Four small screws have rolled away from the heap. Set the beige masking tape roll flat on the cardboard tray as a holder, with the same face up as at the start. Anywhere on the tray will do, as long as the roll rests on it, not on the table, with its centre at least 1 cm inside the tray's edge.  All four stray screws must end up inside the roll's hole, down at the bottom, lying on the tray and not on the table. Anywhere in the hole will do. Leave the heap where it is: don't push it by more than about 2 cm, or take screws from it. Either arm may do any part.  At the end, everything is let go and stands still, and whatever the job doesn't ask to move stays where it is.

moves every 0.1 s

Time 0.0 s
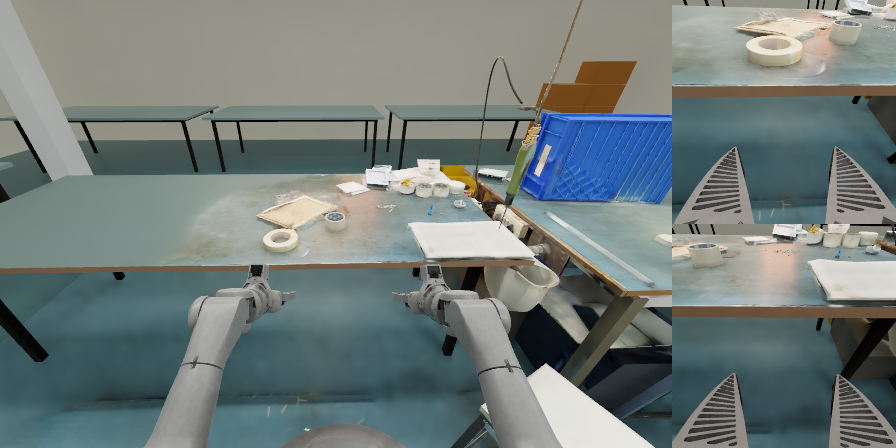C530 R560664411500565576600499501119e550605265 L448664412502565576600497500119e434604266 E500530

R504495493495496500460 L505496493495508501460 E499502
R508489486490491500460 L510491485490515501460
R514479483488490499460 L509483481489518502460
R517475482488490498460 L509481479489518503484
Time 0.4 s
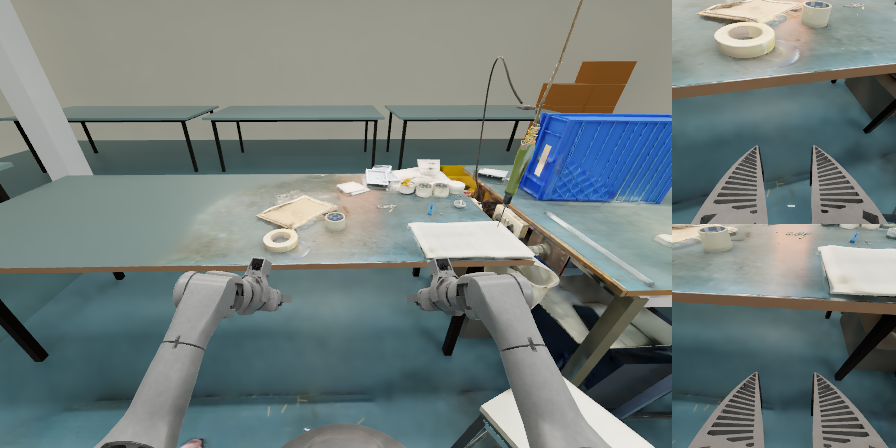C530 R563660405492575566599500512055e561604270 L454661405516574565598496479062e424600272 E500530

R517473479489489497460 L510480475489519505493
R520471477489489496474 L511477474489518506500
R530471473487491493489e614448527 L511475472490518507500
R535466465484490493500e617428531 L509473465488520509500e427404545
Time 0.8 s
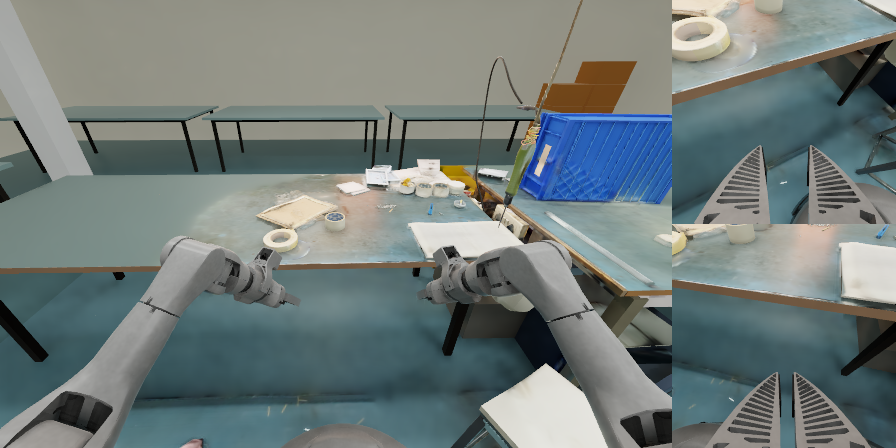C530 R562653399483580558597502526015e583597277 L464655397527581552591496458058e408586282 E500530

R546458454481488491500e618410530 L507470454485523511500e437390551
R557451446479488490500e613394527 L503466448484525514500e450382553
R567446443479488489500e603383523 L497461447485524515500e466379553
R574442445480490488500e587378516 L492457454487523516500e483384549
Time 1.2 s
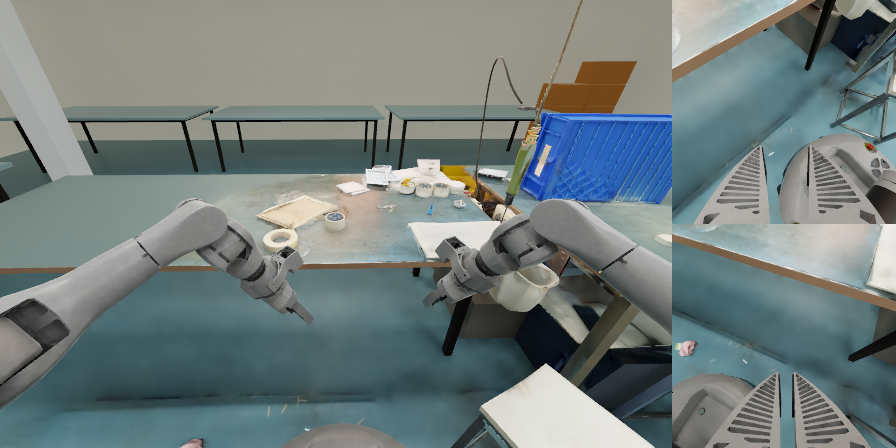C530 R565645383480591536590502545015e608576285 L474650377530592527574495433058e397557298 E500530

R577438456484493488500e564383510 L493452469492520515500e500396542
R563437469488494491500e541398505 L503450480495520513500e515409537
R546440474490492492500e525409504 L512452486497520511500e526420533
R536441476491490493500e515415505 L519455490499519509500
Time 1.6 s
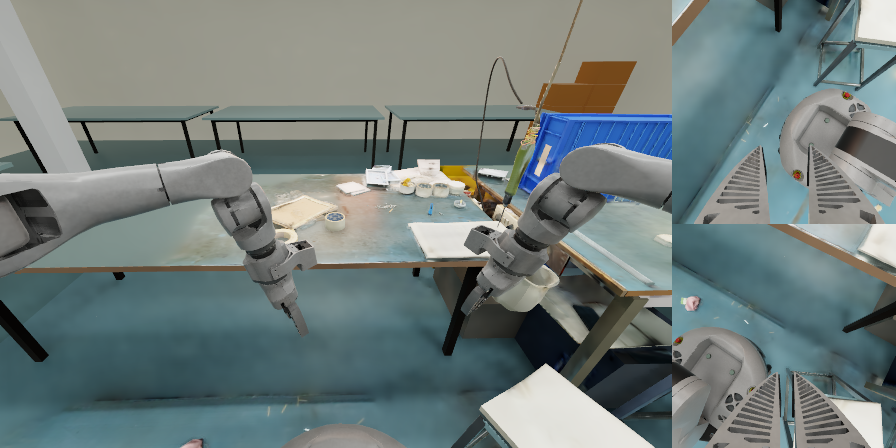C530 R581634369487598518585501553015e622545289 L475638363518598508554497416058e403526312 E500530

R532443478491491492500e507415506 L521464488498515509500
R529444478490492491500e500416508 L519472482497512511500e546445520
R527446482490494490500e493418513 L516475488498507511500e551449516
R527448488491497489500e486423516 L516476494499504511500
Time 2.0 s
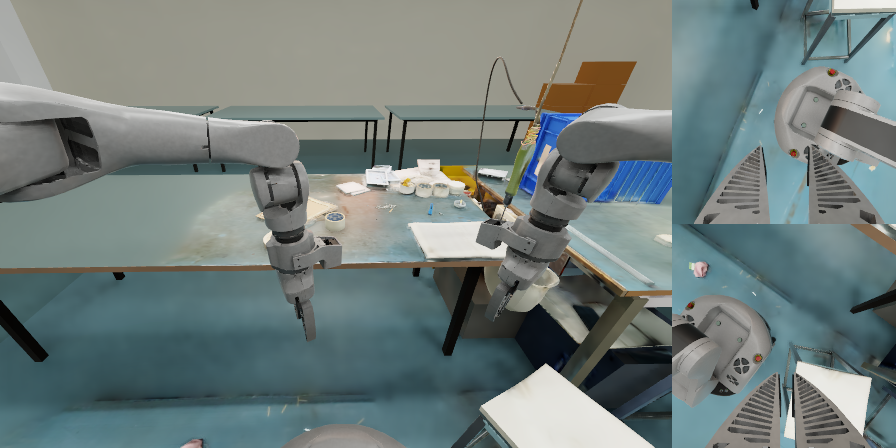C530 R589624357495600500580504560015e622525292 L481630353504600500543498410058e419508320 E500530

R520458502497499492500e489446511 L510485500500502506500
R505471516503499497500 L504493503
R498492506 L499499501e504494500
Le504495500
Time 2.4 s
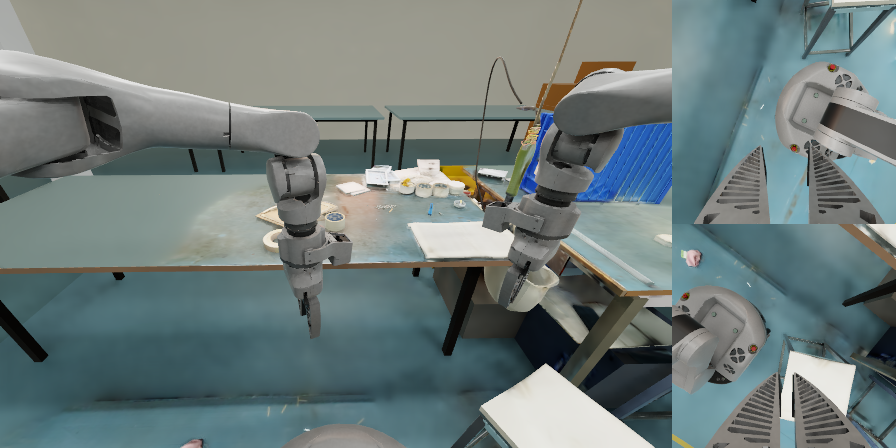C530 R592616359500600499579500561015e620513294 L482627353500600499542499409058e426503321 E500530

L501498502
L502499501
hold
hold
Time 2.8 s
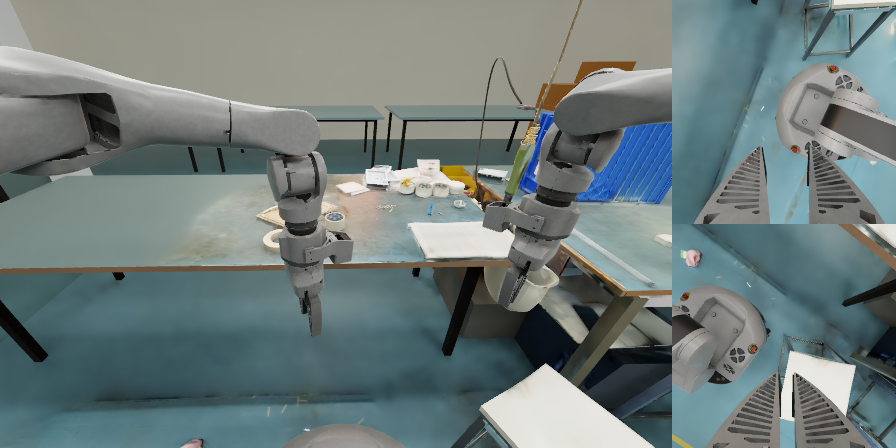C530 R592616359500600500579500561015e620513294 L483627354501600500541500409058e426502321 E500530

hold
B505501500
B510501501
B514502502
B519503503
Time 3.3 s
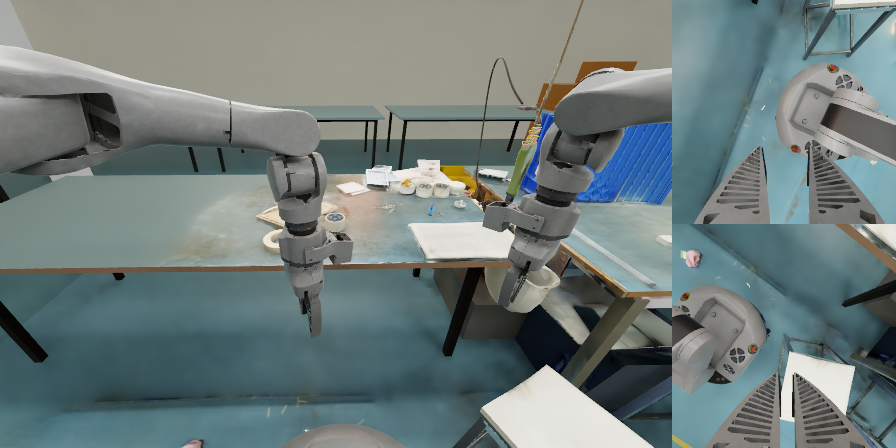C530 R594613357500600500580500560015e622511293 L485625353501600500541500409058e428500320 E500530

B521503503
B522504503
B522504503
B522504503
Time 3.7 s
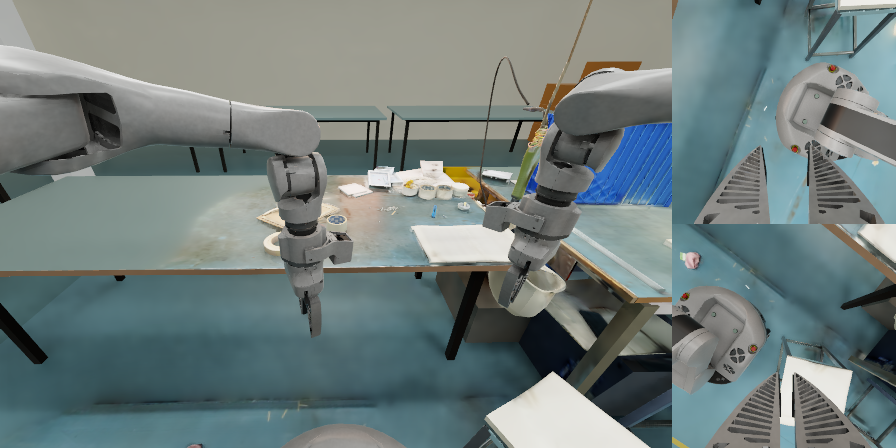C530 R597611355500600500580500561015e624509290 L488622350501600500541500409058e431497317 E500530

B522504503
B522504503
B522504503
B522504503
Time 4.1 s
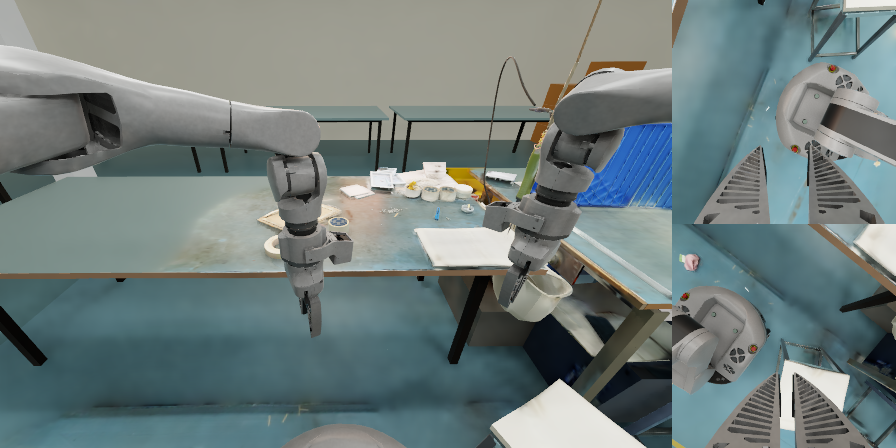C530 R596615362500600500580500560015e624513297 L487627357501600500541500409058e430502325 E500530

B522504503
B522504504
B522504504
B522504503
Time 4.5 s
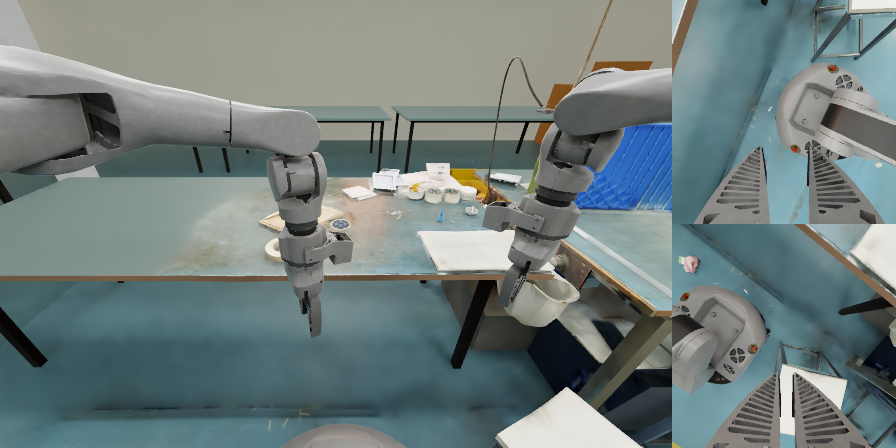C530 R592616359500600500580500560015e619514294 L483627355501600500541500409058e425502323 E500530

B522504503
B522504503
B522504503
B522504503
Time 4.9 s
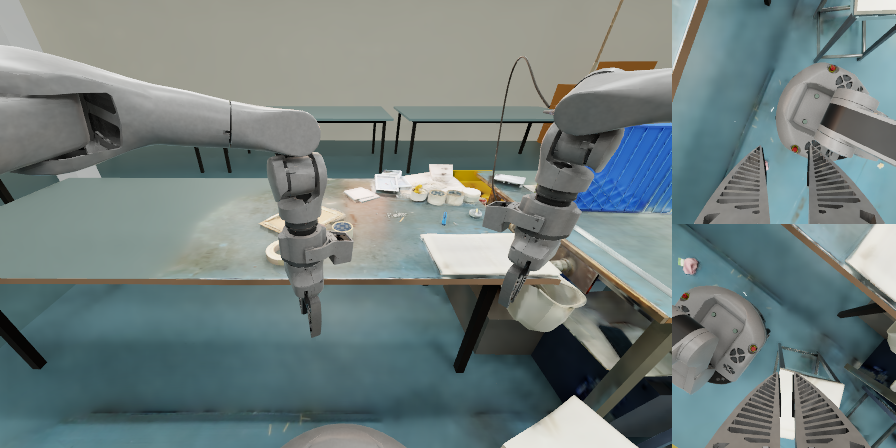C531 R595614351500600500580500560015e622512286 L486626348501600500540500408058e429501316 E500530

B522504503
B522504503
B522504504
B522504504
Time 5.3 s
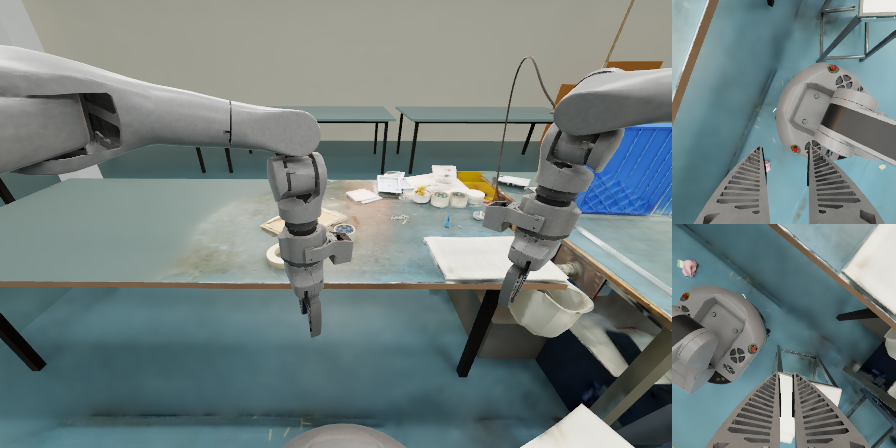C531 R593615358500600500580500560015e620513293 L484626354501600500541500409058e427501321 E500530

B522504503
B522504503
B522504503
B522504503
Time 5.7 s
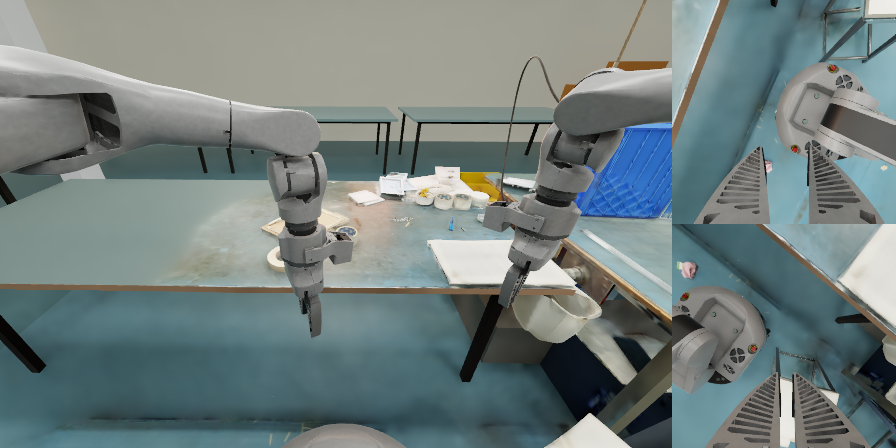C531 R597614360500600500580500561015e624512295 L488625355501600500541500409058e431500322 E500530

B522504503
B522504503
B522504503
B522504503
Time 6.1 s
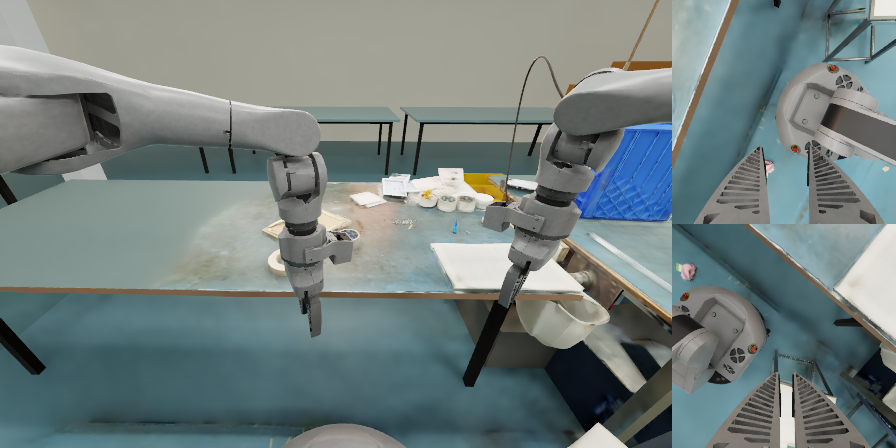C531 R595614360500600500579500561015e623512295 L486626355501600500541500409058e429501322 E500530

B522504503
B522504503
B522504504
B522504504
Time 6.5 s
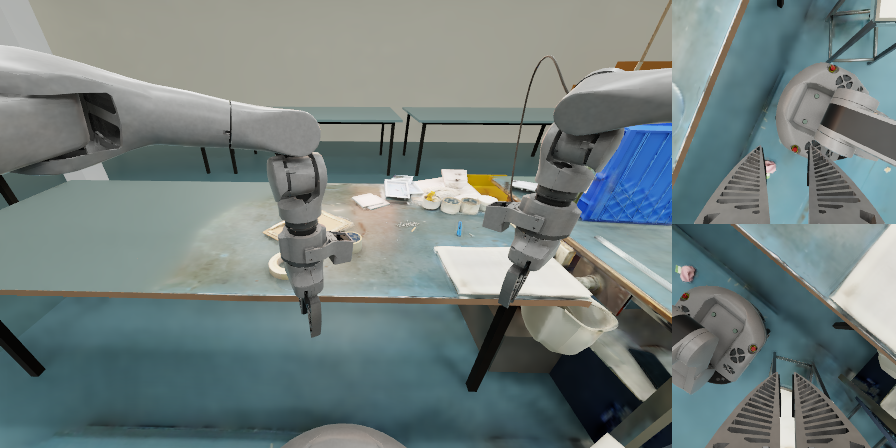C531 R598617362500600500579500561015e626515298 L489629356501600500542500409058e432504323 E500530

B522504503
B522504503
B522504503
B522504503
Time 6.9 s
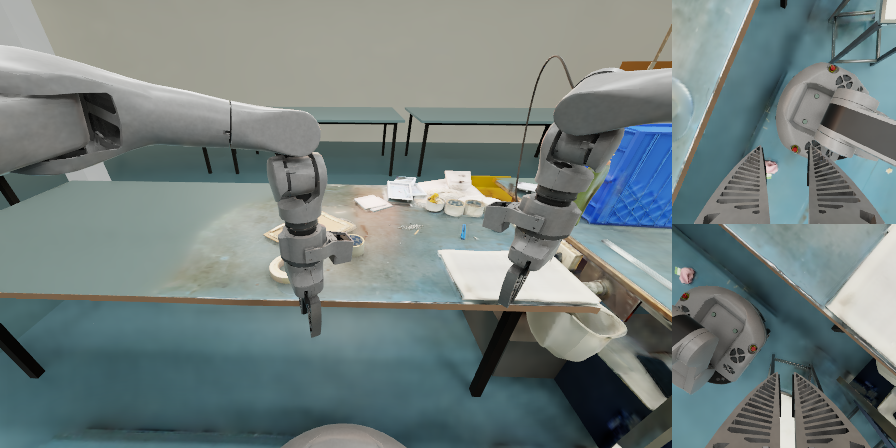C531 R595611353500600500579500561015e623509289 L486623347501600500542500409058e429498314 E500530

B522504503
B522504504
B522504503
B522504503
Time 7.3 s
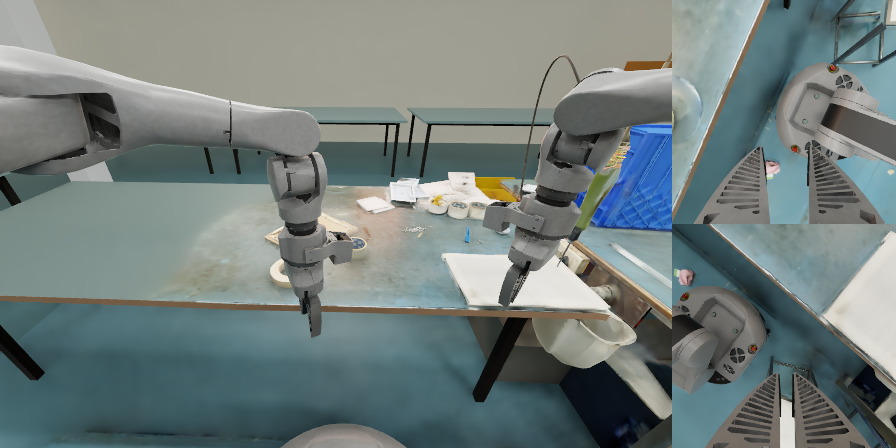C530 R592612360500600500580500560015e620509295 L484623356501600500541500409058e426498323 E500530

B522504503
B523504503
B523504503
B523504503
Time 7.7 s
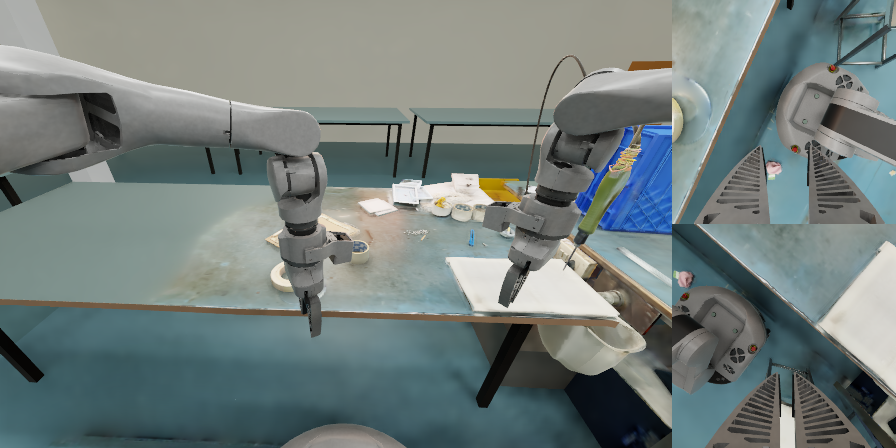C530 R595614360500600500579500561015e623512295 L486625354501600500541500409058e429500322 E500530

B522504504
B522504504
B522504503
B522504503
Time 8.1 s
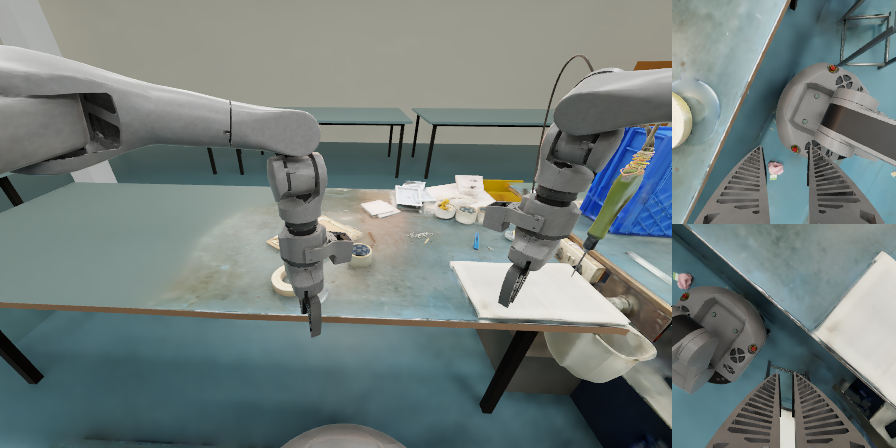C530 R592615357500600500580500561015e620513293 L483627353501600500541500409058e426502320 E500530

B522504503
B522504503
B522504503
B522504503
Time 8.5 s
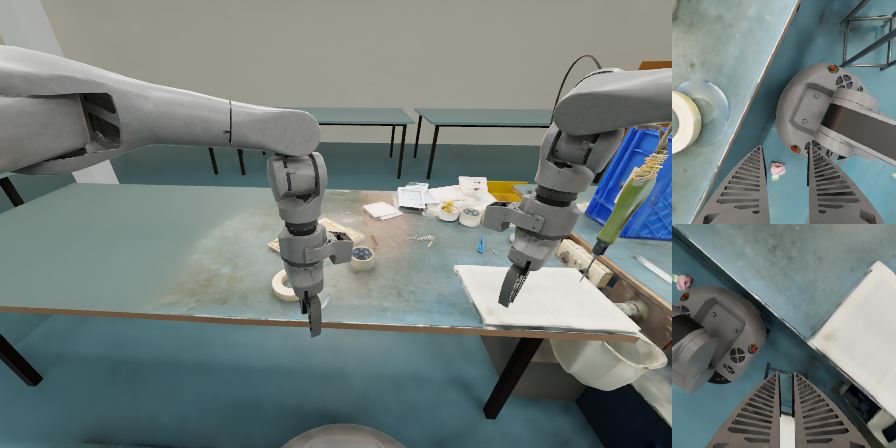C531 R596613356500600500580500560015e623511292 L487625352501600500541500409058e429500320 E500530

B522504503
B522504503
B522504504
B522504504
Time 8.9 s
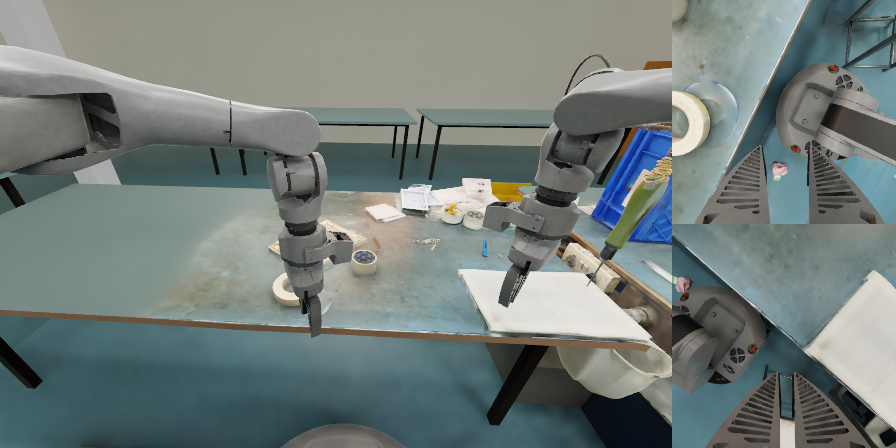C530 R595614358500600500579500561015e623512293 L486625353501600500541500409058e429500320 E500530

B522504503
B522504503
B522504503
B522504503
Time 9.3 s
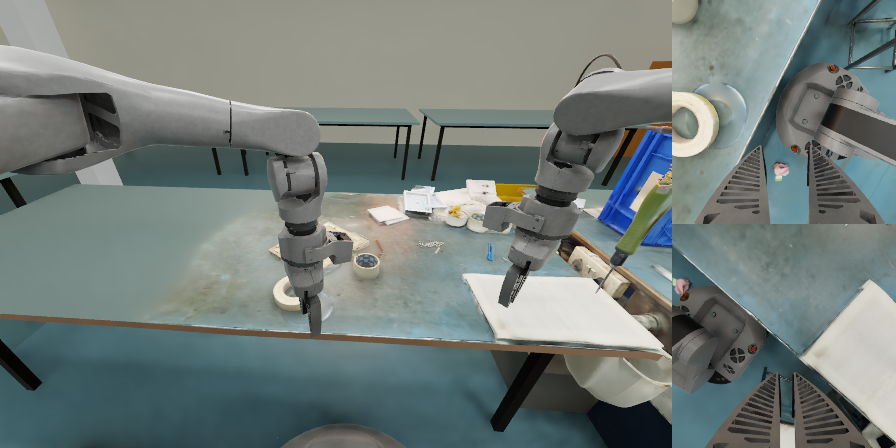C530 R596613358500600500579500561015e624511294 L487625353501600500542500409058e430500320 E500530

B522504503
B523504503
B523504504
B523504504
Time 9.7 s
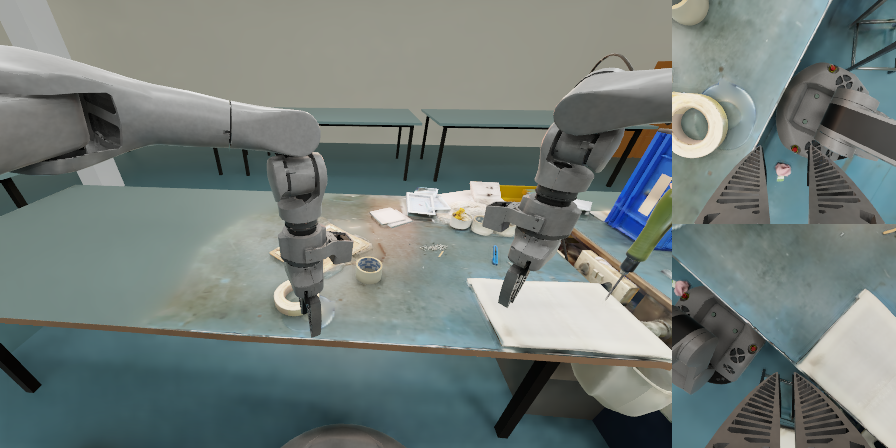C531 R597611359500600500580500560015e625508294 L488622355501600500541500409058e431497323 E500530

B522504503
B522504503
B522504503
B522504503
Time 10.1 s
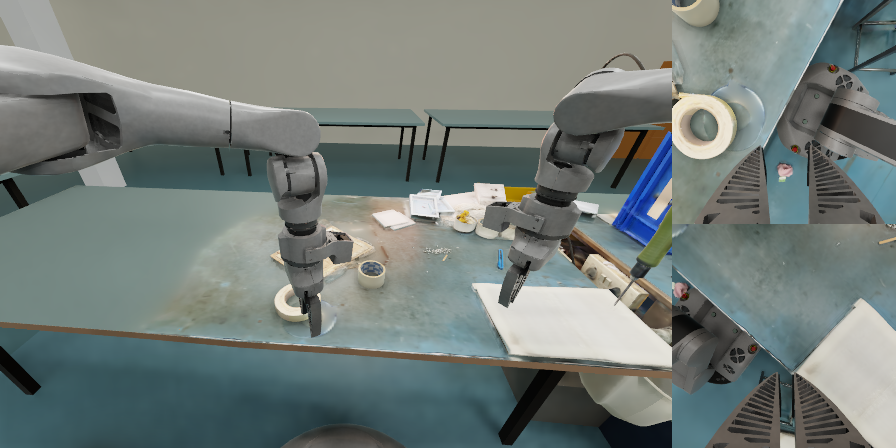C530 R594614358500600500579500561015e622512293 L485625352501600500542500409058e428500319 E500530

B522504503
B522504503
B522504503
B522504503
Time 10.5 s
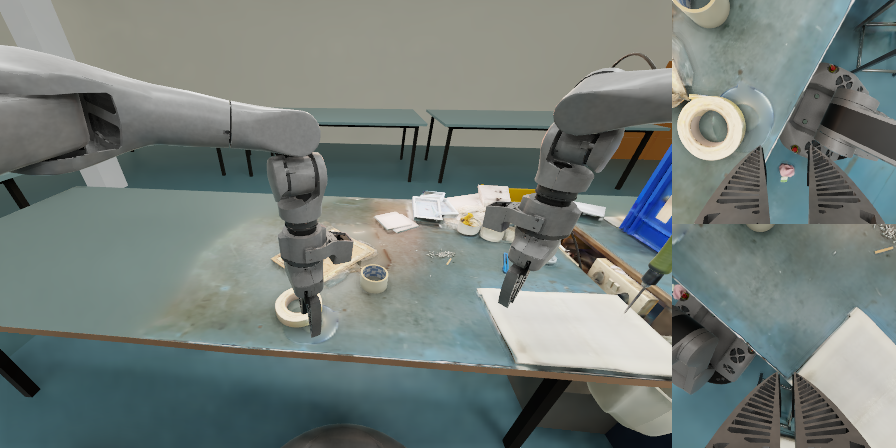C531 R600612358500600500580500560015e627510293 L491623354501600500541500409058e433499321 E500530

B522504504
B522504504
B522504503
B522504503
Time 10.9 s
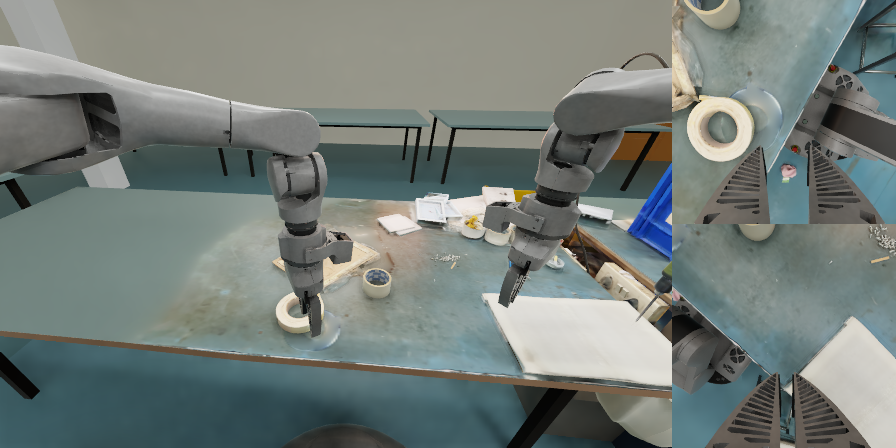C531 R589615356500600500580500560015e616513291 L480626351501600500541500409058e423501319 E500530

B522504503
B523504503
B523504503
B523504503
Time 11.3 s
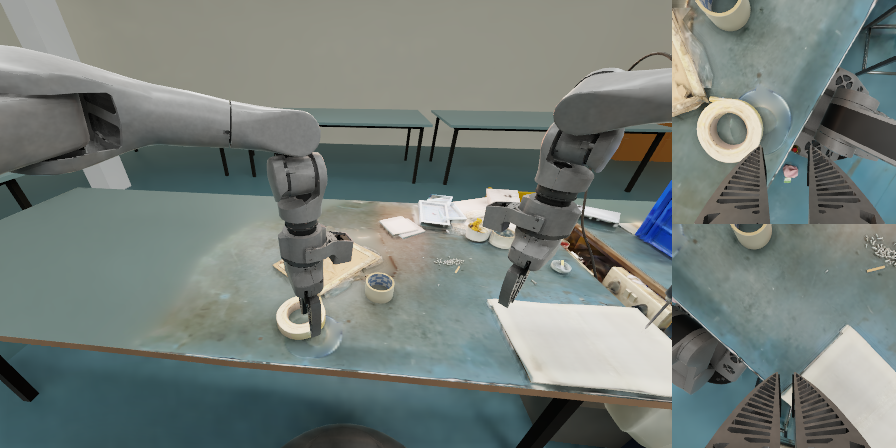C530 R592613360500600500579500561015e620511295 L484624355501600500541500409058e426499322 E500530

B522504503
B522504503
B522504503
B522504503
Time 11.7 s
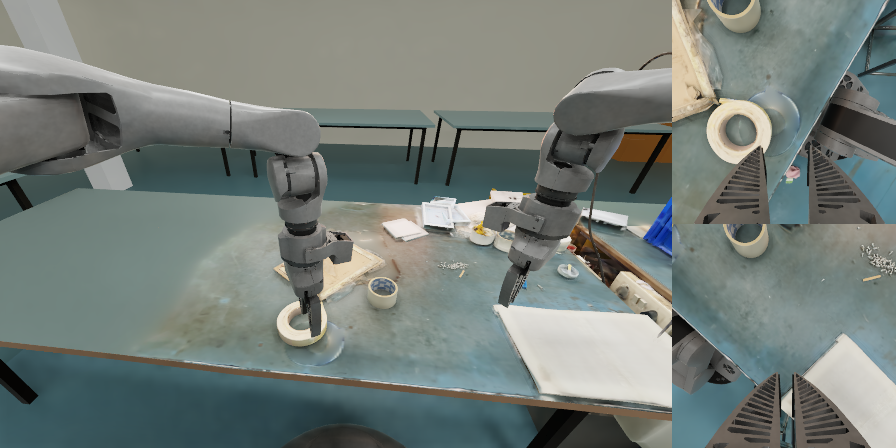C531 R596614358500600500580500560015e623512293 L487625353501600500541500409058e430500321 E500530

B522504503
B522503504
B522503504
B522503503
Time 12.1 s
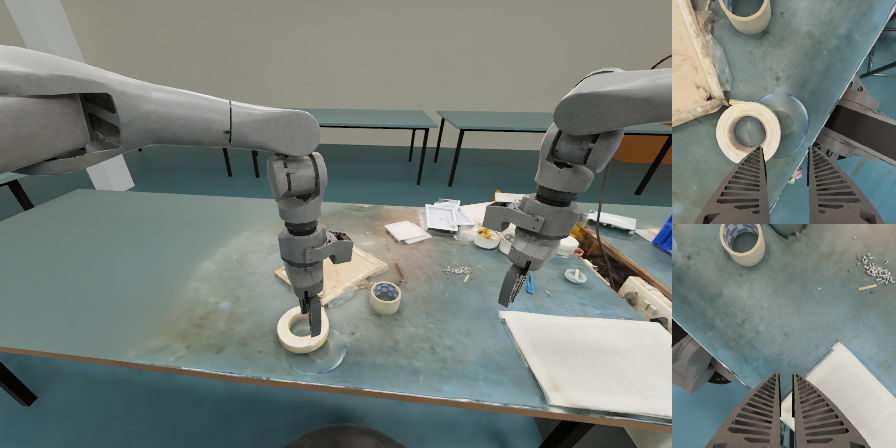C531 R594614357500600500580500560015e621512292 L485626354501600500540500408058e428501322 E500530

B522504503
B518503502
B513503502
B508502501
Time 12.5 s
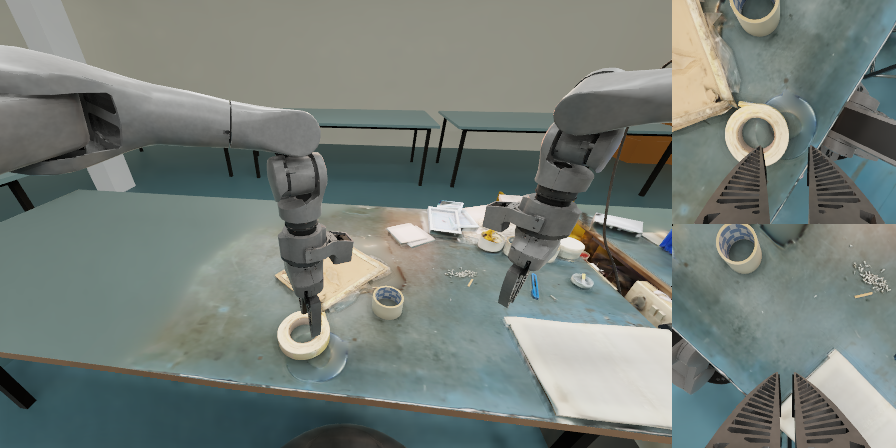C530 R595612359500600500579500561015e623510294 L486623353501600500541500409058e429498320 E500530

hold
hold
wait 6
L499515500
L498529501
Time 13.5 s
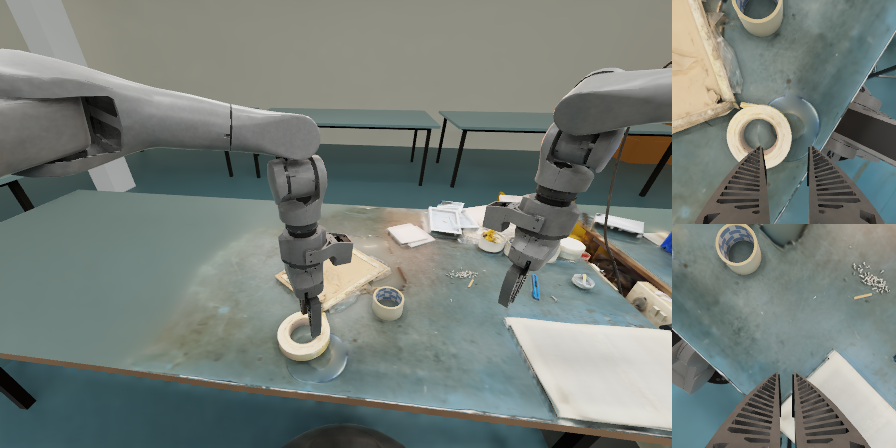C530 R595612358500600500579500561015e623510294 L486626354501600501541500409058e430500321 E500530

L498538498e509512506
L499538497499499501500e513509506
L503525502
L502519502
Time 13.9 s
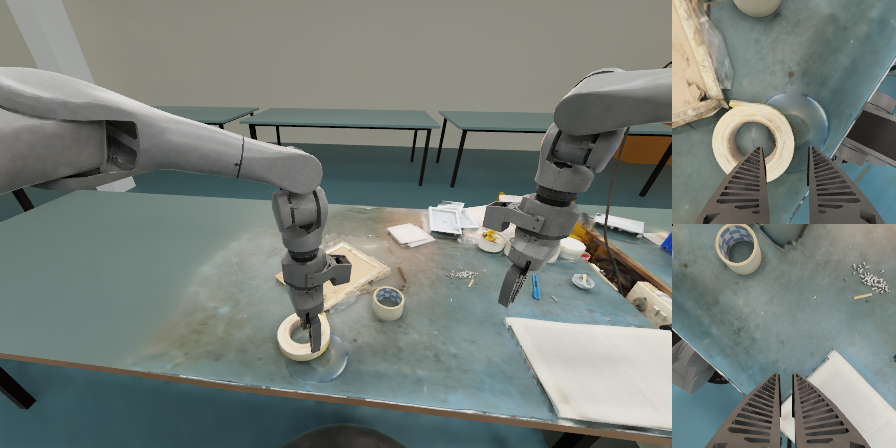C530 R595612358500600500579500561015e623510294 L486639354500600500542500409058e433504323 E500530

L500512499
L500506499e504496500
L500502500e504494500
L502498501
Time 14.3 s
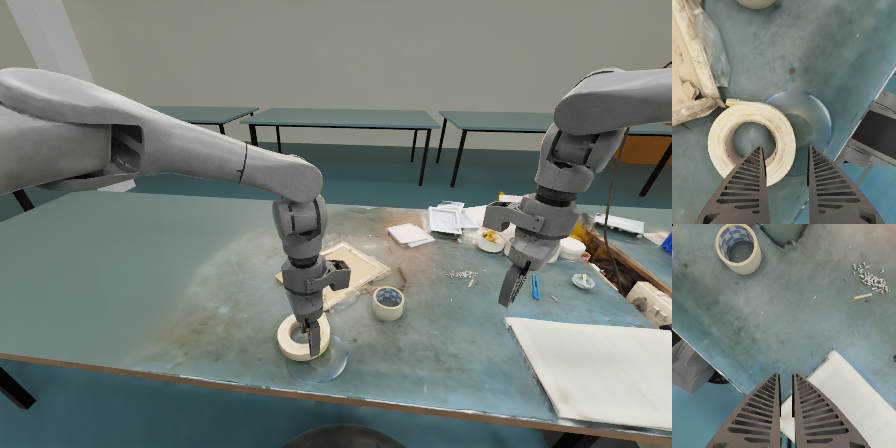C530 R595612358500600500579500561015e623510294 L485641354499600500542500409058e434504323 E500530

L502499500
hold
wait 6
L500504499
L500509498
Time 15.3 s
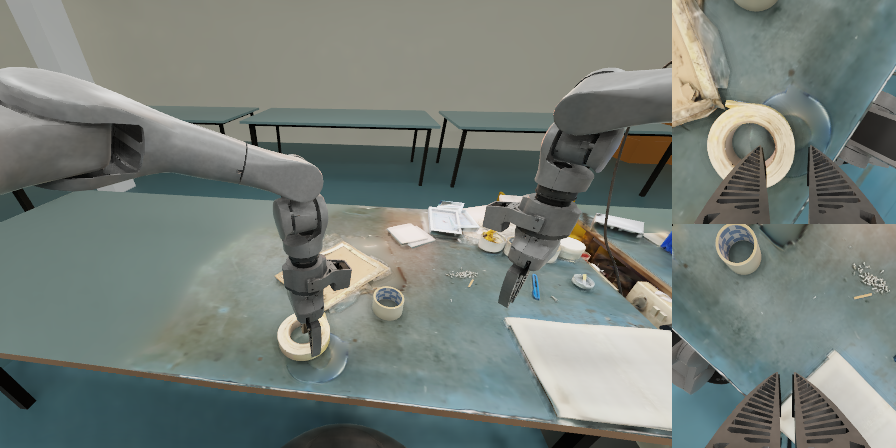C530 R595612358500600500579500561015e623510294 L486642354500600500542500409058e435504323 E500530

L500515499
L500518500e509501502
L499515501e510497502
L503506504
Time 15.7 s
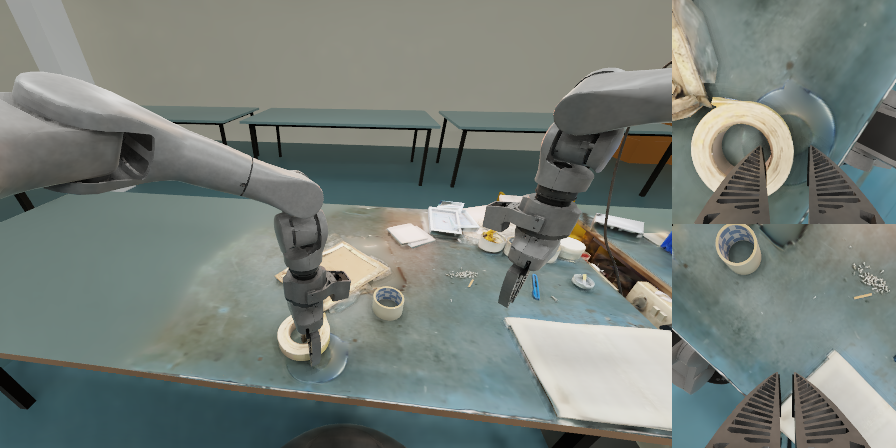C530 R595612358500600500579500561015e623510294 L485648353499600499542500409058e437506324 E500530

L502501504501500499460
L500501502501500499460
L499500501500501500476
L499500501500501501485
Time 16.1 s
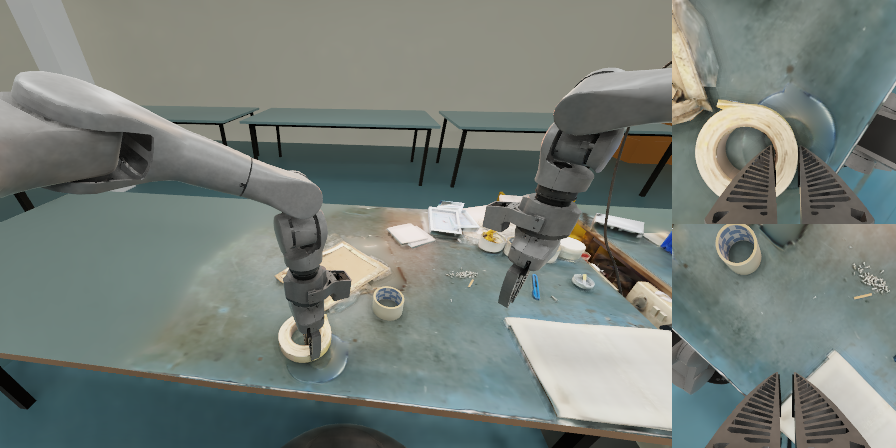C530 R595612358500600500579500561015e623510294 L486648353500600500542499409032e437505324 E500530

L498500501500500501485
L498500501501500500485
L498500502
hold
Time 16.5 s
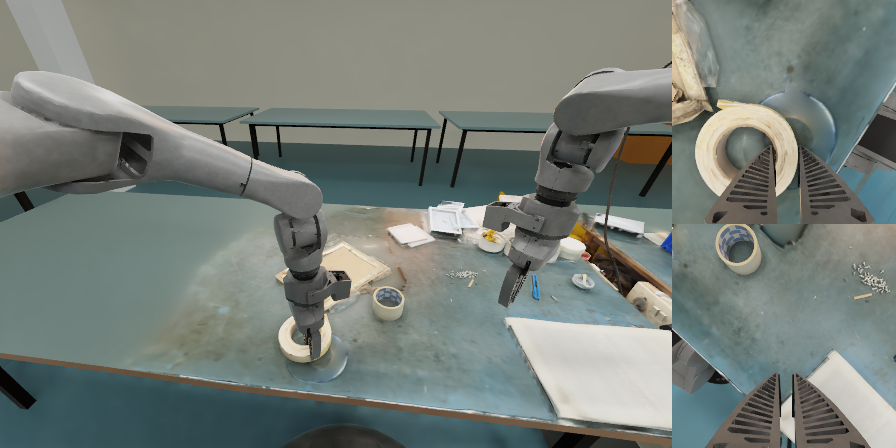C530 R595612358500600500579500561015e623510294 L486648353501600500542500409032e437505324 E500530

hold
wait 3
L499493501
L499486501
L501474501
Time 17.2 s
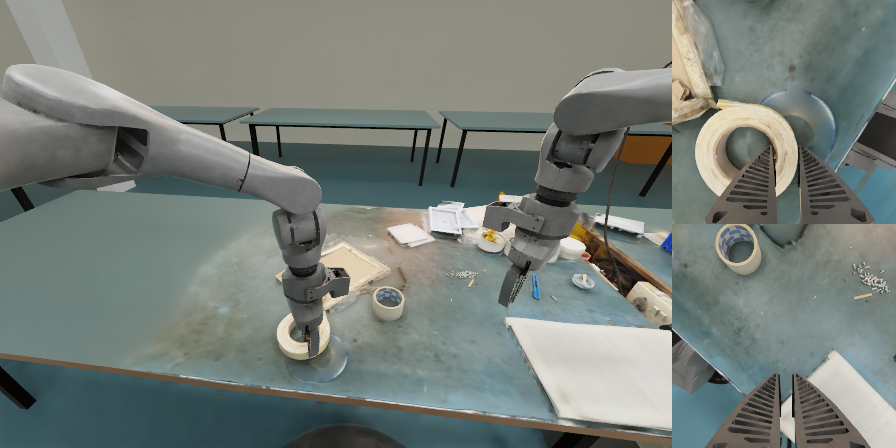C530 R595612358500600500579500561015e623510294 L485645354500600500542500409032e437503323 E500530

L503465500500501500490e503472493
L511460508500503500490e514469493
L520458517500505500490
L529471526501505500490
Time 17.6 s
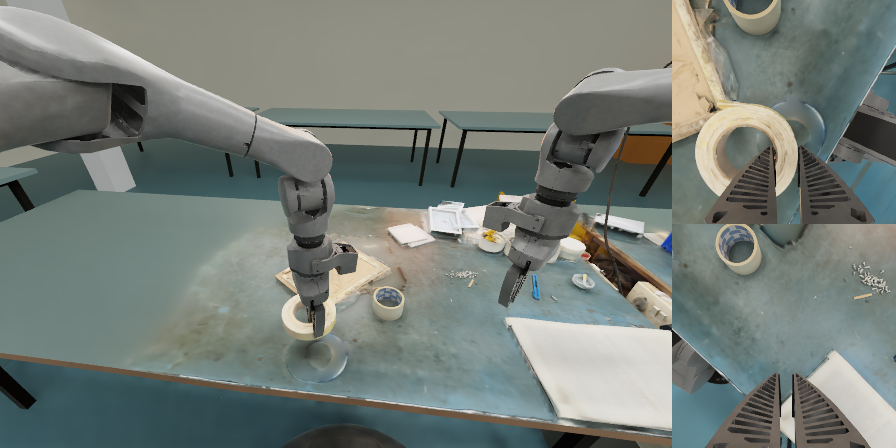C530 R595612358500600500579500561015e623510294 L490631358500600500538500407031e442494321 E500530

L533485528500504500490
L531495524500504500490e544499500
L528500518500504500490e541501498
L525498517501503499490
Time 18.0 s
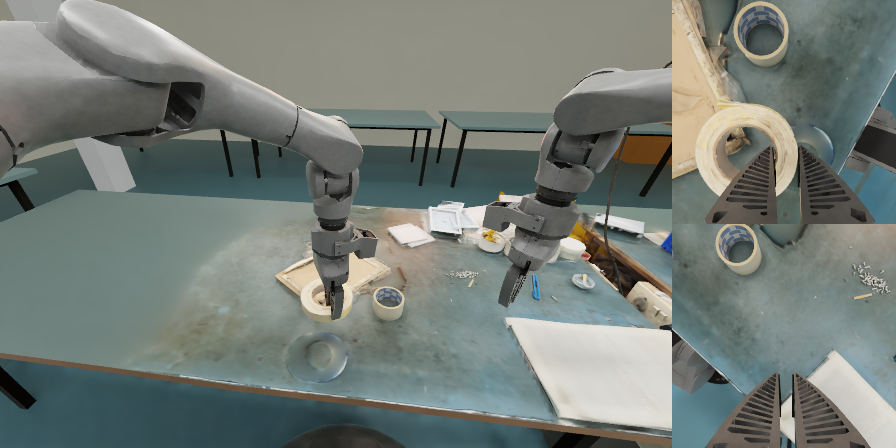C530 R595612358500600500579500561015e623510294 L500628367499600500533500406031e456493321 E500530

L521498513500502499490
L511501506
L506502500
L503502498
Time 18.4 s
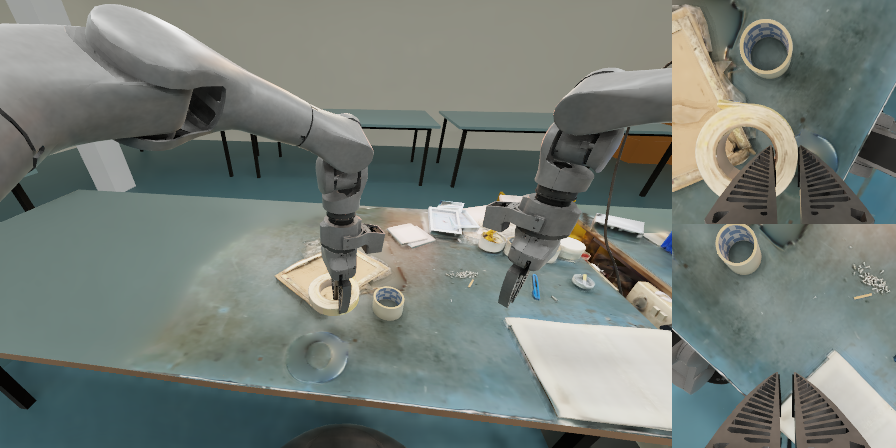C530 R595612358500600500579500561015e623510294 L503628370499600500532500405031e461494321 E500530

L503501498
L503501498
L503501498
L503501498
L502501499
hold
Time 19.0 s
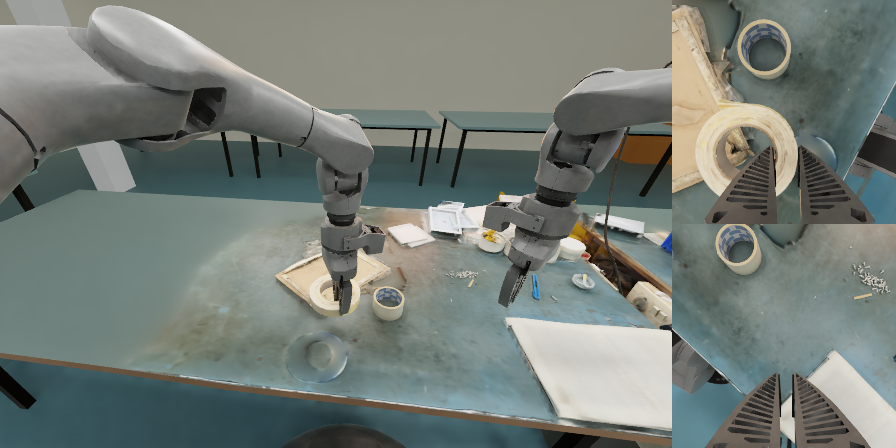C530 R595612358500600500579500561015e623510294 L504628369500600500532500405031e461495321 E500530

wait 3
B507502501
B512502502
B516502502
B520502503
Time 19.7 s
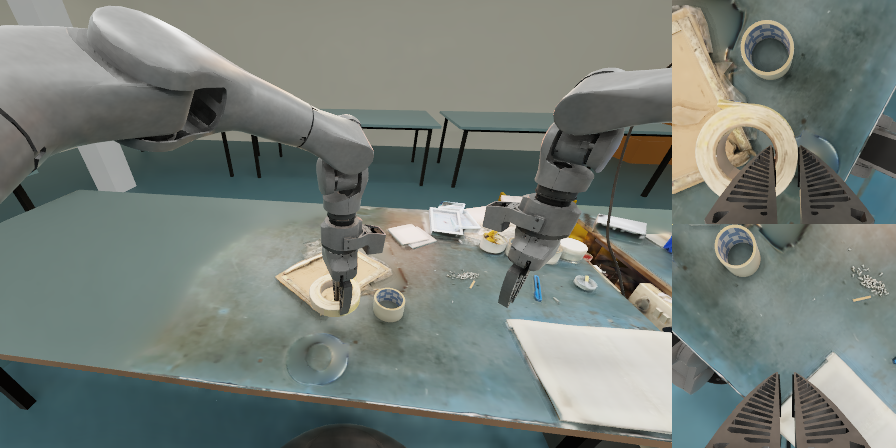C530 R595612359500600500579500561015e623510295 L504628370500600500532500405031e461495322 E500530

B521502503
B522502503
B522502503
B522502503
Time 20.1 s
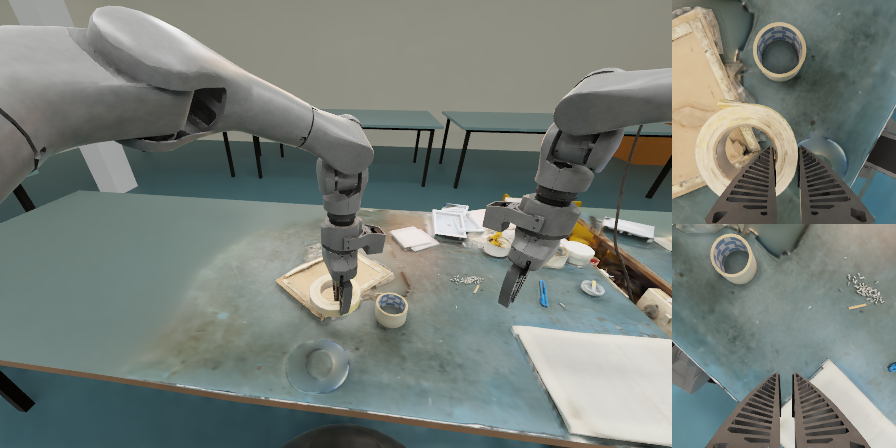C530 R596612358500600500579500561015e624510294 L504628368500600500533500406031e462495319 E500530

B522502503
B522503503
B522503503
B522503503
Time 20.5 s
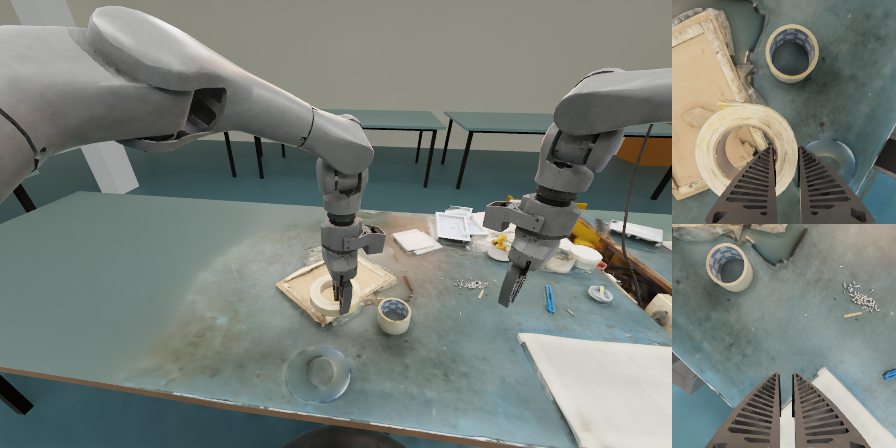C531 R594613359500600500579500561015e622511294 L502629370500600500532500405031e460495321 E500530

B523502503
B523502503
B523502503
B522502504
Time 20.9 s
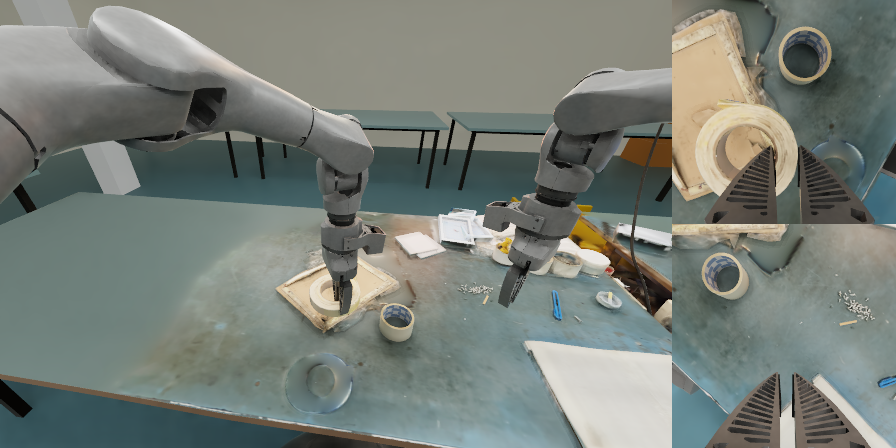C531 R596614358500600500580500561015e624512293 L505630369500600500532500405031e462496320 E500530

B522502504
B522502503
B522502503
B522502503
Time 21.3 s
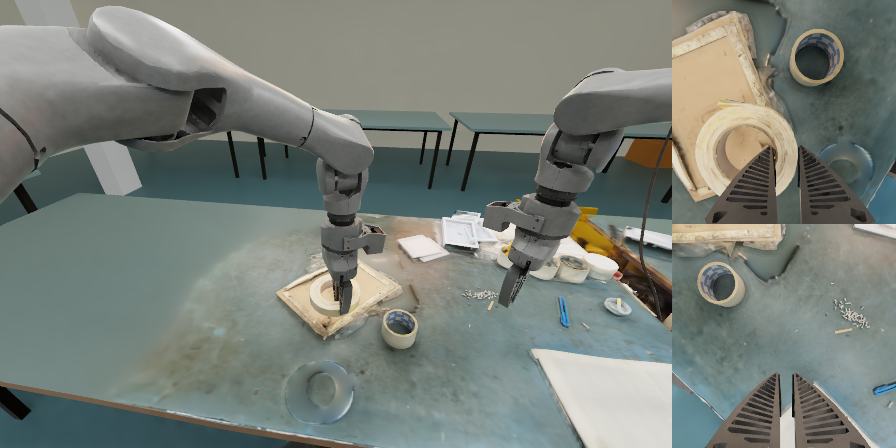C531 R593614358500600500579500561015e621512293 L501630368500600500533500406031e459496320 E500530

B522503503
B522503503
B522503503
B522502503
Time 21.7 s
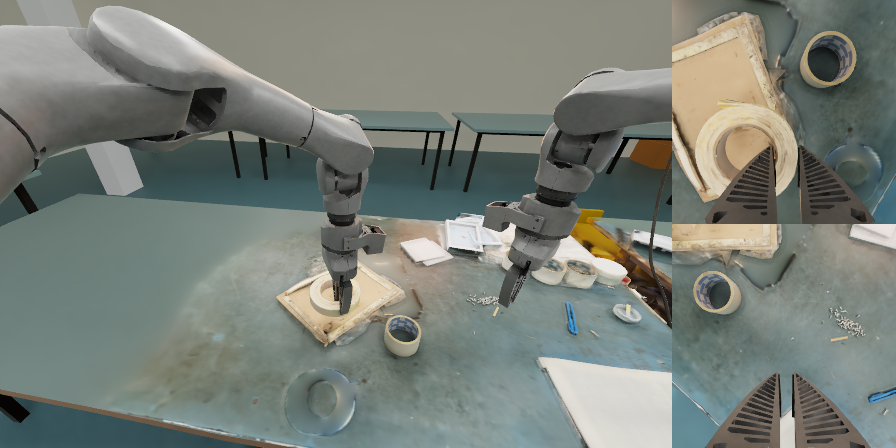C530 R598609358500600500580500560015e626507293 L507625370500600500532500405031e464492321 E500530

B522502503
B522502503
B522502503
B523502503
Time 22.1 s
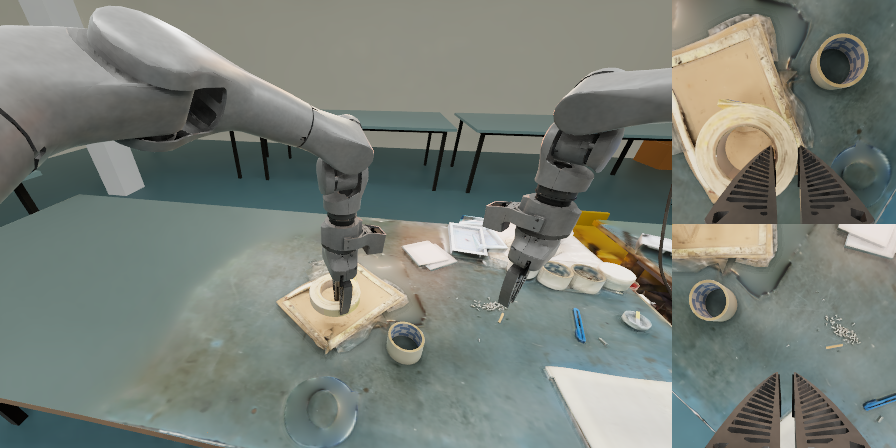C531 R594613356500600500580500560015e621511291 L503630368500600500531500405031e460496320 E500530

B523502503
B523502503
B522502503
B522502503
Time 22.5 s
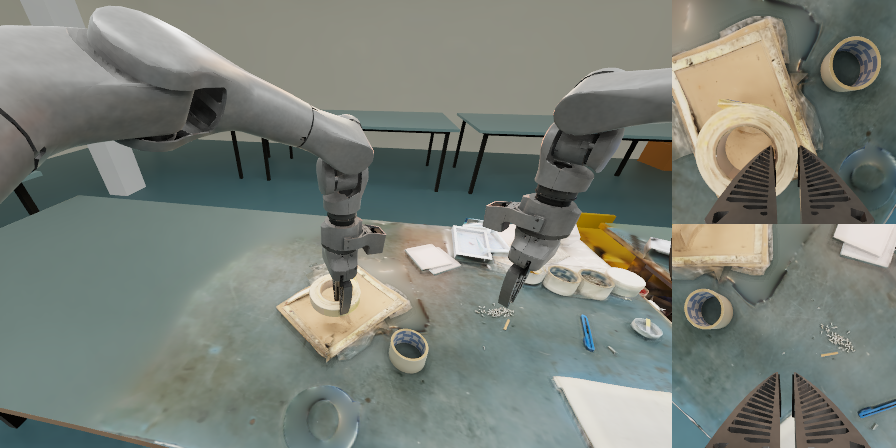C529 R597606358500600500580500561015e624504293 L505623369500600500532500405031e463489321 E500530

B522503503
B522503503
B522503503
B522502503
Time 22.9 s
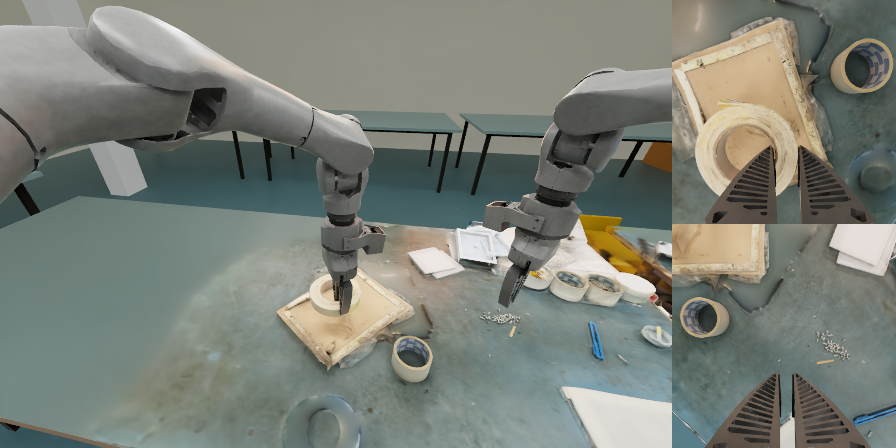C531 R593612357500600500580500560015e620510293 L502629369500600500531500405031e459495321 E500530

B522502503
B522502503
B522502503
B522502503
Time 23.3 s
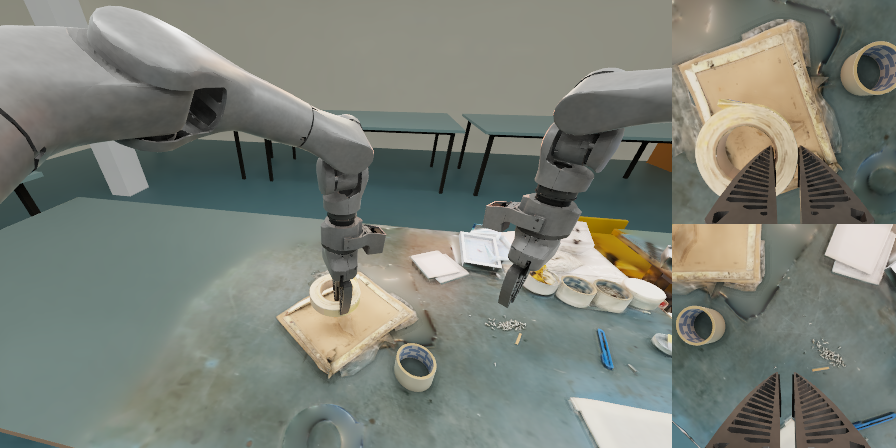C530 R592618359500600500579500561015e620516295 L500634370500600500533500405031e458500321 E500530

B522502503
B518502502
B513502502
B508502501
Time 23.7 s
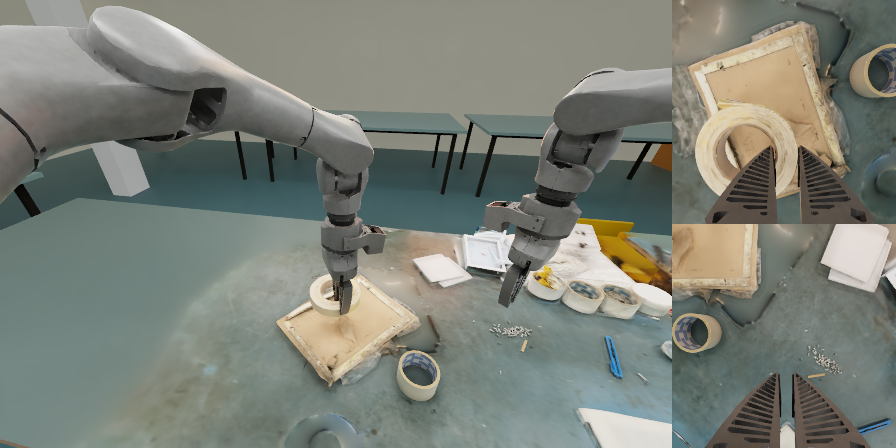C531 R594609361500600500580500560015e622506296 L503625373500600500532500405031e460491324 E500530

hold
hold
hold
hold
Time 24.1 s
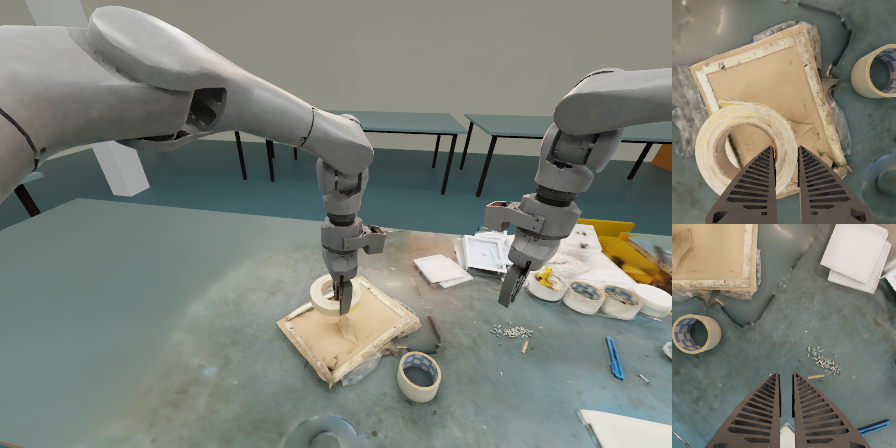C531 R595609361500600500580500560015e622506296 L503625372500600500532500405031e461492324 E500530

L509502500
L519505500500499500490
L528512499500497500490
L532518499500496501490
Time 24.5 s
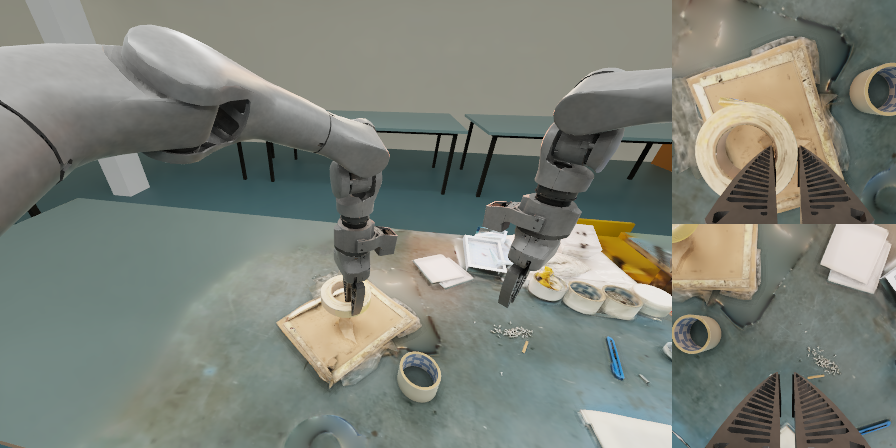C531 R595609361500600500580500560015e622506296 L512627373501600501534500406031e467495324 E500530

L524527499500497501490e532525497
L516533498
L507531500
L502526499
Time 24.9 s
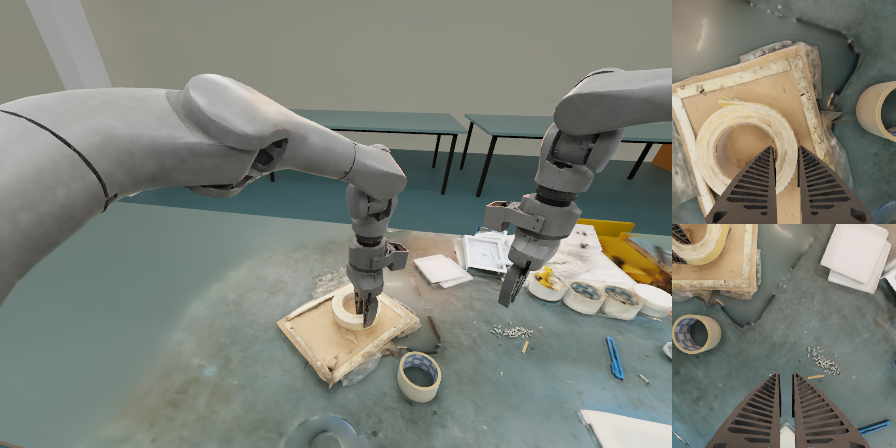C531 R595609361500600500580500560015e622506296 L518638373500600500536500407031e476504323 E500530

L498519500
L498513501
L499507502500499500517
L498503502500499500517
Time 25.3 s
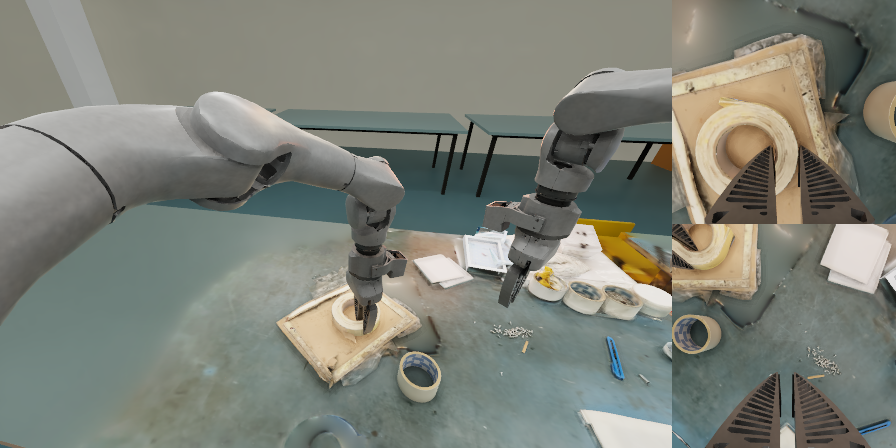C531 R595609361500600500580500560015e622506296 L518643372501600500537500407038e477508324 E500530

L498501502501500501515
L498501501
hold
hold
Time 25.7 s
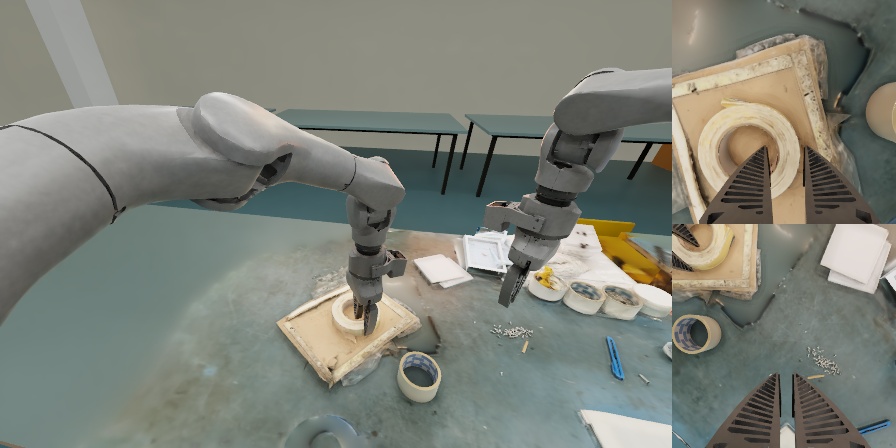C531 R595609361500600500580500560015e622506296 L518643373500600501537500407047e477508324 E500530

hold
hold
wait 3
R500505497 L500490500
R501510493 L500480500
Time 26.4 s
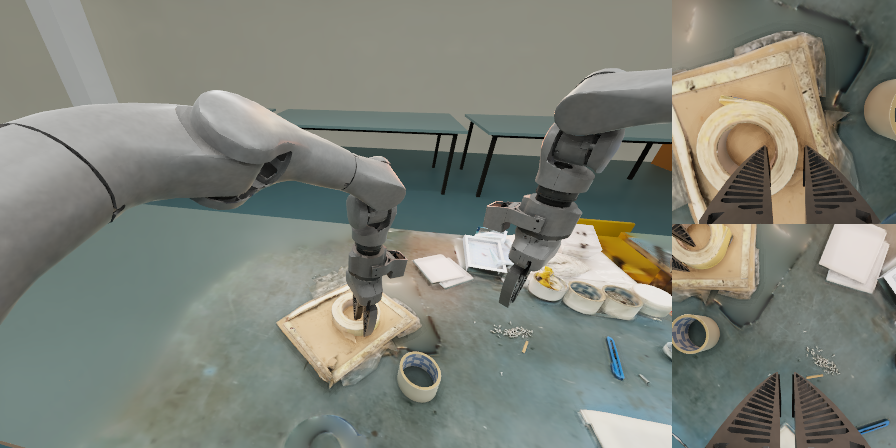C531 R595609361501600500580499560015e622507296 L517641372499600500536500407047e476506324 E500530

R500517487500501500500 L499464502
R499522483499502500500e506500491 L498454502
R499523482499507501500e505499491 L477456502
R499516490502512500500 L456462500
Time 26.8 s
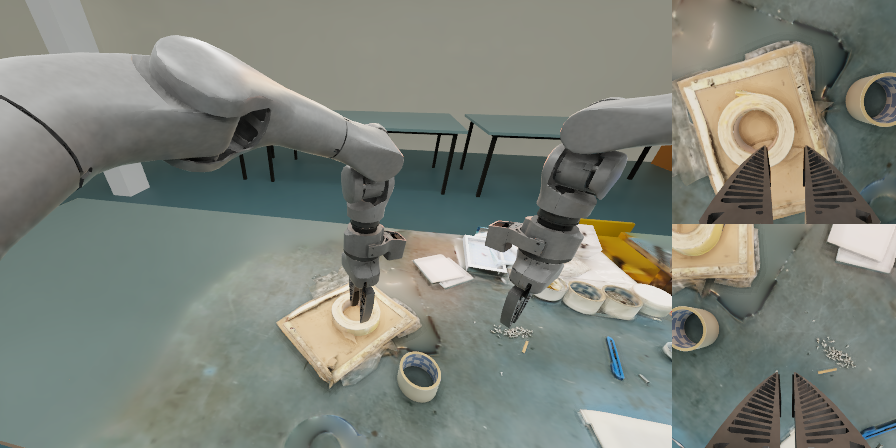C531 R595618354500600499584500554015e625508292 L512627371499600500536500407047e469495323 E500530

R501518490501514500500 L437476500
R502521487500514500500 L432487500
R502523487500514500500e504499491 L430493500
R502523488500514500500e504498491 L432492500
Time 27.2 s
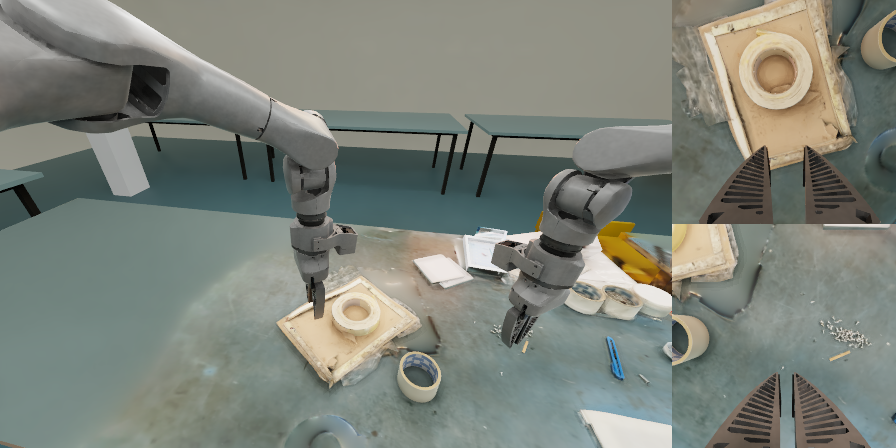C531 R596627348500600499593500536015e627510289 L484623369498600500536501407047e445486323 E500530

R500518496502514500500 L434492498
R499521494501514500500 L435493498
R499524493500514500500 L442493498
R500526493500514500500 L449493499
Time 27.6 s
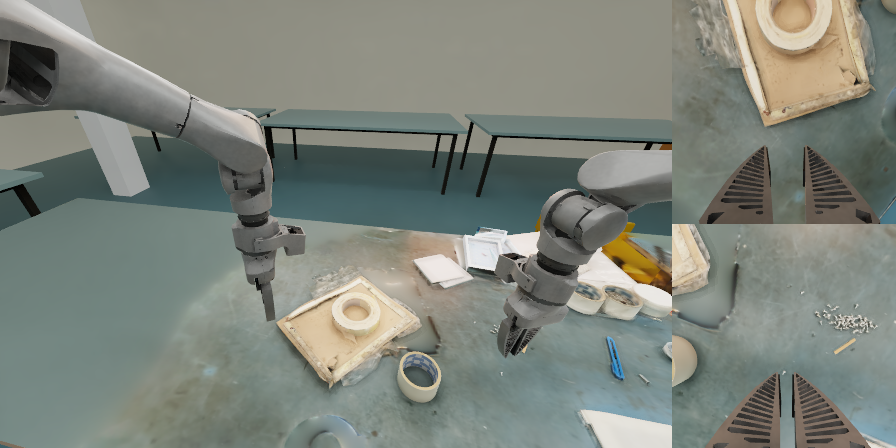C531 R596634347501600501599499517015e628512286 L457622367498600500537500407047e426482317 E500530

R500524494500510500500 L458493500
R499521494499506500500 L465494500e468500484
R498516494499503500500 L475494501e475502487
R500513495 L479497500
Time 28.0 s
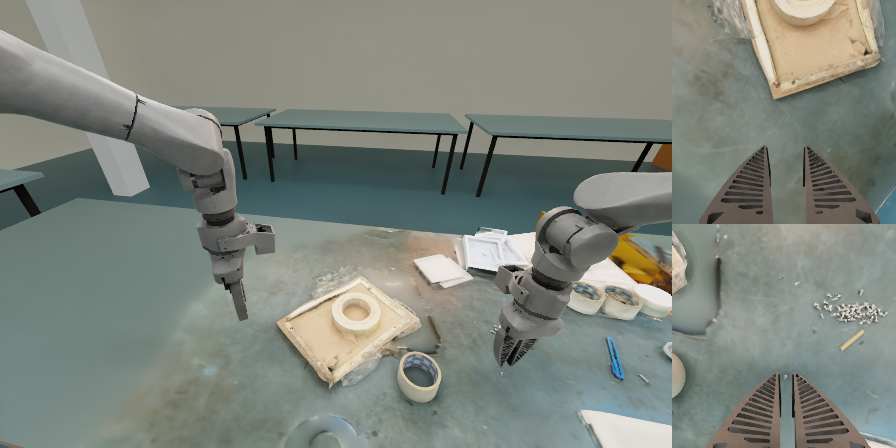C531 R595641346501600501600499509015e628515286 L443621367499600500537500407047e416481312 E500530

R500508497 L489497501
R500505497 L499497502
R500502498 L502498502
R501502499 L502498503
R501502499 L502498503
R501502499 L502498503
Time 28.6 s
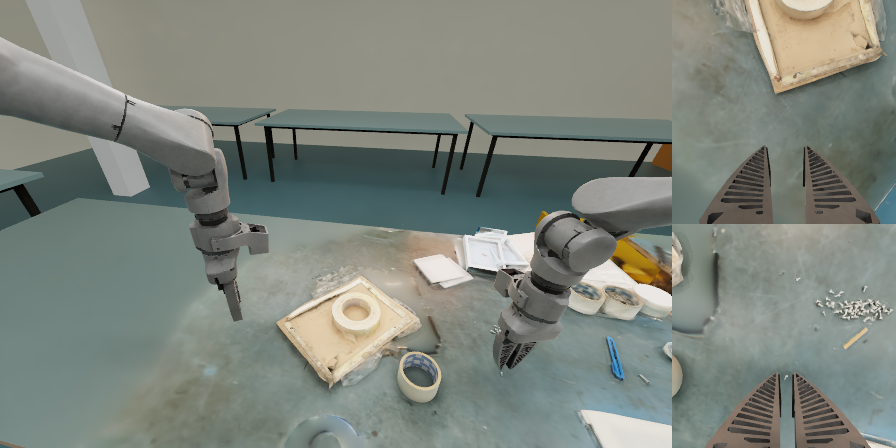C531 R595642345501600500600499509015e628515286 L441621366499600500537500407047e414481311 E500530

L501498502
L500498502
hold
hold
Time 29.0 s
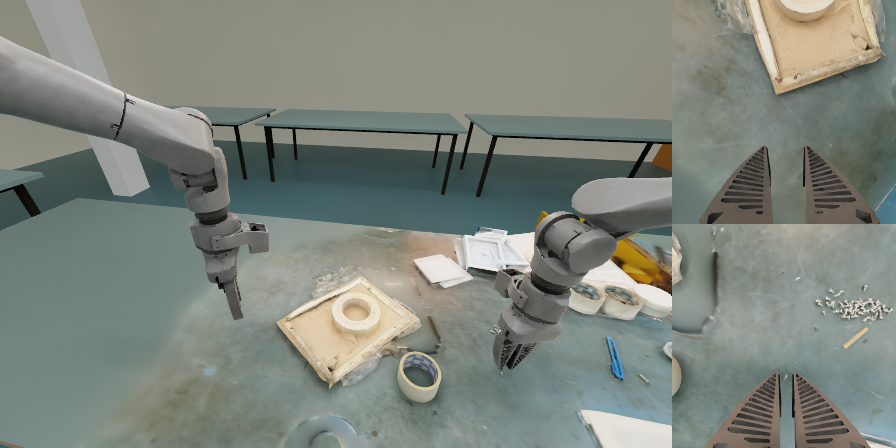C531 R595642345501600500600499509015e628515287 L442620367500600500537501407047e414481310 E500530

hold
R500506499
R500511499
R500512498
R500510499
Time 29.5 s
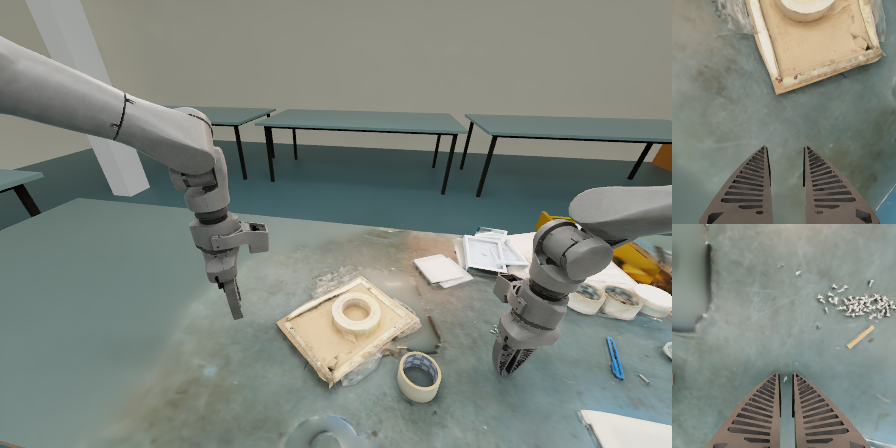C531 R596646344501600500600499509015e628517287 L442620367500600501537501407047e414481310 E500530

R500507500
R500505501
R499503502
R499501502
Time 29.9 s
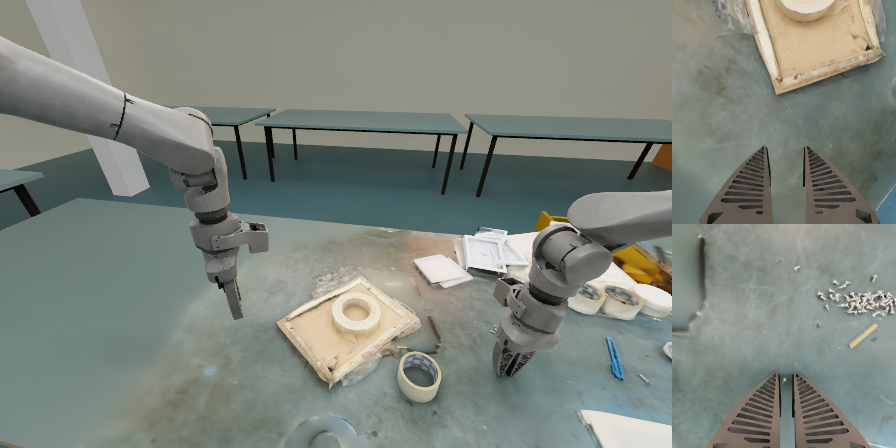C531 R596648344501600500600499509015e628517287 L442620367500600501537501407047e414481310 E500530

R500500500 B500500500
R500500500
R500499500
R500494500
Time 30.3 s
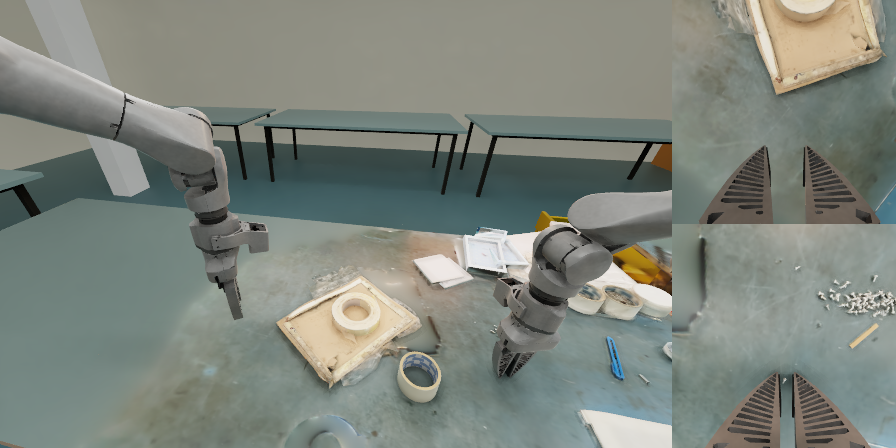C530 R596648344501600500600499509015e628517287 L442620367500600501537501407047e414481310 E500530

R500494500
R498494502
R496495502
R497496502
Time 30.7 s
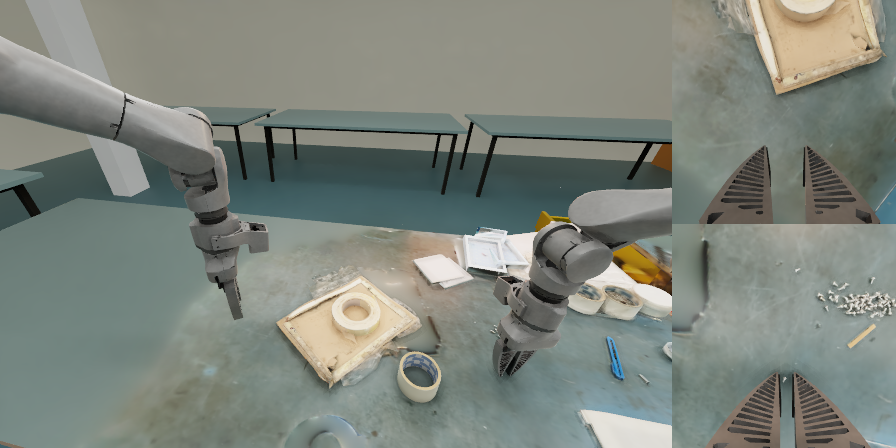C530 R596647344501600500600499509015e628517287 L442620367500600501537501407047e414481310 E500530

R498497502
R499497502
R498497502
R498497501
R498497502
R498498501
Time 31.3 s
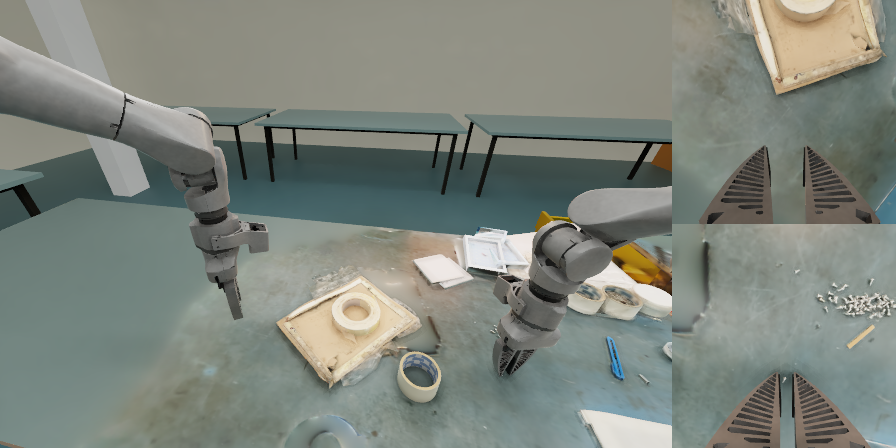C530 R596647344501600500600499509015e628517287 L442620367500600501537501407047e414481310 E500530

R499498501
hold
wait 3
R499504499
R499508499
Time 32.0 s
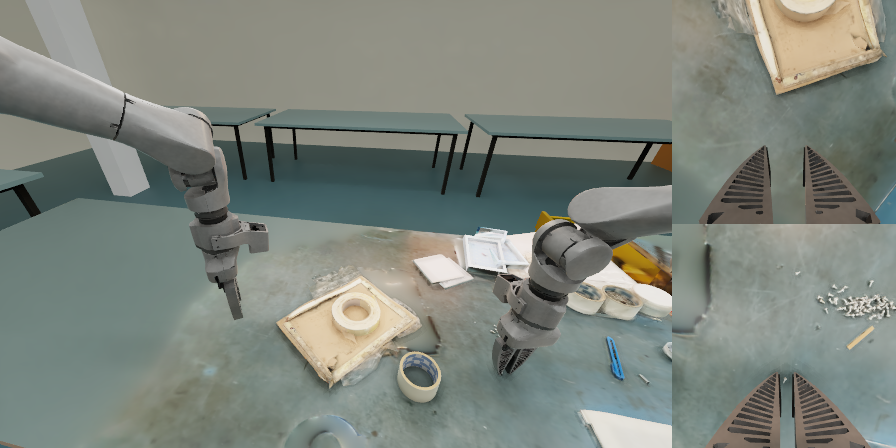C530 R596646345501600500600499509015e628517287 L442620367500600501537501407047e414481310 E500530

R500508499
R501506499
R501504501
R501504501
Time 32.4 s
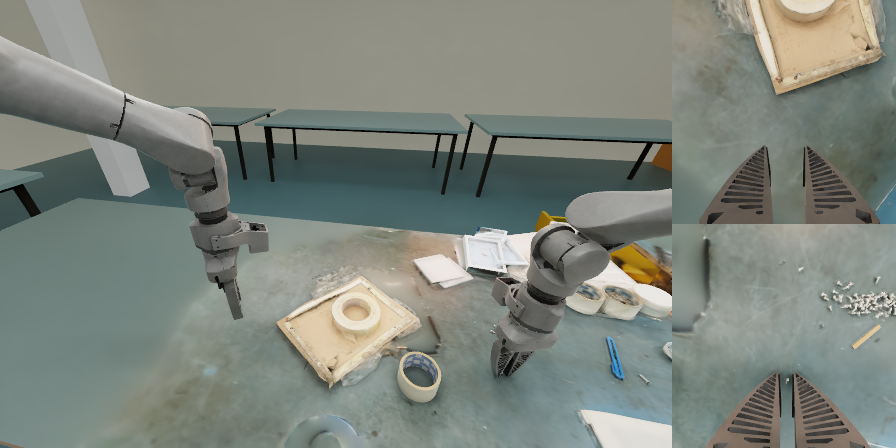C530 R595648344500600500600500509015e628517288 L442620367500600501537501407047e414481310 E500530

R502503501
R502502501
R502502501500499500495
R502502500500499500495
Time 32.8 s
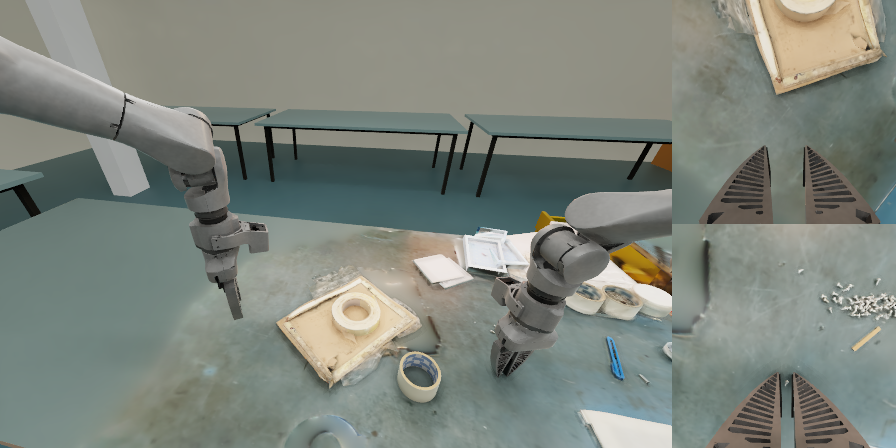C530 R595648345500600500600500509012e628517288 L442620367500600501537501407047e414481310 E500530

R501502499499500500495
R501501499499500500495
R501501499500500500495
R501501498500500500496
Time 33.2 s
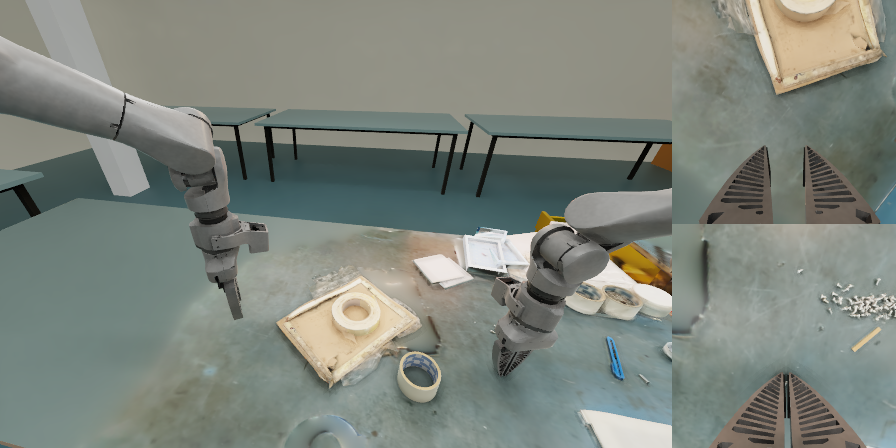C530 R595648345500600500600500509003e627517288 L442620367500600501537501407047e414481310 E500530

hold
hold
hold
R500501499499500500508
hold
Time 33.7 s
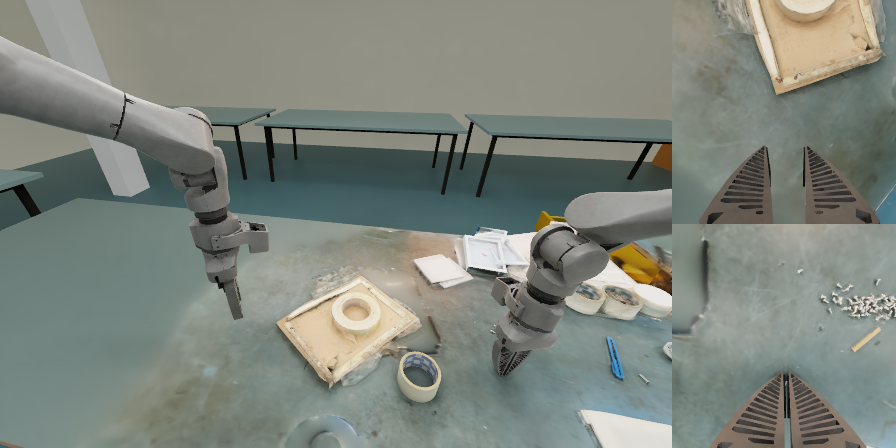C530 R595648345500600500600500509003e627517288 L442620367500600501537501407047e414481310 E500530

hold
hold
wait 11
R500493499
R500485499
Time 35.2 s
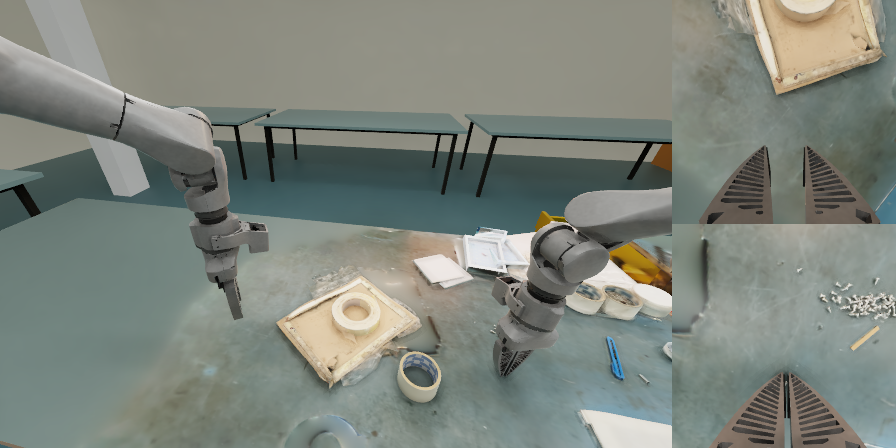C531 R596647345500600499600500509003e627516288 L442620367500600501537501407047e414481310 E500530

R497471501500495500500
R494462502500491500500
R478463511501486500500
R463467520501483500500
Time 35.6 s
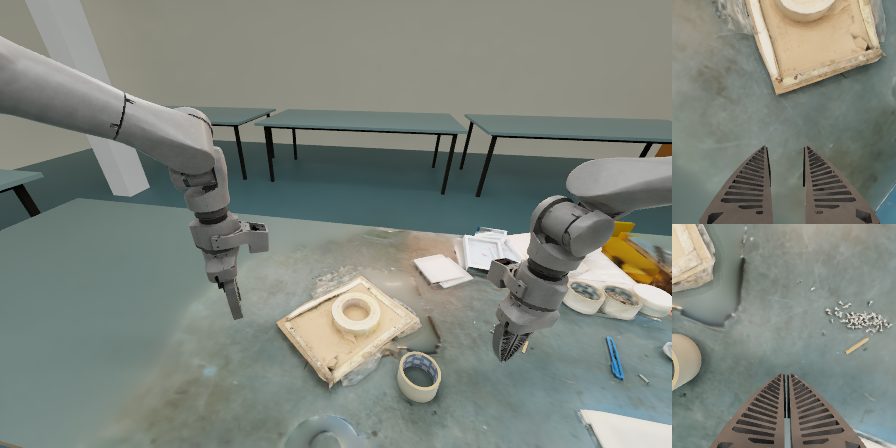C531 R590634347500600500597500523003e626512291 L442620367500600501537501407047e414481310 E500530

R449481525500481500500
R444494525499480500500
R443503522499480499500e462503547
R444504522499480499500e459507543
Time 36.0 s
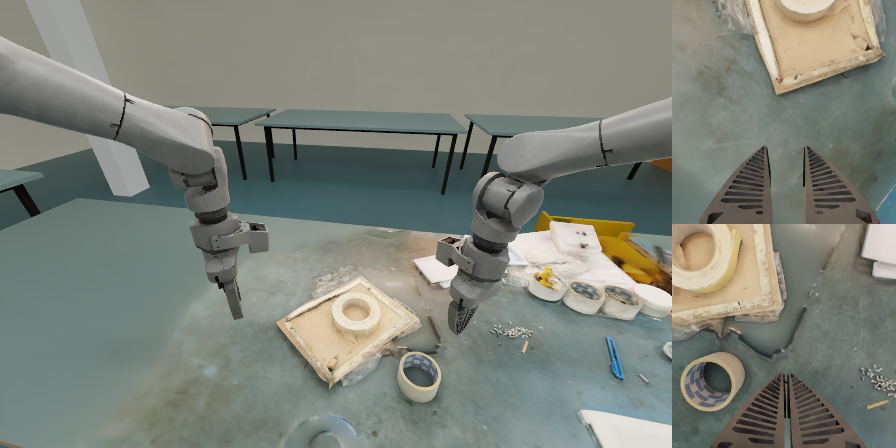C530 R568630359500600501588499548003e613508308 L442620367500600501537501407047e414481310 E500530

R444506519498480499500
R443505521498480499500
R442504522499481499500
R441504522499481500500
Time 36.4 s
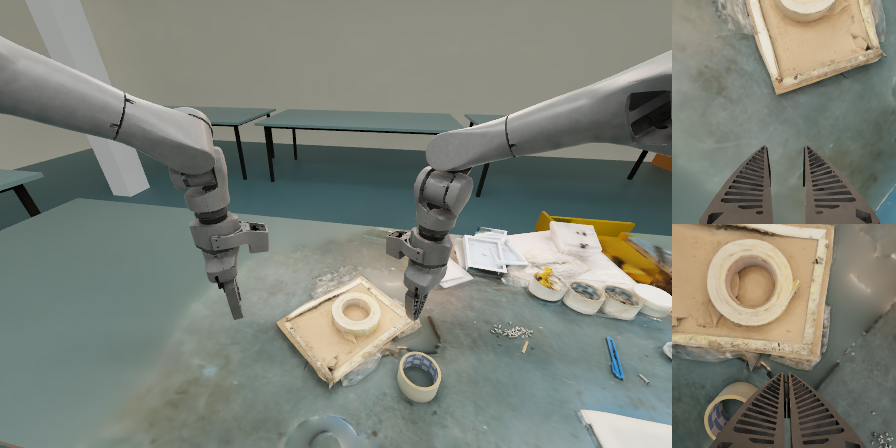C530 R545630370500600501571499570003e593511322 L442620367500600501537501407047e414481310 E500530

R441503521499480500500
R441503521499481499500
R441505520499482499500
R442506519499482500500
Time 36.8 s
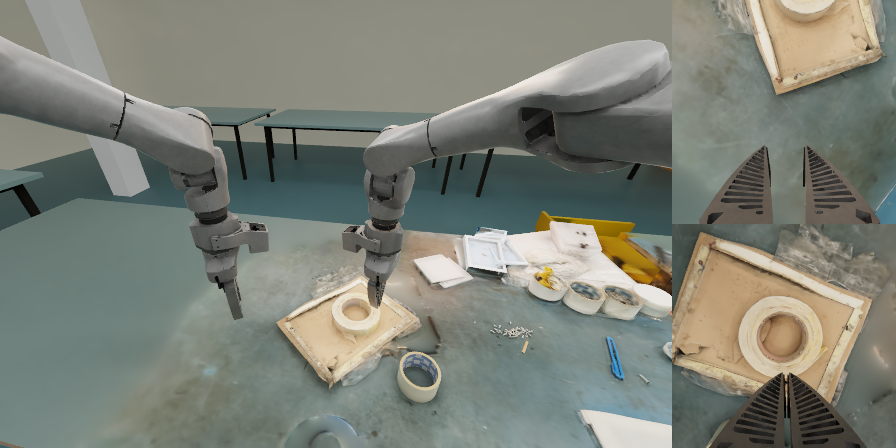C530 R523631380501600501551499586003e571516329 L442620367500600501537501407047e414481310 E500530

R452516515499484501500
R464527511499486500500
R479530504499492500500
R487529500
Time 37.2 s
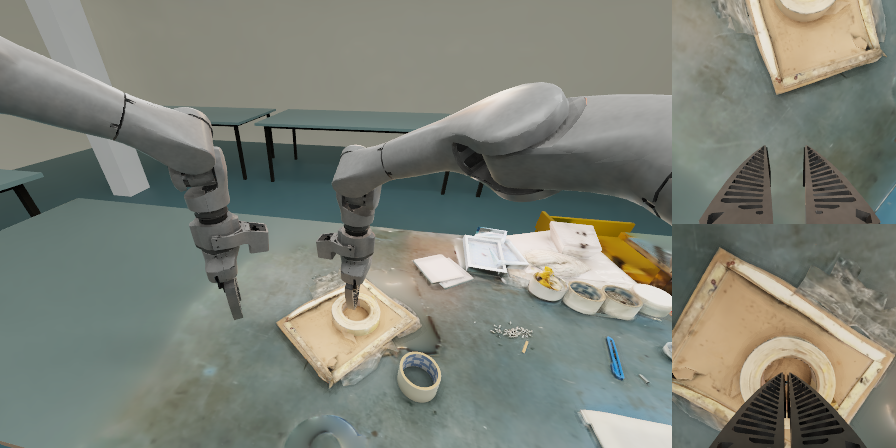C530 R512638385500600500537500593003e557523329 L442620367500600501537501407047e414481310 E500530

R496522499
R498516498
R500508499500500500514
R500504500500500500507
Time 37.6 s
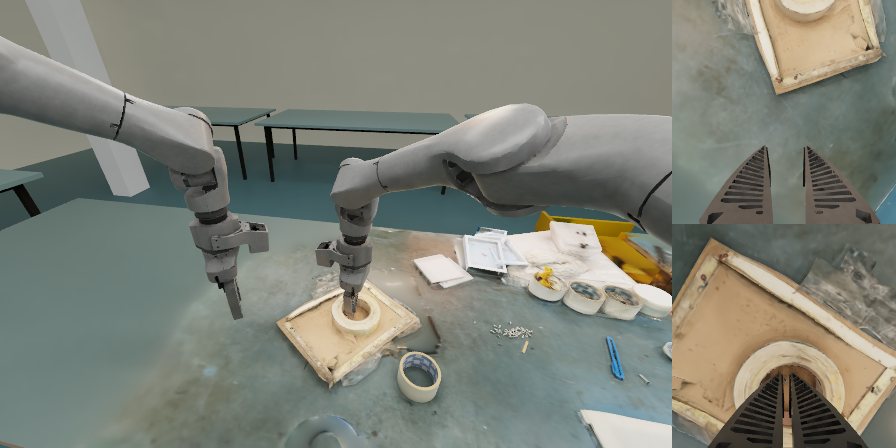C530 R511645385500600500537500593010e555527328 L442620367500600501537501407047e414481310 E500530

hold
hold
hold
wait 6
R501490500
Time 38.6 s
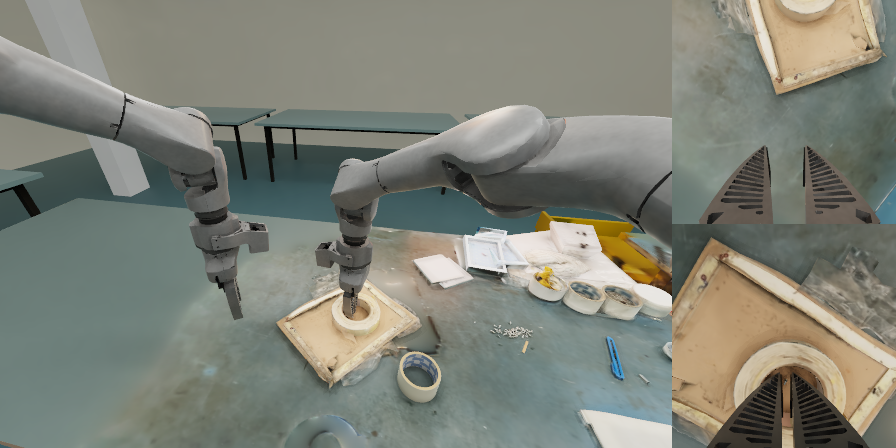C530 R511645385500600500537500593010e555527329 L442620367500600501537501407047e414481310 E500530

R502480500
R512467500500498500506
R520461500500495500506
R541469501501491500500
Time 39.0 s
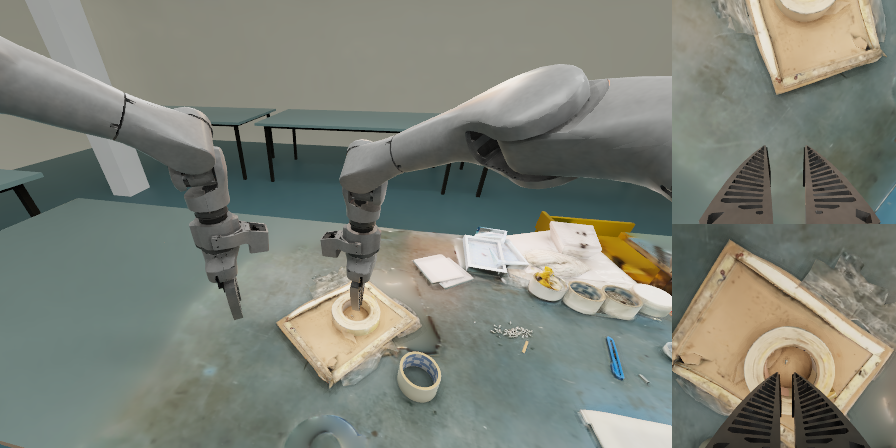C530 R515636383500600499534501594015e560519329 L442620367500600501537501407047e414481310 E500530

R559481503501487500500
R568489500501487501500e564478490
R567492500501487501500e563485485
R568496497500487501500
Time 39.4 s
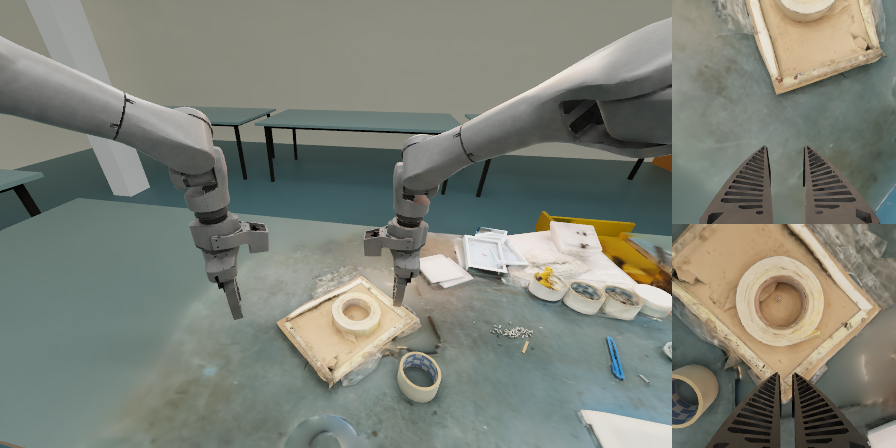C530 R544632383502600500512500599015e585509325 L442620367500600501537501407047e414481310 E500530

R568496497500486501500
R566494498500487502500
R565494499500487502500
R563495500500487502500e541503473
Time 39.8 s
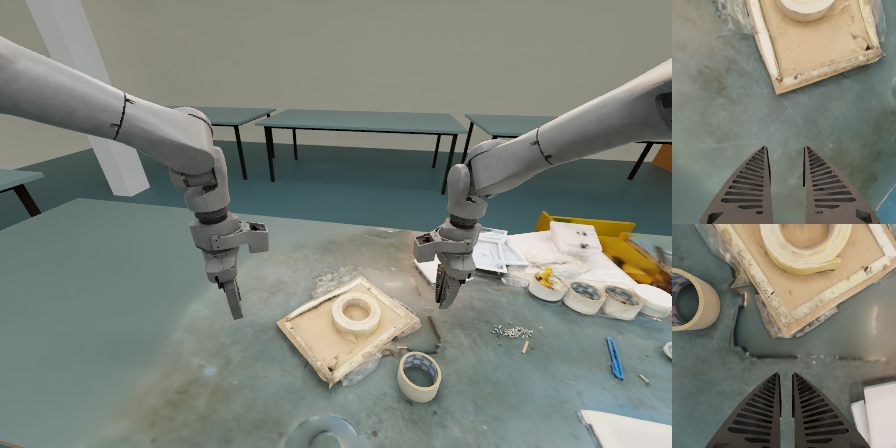C530 R572632381502600500492501600015e603505315 L442620367500600501537501407047e414481310 E500530

R560495500500487502500e537508473
R552505500501490501500
R543513500501492501500
R526520501501493501500
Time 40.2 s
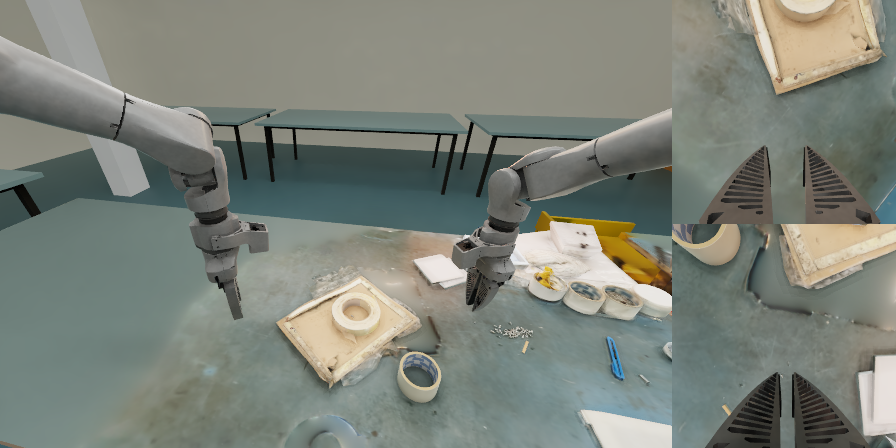C530 R592635381501600500477500597015e613509308 L442620367500600501537501407047e414481310 E500530

R516526499500495501500
R506522499
R503517499
R500509500
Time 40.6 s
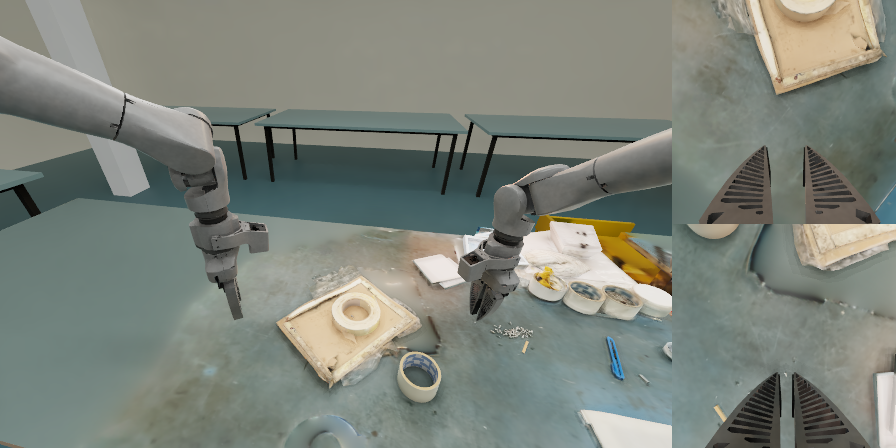C530 R595642380501600500474500597015e613514308 L442620367500600501537501407047e414481310 E500530

R499503501
R499500503
R499499503
R498499502
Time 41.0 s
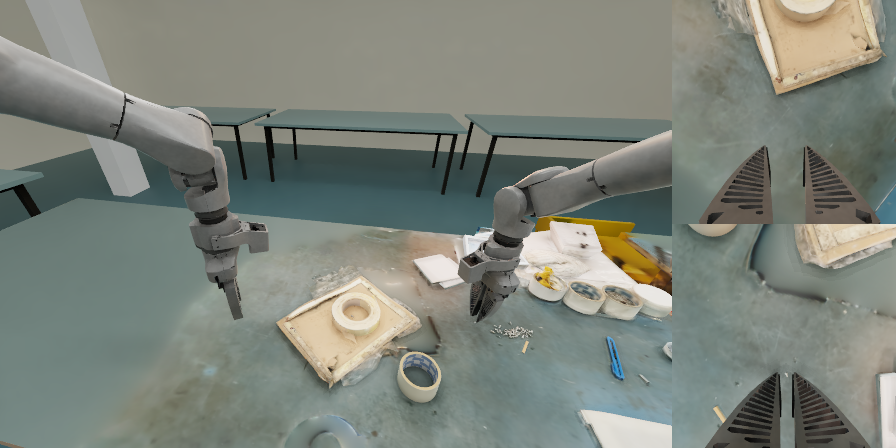C530 R595643380501600500474500597015e613514309 L442620367500600501537501407047e414481310 E500530

R498499502
R498499502
R499499502
R499499502
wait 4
R500505500
R500509499
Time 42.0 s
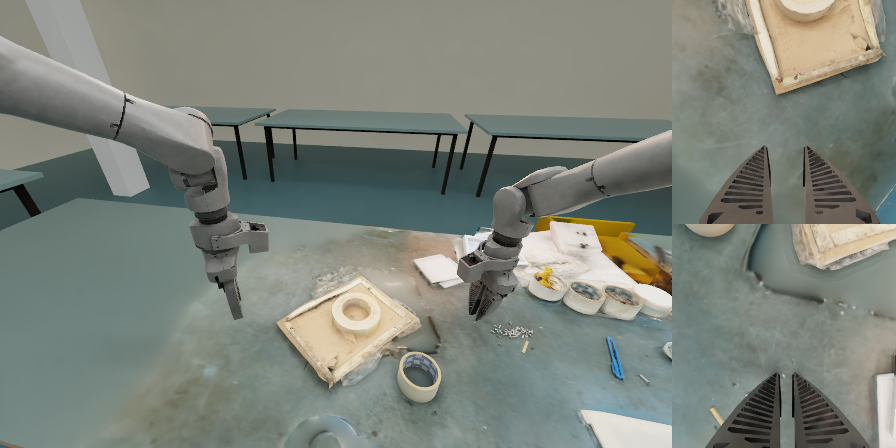C530 R595644381500600500474500596015e613515309 L442620367500600501537501407047e414481310 E500530

R500512498
R500511499
R501509499
R500507498
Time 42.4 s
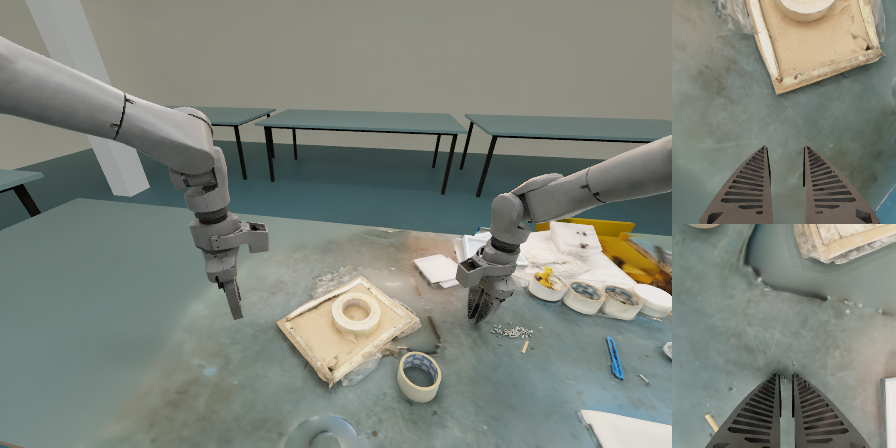C530 R595647381500600500474500597015e613517309 L442620367500600501537501407047e414481310 E500530

R500505499
R500504499
R500503499
R500502499
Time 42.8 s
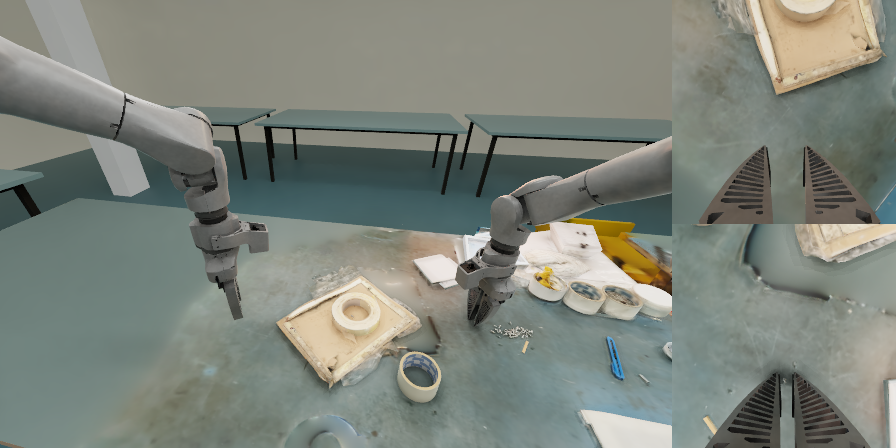C530 R595648381500600500474500597015e612517309 L442620367500600501537501407047e414481310 E500530

R500502499
hold
R500501500500500500495
R500501500500500500495
R500501500500500500495
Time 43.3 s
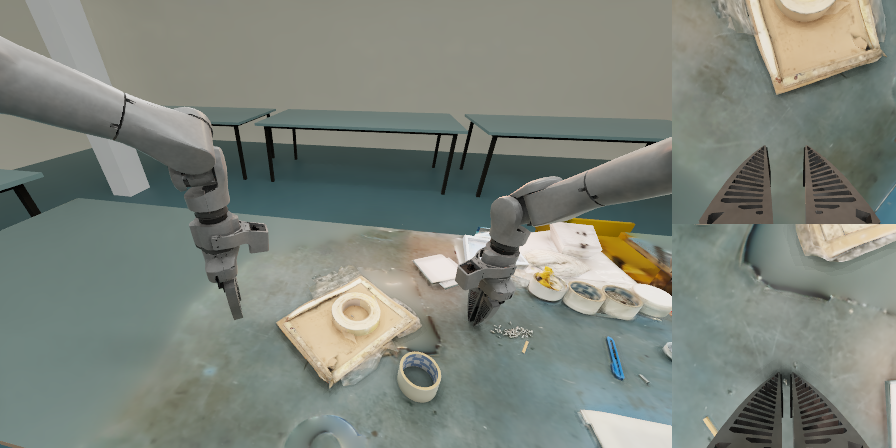C530 R595648381500600500474500597010e612517310 L442620367500600501537501407047e414481310 E500530

R500500500500500500495
R500500500500500500495
R500500500500500500496
hold
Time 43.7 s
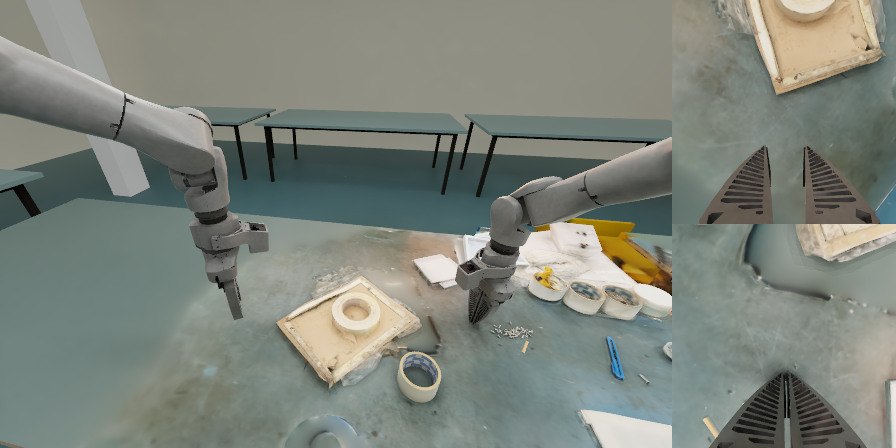C531 R595648381500600500474500597003e612517309 L442620367500600501537501407047e414481310 E500530

hold
R500500500500500500508
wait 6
R500493500
R500485500
R499472501500503500500
R498463500500506500500
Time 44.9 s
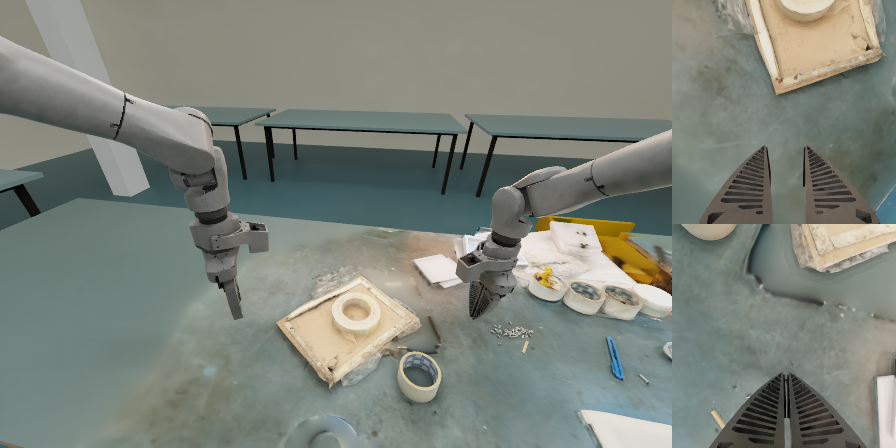C531 R594641381500600500475500597003e613513309 L442620367500600501537501407047e414481310 E500530

R479463502500509500500
R462466504500512500500
R444479506500513500500
R438492505500513500500e476503521
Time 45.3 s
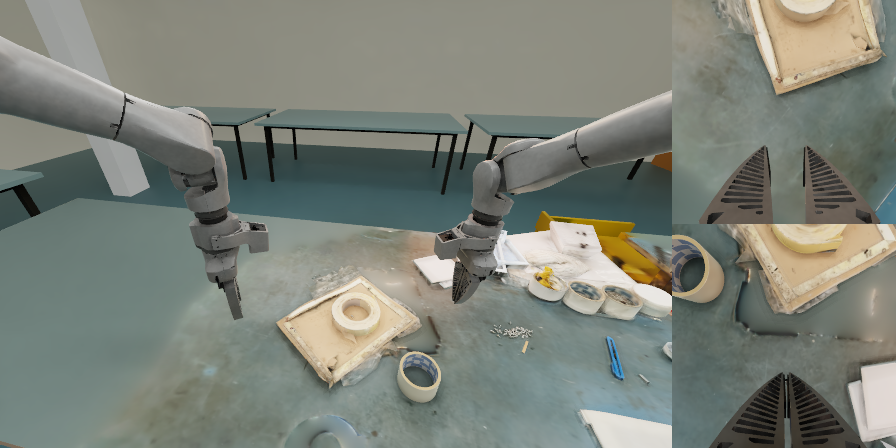C531 R576630383499600501492499600003e608507312 L442620367500600501537501407047e414481310 E500530

R435501503500512500500e471512524
R437507497498513500500
R437507498498514500500
R436505501499514499500
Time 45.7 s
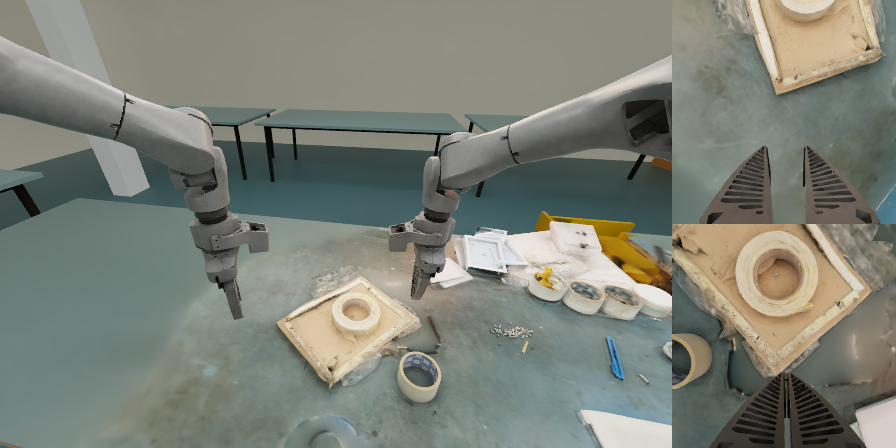C530 R550629385498600502511499599003e594512321 L442620367500600501537501407047e414481310 E500530

R437505501499513499500
R436505500499513499500e449527518
R440508500499512500500e448530514
R445513496497512500500
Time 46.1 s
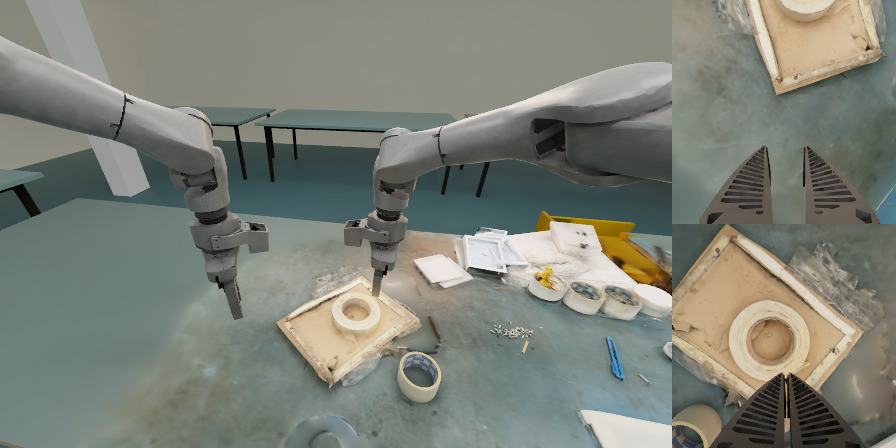C530 R525630388498600502528498596003e575521328 L442620367500600501537501407047e414481310 E500530

R457521497498510500500
R466529498499508500500
R482532495498505500500
R489530494
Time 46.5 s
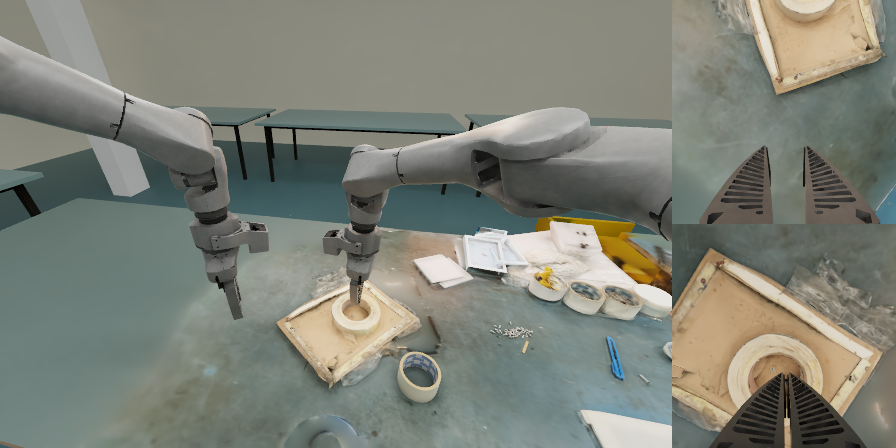C530 R513639388498600502537499593003e561530329 L442620367500600501537501407047e414481310 E500530

R495522496
R499517498
R502510499500500499514
R502505498500500499507
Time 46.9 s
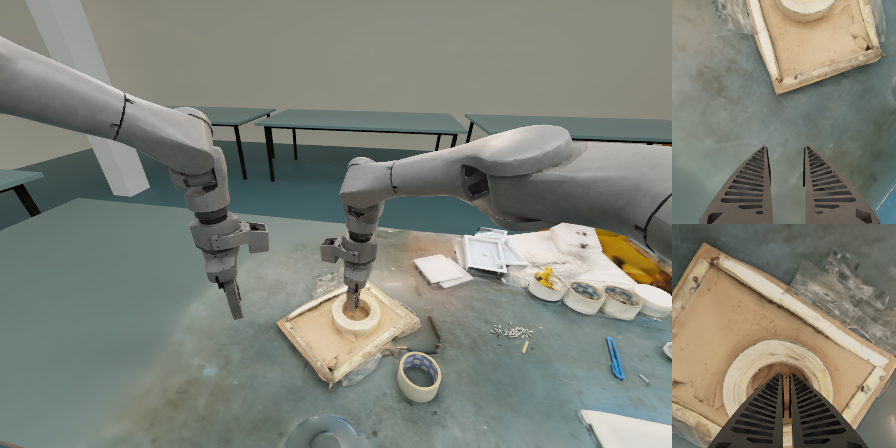C530 R512644388497600502537500593010e559534328 L442620367500600501537501407047e414481310 E500530

R502502498
R501502497
R501502498
R501502498
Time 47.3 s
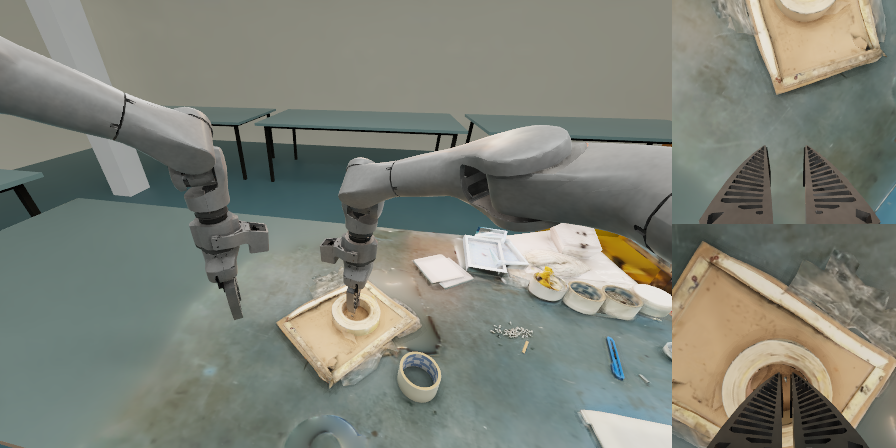C530 R512644388498600502537499593010e559534328 L442620367500600501537501407047e414481310 E500530

R502502498
R502501498
hold
hold
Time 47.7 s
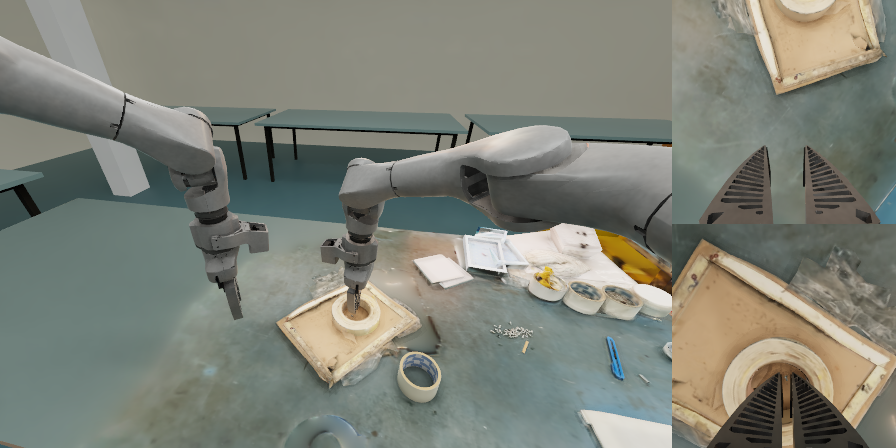C531 R513644388498600501537500593010e559534328 L442620367500600501537501407047e414481310 E500530

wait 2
R501491500
R501481500
R510468502500504500506
R517461502500507501506
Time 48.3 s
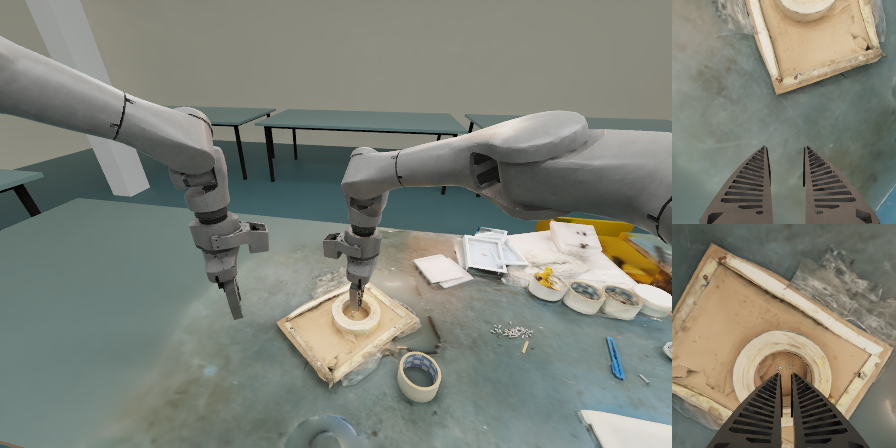C531 R515638386498600500540501591013e564530329 L442620367500600501537501407047e414481310 E500530

R539470504501512500500
R556481502501516500500
R568491500501519500500
R570495500500519500500e551491489
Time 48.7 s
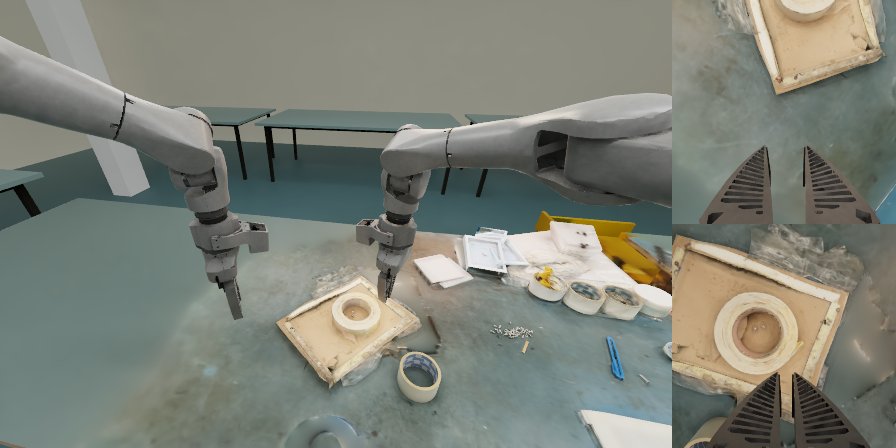C531 R537632385498600500559501580015e580526327 L442620367500600501537501407047e414481310 E500530

R572499497499519500500e547491487
R569494504502519500500
R569495502501519500500
R570496499500519500500
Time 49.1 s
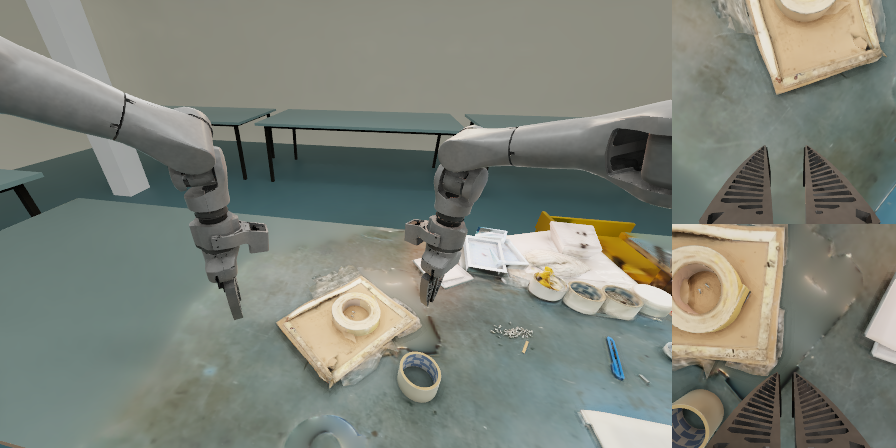C531 R564632383499600500578501562015e597525321 L442620367500600501537501407047e414481310 E500530

R569497499500520500500
R571497500501520499500
R571497499501520499500e525491483
R571498498500519500500e521490484
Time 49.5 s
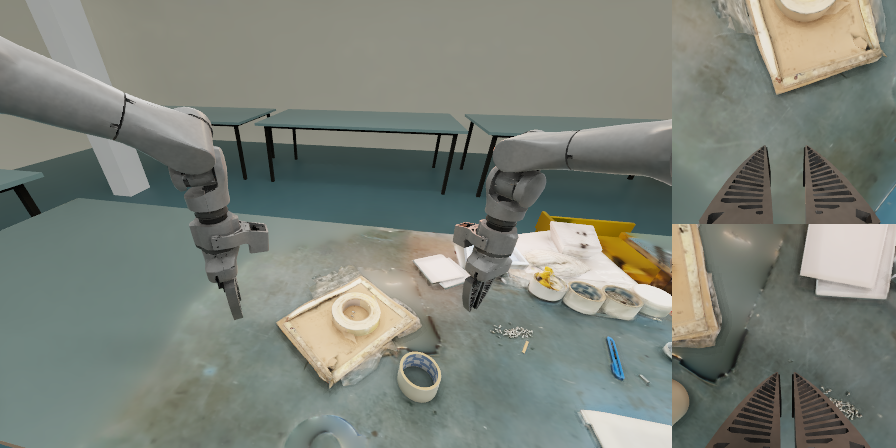C531 R589633379500600498591501542015e607525314 L442620367500600501537501407047e414481310 E500530

R565492507502518500500
R562494505502517500500
R553506502501515499500
R544515501501514499500
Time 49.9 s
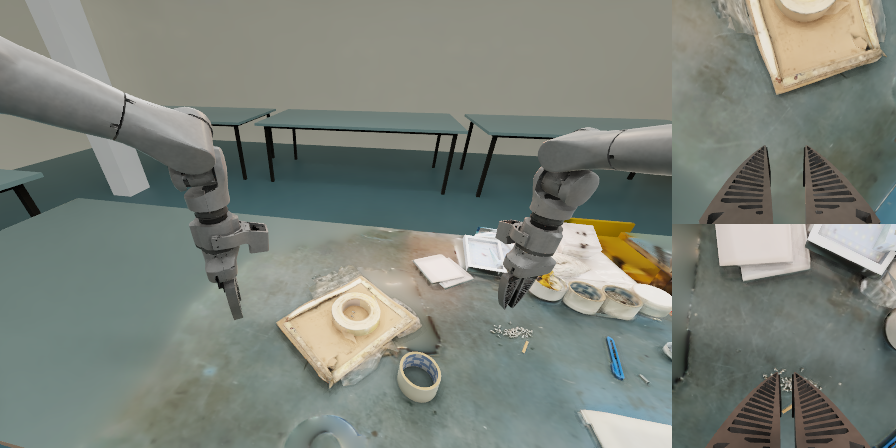C530 R615633380500600500598500518015e611525310 L442620367500600501537501407047e414481310 E500530

R527523501500510500500
R515526500500507500500
R507522501e496506503
R502516502e497501502
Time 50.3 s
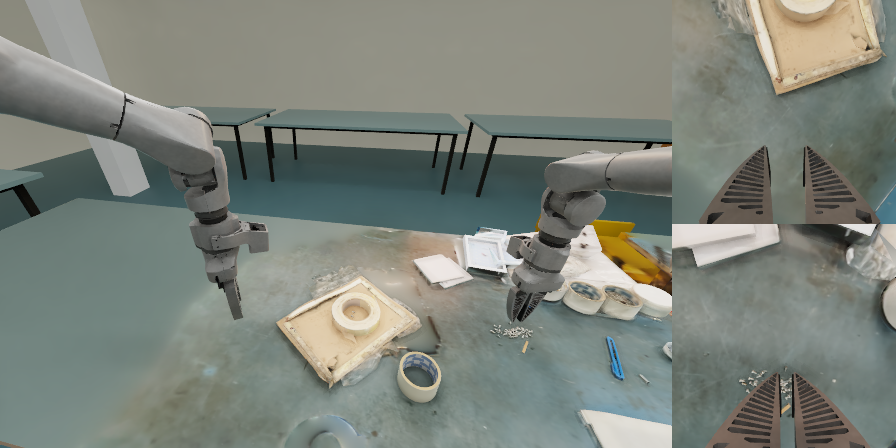C530 R621643377500600498600500509015e610530311 L442620367500600501537501407047e414481310 E500530

R500503508
R498497508
R500497505
R500498505
R500498504
R500498504
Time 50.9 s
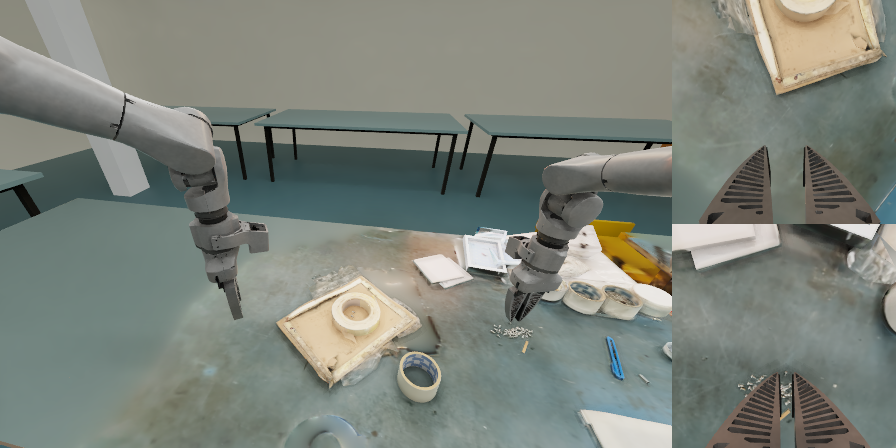C530 R620643379500600499600500509015e610529311 L442620367500600501537501407047e414481310 E500530

R500498503
R500499502
hold
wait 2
R500505500
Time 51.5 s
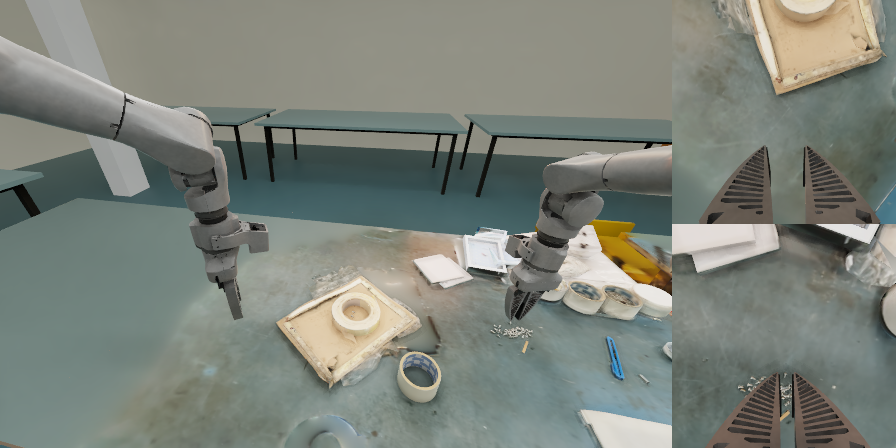C531 R620643380500600500600500509015e610529311 L442620367500600501537501407047e414481310 E500530

R499509500
R499512499
R500513498
R499510498
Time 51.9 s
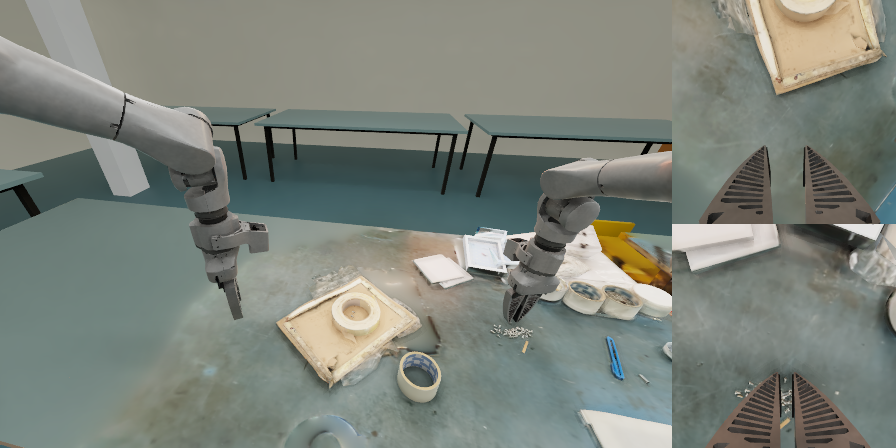C530 R620646380500600500600500509015e609531311 L442620367500600501537501407047e414481310 E500530

R499508498
R500506499
R499505499
R500504498e499495501
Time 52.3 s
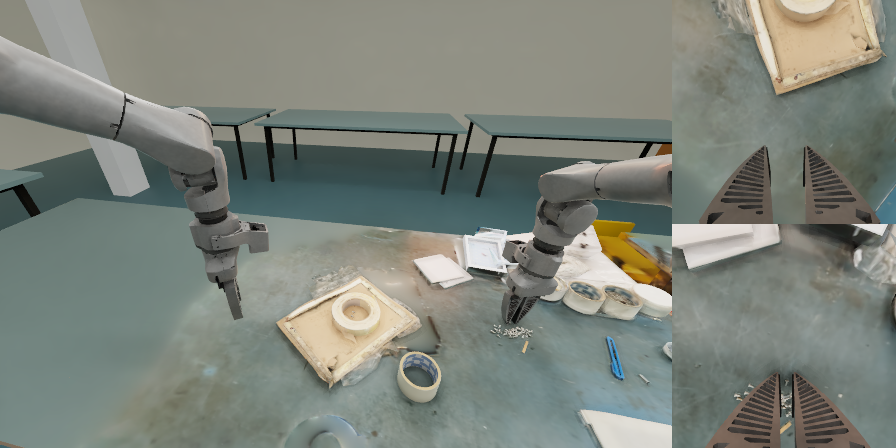C531 R620648380500600500600500509015e609532312 L442620367500600501537501407047e414481310 E500530

R501503498e500494501
R500500500
R500500500
R501499497
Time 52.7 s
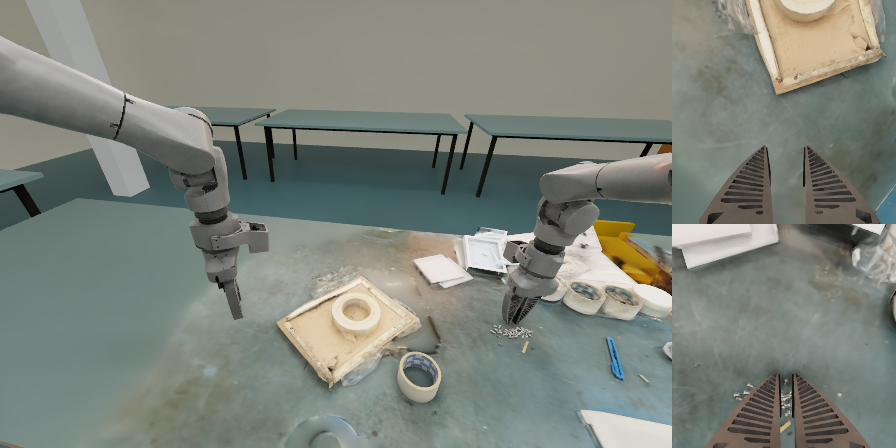C530 R620648380500600500600500509015e609531312 L442620367500600501537501407047e414481310 E500530

R500498498
R500498499
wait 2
R500499499
hold
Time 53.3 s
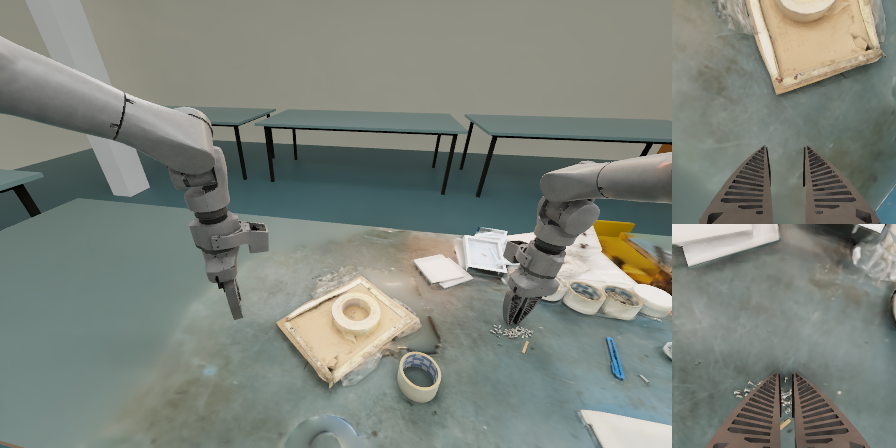C530 R620647379500600500600500509015e609531311 L442620367500600501537501407047e414481310 E500530

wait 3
R500501500
R500503501
R500504501
R499505500
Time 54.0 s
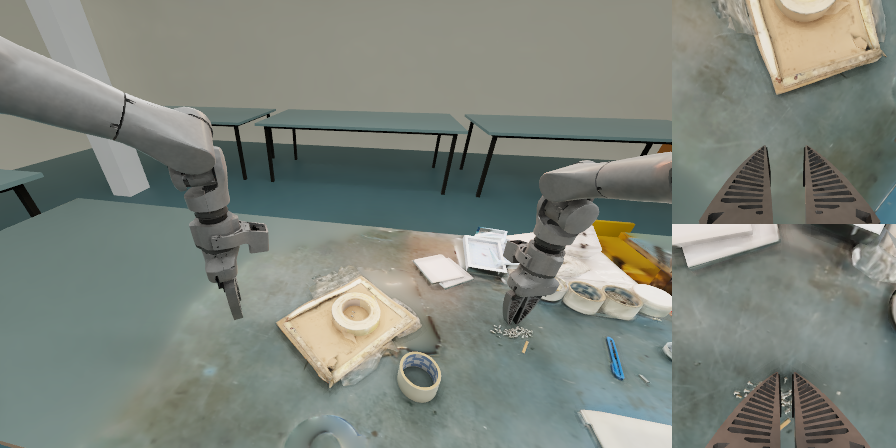C530 R620647379500600500600500509015e609531312 L442620367500600501537501407047e414481310 E500530

R499504499
R499503500
R499503500
R499503500
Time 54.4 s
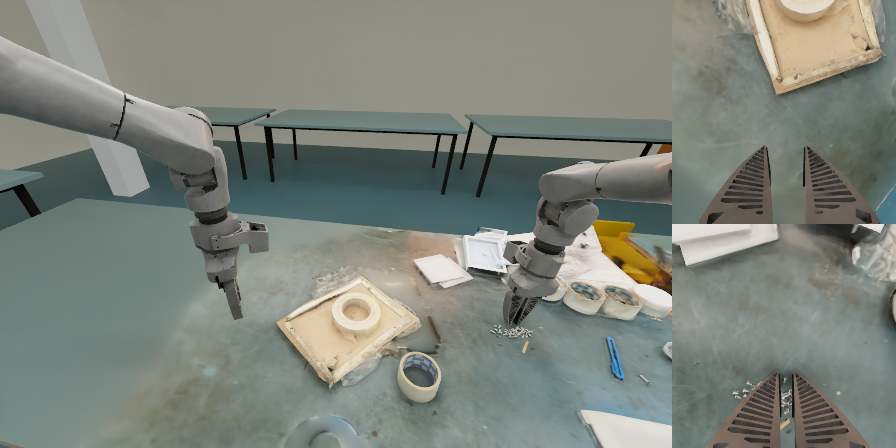C530 R621648379501600500600499509015e609531312 L442620367500600501537501407047e414481310 E500530

R499503500500500501495
R499502500500500501495
R501502500500500500495
R501501500499500499495
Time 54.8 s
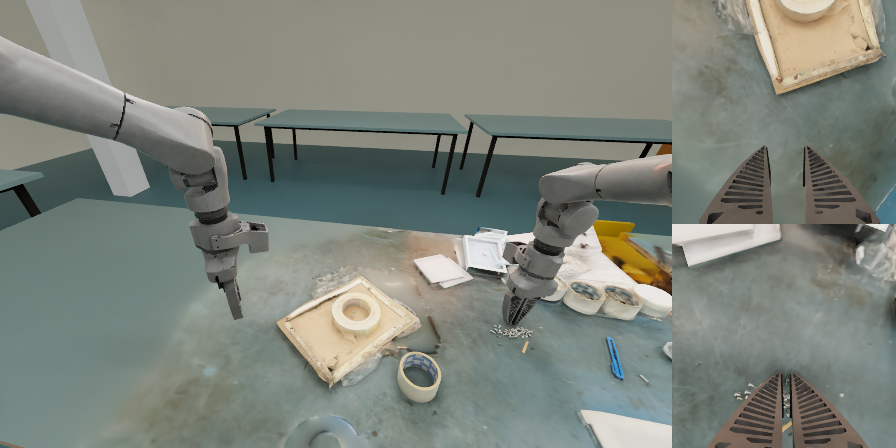C530 R620648380500600500600500509006e609531312 L442620367500600501537501407047e414481310 E500530

R501501500499500499495e498497503
R500501498499500500496e500496501
hold
hold
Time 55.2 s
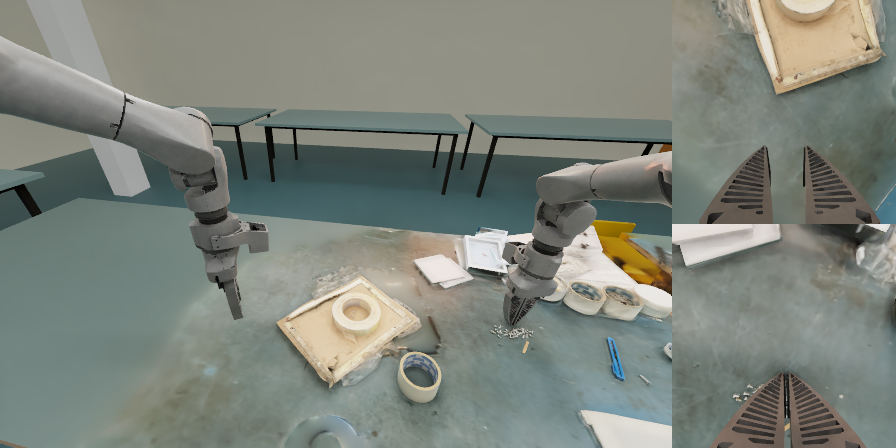C530 R620648380500600499600500509003e608531313 L442620367500600501537501407047e414481310 E500530

hold
R500500499500500500508
hold
hold
hold
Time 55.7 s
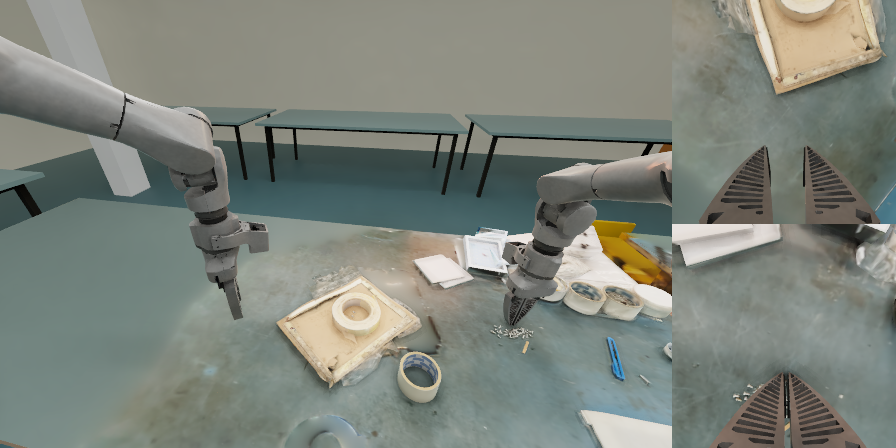C530 R620648380500600499600500510003e608530312 L442620367500600501537501407047e414481310 E500530

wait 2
R500491499
R500483499
R496469501500499501500
R493459501500498501500
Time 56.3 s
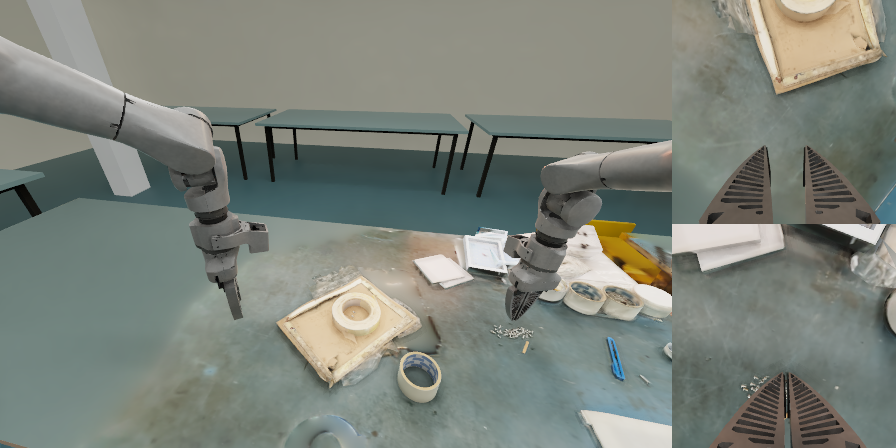C530 R619641379500600499599500511003e610526312 L442620367500600501537501407047e414481310 E500530

R473461503501496500500
R454468504501494500500
R435481504501493501500
R432491504501492500500
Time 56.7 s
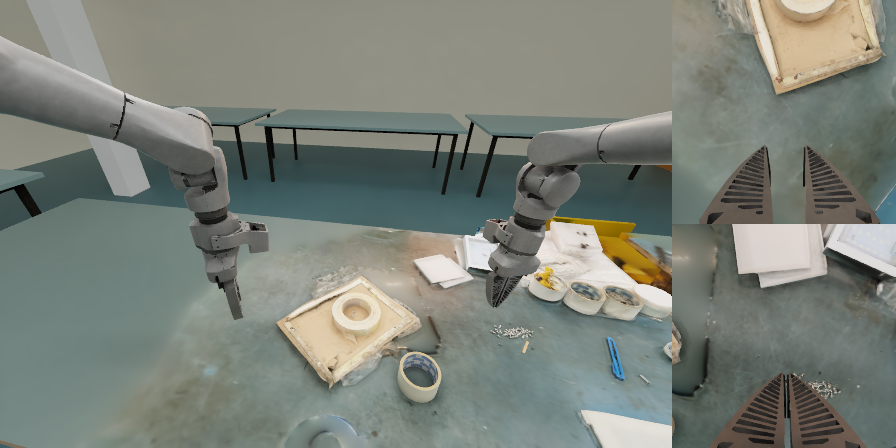C530 R600631380500600500598500518003e609519312 L442620367500600501537501407047e414481310 E500530

R429497504500492500500e482489514
R428497506501492500500e477489517
R430497507501492500500
R429498505501492500500
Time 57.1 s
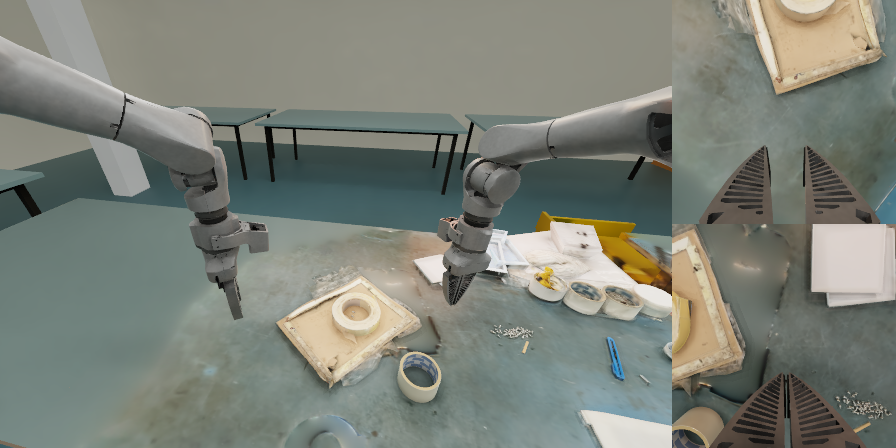C530 R573631382500600500596500528003e601516318 L442620367500600501537501407047e414481310 E500530

R427499505501492500500
R426500503501492500500
R426500503501492501500
R427501504500492501500
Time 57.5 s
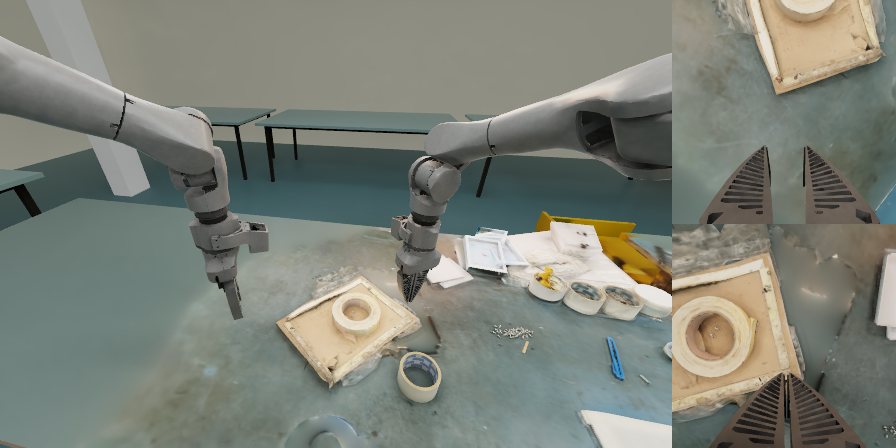C530 R544630384499600502593500538003e586516325 L442620367500600501537501407047e414481310 E500530

R430503503500493500500
R433504500500493500500
R447515499500493500500
R459525498500494500500
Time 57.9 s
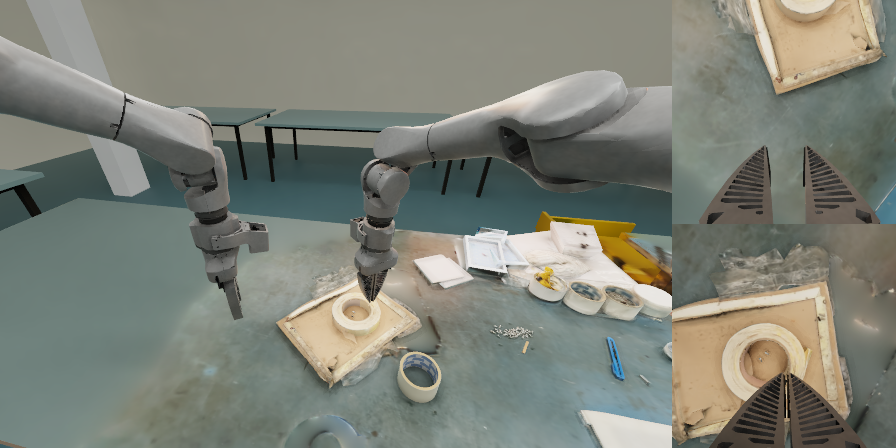C530 R522634386499600503589499545003e568521329 L442620367500600501537501407047e414481310 E500530

R476530497499497500500
R486529497
R494522497
R497516497
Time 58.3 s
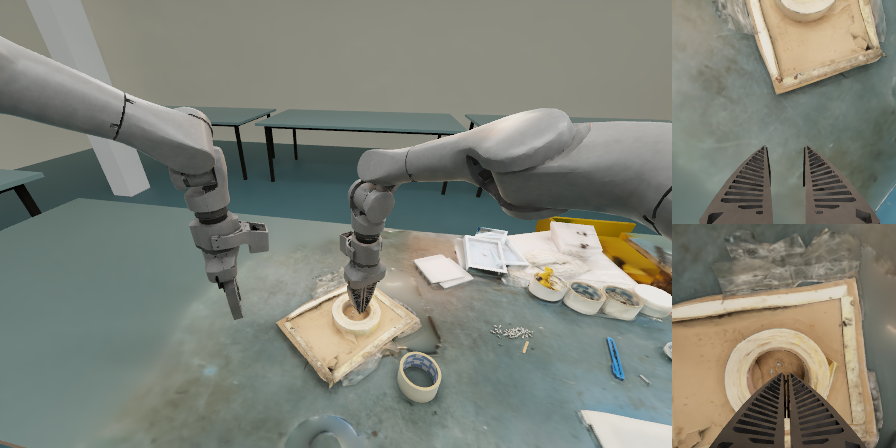C530 R517643385499600502588500547003e561529329 L442620367500600501537501407047e414481310 E500530

R499508500500500500514
R500503500500500500510
R500501500500500500505
hold
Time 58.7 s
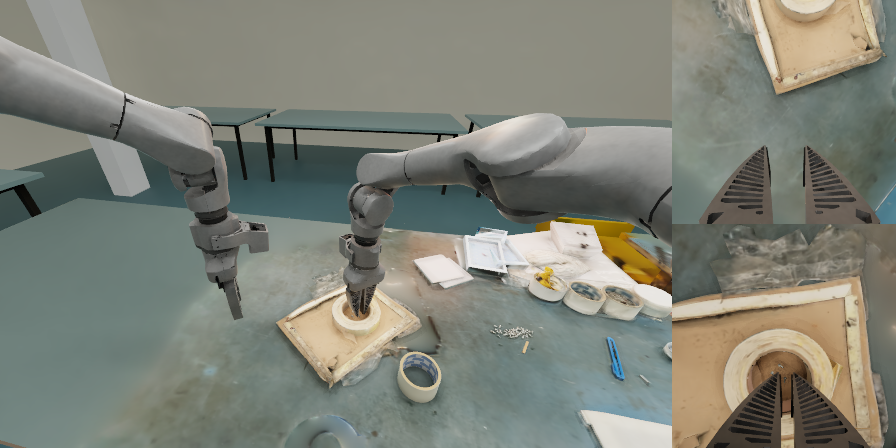C530 R517644385499600502588500547012e561530329 L442620367500600501537501407047e414481310 E500530

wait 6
R500491500
R501482500
R510470500
R518463499500501500500
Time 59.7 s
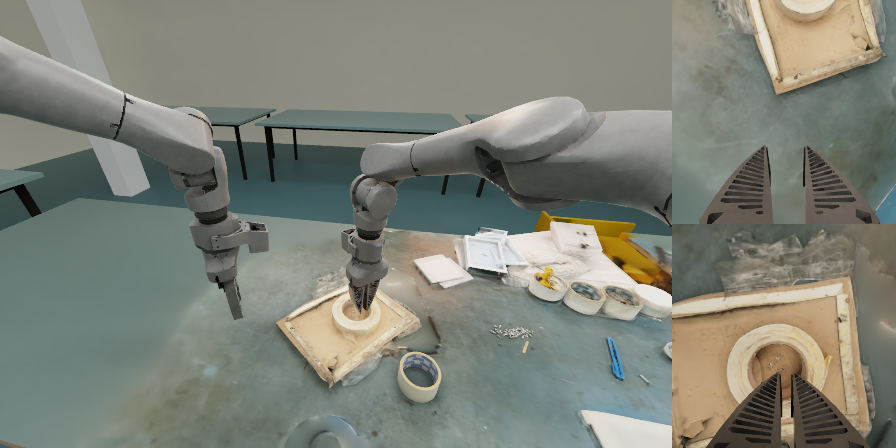C530 R519638384499600501588500547012e566525329 L442620367500600501537501407047e414481310 E500530

R537469497500503500500
R553479494500504500500
R564489492500505500500
R567494492501505501500
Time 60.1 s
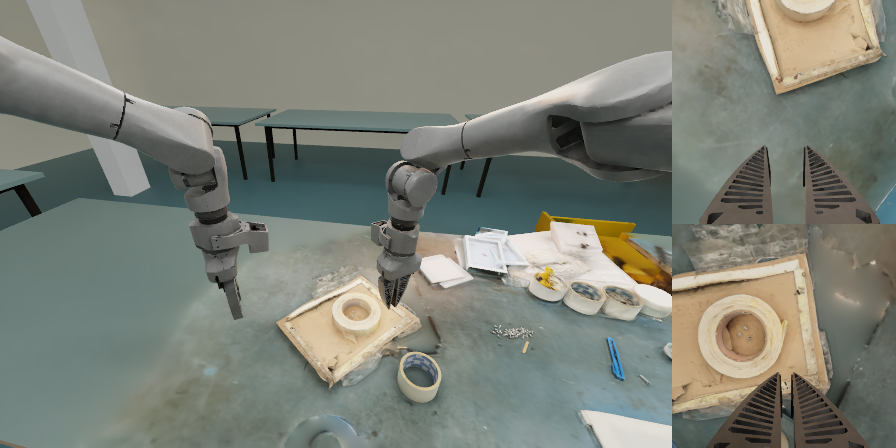C530 R540632379500600501590500543012e584516326 L442620367500600501537501407047e414481310 E500530

R568496492501505501500
R567496491500505501500
R566496491500505500500
R567497489499505500500
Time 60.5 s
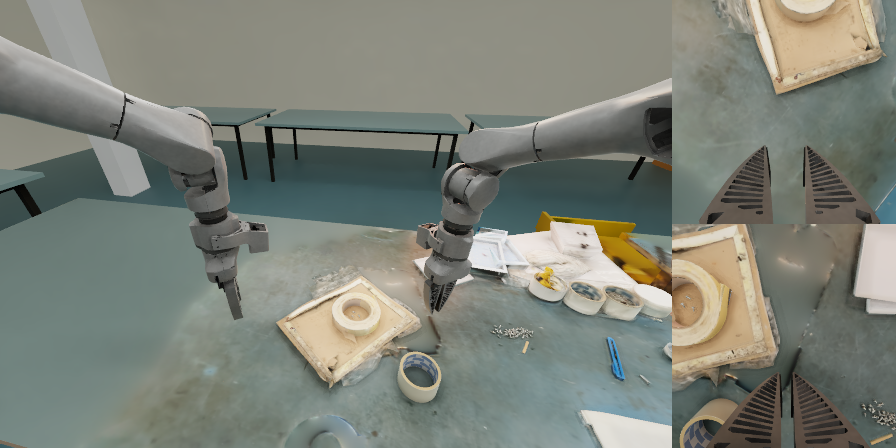C530 R563632376500600501592500538012e601514318 L442620367500600501537501407047e414481310 E500530

R566496488499504500500
R567497488499505500500
R563498488500505500500
R559499489500504500500
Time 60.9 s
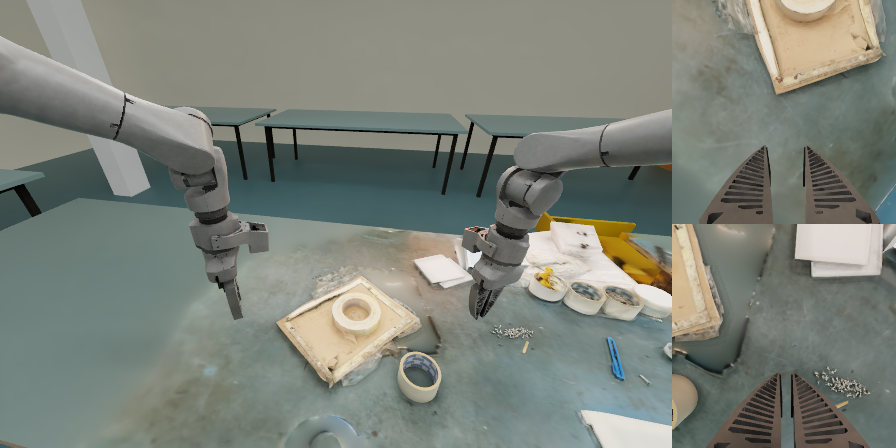C530 R592632371501600500595499533012e615515307 L442620367500600501537501407047e414481310 E500530

R547507490499504501500
R539515492499504501500
R526522494
R514525496
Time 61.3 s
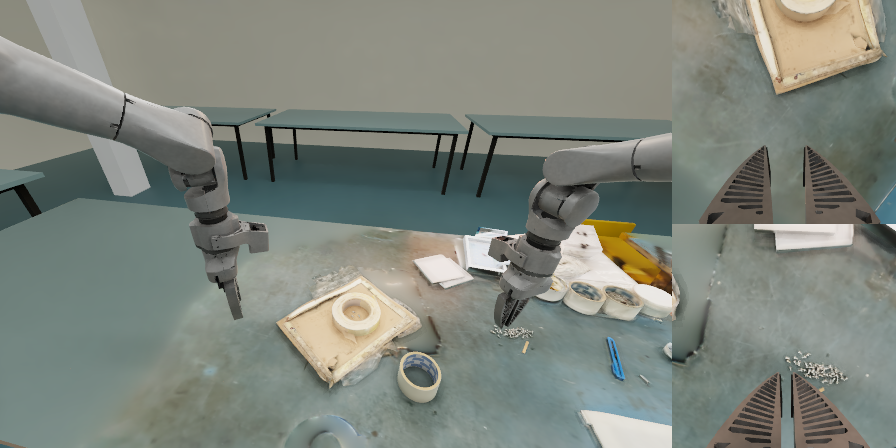C530 R605638368500600500596500530012e619518302 L442620367500600501537501407047e414481310 E500530

R506521498e499503502
R504516499e498500503
R499504504
R498499504
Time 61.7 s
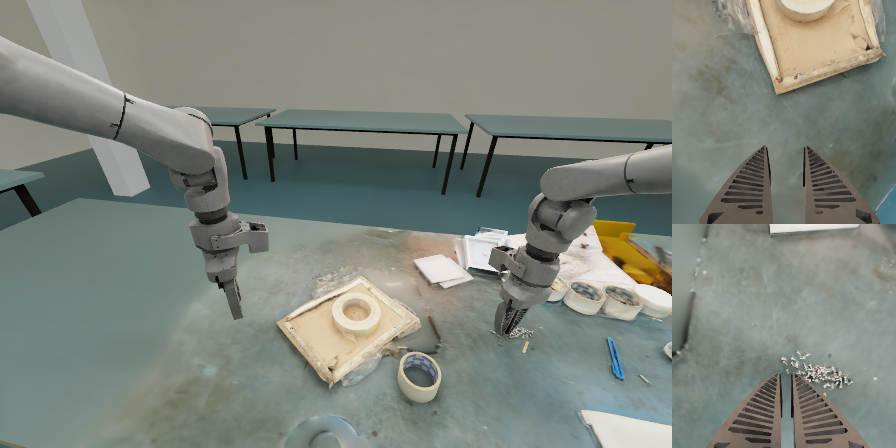C530 R607643368500600499596500529012e618520303 L442620367500600501537501407047e414481310 E500530

hold
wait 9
R501505500500501500500
R501510500
R500513498
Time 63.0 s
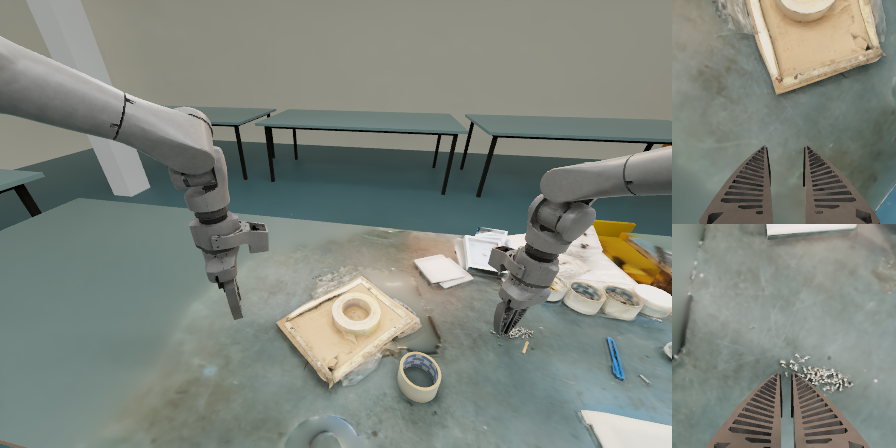C530 R607644368500600500596500528012e618520303 L442620367500600501537501407047e414481310 E500530

R499513497
R500510498
R500507498
R499506498
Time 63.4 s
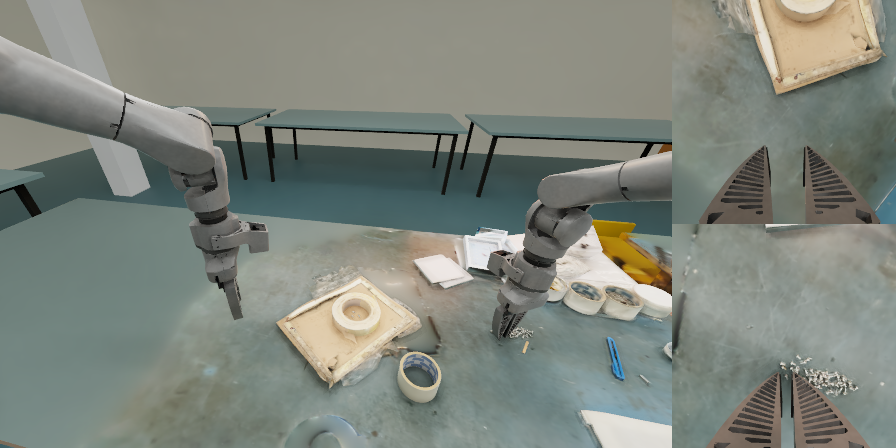C530 R607647368500600500596500528012e618521303 L442620367500600501537501407047e414481310 E500530

R499505498
R500504498
R500504498
R500503498
R500503498
R500502498500500500495
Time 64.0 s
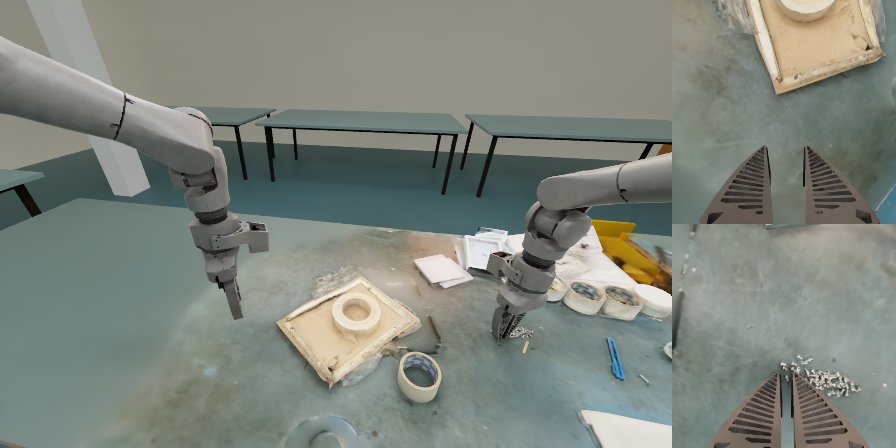C530 R607648368500600500596500528011e618522304 L442620367500600501537501407047e414481310 E500530

R500502498500500500495
R499502498500500500495
R499501499500500500495
hold
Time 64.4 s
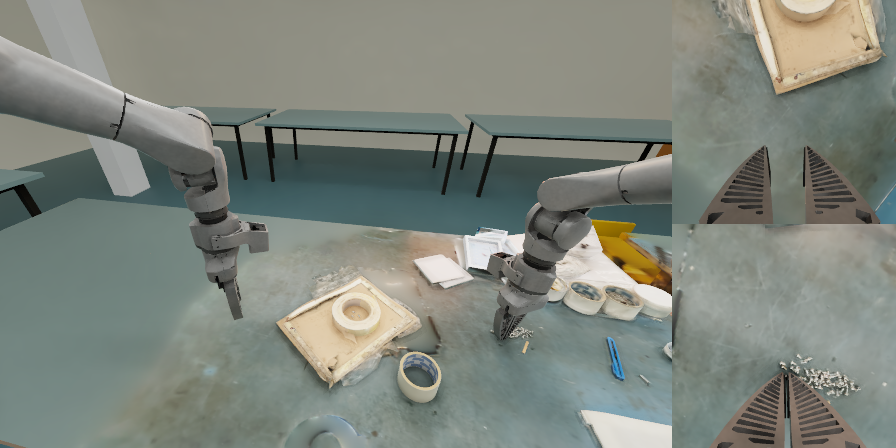C530 R607648368500600500596500528002e618522303 L442620367500600501537501407047e414481310 E500530

hold
hold
R499501500500500500508
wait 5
R499492499
R499484499
R496468501500499500500
R493458503
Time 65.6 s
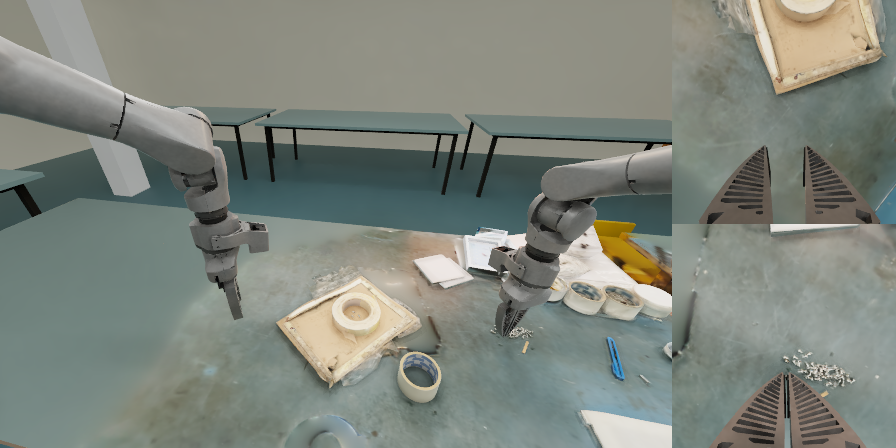C530 R606641367500600499596500529002e618519303 L442620367500600501537501407047e414481310 E500530

R471461507500497500500
R450468511501496500500
R435482513501495499500
R432492513500495499500
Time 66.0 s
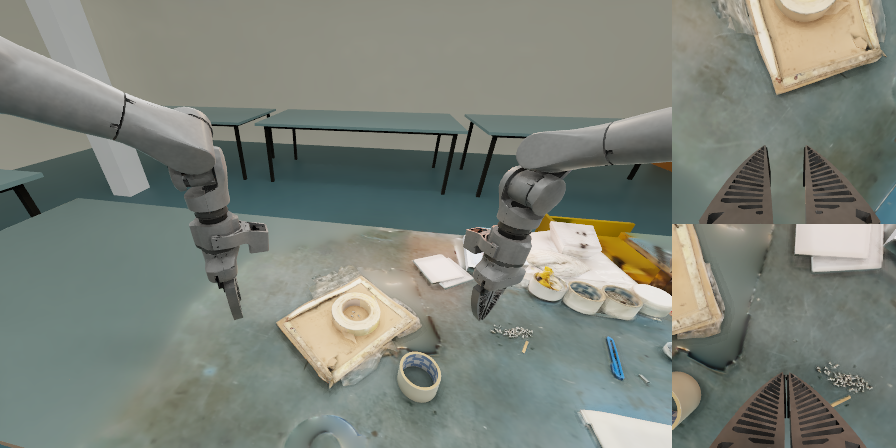C530 R586631370500600499595500532002e613513309 L442620367500600501537501407047e414481310 E500530

R429498513500494499500
R430500512501494499500
R429500512501495500500
R429500513500495500500
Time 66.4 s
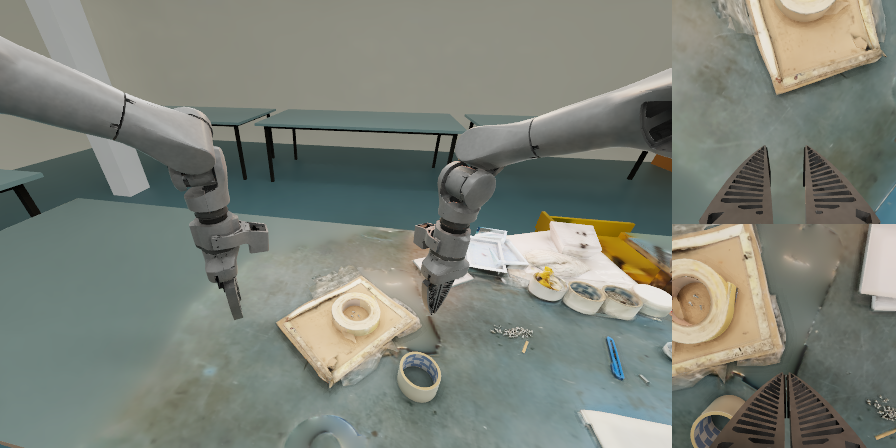C530 R557630375499600500592501538002e597512320 L442620367500600501537501407047e414481310 E500530

R429501513500495499500
R428501511500495499500
R431502509500495499500
R434503508500495499500
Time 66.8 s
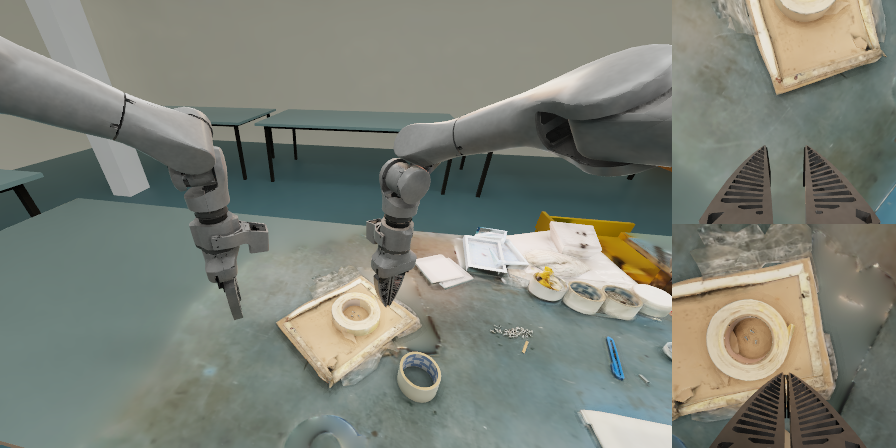C530 R530631381500600500590500543002e576516328 L442620367500600501537501407047e414481310 E500530

R446514505500496499500
R457524503500496500500
R475530499
R487530498
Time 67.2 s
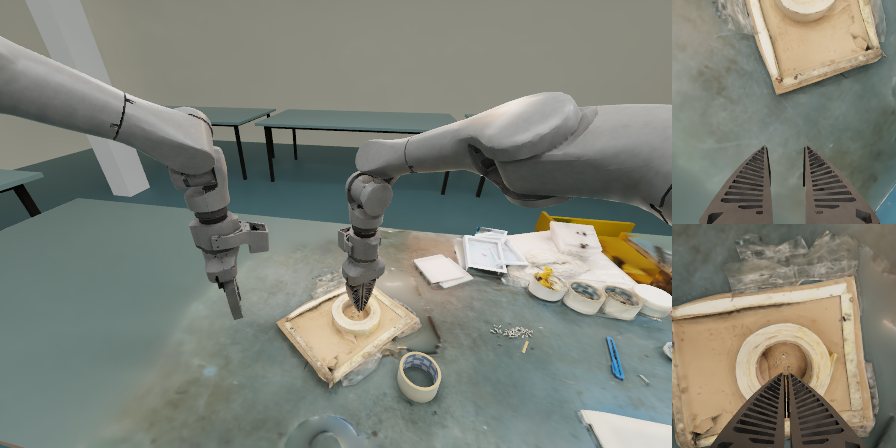C530 R516639382500600500589500547002e561526329 L442620367500600501537501407047e414481310 E500530

R495522498
R498515499
R501508501500500499514
R501503501500500499507
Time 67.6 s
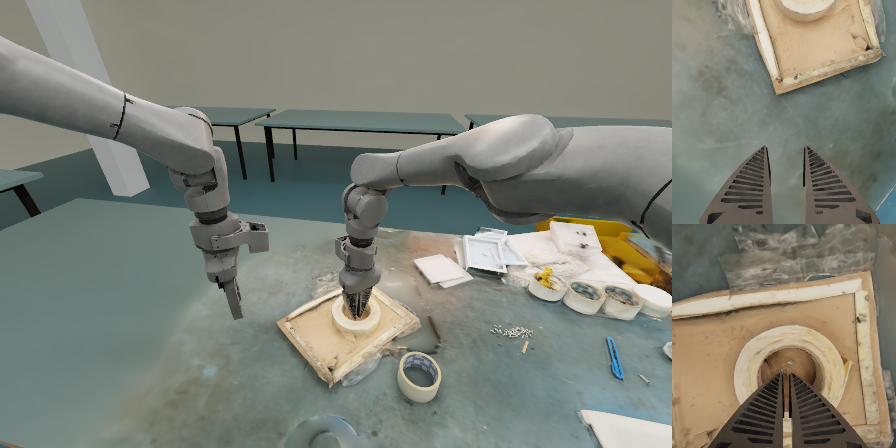C530 R514644382500600500589500547009e558530328 L442620367500600501537501407047e414481310 E500530

R502501500
R504501500
R504501500
R503500499
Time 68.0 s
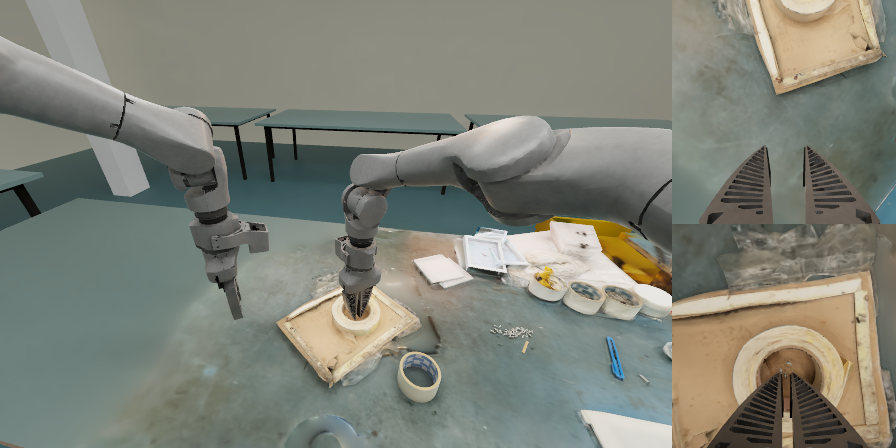C530 R514644382500600500588500547009e558531328 L442620367500600501537501407047e414481310 E500530

R501500499
hold
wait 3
R500492501
R500484501
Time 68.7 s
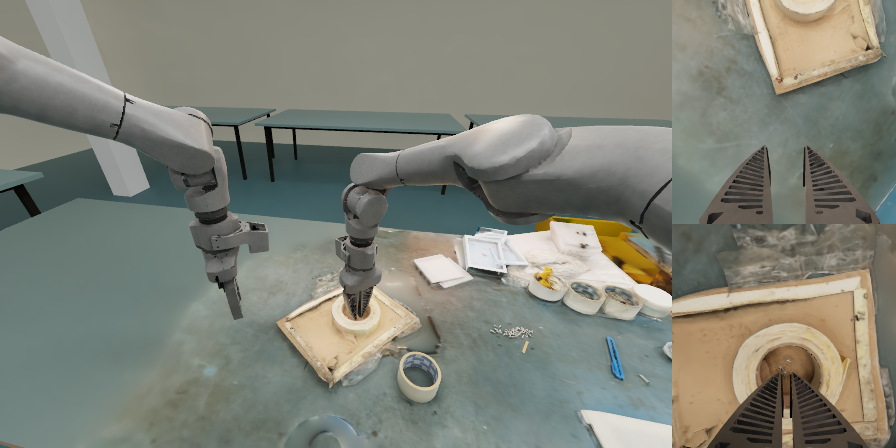C530 R515643382501600500588500547009e558529329 L442620367500600501537501407047e414481310 E500530

R500472501
R499464501
R501460495
R504459489
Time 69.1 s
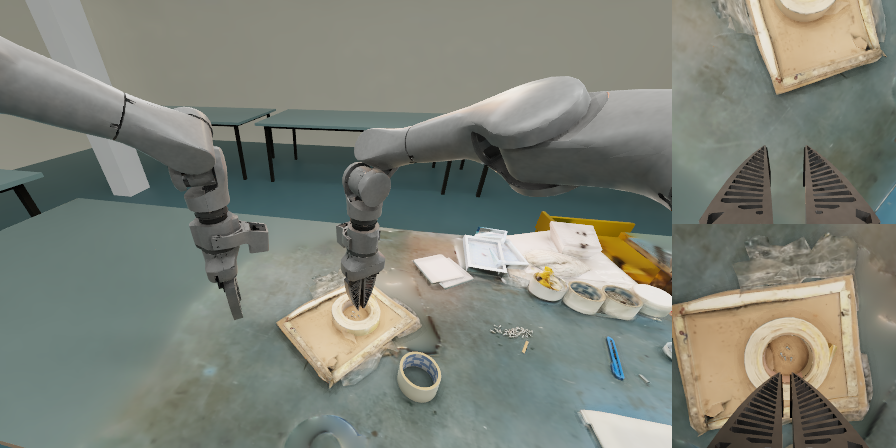C530 R516631379501600499588500547009e563520329 L442620367500600501537501407047e414481310 E500530

R509468485
R513479483
R511487484
R508489488
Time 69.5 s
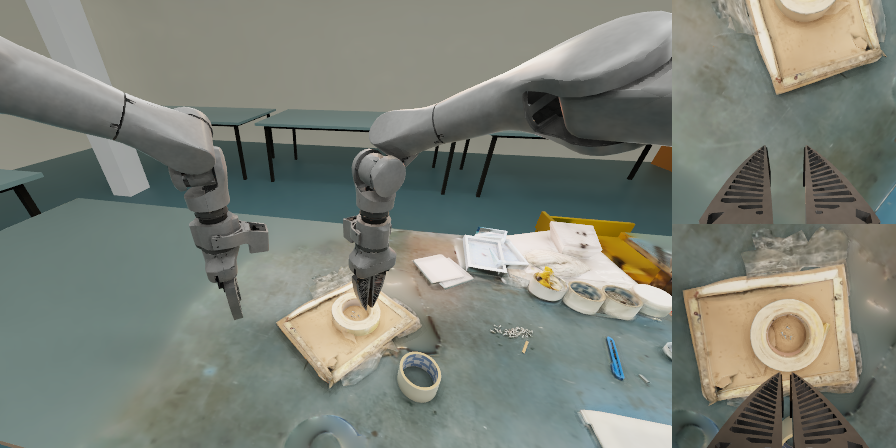C530 R520623372501600499588500547009e573509328 L442620367500600501537501407047e414481310 E500530

R504493495
R501496500
R499499502
hold
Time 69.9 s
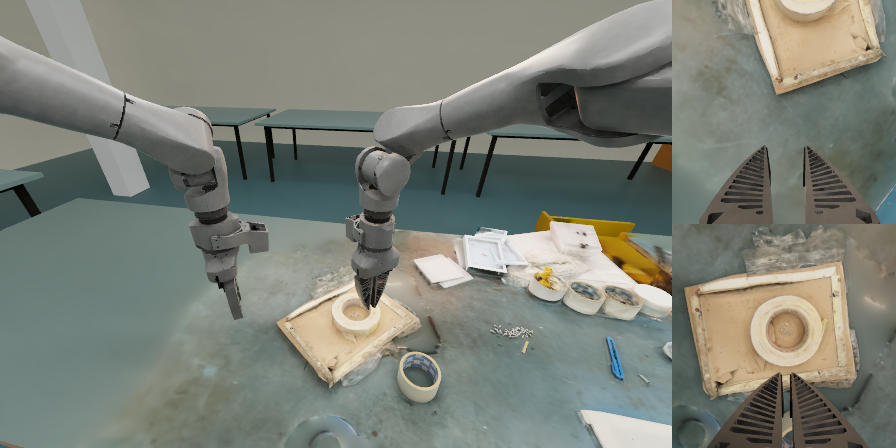C530 R521622371501600499588500547009e575507327 L442620367500600501537501407047e414481310 E500530

hold
hold
hold
hold
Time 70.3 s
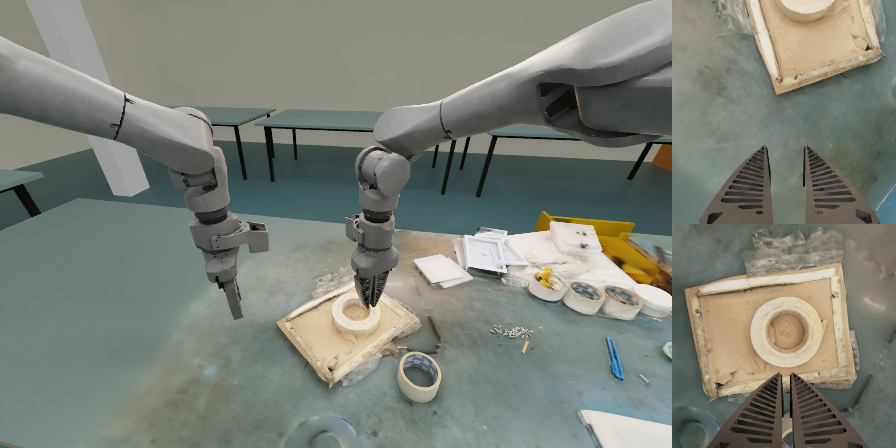C530 R521622371501600500588500547009e575507327 L442620367500600501537501407047e414481310 E500530

hold
hold
hold
hold
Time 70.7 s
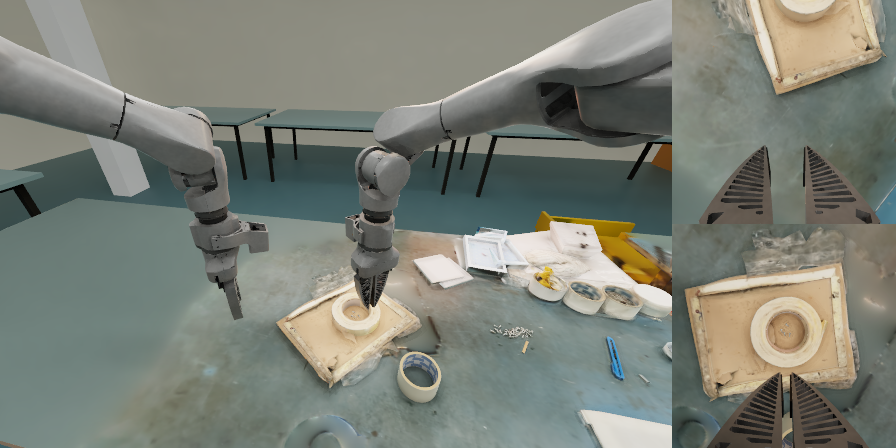C530 R521622371501600500588500547009e575507327 L442620367500600501537501407047e414481310 E500530

hold
hold
hold
hold
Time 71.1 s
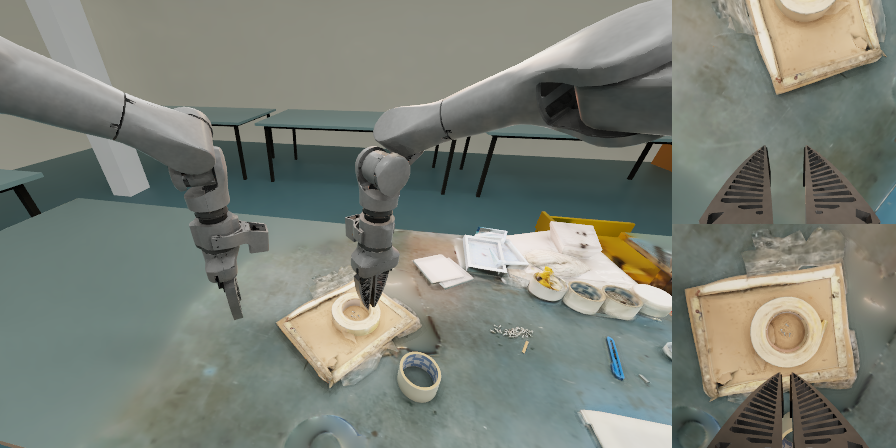C530 R521622371501600500588500547009e575507327 L442620367500600501537501407047e414481310 E500530

done
